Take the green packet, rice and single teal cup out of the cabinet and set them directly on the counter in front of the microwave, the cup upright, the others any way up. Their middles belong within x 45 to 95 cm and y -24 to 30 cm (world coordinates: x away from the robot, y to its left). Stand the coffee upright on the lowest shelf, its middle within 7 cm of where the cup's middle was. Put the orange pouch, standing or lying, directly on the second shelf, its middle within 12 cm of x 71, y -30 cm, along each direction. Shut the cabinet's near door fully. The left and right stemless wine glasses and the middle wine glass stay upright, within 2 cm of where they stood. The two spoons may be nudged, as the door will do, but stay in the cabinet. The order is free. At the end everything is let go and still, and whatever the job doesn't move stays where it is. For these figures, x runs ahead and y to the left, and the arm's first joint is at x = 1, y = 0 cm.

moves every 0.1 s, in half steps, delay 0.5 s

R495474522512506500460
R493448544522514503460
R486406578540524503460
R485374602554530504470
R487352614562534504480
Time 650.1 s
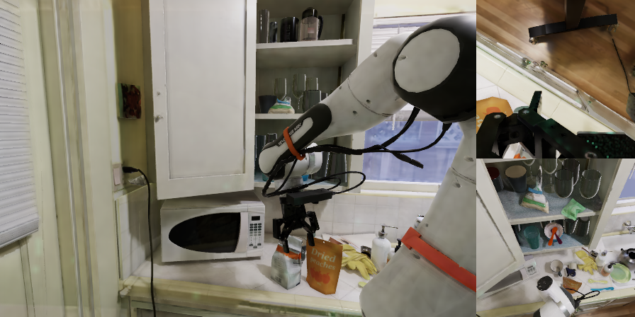C507 R548592416515596477407505464088e577479328

R487344618566536504490
R487344618566538504500
R487346618564538502500
R487350620564540502500
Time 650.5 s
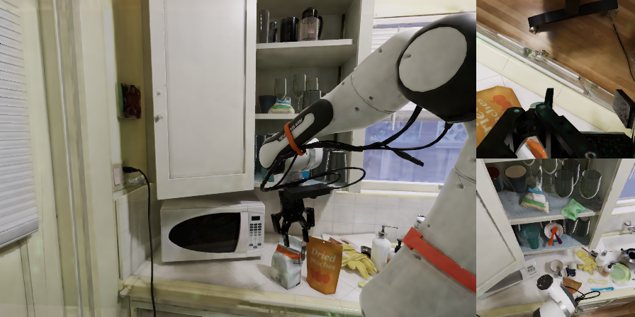C507 R546583425511599489404508473055e578480325

R487352622564540504500
R488354628562538504500
R490358632560536504500
R494364642556532502500
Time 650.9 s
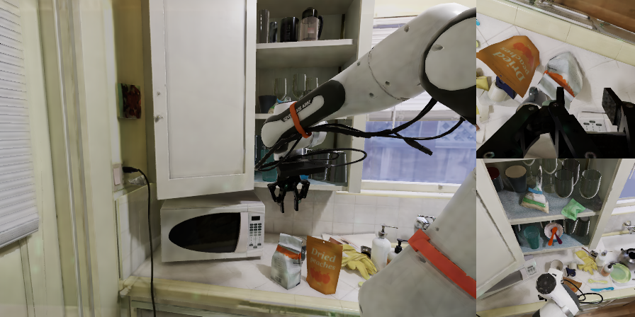C507 R544563440509598516401510491045e579480318

R496374654552528501500
R501394666544522501500
R507412676536516499500
R513434668526510499500
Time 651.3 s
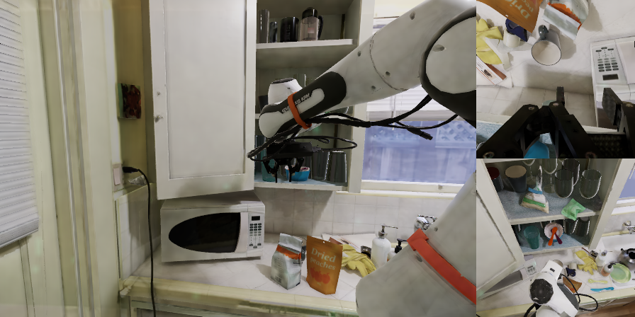C507 R541541457513589544401508512045e577480317

R514448658520506499500
R510462630516504498500
R507468606512502498500
R502476572508500498500
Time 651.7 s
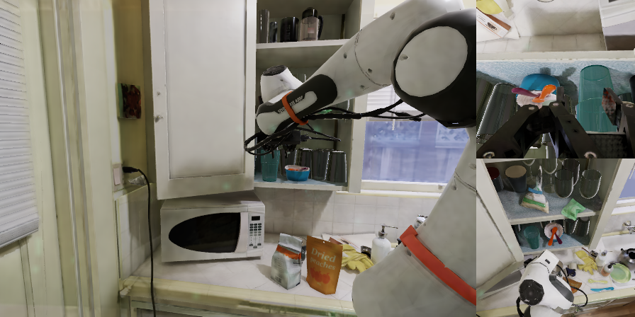C507 R542521479520573565404502527045e572480325

R499482546506500498500
R497486528
R498488518
R498492512
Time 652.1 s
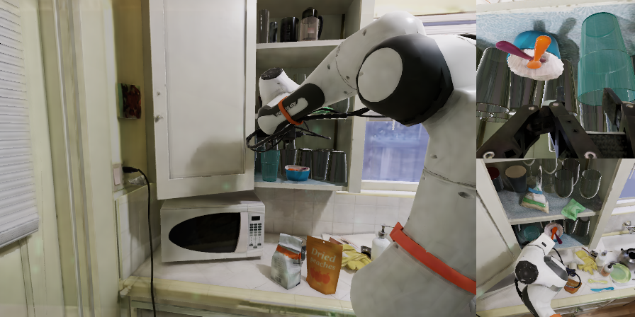C507 R544516497522568570405501530045e570480338

R500492512
R500496510
R502498508
R502500506
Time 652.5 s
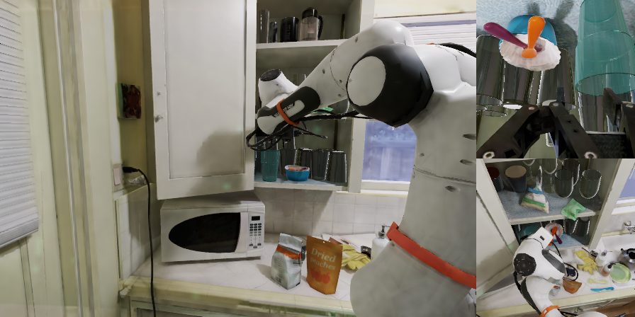C507 R544514501522567571405500530045e569481343

hold
hold
hold
hold
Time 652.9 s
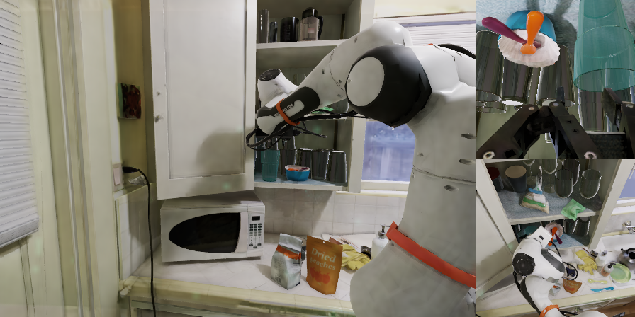C507 R544513502523566572405501530045e569481343

hold
R506518512498500502500
R513534526
R515550536496500502500
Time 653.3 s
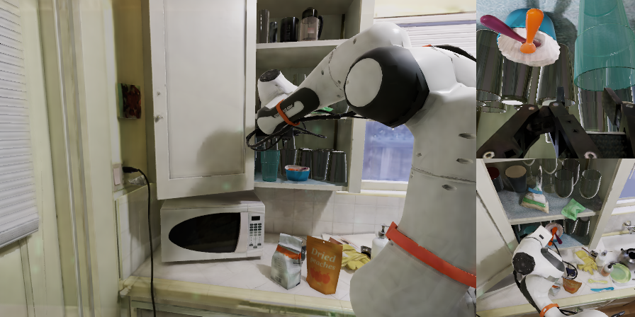C507 R544514503523566572405500530045e569481345

R517560544494500502500
R513552540
R509540534
R505526526
R505516518
R504506510500500500460
R504500506500500500460
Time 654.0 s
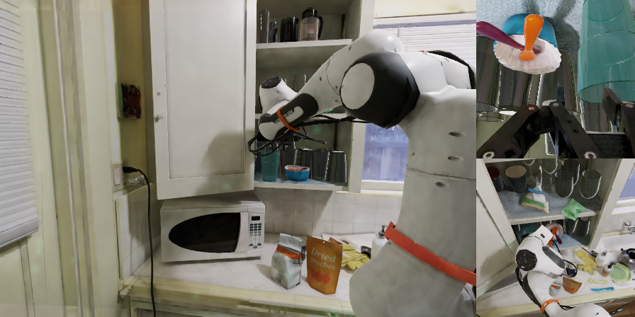C507 R546520507522567570405500530045e569482348

R504498502500500500460
R504498502500500500468
R504500502500500500478
R504500500500500500488
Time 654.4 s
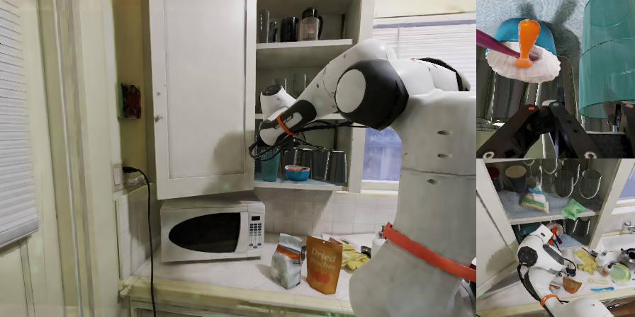C507 R547525511522568570405500530043e569483352

R502502500500500500492
R500502500500500500492
R498502500500500500492
R496502498
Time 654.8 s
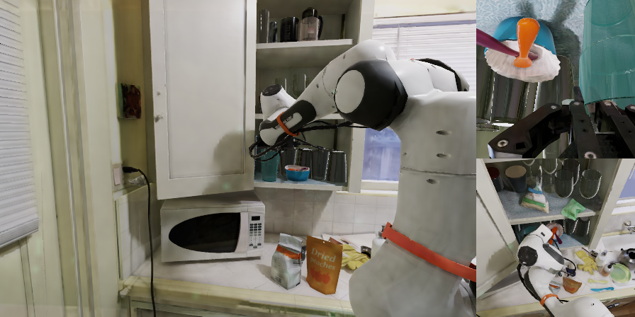C507 R547525511522568570405500530010e569483353

R496502498
R496502498
R496502498
hold
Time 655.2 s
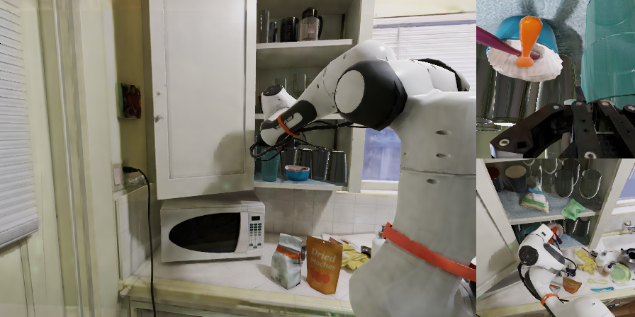C507 R548525511522568570405500530009e569483353

hold
R500488496
R498474492
R498474492
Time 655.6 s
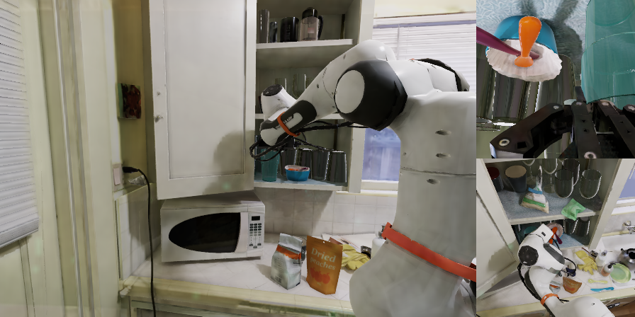C507 R547525511522568570405500530009e569483353

R500476492
R504484490
R506488488
R506492488
R504494490
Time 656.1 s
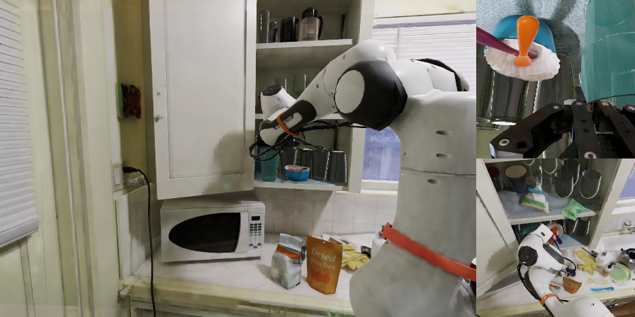C507 R547524511522568570404500530009e569483353

R500498492
R498502496
R496504498
R498504500
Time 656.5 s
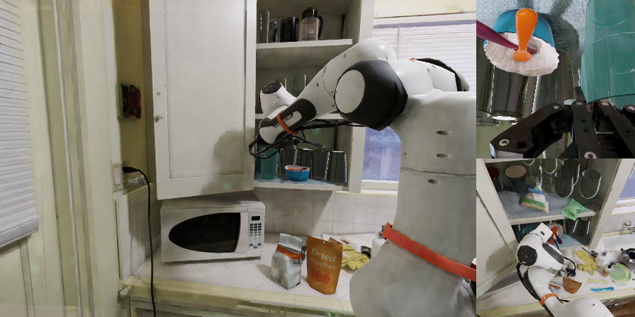C507 R547522511522567571405500530009e569483352

hold
hold
hold
R499502468
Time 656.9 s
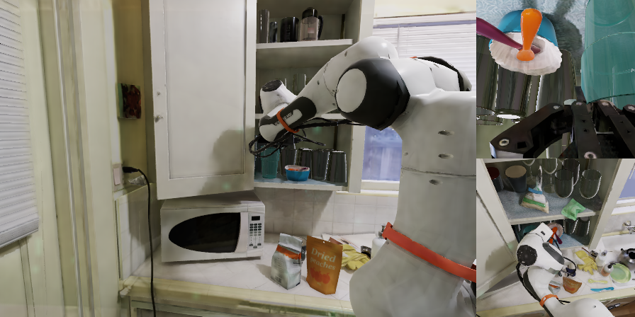C507 R547521510523568570405500531009e569483352

R496502436
R495502398
R494502370
R496502352
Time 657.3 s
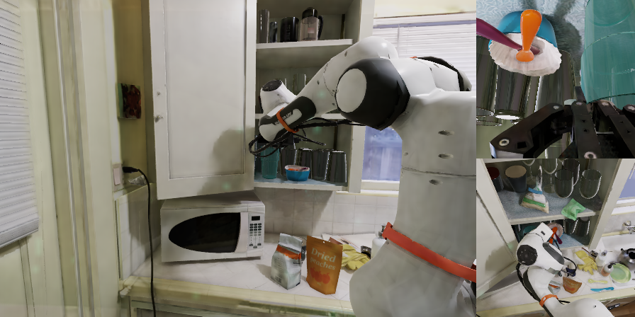C507 R547521510522568570405500530008e569482350

R498504344
R492512342
R488520342
R458550359
R431576378
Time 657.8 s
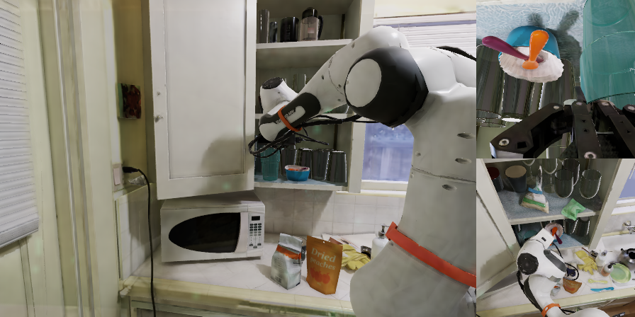C507 R546521500522569569404502529008e570481342

R400604409502504504493
R384620439
R375624463
R370624480504504500493
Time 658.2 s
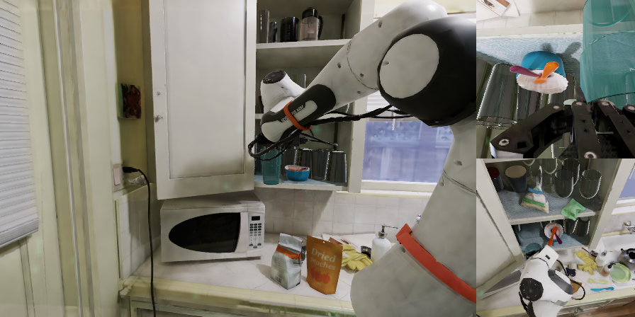C507 R543522480522569569404502528008e571480324

R368624490
R368622496
R368622502504504502493
R366618506504504504493
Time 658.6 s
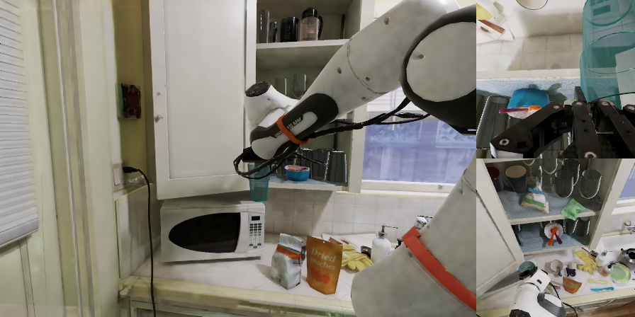C507 R528536465521570568404501529008e570481317

R366622514504504504493
R365630520504502506493
R379644535504502506493
R389658545502502508493
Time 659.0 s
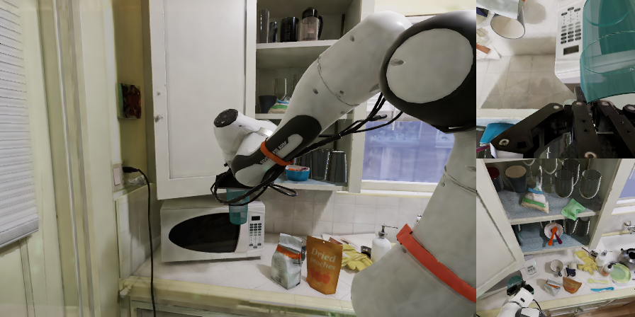C507 R508556459522571567404502529008e565480325

R420666566502504508493
R448668581502504508493
R472650585504502506493
R488630584504502506493
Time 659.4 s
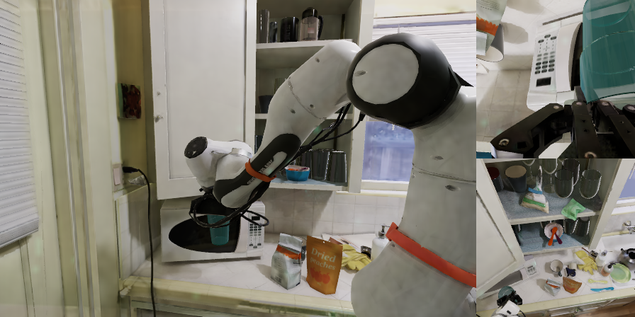C507 R491574457523570568404503529008e560482342

R488594568506502506493
R483566552506500508493
R477538533508500508493
R475524521508498508493
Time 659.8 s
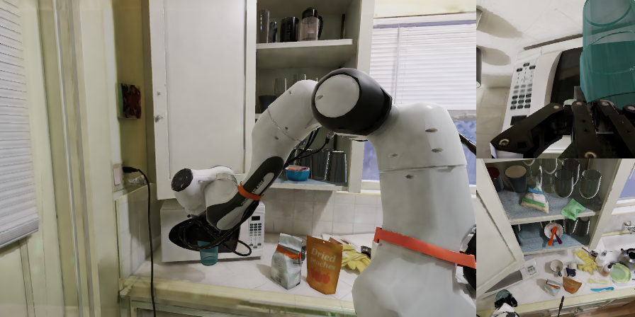C507 R483601464523571567404503529008e554491365

R476512513508498508493
R478506511508498506493
R482506509506498506493
R484506510506498506493
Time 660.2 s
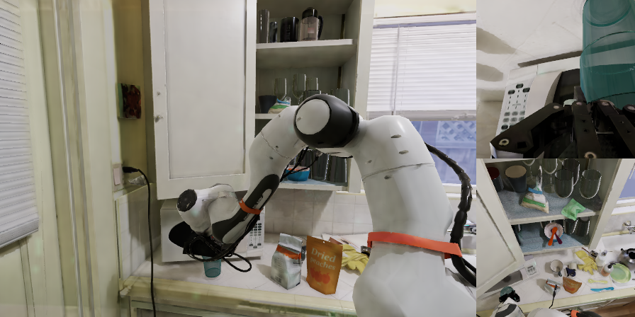C507 R484613471524572566405504531008e552498376

R484506510506498506493
R484506510506498506493
R486506508504500506493
R488506506
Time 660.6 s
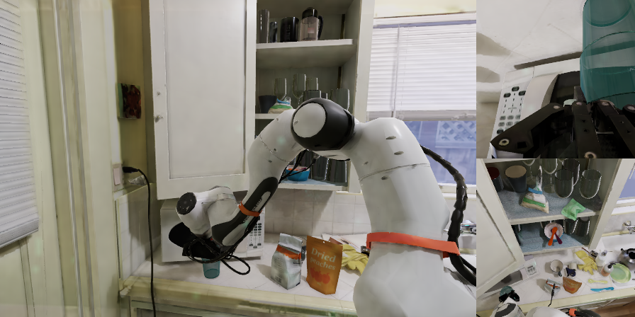C507 R483615472524571566405504530008e551500378

R492504504
R496504502
R498504500
hold
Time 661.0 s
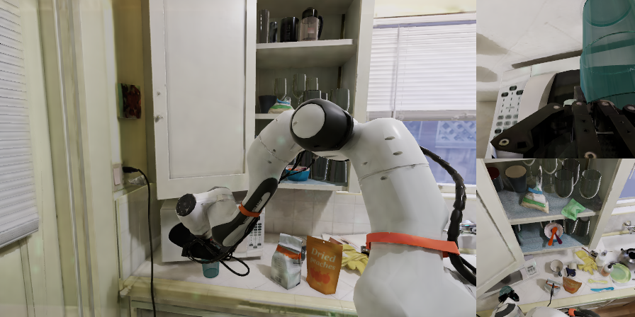C507 R482615472523570568405502530008e551500378

R500502498
R500502496
R500502496
R500502496
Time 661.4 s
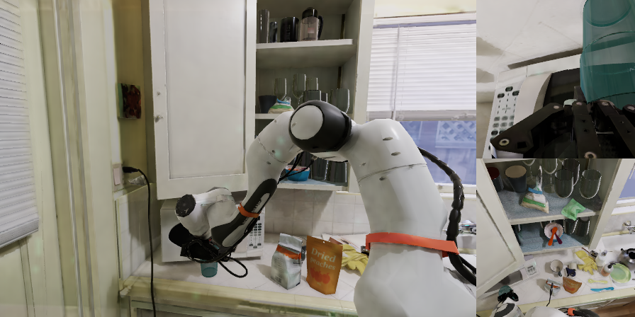C507 R481615473522570568405500531008e550501379

R500502496
R500502496
R500502496
R500502496500498500538
R500502496500498500538
R502502498500500500536
R506496502502500498526
R506492504502500498516
R506490504502500498507
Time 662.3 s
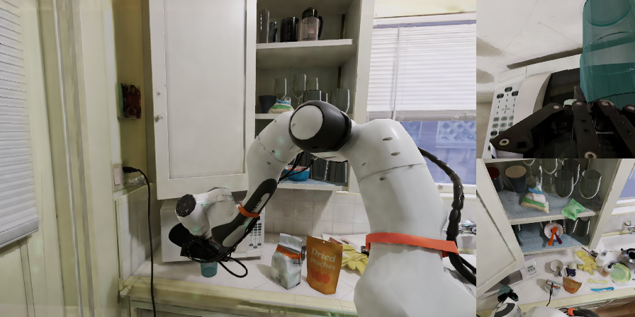C507 R481615473522570568405500530009e550501379

R504490502
R504490502
R504490502
R504492502
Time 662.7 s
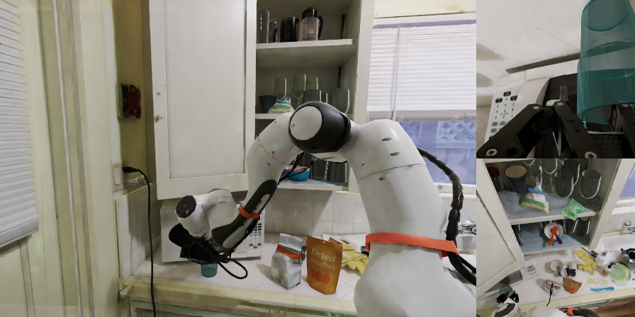C507 R481617472521571567405500530042e550501379

R504492500
R504494500
R504498498
R500472484
R497446470
R525418453490490500513
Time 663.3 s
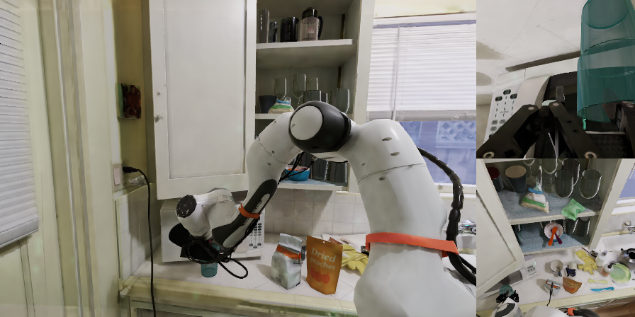C507 R481616473521570568404500530046e550501379

R558398436478478499513
R606404435464464501511
R640416442460456501500
R625442455470464501500
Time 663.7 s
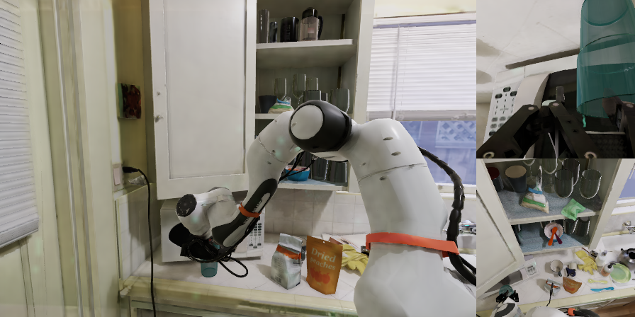C507 R481614473521569569404499529046e552499376

R615458459476464501500
R593470457478464501500
R563480464482472503500
R565478474488470504500
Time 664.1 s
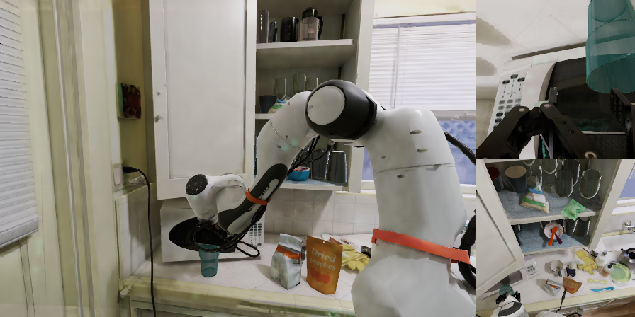C507 R486602467513577562402502519059e557491366

R545482481494478504500
R552482483492474504500
R542486487494478502500
R552484487496472504500
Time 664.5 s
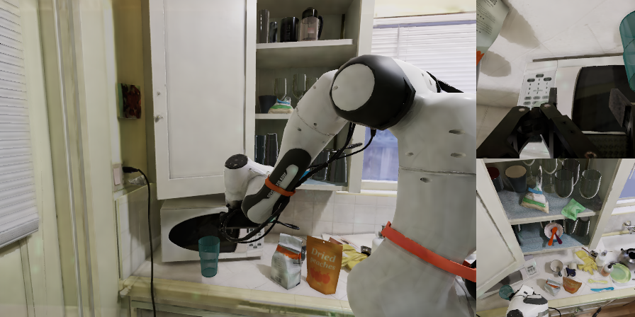C507 R504596463503585552400503502059e564483351

R536486489498476504500
R548486487498470506500
R554488488500466506500
R544490489502470506500
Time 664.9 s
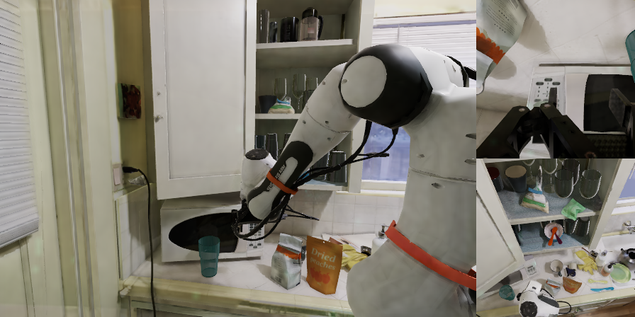C507 R513593461497588547400502490059e565481343

R556492492504464506500
R558494492506460506500
R546496493508466506500
R556496496510462506500
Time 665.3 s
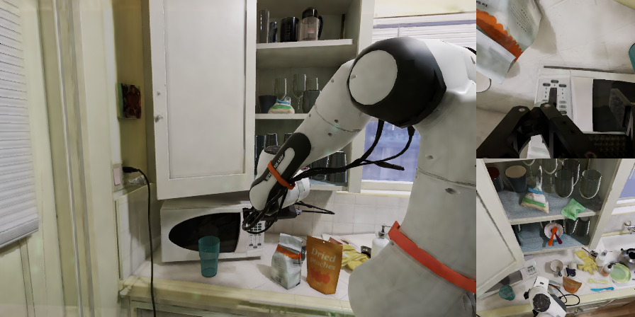C507 R521592460490589544402500479059e567480338

R556498496512458508500
R542500495512464508500
R552500497514460508500
R558500496516454510500
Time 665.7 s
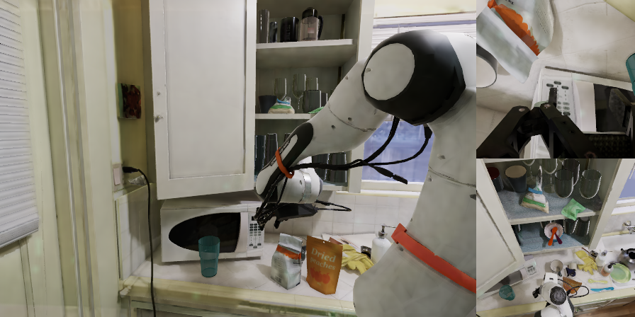C507 R531591459481589542407497463059e571480335

R542498497512460510500
R556496500516454512500
R554492504518454512500
R556490510520452513500
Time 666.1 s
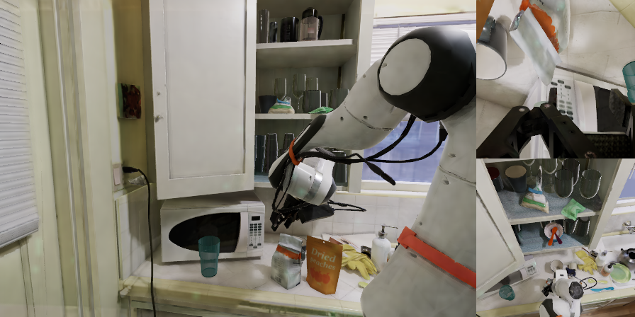C507 R542591459470585543416497446059e578480334

R548488515518460510500
R535486519516468508500
R515486522512478506500
R501490524510486502500
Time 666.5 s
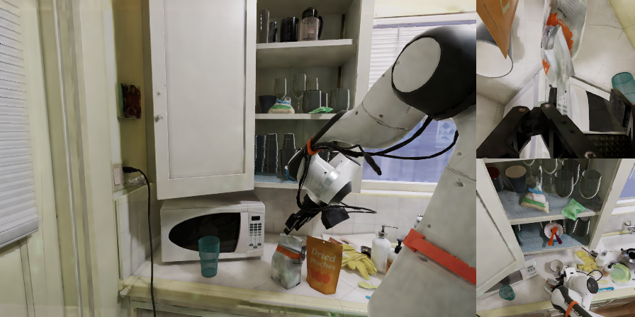C507 R552593456457582539429497429059e584480333

R493492524506492500500
R491496524504496500500
R493496524
R497496524
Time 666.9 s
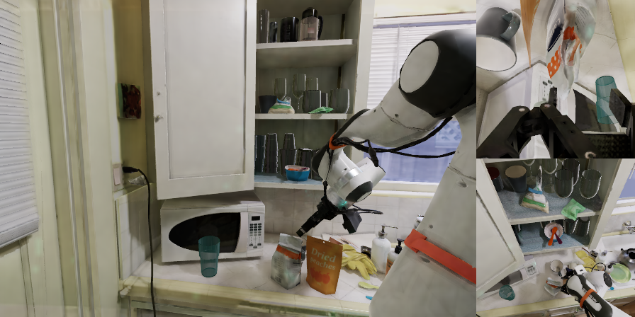C507 R560593455448577536441498419059e587480333

R499498522
R502500516
R502502508
hold
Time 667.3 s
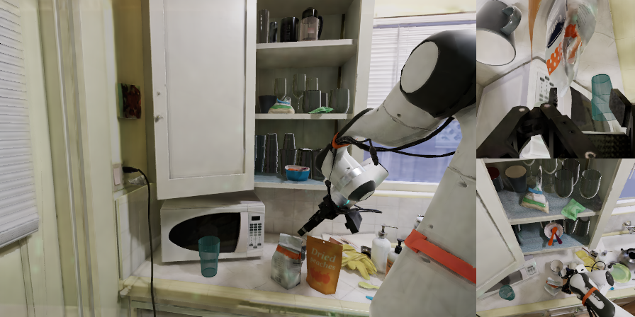C507 R560592455445576535444499417059e587480334

hold
R500498496
R498496496
R498496496
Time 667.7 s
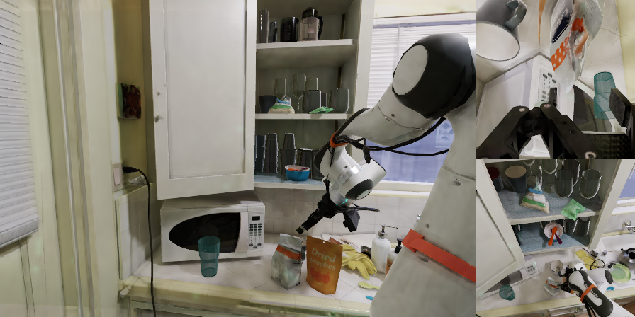C507 R560591458445576536445500417059e586480336

R498496496
R498496496
R498496496
R498496496
R498496496
R498498496
R498500496
R500502496
R500502496
hold
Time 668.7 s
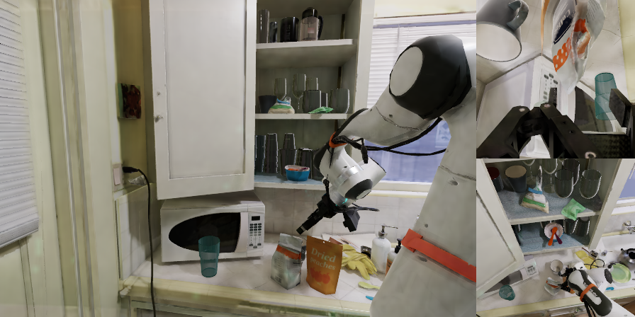C507 R560592459445576536445500417059e586480336

hold
hold
hold
R490526512502496500500
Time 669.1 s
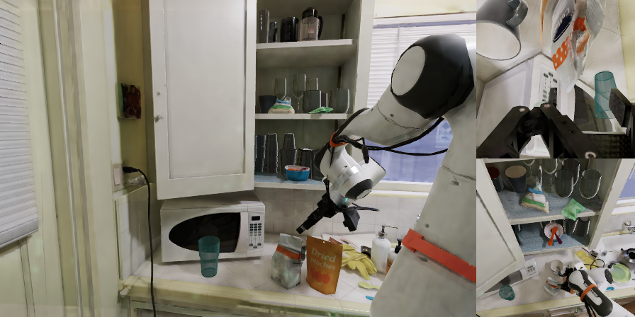C507 R560591458445575536445500417059e586480336

R477552523502492502500
R465576533502492502500
R461594541502494500500
R467590547
R471580547502496496500
R483560544500496494500
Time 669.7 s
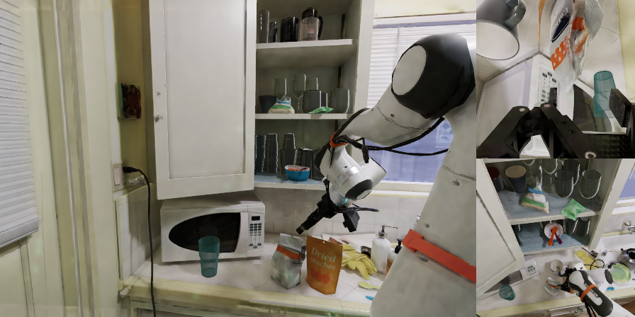C507 R558592458443574536446499416059e584481338

R489544538
R495526530502498496460
R497516524502498498460
R499512520502500498460
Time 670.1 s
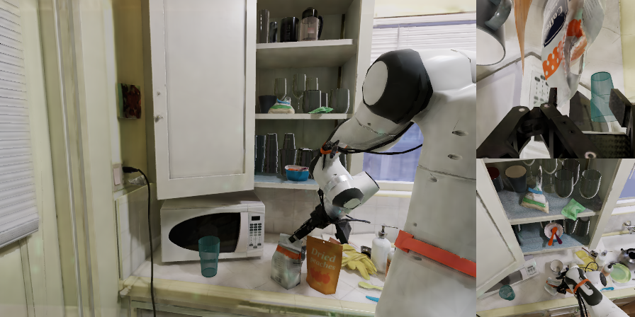C507 R552603461441572536447498415059e578482347

R500510516502500498460
R500512512502498498465
R500514510500498498475
R500512510500498498484
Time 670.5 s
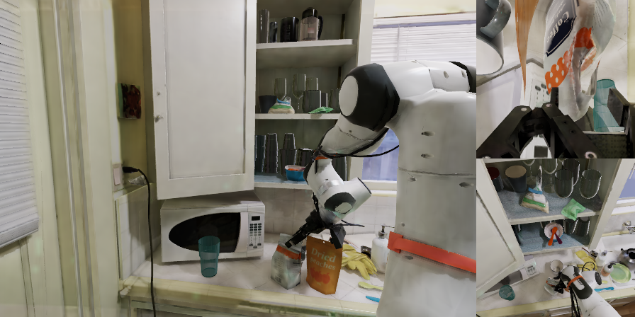C507 R550607463441573535448499415051e573483353

R500512508500500498488
R502512504500500498488
R502512500498500498489
R504512498
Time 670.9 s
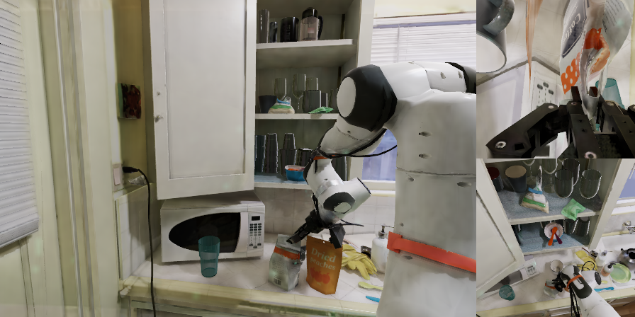C507 R550607464441573536448500415012e572483354

R504512496
R504510496
R504510496
R504510494
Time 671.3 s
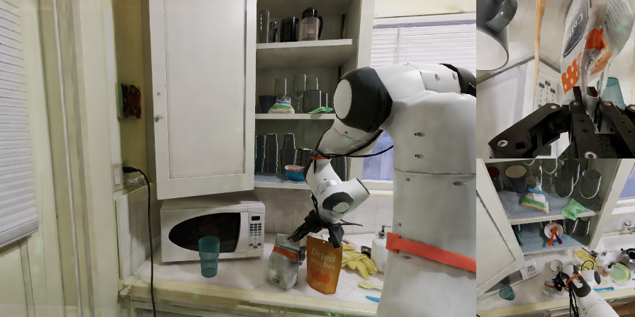C507 R550607466441572536448500415012e571484355

R504510494
R508490492
R510470490
R512454490
R512440490
R510440492
R506444496
R504450496504504504490
R504458494502504502490
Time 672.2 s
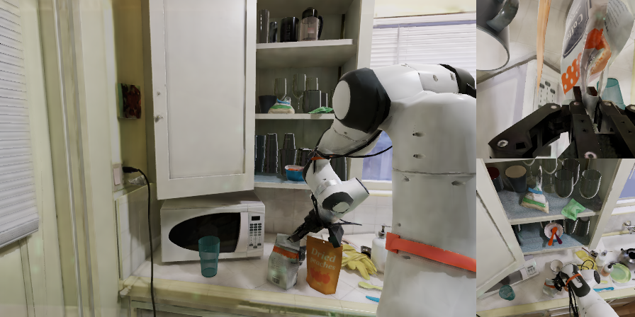C507 R550607466441573535449500414012e571484355

R504460494
R504462494
R502462496504504504490
R500464496504504504490
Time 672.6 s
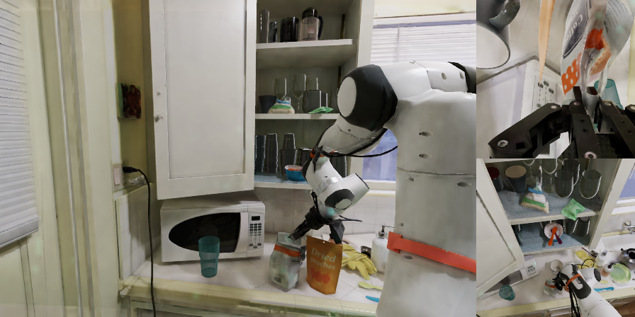C507 R551605465442574533450500413012e572483353

R498472498504502504490
R498482498
R498492500
hold
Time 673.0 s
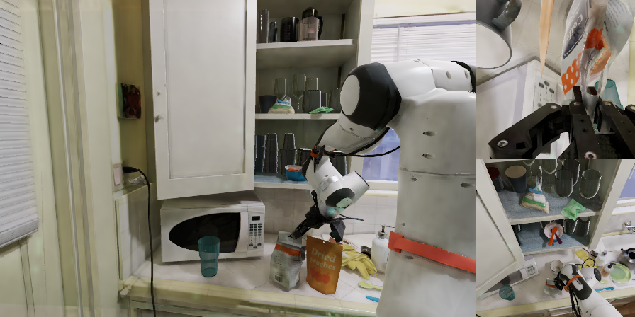C507 R551604465443575533449499414012e574483352

R500506502
R500508504
R500508504
R502506504
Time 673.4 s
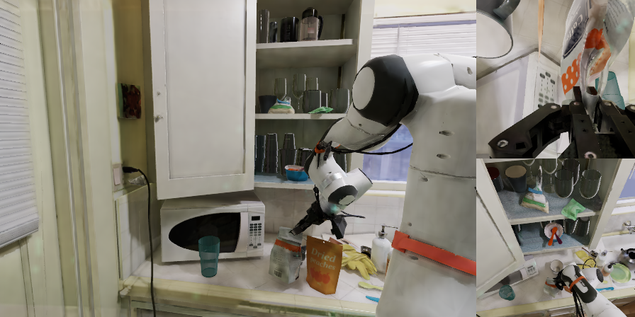C507 R551599464442573535448500415012e577482348

R502506504
R502506504
R502504506
R500502506
R500500506
R500498506
R500496506
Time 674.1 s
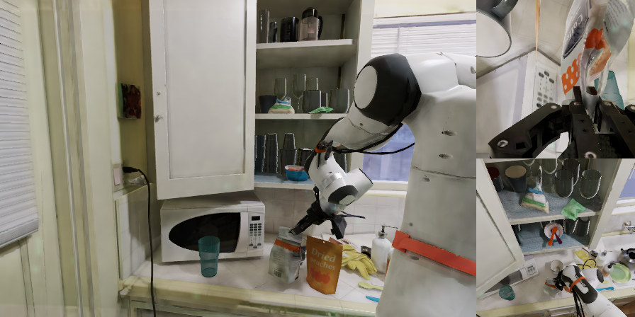C507 R551599464441573535448500414012e577482348

R498498504
hold
hold
hold
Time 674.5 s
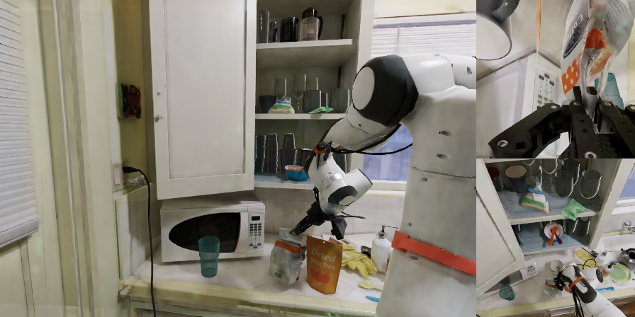C507 R551600464442574535448500414012e576482349

hold
R498466498498504494490
R498432496494506486490
R496386494491512478490
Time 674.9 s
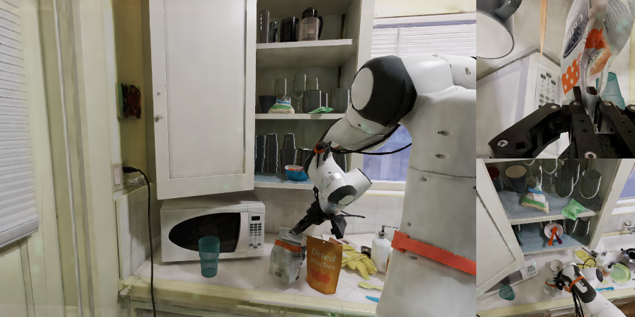C507 R552600465442574535448500414012e577482348

R492386494495512482490
R494360490497514480490
R502394486498512486490
R504378484499520482490
R500358484497528482490
R492334488500540484490
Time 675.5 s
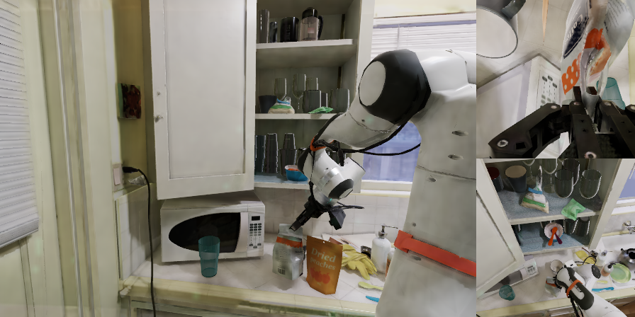C507 R551594465450580532447501415012e579481344

R482316490506550488490
R478316491514560496490
R478326493518568501490
R478344497522572507490
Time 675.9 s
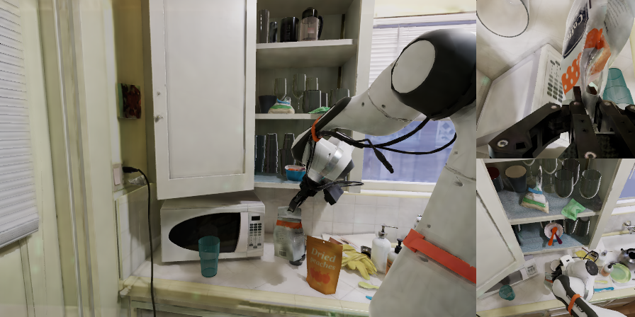C507 R550576466460585535441505420012e584480333

R480356501524574509490
R480364507528574511490
R482364513530574511490
R483370530532572511490
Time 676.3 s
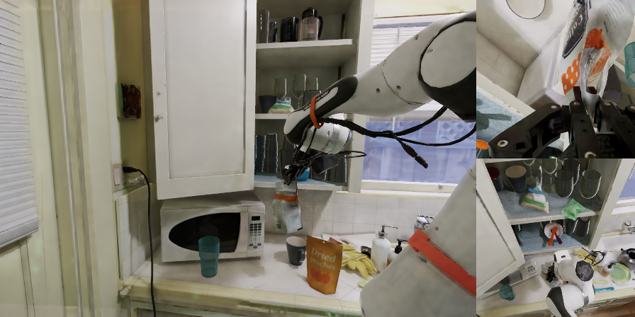C507 R546549467475584547423512437012e583480320

R487374544532570511490
R498406574526558509490
R507434600518550506490
R517474621508532504490
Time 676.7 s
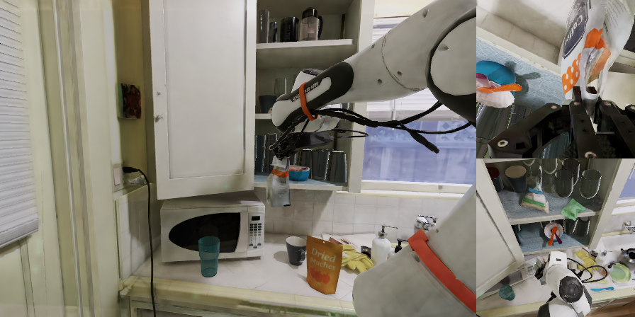C507 R541526466491577563405514470012e576481311

R524502633502520504490
R526520635498510502490
R524526631498506502490
R518524627
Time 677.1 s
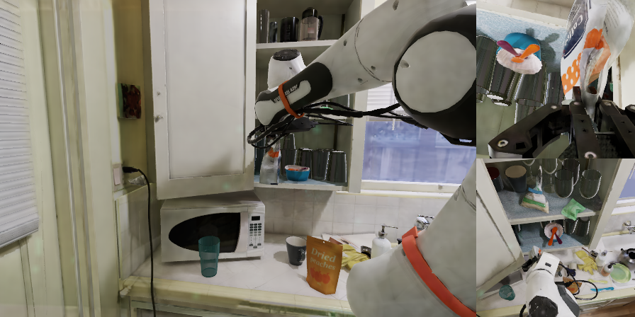C507 R536508471509565575401510504012e566482311

R515522624
R511518614500500500490
R511518606
R509516590498500500490
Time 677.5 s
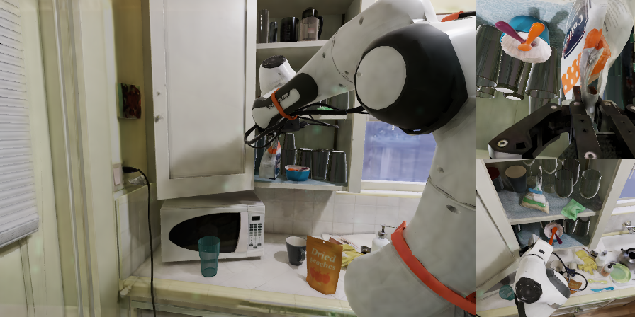C507 R539508487516564575401508515012e564480325

R510514576
R508512554496502500490
R507512536494502500490
R505506522494502498490
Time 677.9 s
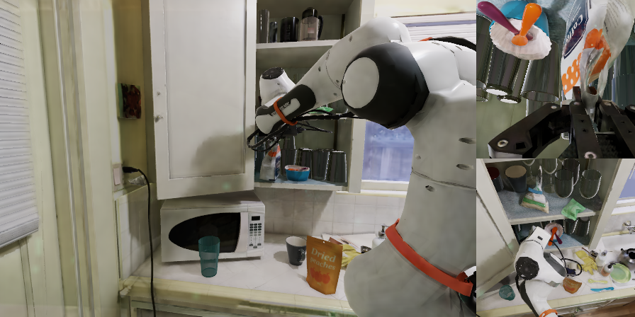C507 R541512502517565574402508516012e567481341

R506502512
R504500508
R506502504
R506502504
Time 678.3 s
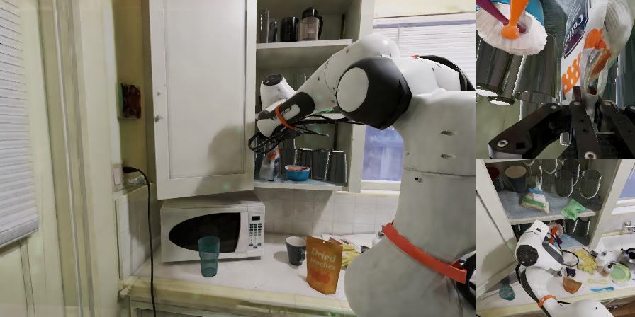C507 R542515512516566574401507515012e569483351

R508502504
R506502504
R504502504
hold
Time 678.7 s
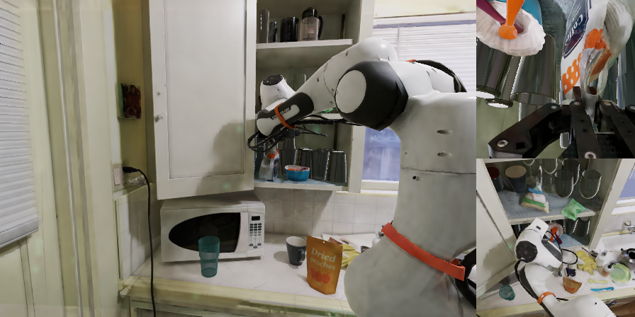C507 R541515513515567573401506515012e570483354

hold
hold
hold
hold
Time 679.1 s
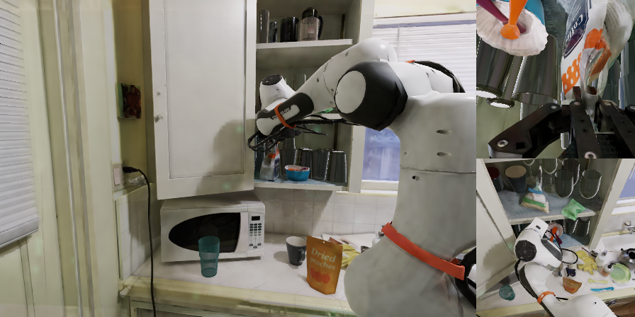C507 R542516514517567572402508516012e570484355

R500500498500498500539
R500500498500500500539
R500500498500500500538
R500504498500500500527
R500508498498500500518
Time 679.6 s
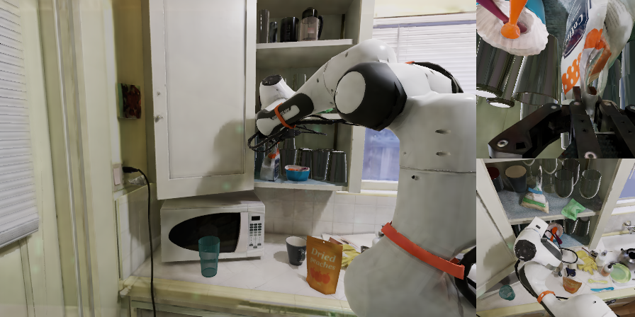C507 R542516514517567572402508516012e570484355

R500510496498500500508
R500510496
R500510496
R500508498
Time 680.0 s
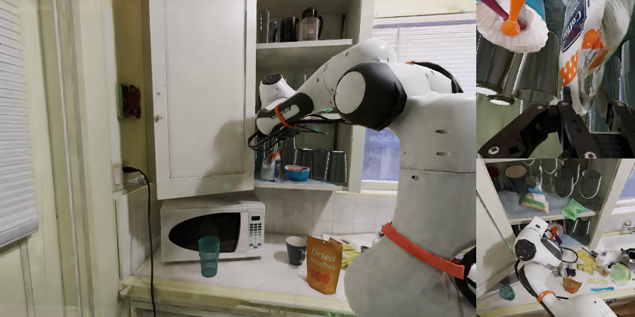C507 R542515514517567573402508516037e570484355

R500506498
hold
hold
hold
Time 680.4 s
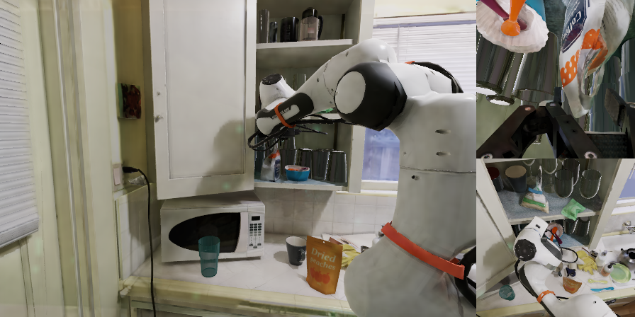C507 R542515514517567572402508516051e570484355

R497498470502500500500
R494496444
R487494398506500500500
R482488361510500502500
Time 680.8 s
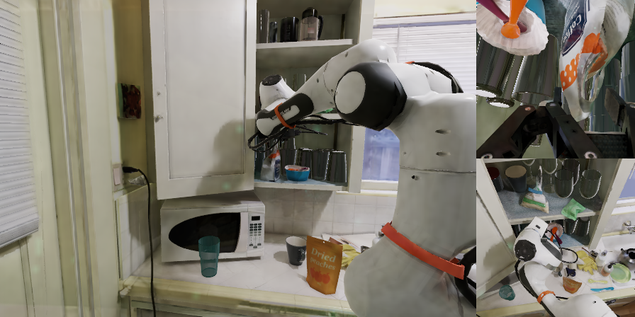C507 R542516514517567572402509515051e570484354

R484488340510500500493
R493490328512502500493
R498492342510502500495
R500496360508502502500
R501498390508502502500
R500500416506500504500
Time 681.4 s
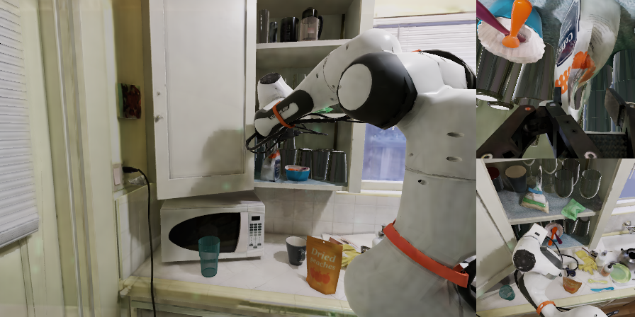C507 R538516501517566573401509514049e567481342

R501500448506498504500
R501500472504498506500
R500498488504498506500
R498498498504498506500
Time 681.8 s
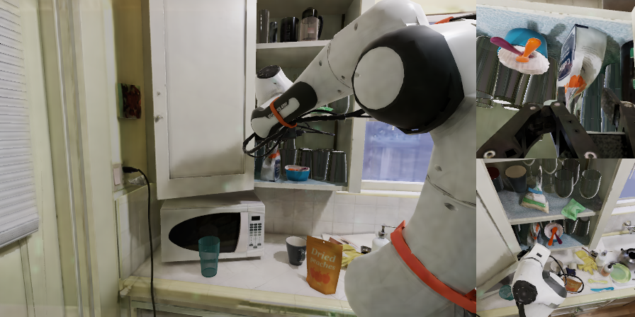C507 R537515483519565574402510516043e563481324

R496496500504496506500
R494496500504496506500
R494496498504496504500
R496496498
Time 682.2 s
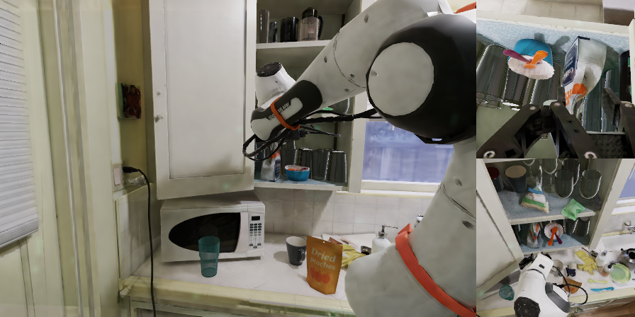C507 R537515475520564574402511517044e562482314

R498498496
hold
hold
hold
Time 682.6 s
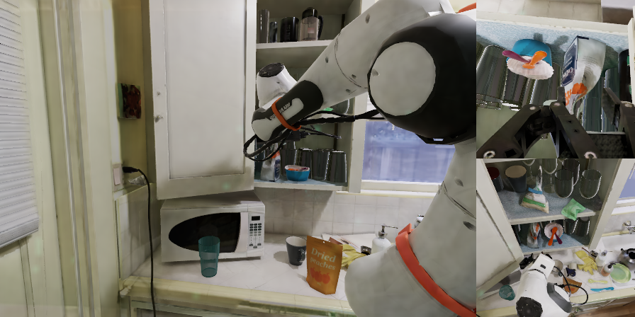C507 R537515475518563575402509517044e562482314

R500488508e504498508
R497458522504498504500e513494520
R501412544510498508500e527490539
R506364572516496512500e540484565
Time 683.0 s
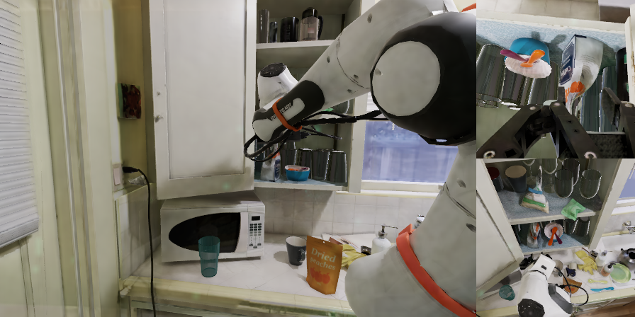C507 R537515474517563576402508516044e562482313

R517332601520496513500e549482595
R535318625522500509500e549484623
R550318643522504505500e542488643
R558328650522508499500e526496655
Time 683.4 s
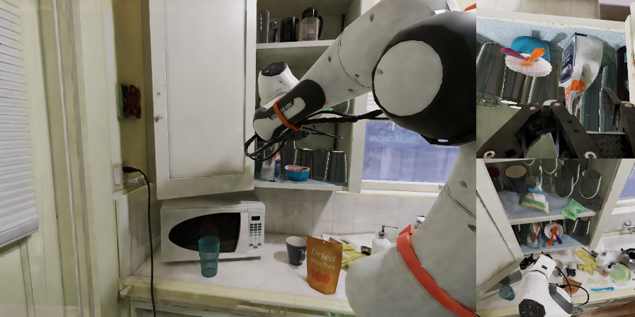C507 R537512475516562577401507515044e563482313

R558340646522512495500e510504656
R550356631520514489500e494510648
R537374611518516487500e482516632
R524396589514516484500e477518611
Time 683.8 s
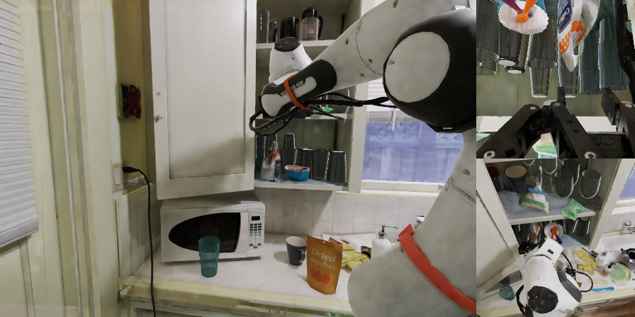C507 R542484486509552585401496513044e570480322

R512424564510514486500e478516587
R507454544506510488500e482514562
R503474530502510492500
R505488520500508492500
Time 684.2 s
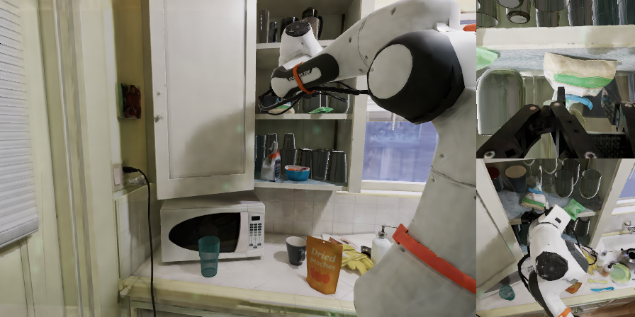C507 R551464501512542590401495515044e574480336

R506492516500508494500
R506496514498508494500
R506498512498508494500
R504498512500506496500
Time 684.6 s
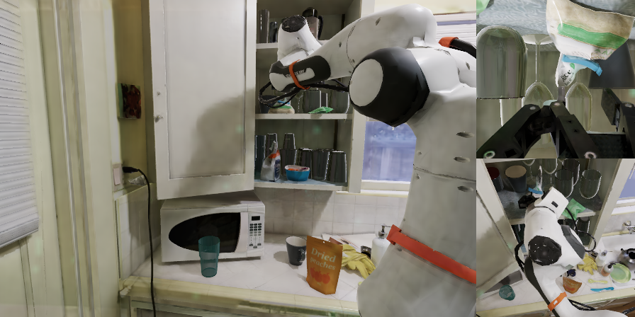C507 R552454508516536592402497518044e572481345

R502498510
R502500506
hold
hold
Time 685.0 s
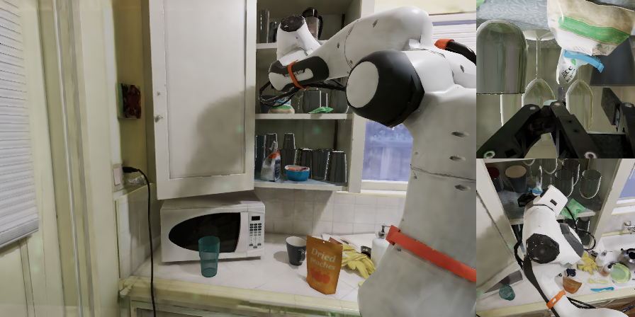C507 R553453509518536591402499519044e571481347

hold
hold
hold
hold
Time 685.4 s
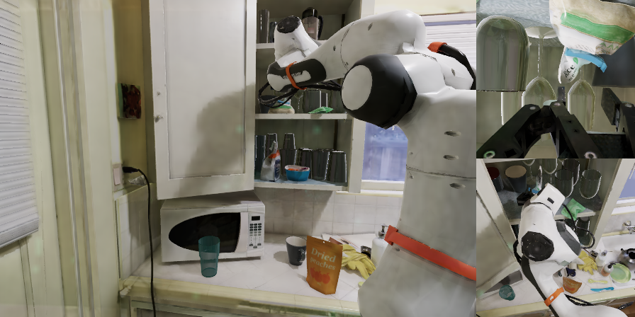C507 R553453511520536591402501521044e571482349

hold
hold
hold
hold
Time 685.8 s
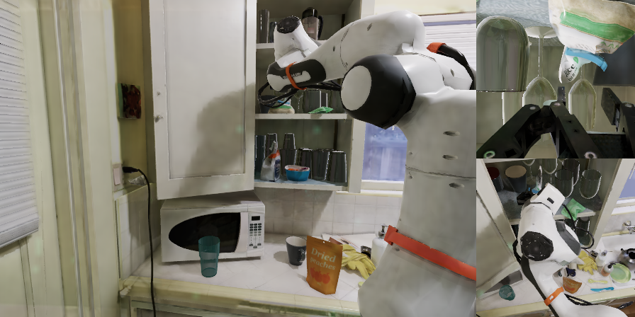C507 R553453511520536591402500521044e570482350

R507502524
R515504552
R520506587
R521506617502496500500
R518506637502494498500
R520502647504494496500
R518510639506494496500
R517522625506496496500
R511530594504496498500
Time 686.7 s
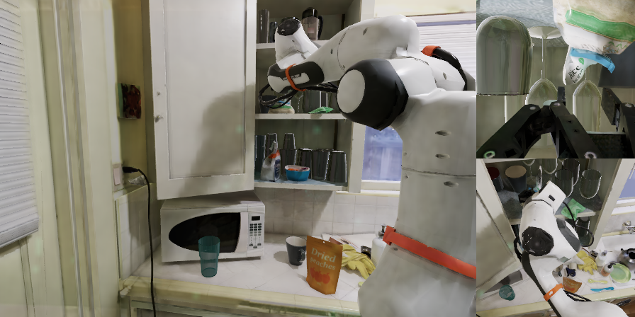C507 R555454515521536591403499523044e570484354

R508532568
R507522544504494500500
R507512528504494500500
R509502520504494500460
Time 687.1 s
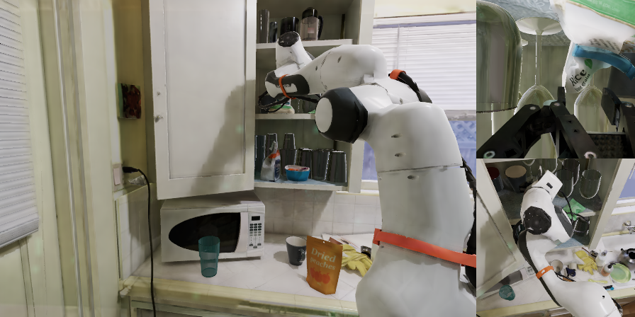C507 R558458533521536591402500522044e566492371

R510500516504496500460
R510498516504494500460
R508498516504494500470
R510500516504494500479
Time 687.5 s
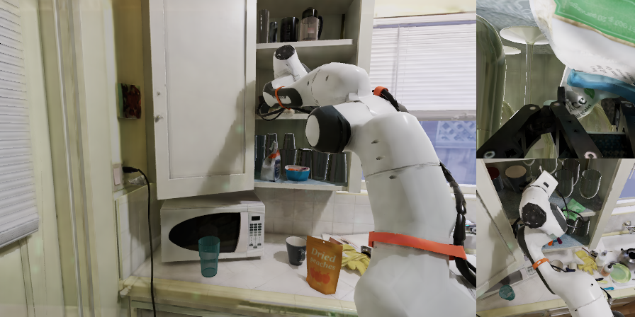C507 R558463540521536591403501523044e565497379

R510500516504496500484
R510500514502496502483
R508500512502496500483
R504500508
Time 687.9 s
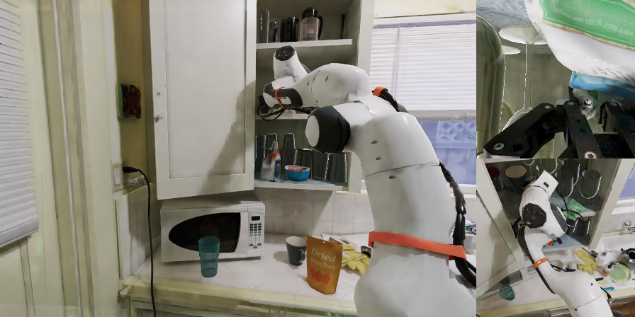C507 R558463540521536591403501523019e565497379

R500500504
R496500502
R494500500
R494500498
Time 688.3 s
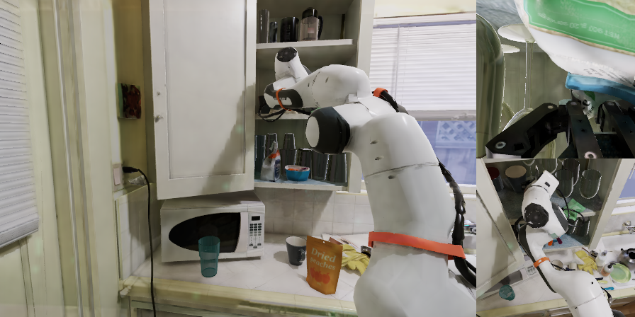C507 R559463541520535592402500521017e566497379

R496500498
R494488484
R491476470
R491462456
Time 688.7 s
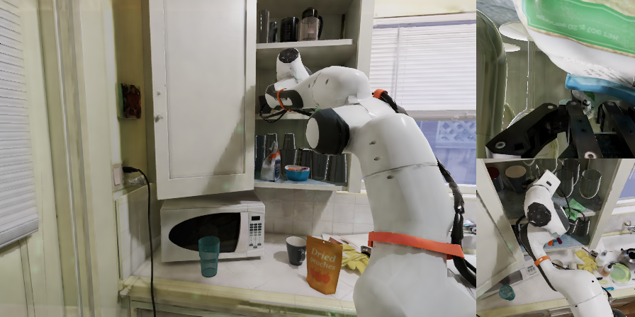C507 R560463542519534592402500520017e566498380

R492452442
R494450438
R496458436
R499476448494504500490
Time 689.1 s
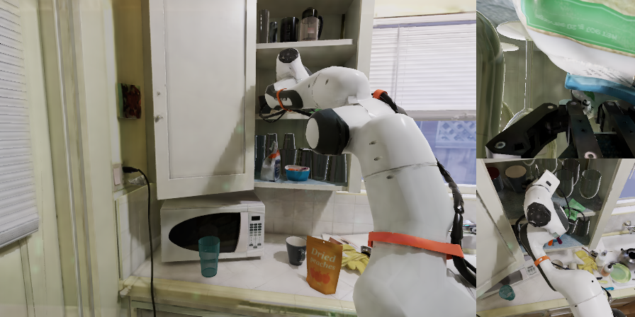C507 R559463542519534592402500520017e566498380

R503490460494504500490
R507500470494504498490
R507504476496504498490
R507504476496504498490
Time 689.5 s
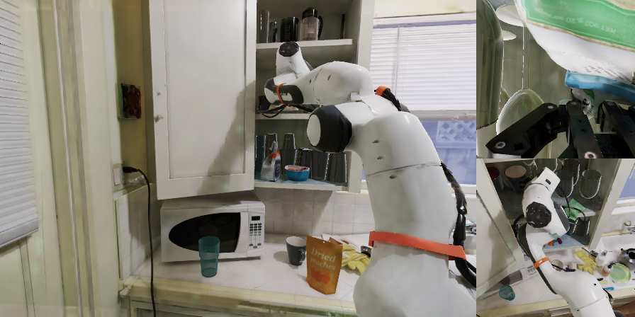C507 R557455538517532593402499518017e566496378

R507500476496504498490
R507498476
R506500482
R504504490
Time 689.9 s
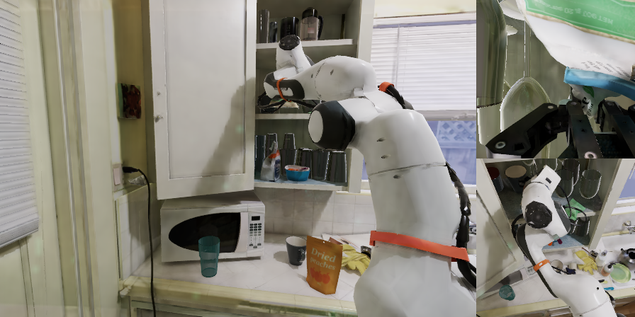C507 R557454536517533593402499518017e566495376

R504506498
R502506504
R502504506
R500500506
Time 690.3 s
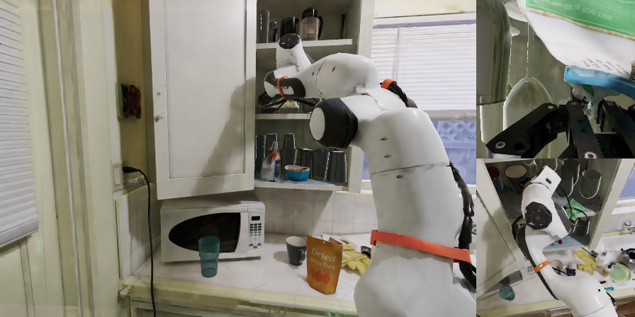C507 R557454534518534592402500519017e566493374

R498496504
R498494504
R498494504
R498494504
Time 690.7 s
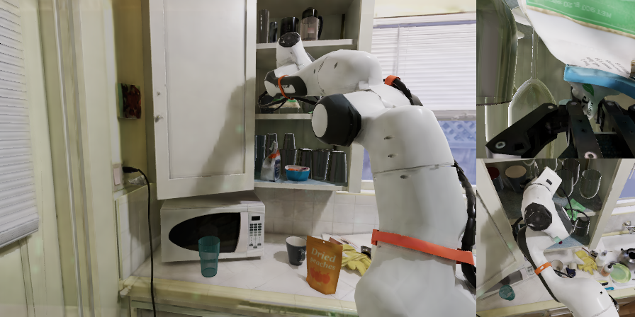C507 R558455532519535592402501520017e566492372

R500494504
R500494504
R493494470
R488494438
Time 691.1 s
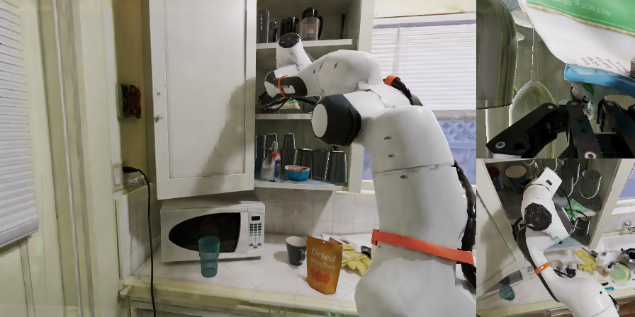C507 R558455532519535592402500520017e566492371

R479494385
R472498339
R471506305
R470514287496496504490
R468526279494494502490
R464534277492496502490
R462550281490496500490
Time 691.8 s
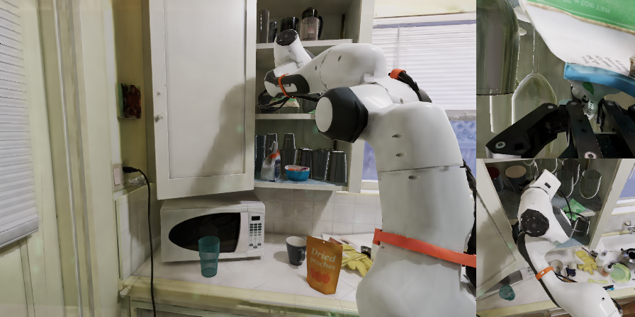C507 R556452526521532592402501522017e567489365

R460562287492498500490
R459608325492502498490
R458648363494506498490
R460686415494510498490
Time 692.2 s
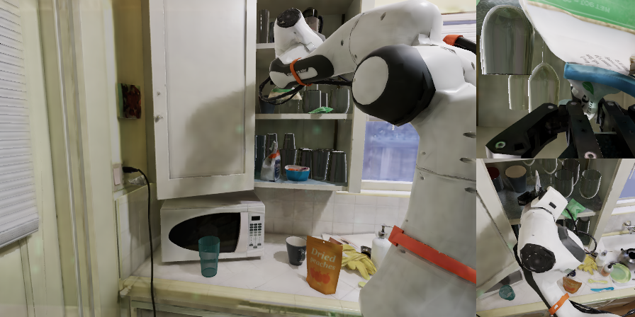C507 R552447501521531593402499522017e573481341

R467704455494512498490
R473706481494514498490
R474700495496514498490
R472690499498512498490
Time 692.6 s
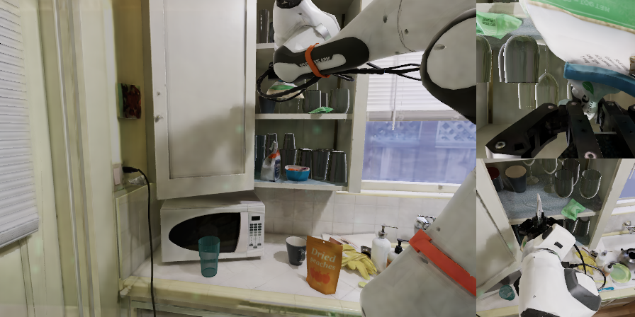C507 R546453475520533592402498522017e580480318

R470686501500512498490
R468684503500510500490
R468684505500510500490
R468682507498510500490
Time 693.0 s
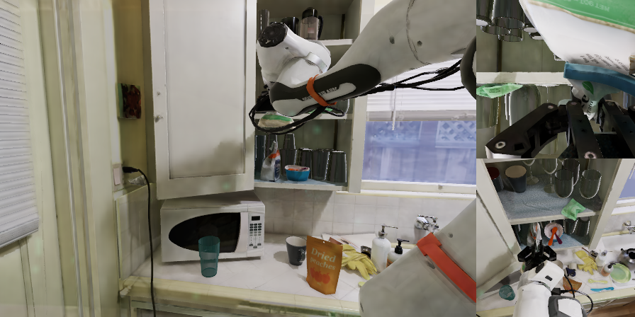C507 R540481468526537589404499529017e581482309

R468682509498512500490
R470682511498512500490
R474682511498514498490
R478682515498514498490
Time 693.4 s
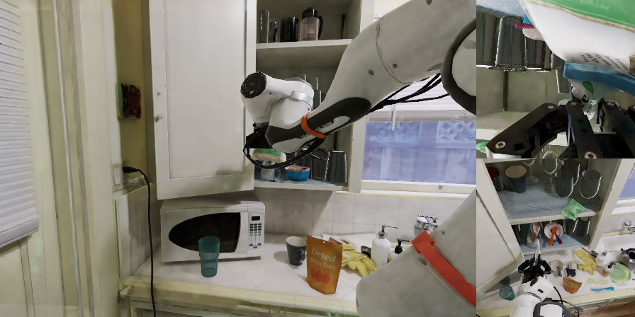C507 R536509469532538587407499536017e576481311

R480682517498514498490
R485682524498514498490
R489682528498512498490
R495682536498510498490
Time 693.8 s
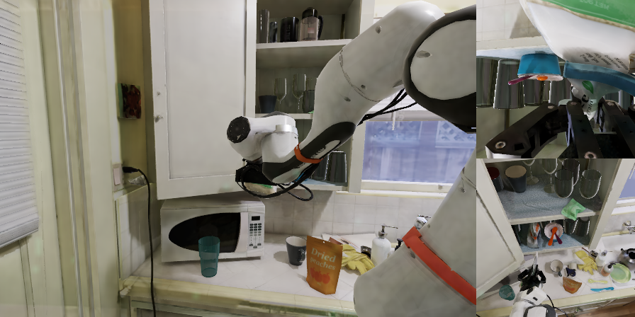C507 R530537470536539585408498540017e570480320

R499680542498510500490
R509680550498508500490
R514678556498506500490
R522674561
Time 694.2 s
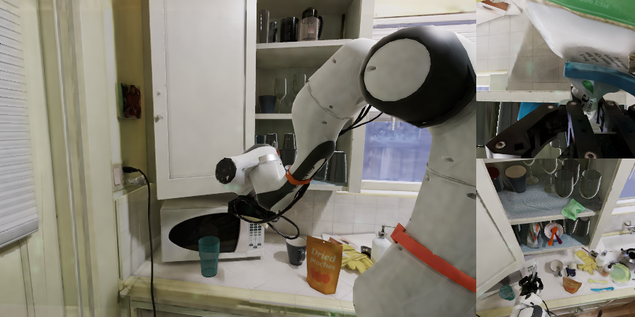C507 R527564471541540582411498546017e565481336

R528668563
R528646557
R523626551
R515592538
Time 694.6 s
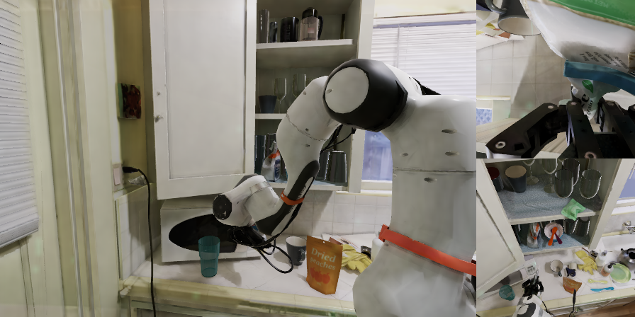C507 R528591476544541580413498549017e560486357

R507564530
R501540518
R498522510
R498510504
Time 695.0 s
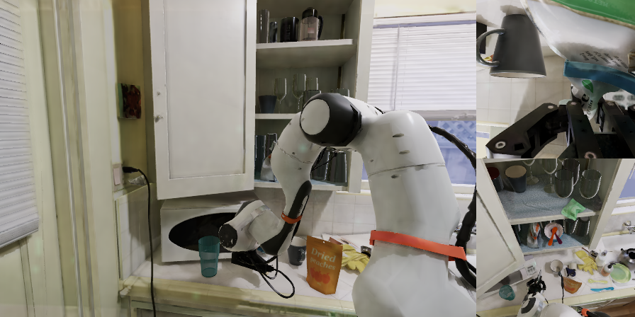C507 R533616483545542579413499550017e557497376

hold
hold
R500502496
R500502496
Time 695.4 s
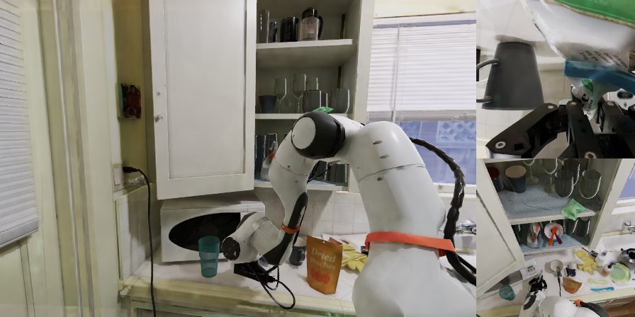C507 R535627488545542579414499550017e556504385

R500502496
R500502496
R500502496
R500502496
R500502496
R498502496
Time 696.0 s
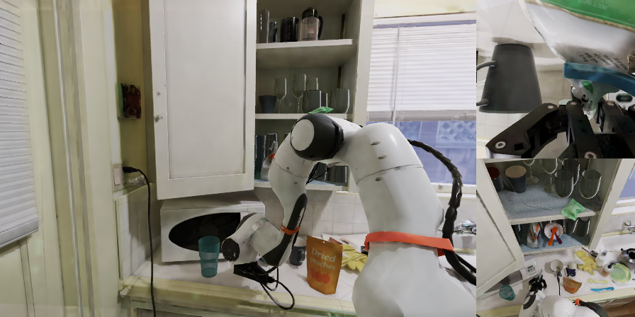C507 R535627488545541579414499550017e556505385

R498502496
R498502496
R498502496500500500532
R500500496500500500532
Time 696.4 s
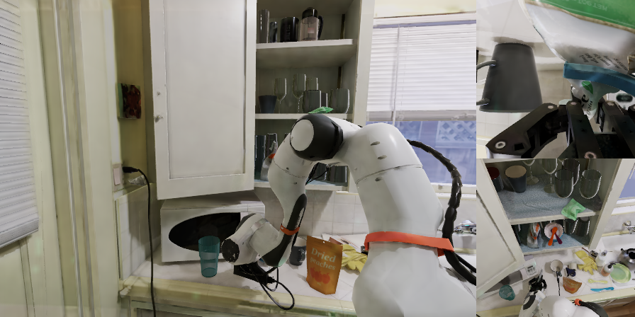C507 R535627488546541579414499551017e556505386

R500500496500500500531
R502498498500500500522
R502498498500500500512
R504498498
R504498498
hold
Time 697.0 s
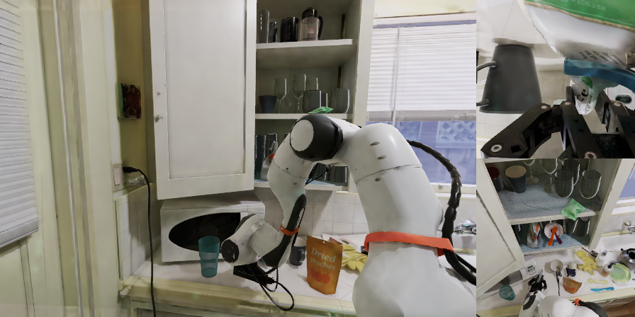C507 R534628488546541579414499550032e556505386

hold
hold
hold
hold
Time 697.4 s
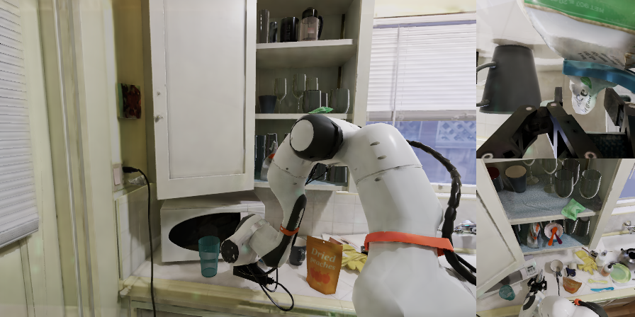C507 R534628488546541579414499550049e556505385

hold
R498464496
R496430490
R513398474482492505522
R531378455462484509522
R558384442442476514519
R580390434431472518510
R580410436435470518500
R568428442444472516500
R549444449454472515500
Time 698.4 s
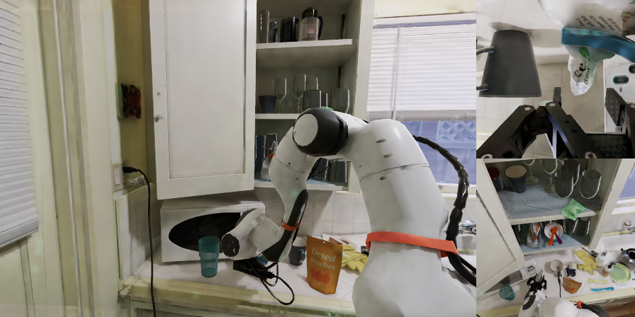C507 R534619487543545578412499548061e559498378

R537456455458472515500
R531460461464470515500
R531462467470472513500
R525468479480476509500
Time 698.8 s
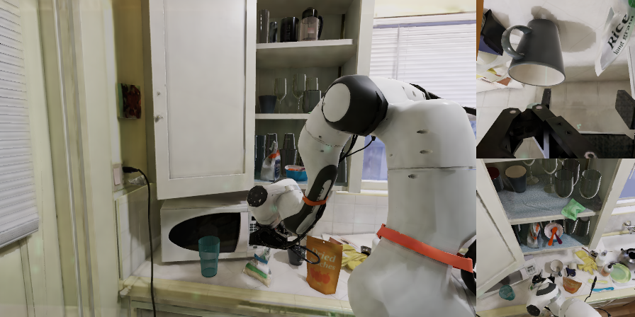C507 R545606480531569565408505539071e568487362

R531466479482474509500
R537466477482470511500
R547464471482464513500
R555462466482458513500
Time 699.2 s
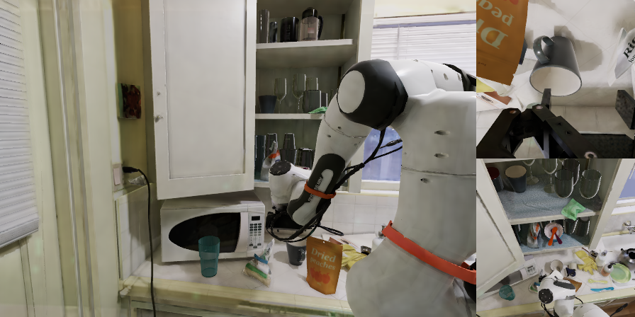C507 R553600473518585549404506526071e571482351

R559464458488450514500
R557468452494444514500
R555476452504440514500
R553482451510438514500
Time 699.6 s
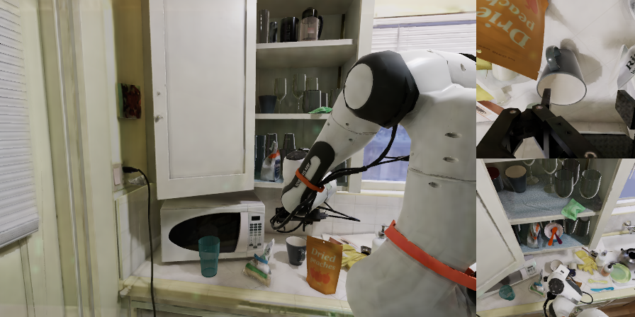C507 R558597470510590541401504517071e571481345

R549490453520438515500
R547494457526438517500
R543498459532438517500
R543498463536438517500
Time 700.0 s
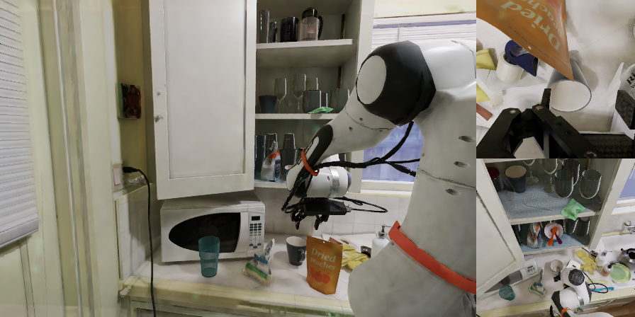C507 R569594464496593536400498495071e574480338

R545498465540436517500
R549496469544436517500
R547494475544442517500
R544492483542448515500
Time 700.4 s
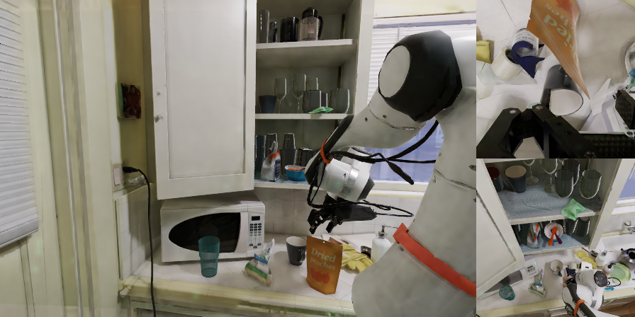C507 R579595457479590538406492466071e580480332

R534488495534458511500
R530484509530468507500
R521482523522480503500
R517484530516490498500
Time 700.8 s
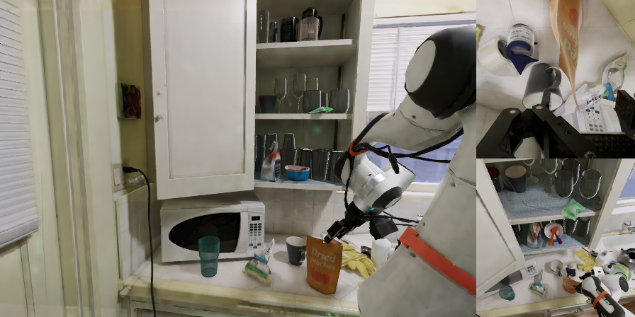C507 R586598449458581541422491438071e588480328

R515488532510494496500
R513488532508498496500
R515490532508498496500
R517490530508500496500
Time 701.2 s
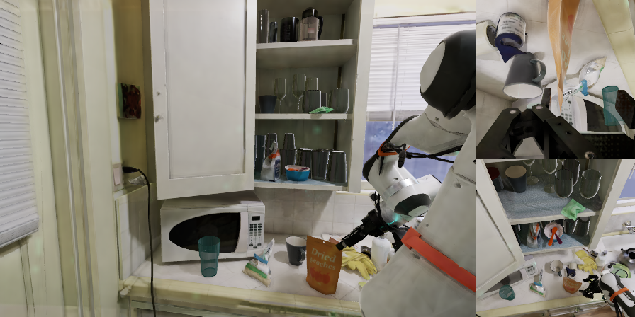C507 R590598442443571542437495423071e592481327

R517492526506500496500
R513496518
R506498508
hold
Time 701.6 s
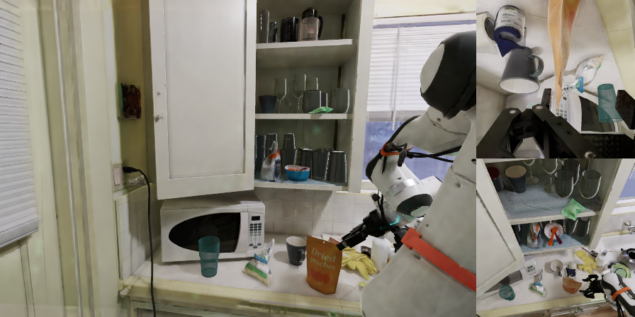C507 R590598443442570542439497420071e593481328

hold
hold
hold
hold
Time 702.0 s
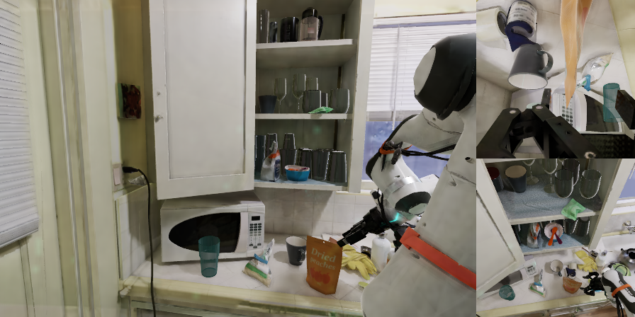C507 R592597446443570544440500420071e592481330

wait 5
R486524508508500512500
R473548519513502520500
R467574529519500527500
R471596533519500523500
R481598535516498514500
R489596536512496508500
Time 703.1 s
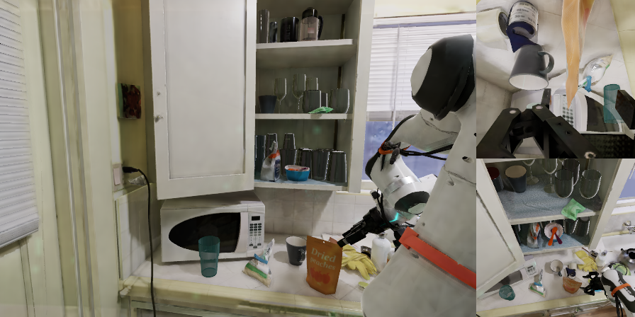C507 R592597447442569544440500420071e591481332

R497582532504494500500
R503566524
R508548516498496496460
R510528510498498496460
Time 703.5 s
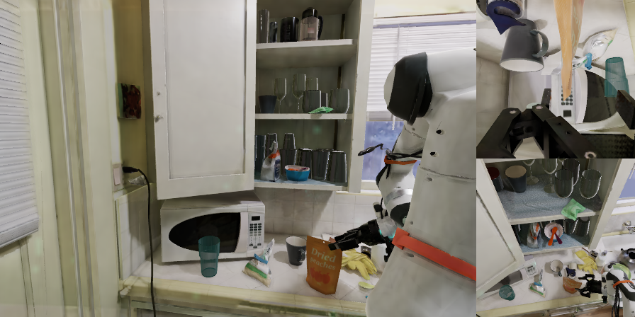C507 R585602449432550553438498422071e587482344

R510518506498500498460
R510514504498500498460
R508512502498500498460
R506512502498500498463
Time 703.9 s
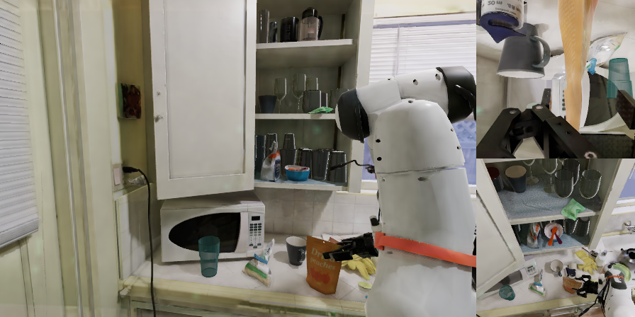C507 R582611453430546554439500421069e576487363

R506512502498498498473
R504512502498498498483
R502512500498498498487
R502512498498498498488
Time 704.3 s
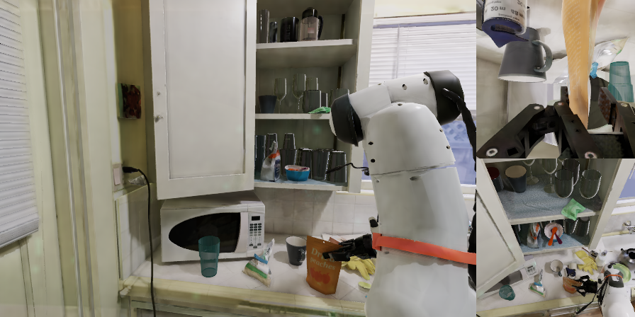C507 R583612453430546554439500421032e574488366

R502510498498500498488
R502510496498500498489
R500510496
R500510496
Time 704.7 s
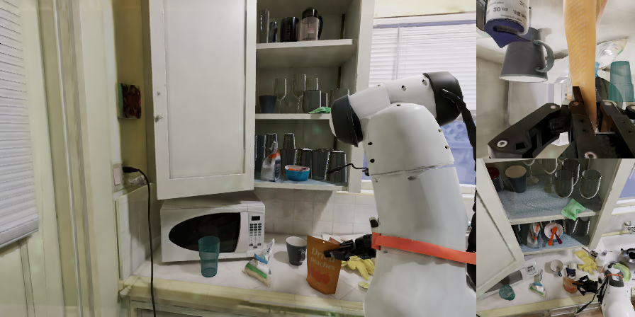C507 R583612454429546554439500421013e574489367

R500510496
R502510496
R502508496
R500506496
R504484494
R506462494
R508448492
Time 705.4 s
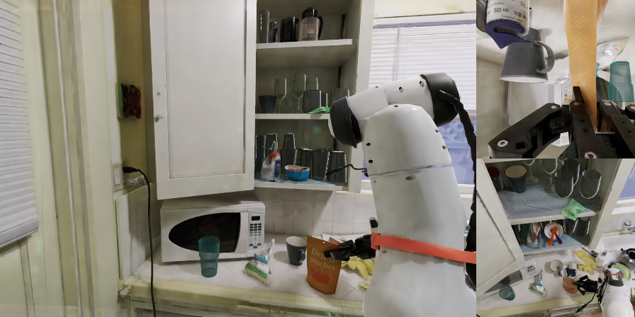C507 R583613454429546554439500420012e574489368

R508434490
R502436492
R494438494502502508490
R486444496502502510490
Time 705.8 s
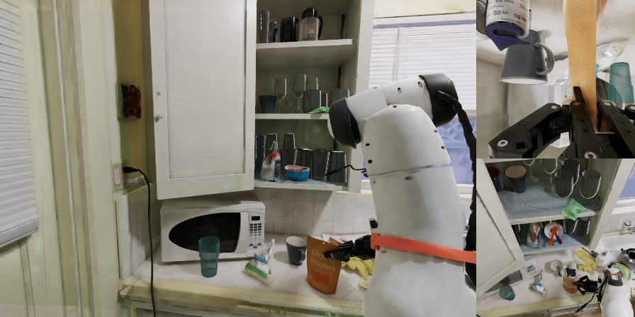C507 R583613454429546554439500420011e574489367

R484450496502500510490
R482454496500500510490
R484454498500500512490
R486456500502502510490
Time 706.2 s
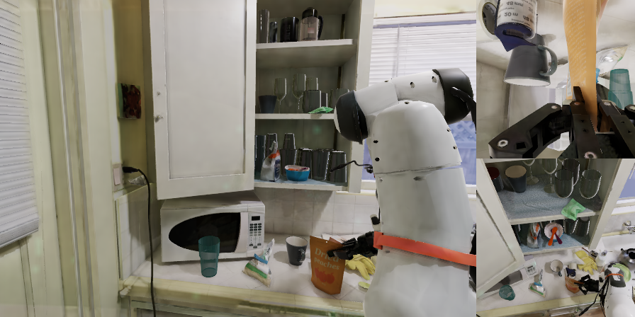C507 R586612453432550553440502420011e576487364

R490460502504502508490
R492468504506502506490
R496476504504500504490
R498488504
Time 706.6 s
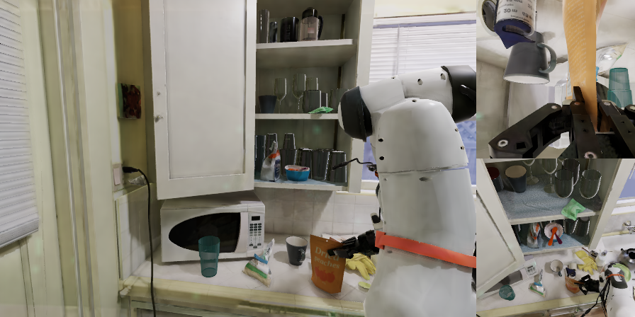C507 R586610453431551552440501420011e577486361

hold
R502506502
R502508502
R502508502
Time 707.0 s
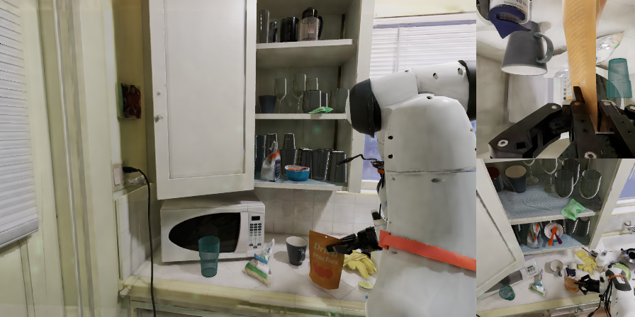C507 R584606452430548553439500421011e579484357

R502508502
R502508502
R502508502
R502506502
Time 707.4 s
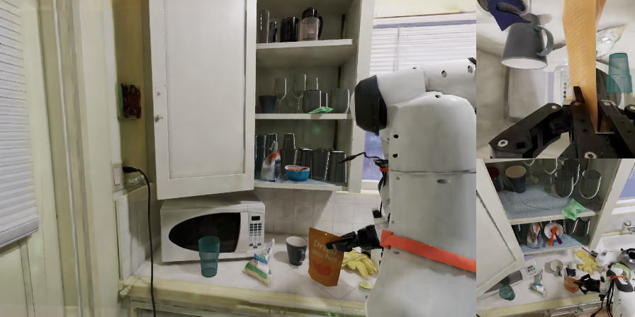C507 R584604453430546554439500421011e580484356

R500504504
R500500504
R500498506
R500498504
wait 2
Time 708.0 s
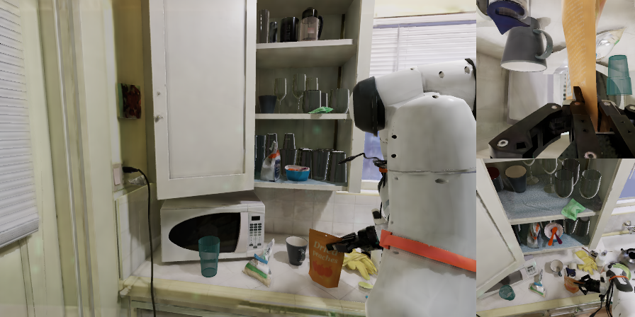C507 R584605452430547553439499421011e580484356

hold
hold
R500462502498502498490
R500428504494502496490
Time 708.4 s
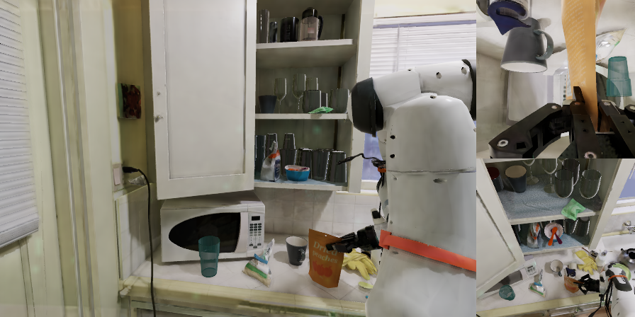C507 R584605453430548553440500420011e580484356

R498372508490500490490
R494320512488502490490
R492284512490504490490
R494268510494508492490
R494272502494512492490
R492288498494514492490
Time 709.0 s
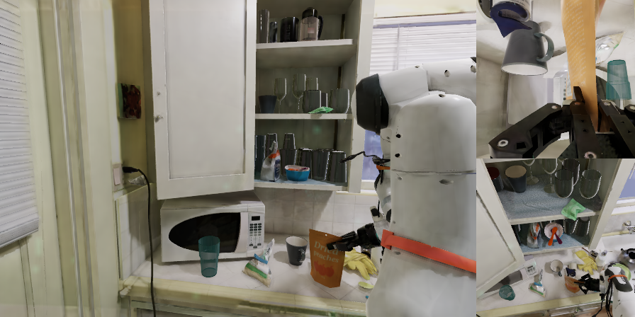C507 R585602453432554549441498419011e583483348

R482304498494520492490
R474316497494522494490
R464322497496526496490
R462324499498530498490
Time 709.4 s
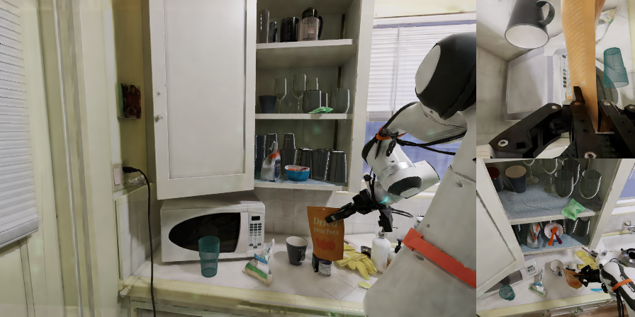C507 R584576456435561545441497419011e593482327

R458326499500536502490
R456326501504540504490
R454328503506544504490
R452330505508546504490
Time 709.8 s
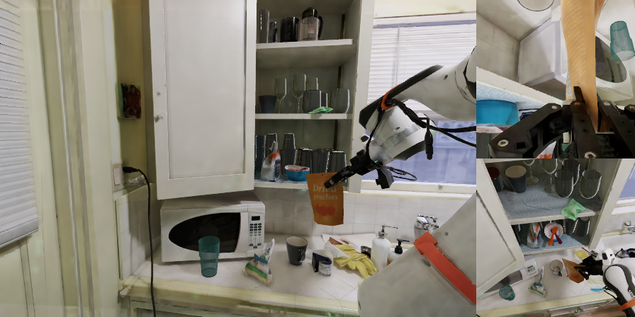C507 R581545458441564550434498425011e593484311

R452332507508546504490
R454332509510548504490
R456332513510548504490
R458332515510548504490
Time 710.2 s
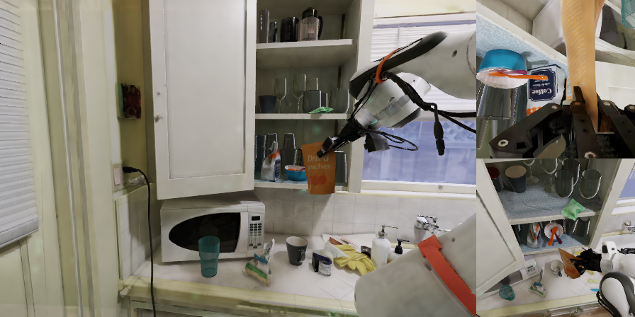C507 R573517458450563559423498436011e589485302

R459330519510548506490
R459328523510548506490
R461328531508548506490
R461330535506546506490
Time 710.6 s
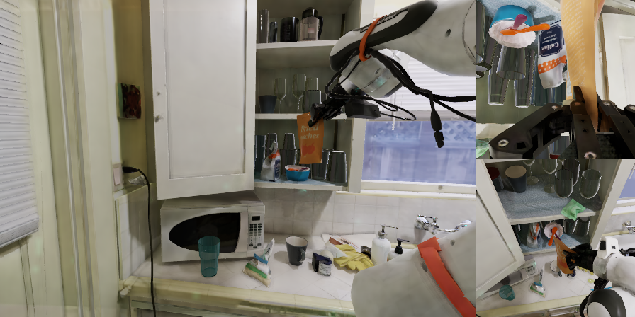C507 R564490458462558572411499454011e582486297

R464342555504544506490
R470352575504542508490
R485396612502534508490
R500438642500526506490
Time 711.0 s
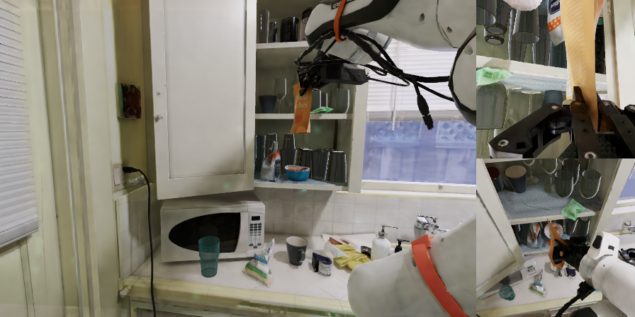C507 R555463457478551583403499475011e573486298

R516482656498516506490
R526508661498510506490
R526520653498506504490
R522520645
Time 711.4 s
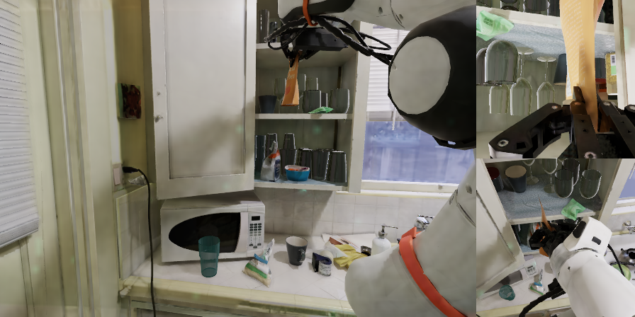C507 R545437462497545589400498497011e565482311

R516518641
R514518638
R514518626
R513518616
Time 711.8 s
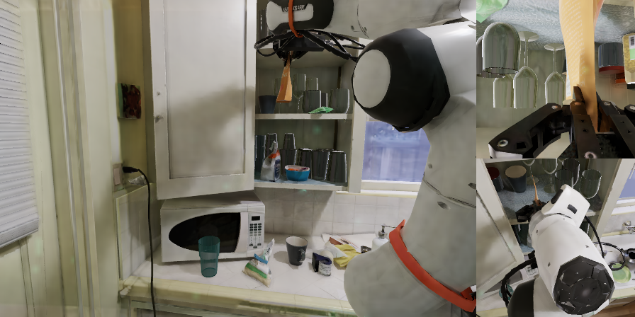C507 R546437479502546589400497504011e565480328

R509516596
R504512580
R498512558
R497512542
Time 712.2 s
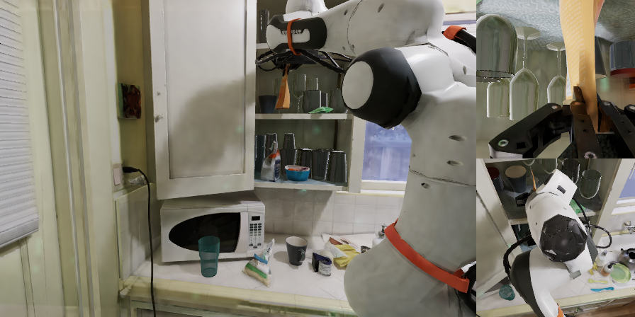C507 R548442499504547588400498505011e569482346

R495508528
R498504518
R498502514
R498502514
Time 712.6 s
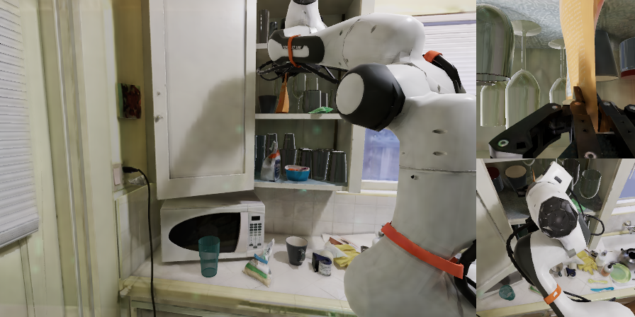C507 R550445509503547588400497505011e571484356

R498504514
R500504514
R500504514
R500504512
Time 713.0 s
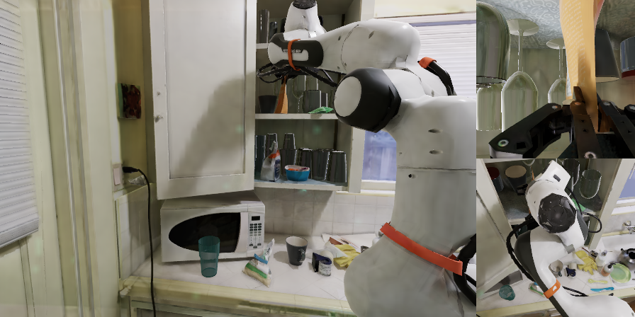C507 R550445512502547588400496505011e572485359

R502502506
hold
hold
R502496496
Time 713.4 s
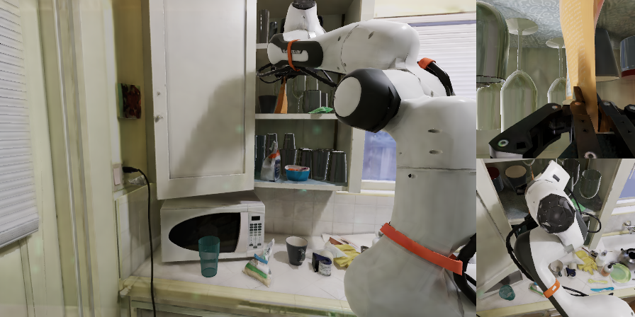C507 R550446512502546589400496505011e572485360

hold
hold
hold
R502504498
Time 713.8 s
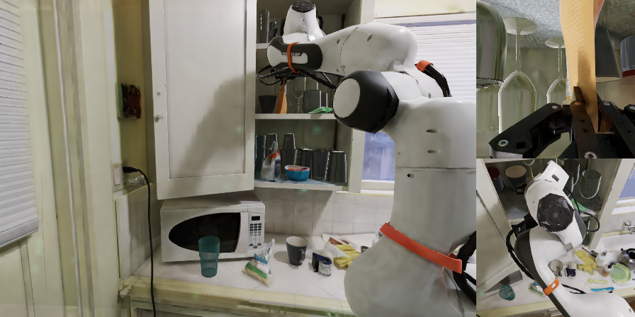C507 R549446514502546589400496505011e572486361

hold
hold
hold
hold
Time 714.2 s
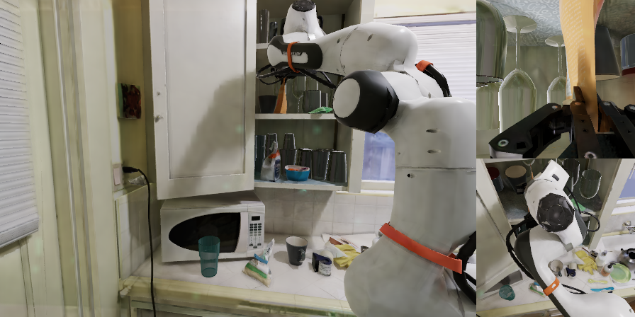C507 R550445514502546589400496505011e572486361

R500502498498500500540
R500502498498500500540
R500502498498500500539
R500502498498500500529
R500504498498500500519
R500502498498500500510
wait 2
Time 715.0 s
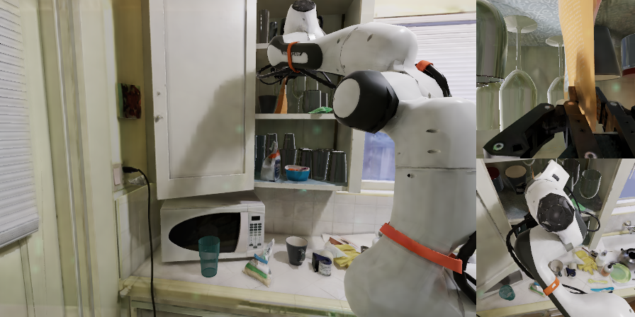C507 R550445514502546589400496505026e572486361

hold
hold
hold
hold
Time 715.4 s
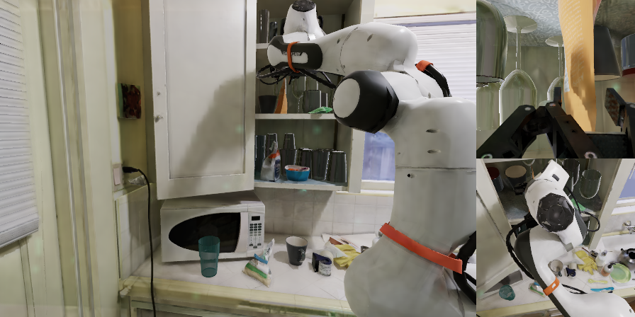C507 R550446514502546589400496505051e572486361

hold
R497498468
R496494436
R493492386
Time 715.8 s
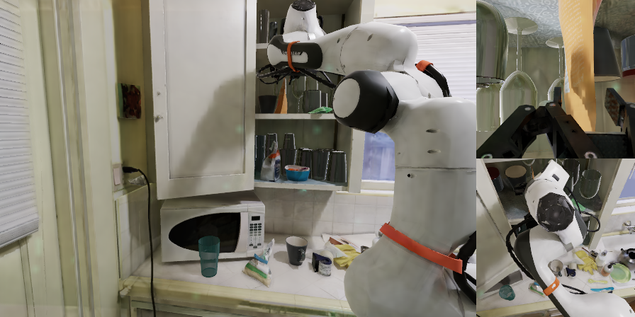C507 R550446513503546589400496505051e571486360

R494490348
R496496340502500496538
R500508344502502496538
R505520376502504496535
R507528408502504496526
R507530448502502498516
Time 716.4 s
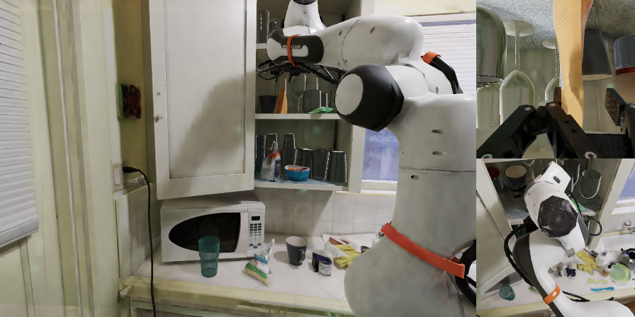C507 R548443506501547588400494504051e570484354

R505528478502500498507
R504524496
R502518504
R500512506
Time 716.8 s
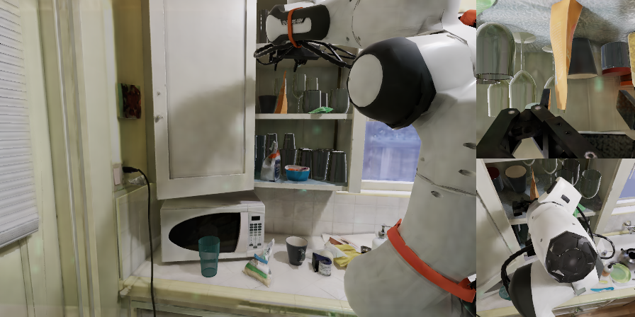C507 R546440485502547588400495505077e567480334

R498508504504496500500
R498506502
hold
hold
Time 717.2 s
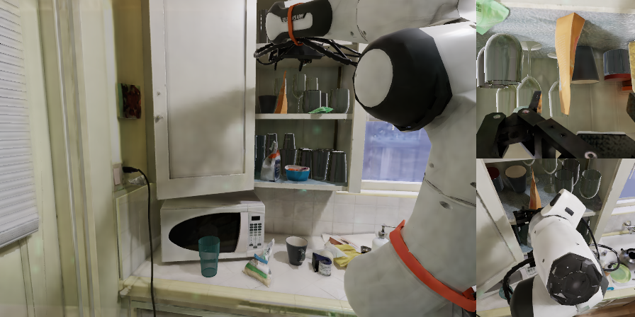C507 R547442480504548588400496506089e565480326

hold
hold
hold
hold
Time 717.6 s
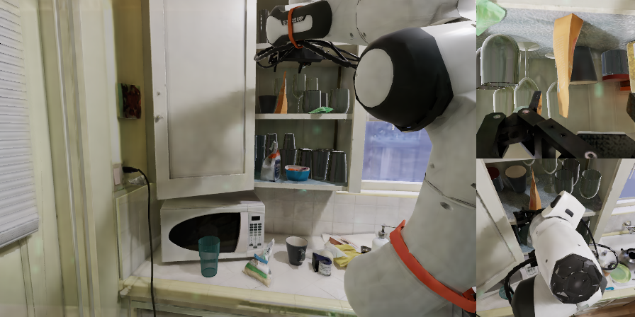C507 R546443480502547588400495505089e565480325

R498500504
hold
hold
hold
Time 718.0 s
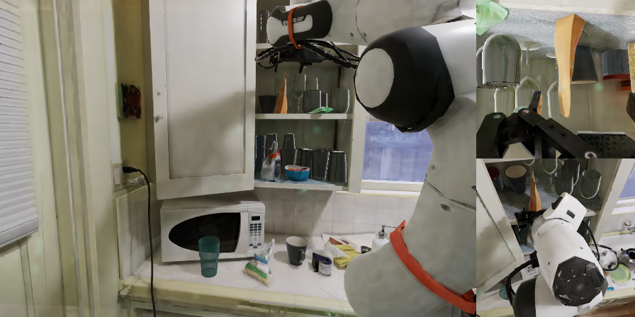C507 R547443480502546589400496505089e565480324

R502502504498502502500e504500508
R514512512492506504500e511498520
R529528523484516508500e521496543
R553546535474530509500e530496569
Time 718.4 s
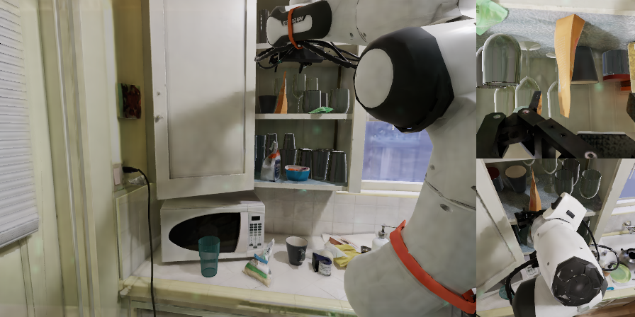C507 R547443480502546589400496505089e565480325

R573560546468546511500e537498597
R587568554468560511500e533504623
R592572559470572507500e522514641
R594570557476582503500e504524650
R587556546486588498500e486532650
R575538532496588494500e470540639
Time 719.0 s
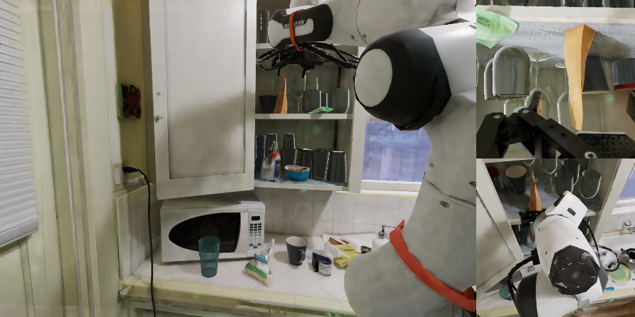C507 R553450482510555583401494516089e567480330

R558518516504584490500e461542623
R540502503510572490500e455540601
R520488497512554490500e460534575
R508482494512536494500e469524549
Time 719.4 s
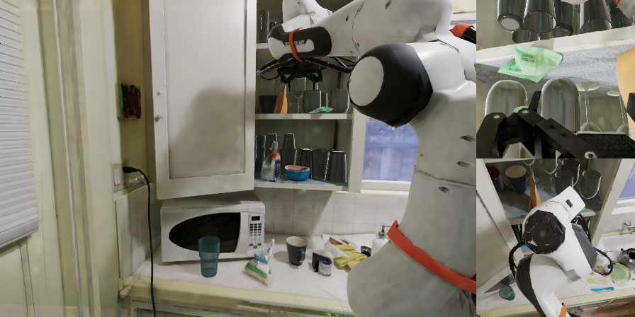C507 R566461488532566568411498545089e569481343

R504478492510524496500
R504478490508516496500
R504480490506514496500
R502484490504512496500
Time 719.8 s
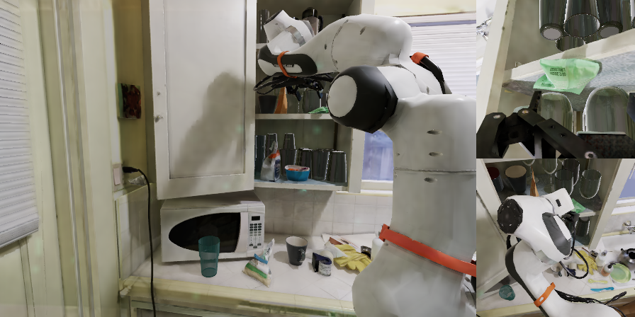C507 R575468491557565550432502574089e567485357

R498488494504510496500
R496494498502506498500
hold
hold
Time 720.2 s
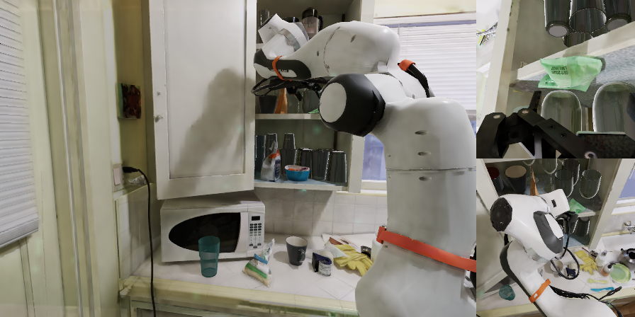C507 R576467491561564547438501579089e564487361

R504500500
R504500500
hold
hold
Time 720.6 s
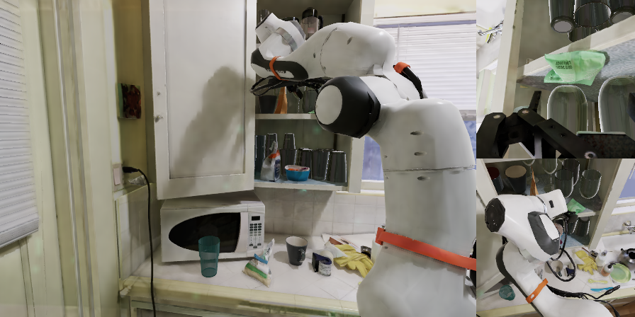C507 R576465490564562545442500582089e563488363

hold
R520516515498498498500
R539532531498498494500
R559550546498498492500
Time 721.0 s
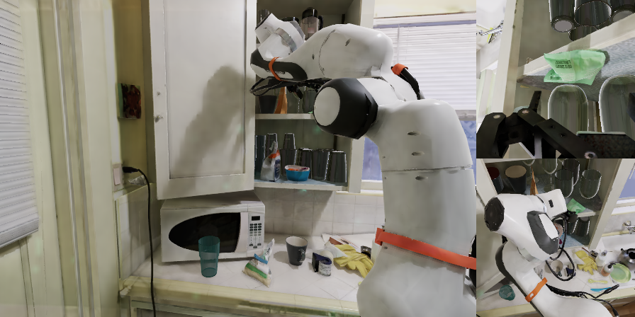C507 R576465490565562545443500582089e563488364

R570562556498498490500
R561566548500496492500
R545564535500496496500
R523550521
R510536506
R504524500504496500500
R504518496506496500500
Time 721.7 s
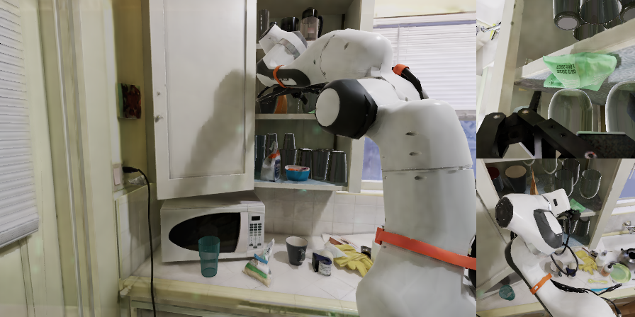C507 R584471495567560543444503583089e564488364

R506512496506496500460
R506508496504496500460
R506508496504496502460
R506512496502496502471
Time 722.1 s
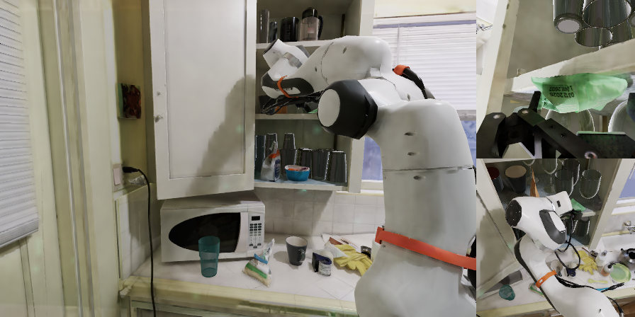C507 R588479500568559542444506583089e566488364

R506514498502496502478
R506514498502496502478
R504514496500498502478
R502514496
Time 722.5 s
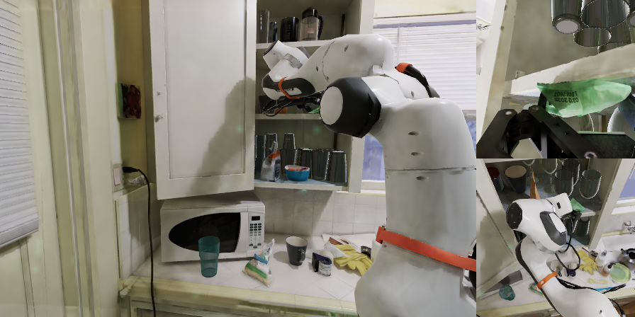C507 R588479499568559543444505583073e566487363

R498514496
R496514500
R496514500
R496512500
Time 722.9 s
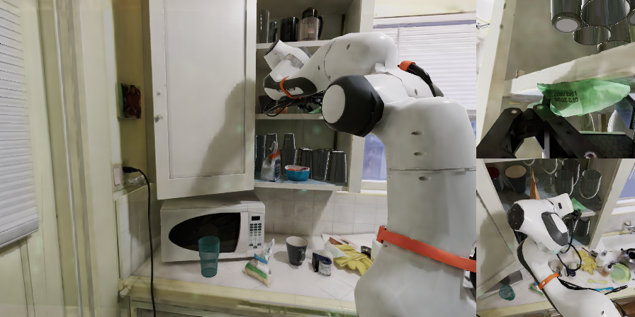C507 R589479499568558545443504582069e567486361

R496512500
R488496496
R482480492
R478468487
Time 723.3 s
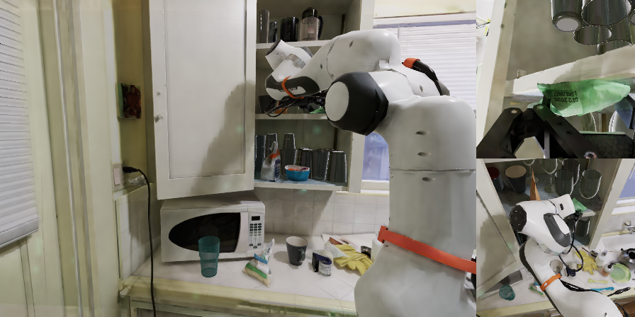C507 R589479499568558546442503582069e568486360

R474458485
R480458491
R488460498
R492468502
R494472504
R494474504
R494474504
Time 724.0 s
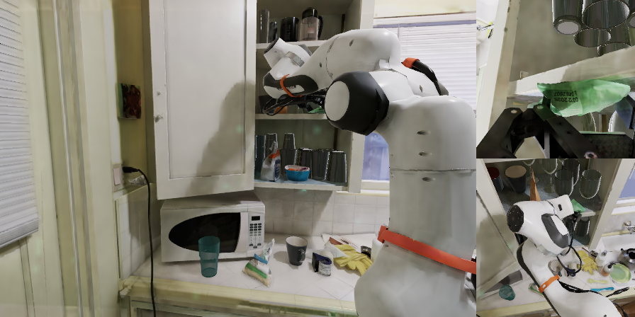C507 R587478497567559545443503582069e567486360

R494472504
R496468504
R498464500
R502468498506498500490
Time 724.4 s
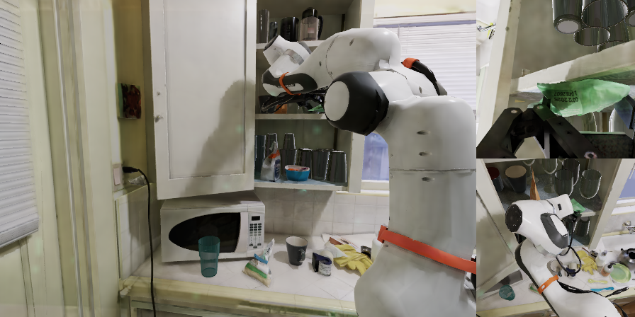C507 R586477496567559544443503582069e567486360

R504478496
R504490496
hold
hold
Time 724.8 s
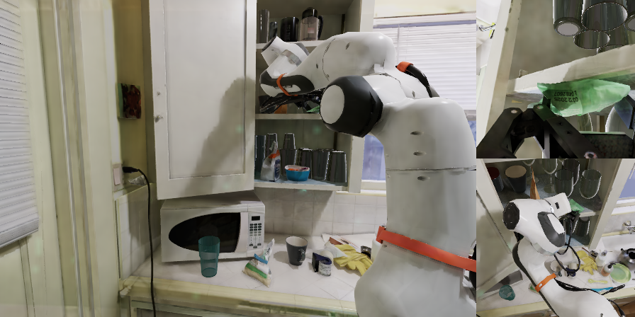C507 R585477497568560543443506582069e566487362

hold
hold
R493498466
R488496432
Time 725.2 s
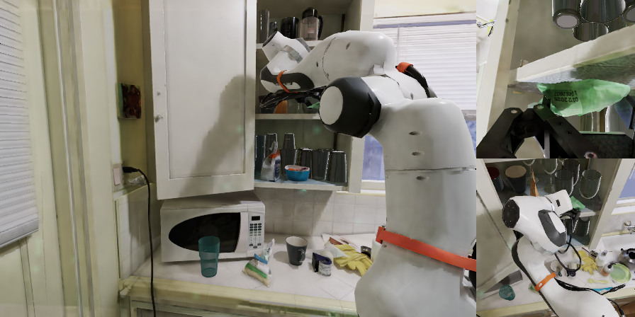C507 R586473497567559545442504582069e566487363

R479490379
R475486337
R467520317502498500490
R463554311500496500490
R462614351498490500490
R465660391498486500490
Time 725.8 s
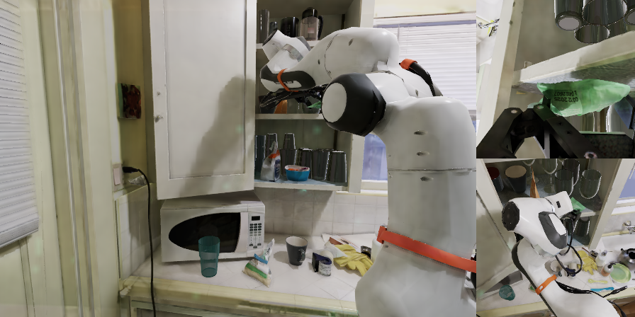C507 R585473494567559545442505581069e567485358

R466690435498482502490
R465702461500480502490
R465702473500480504490
R465696477500478506490
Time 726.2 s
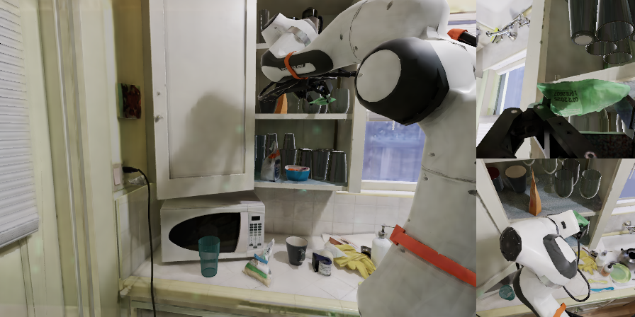C507 R579474472564561546439504579069e572480338

R463688477500478506490
R463682477502476506490
R463676479502476504490
R465672481502476502490
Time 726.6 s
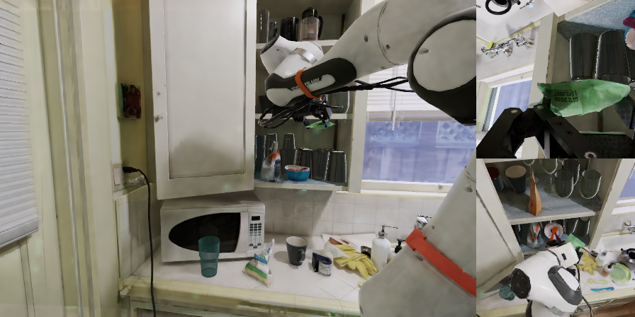C507 R574499463559564549432507573069e578480321

R466672485502476502490
R464670487502476502490
R466672491502478504490
R464674495502478504490
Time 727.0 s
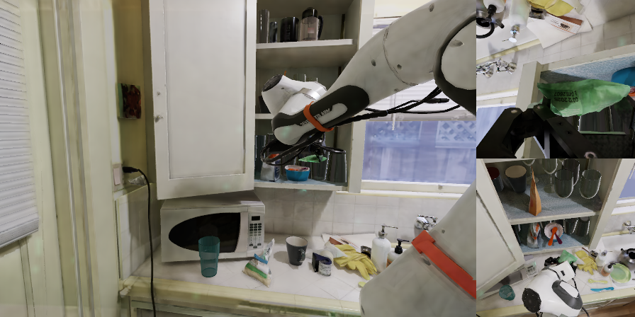C507 R568530461551568552424506565069e581481316

R468678501500480502490
R470680505500482502490
R476682509500484502490
R480686513500486504490
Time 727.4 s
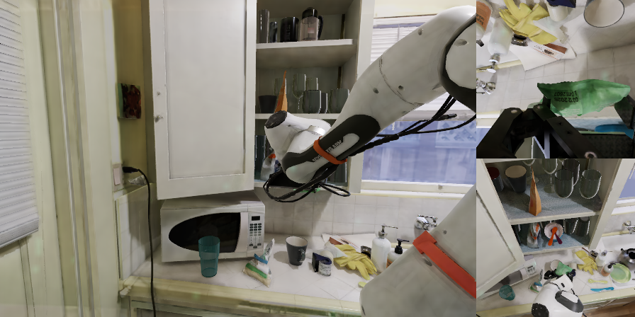C507 R562560458541571557416506554069e582481317

R484690518500488504490
R485694522498490504490
R487690528500494502490
R487688536
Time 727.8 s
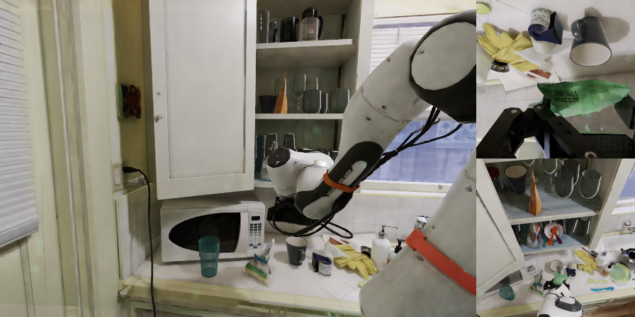C507 R558584456535572559412505546069e579480325

R487668538
R485650540
R485614538
R485586536
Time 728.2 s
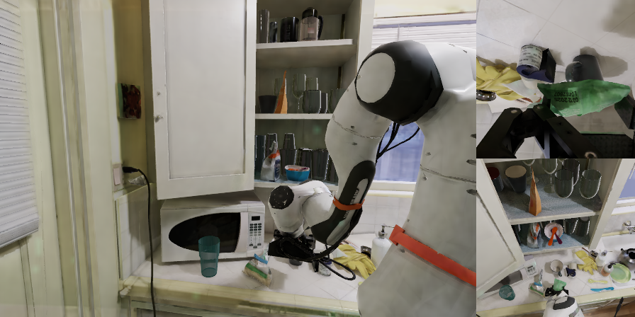C507 R557611454532573561409505542069e572481344

R485556532506498504490
R487536528506496504490
R489518524506496502490
R491508522506498502490
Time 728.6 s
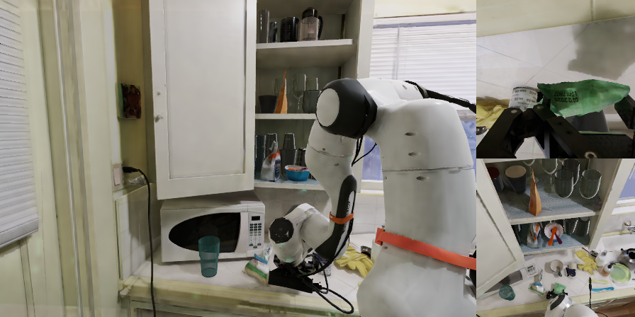C507 R558637455532574559409506541069e564489366

R491502520506498502490
R490502518506498502490
R490502518506498502490
R492502516
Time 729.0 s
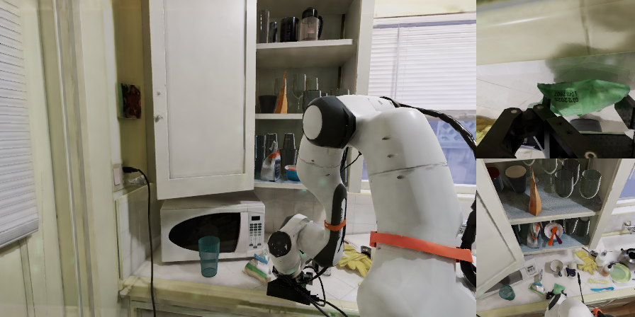C507 R557644456531574559409506541069e561494374

R494502514
R496504510
R498502506
hold
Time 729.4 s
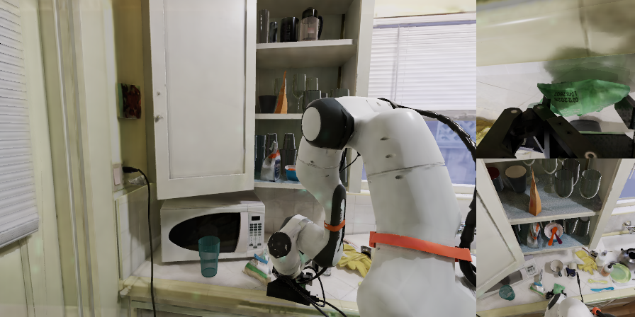C507 R557644457531574559409505541069e561495374

hold
hold
hold
hold
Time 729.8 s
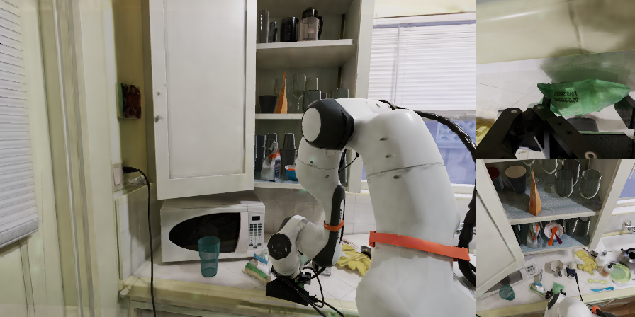C507 R556645459530573561409504541069e561495375

R500498498500500500520
R500498498500500500520
R500498498500500500520
R500498498500500500512
hold
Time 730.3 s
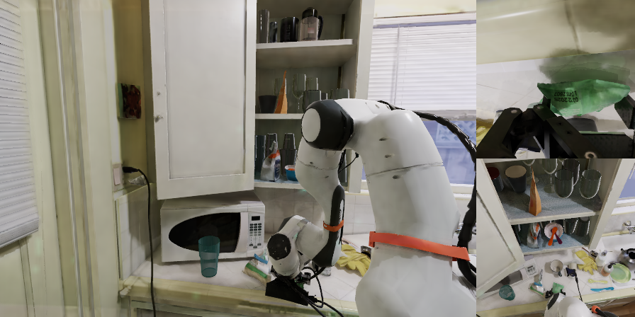C507 R556645459530573561409503541069e561495376

hold
hold
hold
hold
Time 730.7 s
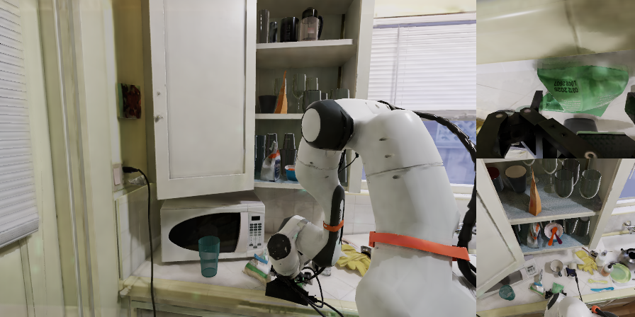C507 R556645459530573561409503541089e561495376

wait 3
R496464490
R493432480
R473382465500498500500
R455346453500496498500
R426328442502492498500
R404324437506490498500
R394332435508488498500
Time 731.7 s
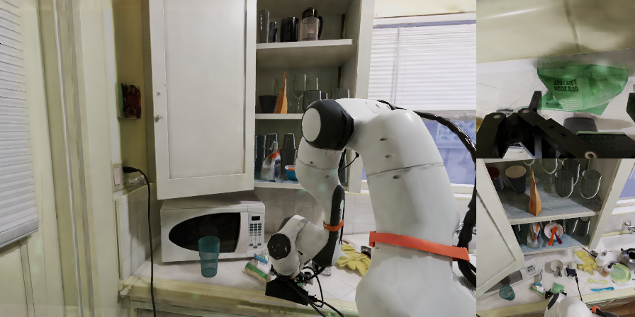C507 R556644459530573562409503541089e561494374

R394340435510490496500
R398346439510490494500
R398348441510490492500
R397350447508490492500
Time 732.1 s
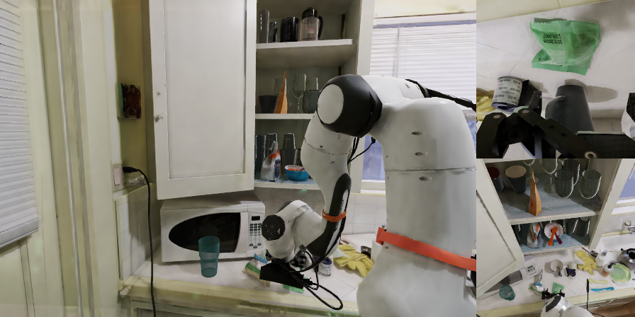C507 R549625456529571564408502540089e565486359

R395352451508492492500
R389354457508492494500
R383356465508492494500
R375360475508494494487
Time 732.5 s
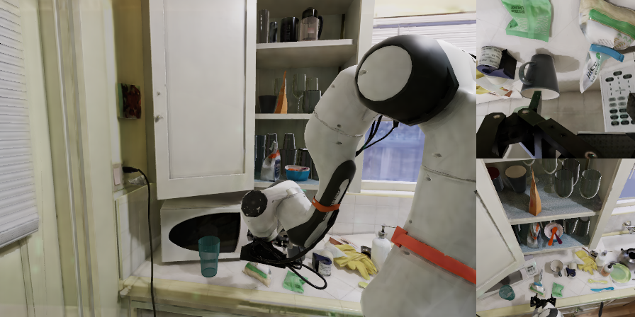C507 R530601449525567570406499535089e569480338

R368366480506496494487
R360372488506498492489
R354378494504498492500
R346388504502500492500
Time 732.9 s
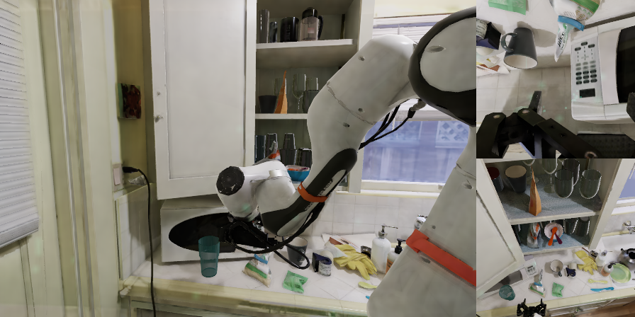C507 R512576442523561576405498530089e574480324

R340398512502502492500
R333408521500504492500
R327414529500504492500
R321416537500504492500
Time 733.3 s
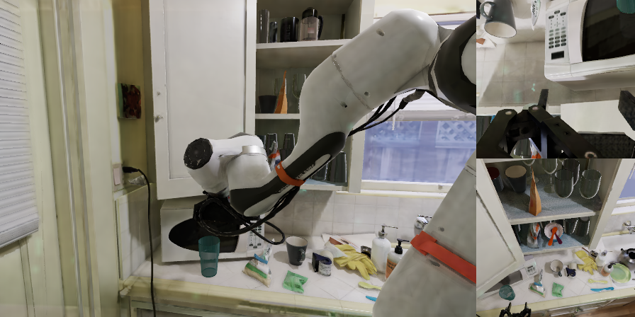C507 R494554438522552582404497528076e573480322

R319416545502506492500
R319420549502506492500
R321426551502508492500
R337440547500508492500
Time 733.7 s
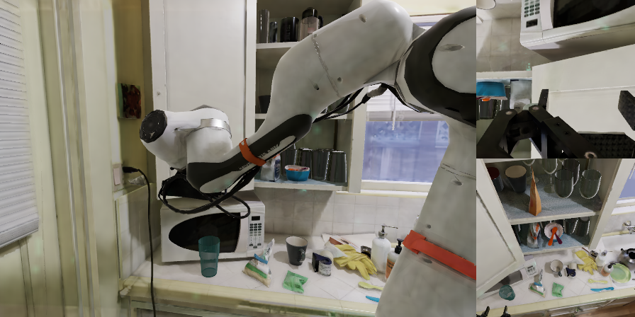C507 R476537438524547585404497528075e565480329

R353452544498508494500
R383472539494508494500
R407484533492506494500
R437502526490506494500
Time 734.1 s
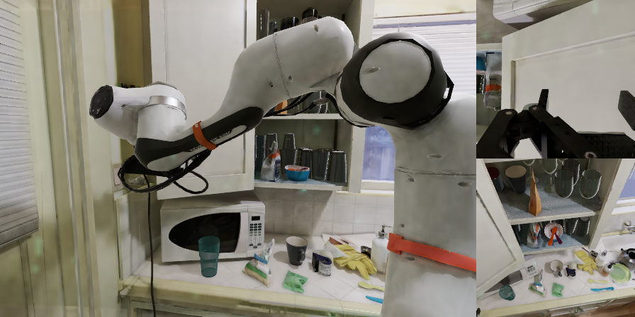C507 R454520441526540588404497529075e550485342

R461512521490504494500
R478518515490502496500
R486516512492502494500
R490514508494502494500
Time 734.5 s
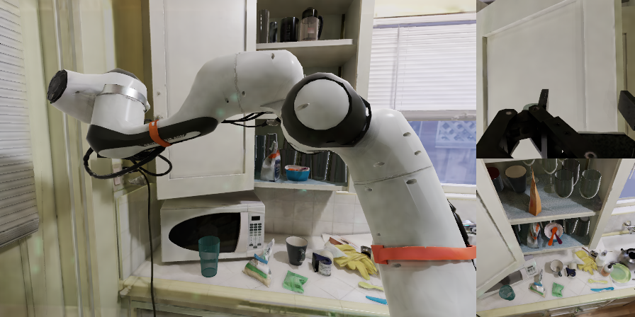C507 R435509445528535589405497531075e531496352

R490516506494500494500
R490514504496500496500
R494508506
R500500504
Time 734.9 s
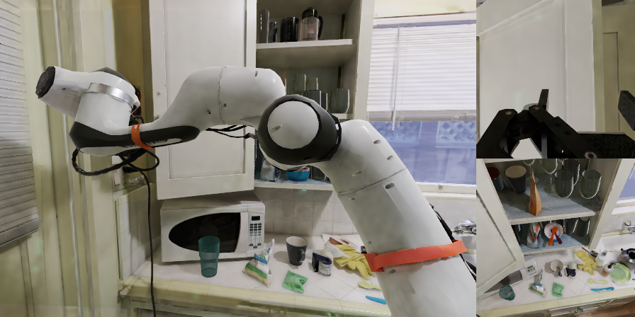C507 R430508447530536588406497533075e523503354

R502494502
R504494500
R504496498
hold
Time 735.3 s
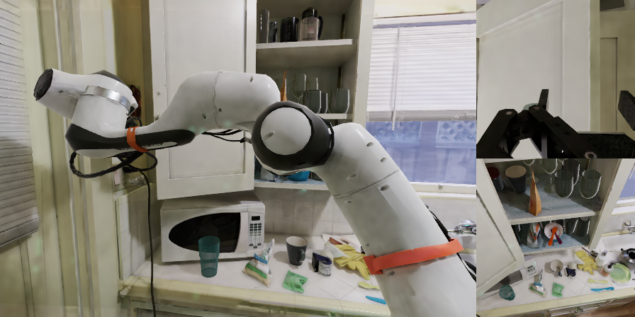C507 R428510447531537588406500533075e521506355

hold
hold
hold
hold
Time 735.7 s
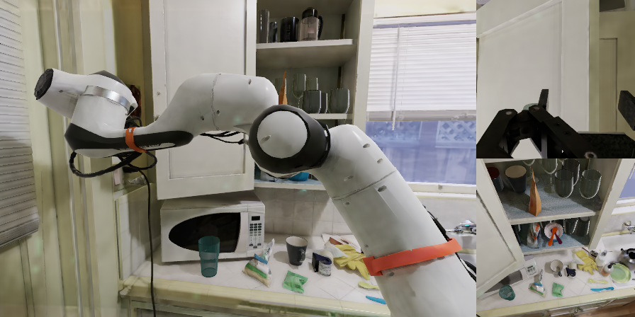C507 R428510448531538587406500533075e520507355

hold
R513514526
R522526557
R535538591
R539548615
R553542551496502506500
R565534474494508508500
R575518392490514510500
R591506338490518510500
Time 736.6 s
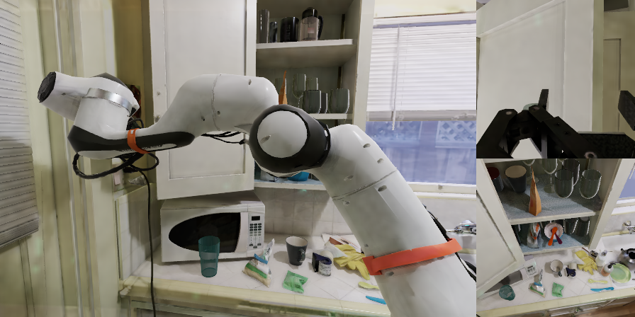C507 R430511451532537587406501534075e521506356

R615502321488522508500
R629500322490524508500
R643502336492526508500
R652504348492528510500
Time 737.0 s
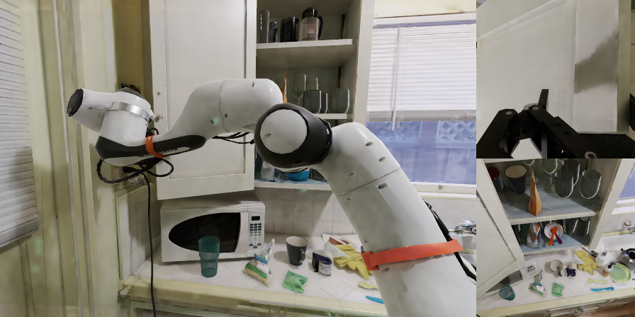C507 R437517460535538585407502537075e525504359

R662506364492528510500
R670506375492530512500
R679504389492530512500
R687504401492530514500
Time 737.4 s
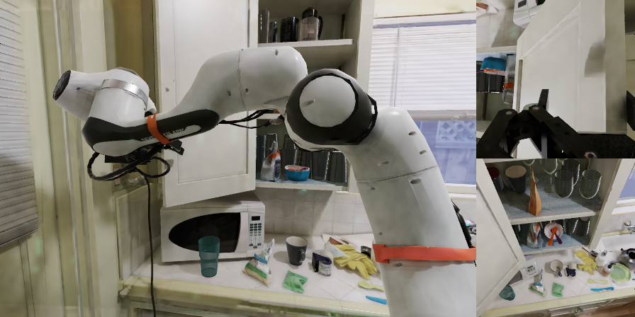C507 R451517435543546578412502547075e536493349

R694504417492530514500
R700506430492532516500
R706506446494530516500
R705508458494528516500
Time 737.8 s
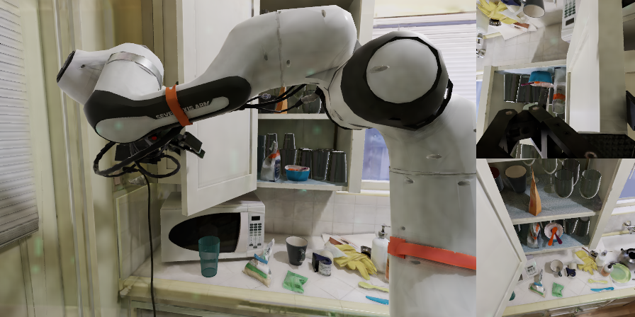C507 R472517415552552568419502559075e551484337

R705510474494524516500
R702510488494520516500
R696510507494516518500
R689510521494512518500
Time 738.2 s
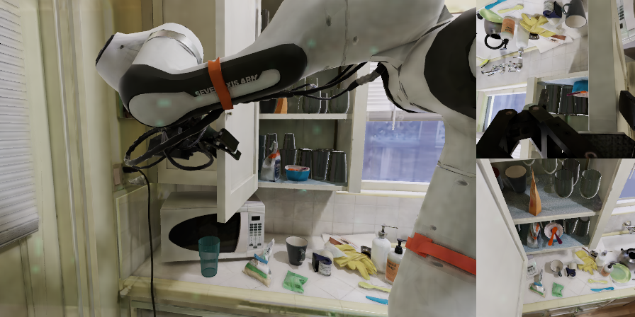C507 R502517402560559555431503572075e571480322

R681512541496508518500
R674508557498504516500
R668504579502500510500
R663498593504496506500
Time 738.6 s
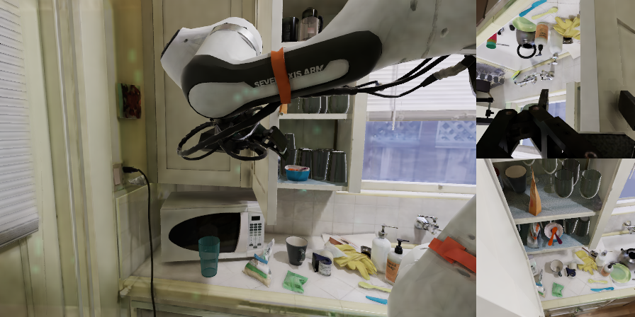C507 R529517399564563544441502581075e587483311

R653496608504494502500
R647492620506492500500
R632490630506490498500
R622486637506488498500
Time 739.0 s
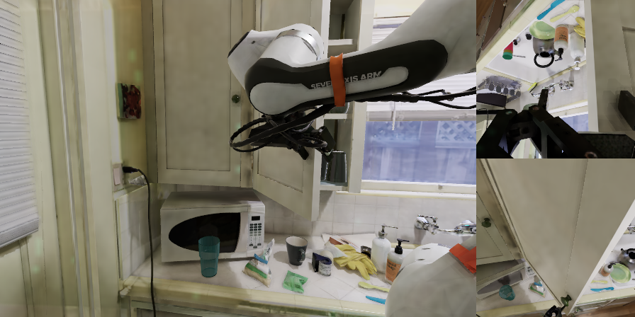C507 R558518404562570535448502586075e601489301

R602484637506486498500
R588480639506486496500
R574472640506484494500
R568468644504484494500
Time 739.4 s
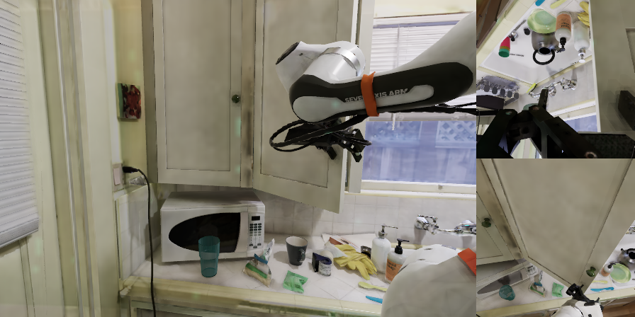C507 R583520419560572535448502585075e608493298

R560466646504482494500
R556464648504482494500
R544464639506482492500
R534462631506482492500
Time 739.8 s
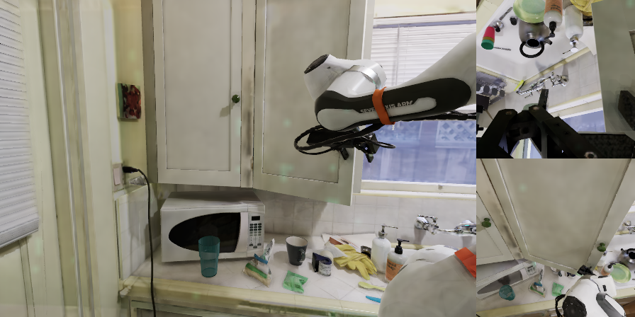C507 R599522436556573539443500582075e609492301

R523462613506484492500
R515462596506486492500
R508462578506490494500
R502462564506492494500
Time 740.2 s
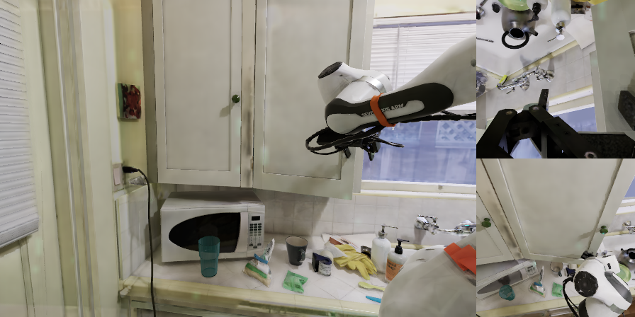C507 R609523453552574543437500577075e607489309

R498464554506494496500
R495466550506494496500
R495468546504496498500
R493468544504496498500
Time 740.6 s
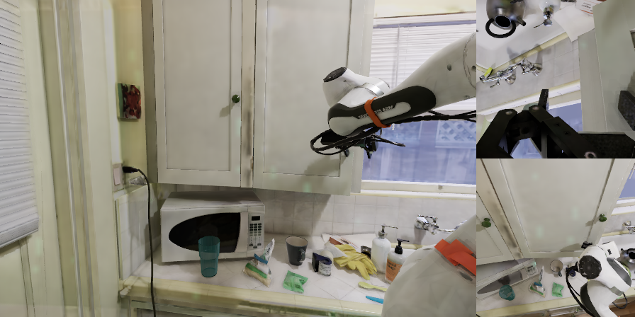C507 R614523465550573546432500573075e604486316

R493468542504496498500
R491470542506496498500
R489470538506496500500
R489472534506496500500
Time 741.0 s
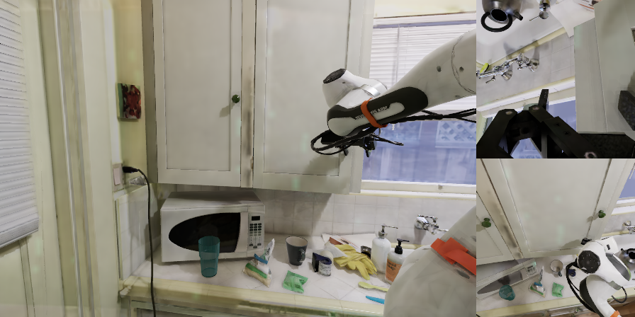C507 R616522470551572547431501572075e602485320

R487472530506496500500
R487472528506494500500
R487472526506494502500
R487472526504494502500
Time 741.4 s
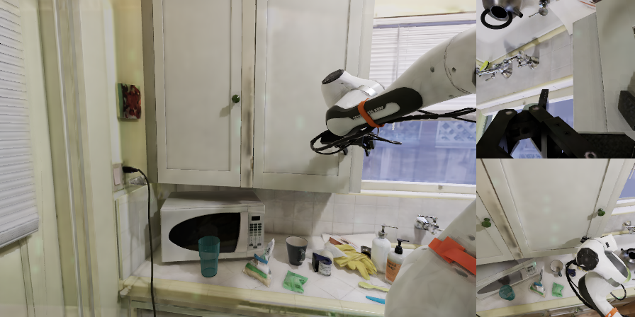C507 R616522472552572547431502573075e601484322

R489476522
R494484516
R496492510
R498494508
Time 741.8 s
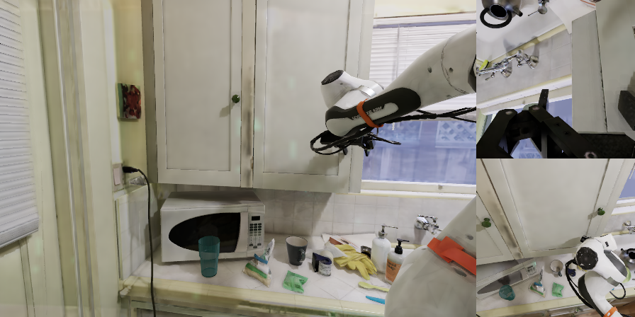C507 R616521472552571547431502572075e601484323

R498494508
R498494508
R498494508
R498494508
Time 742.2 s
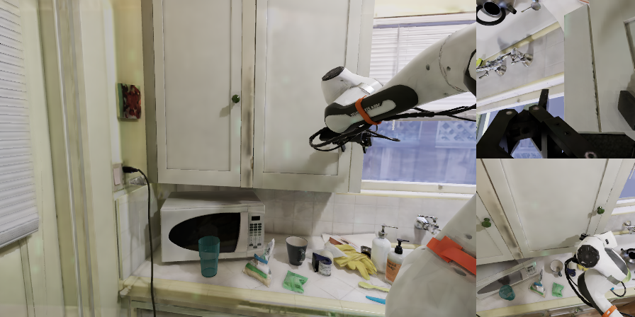C507 R615519474550572549430500571075e600484324

R498494508
R498494508
R498494508
R498494508
R498494508
R480494487
R465494469
R442494440
R430500410
R437506394
R449508389502506500500
R467510401502508500500
R480510413502508498500
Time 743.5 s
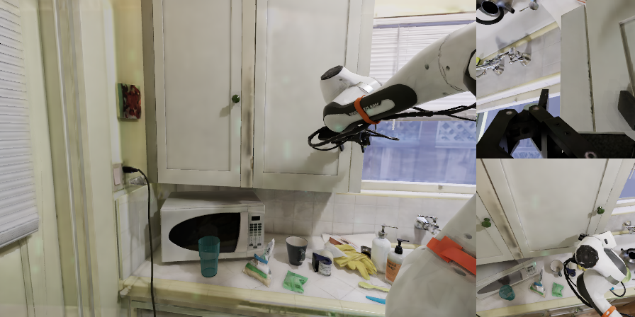C507 R612518474549571550428500570075e600484323

R496512434502508498500
R505510450502508498500
R513510460502508498500
R515508464502508496500
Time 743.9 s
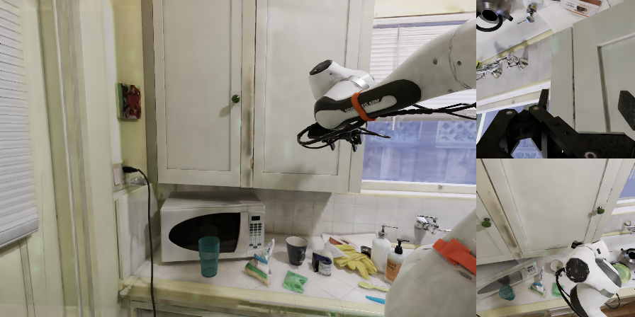C507 R600517466548572550427500569075e602485318

R515508466502508496500
R515506466502508496500
R515504470502508496500
R511500480502504496500
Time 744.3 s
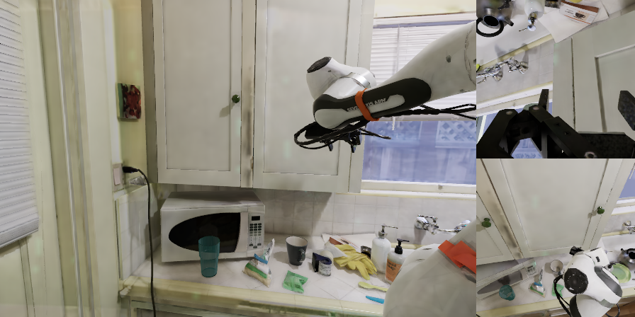C507 R597517460547572551427500568075e604486314

R508500490
R504500498
hold
R500500504
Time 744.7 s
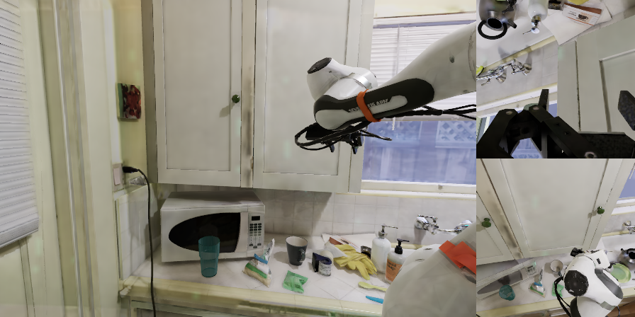C507 R598518458549572550429500570075e604487312

R500498506
R500498506
R500498506
R500498506
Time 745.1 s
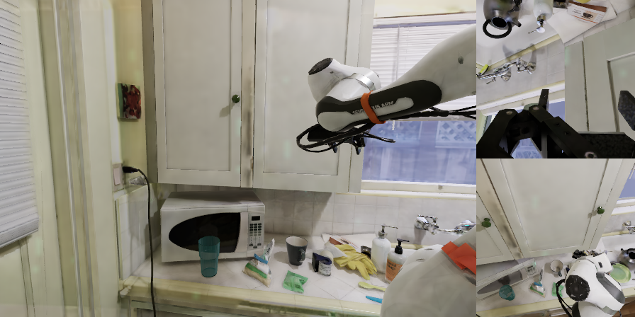C507 R599518455550571550430500571075e605488310

R498498506
R500498506
R500498504
R500498504
R500498504
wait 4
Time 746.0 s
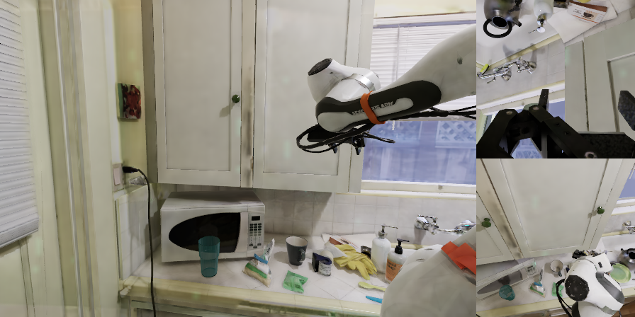C507 R599518456550571550430500571075e605487310

hold
hold
hold
hold
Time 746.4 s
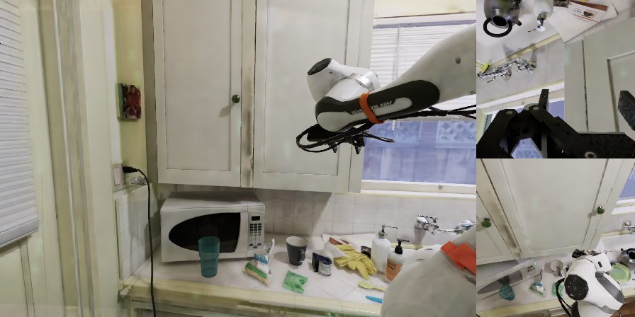C507 R599518456551571550430500571075e605487310

hold
hold
hold
hold
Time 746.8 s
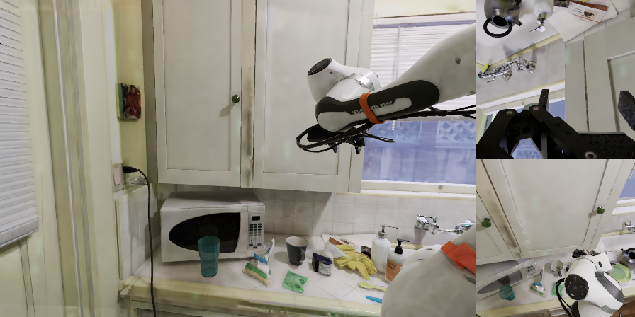C507 R599518456551571549430500571075e605487310

hold
hold
hold
hold
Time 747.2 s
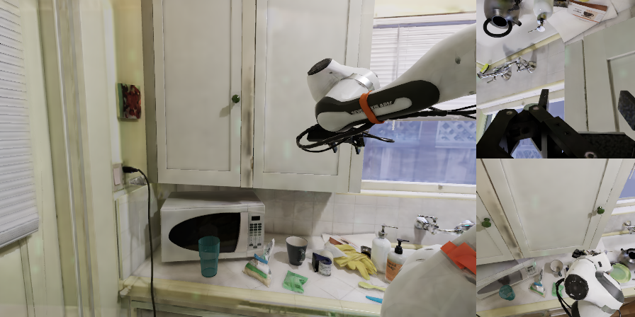C507 R599518456551571550430500571075e605487310

done
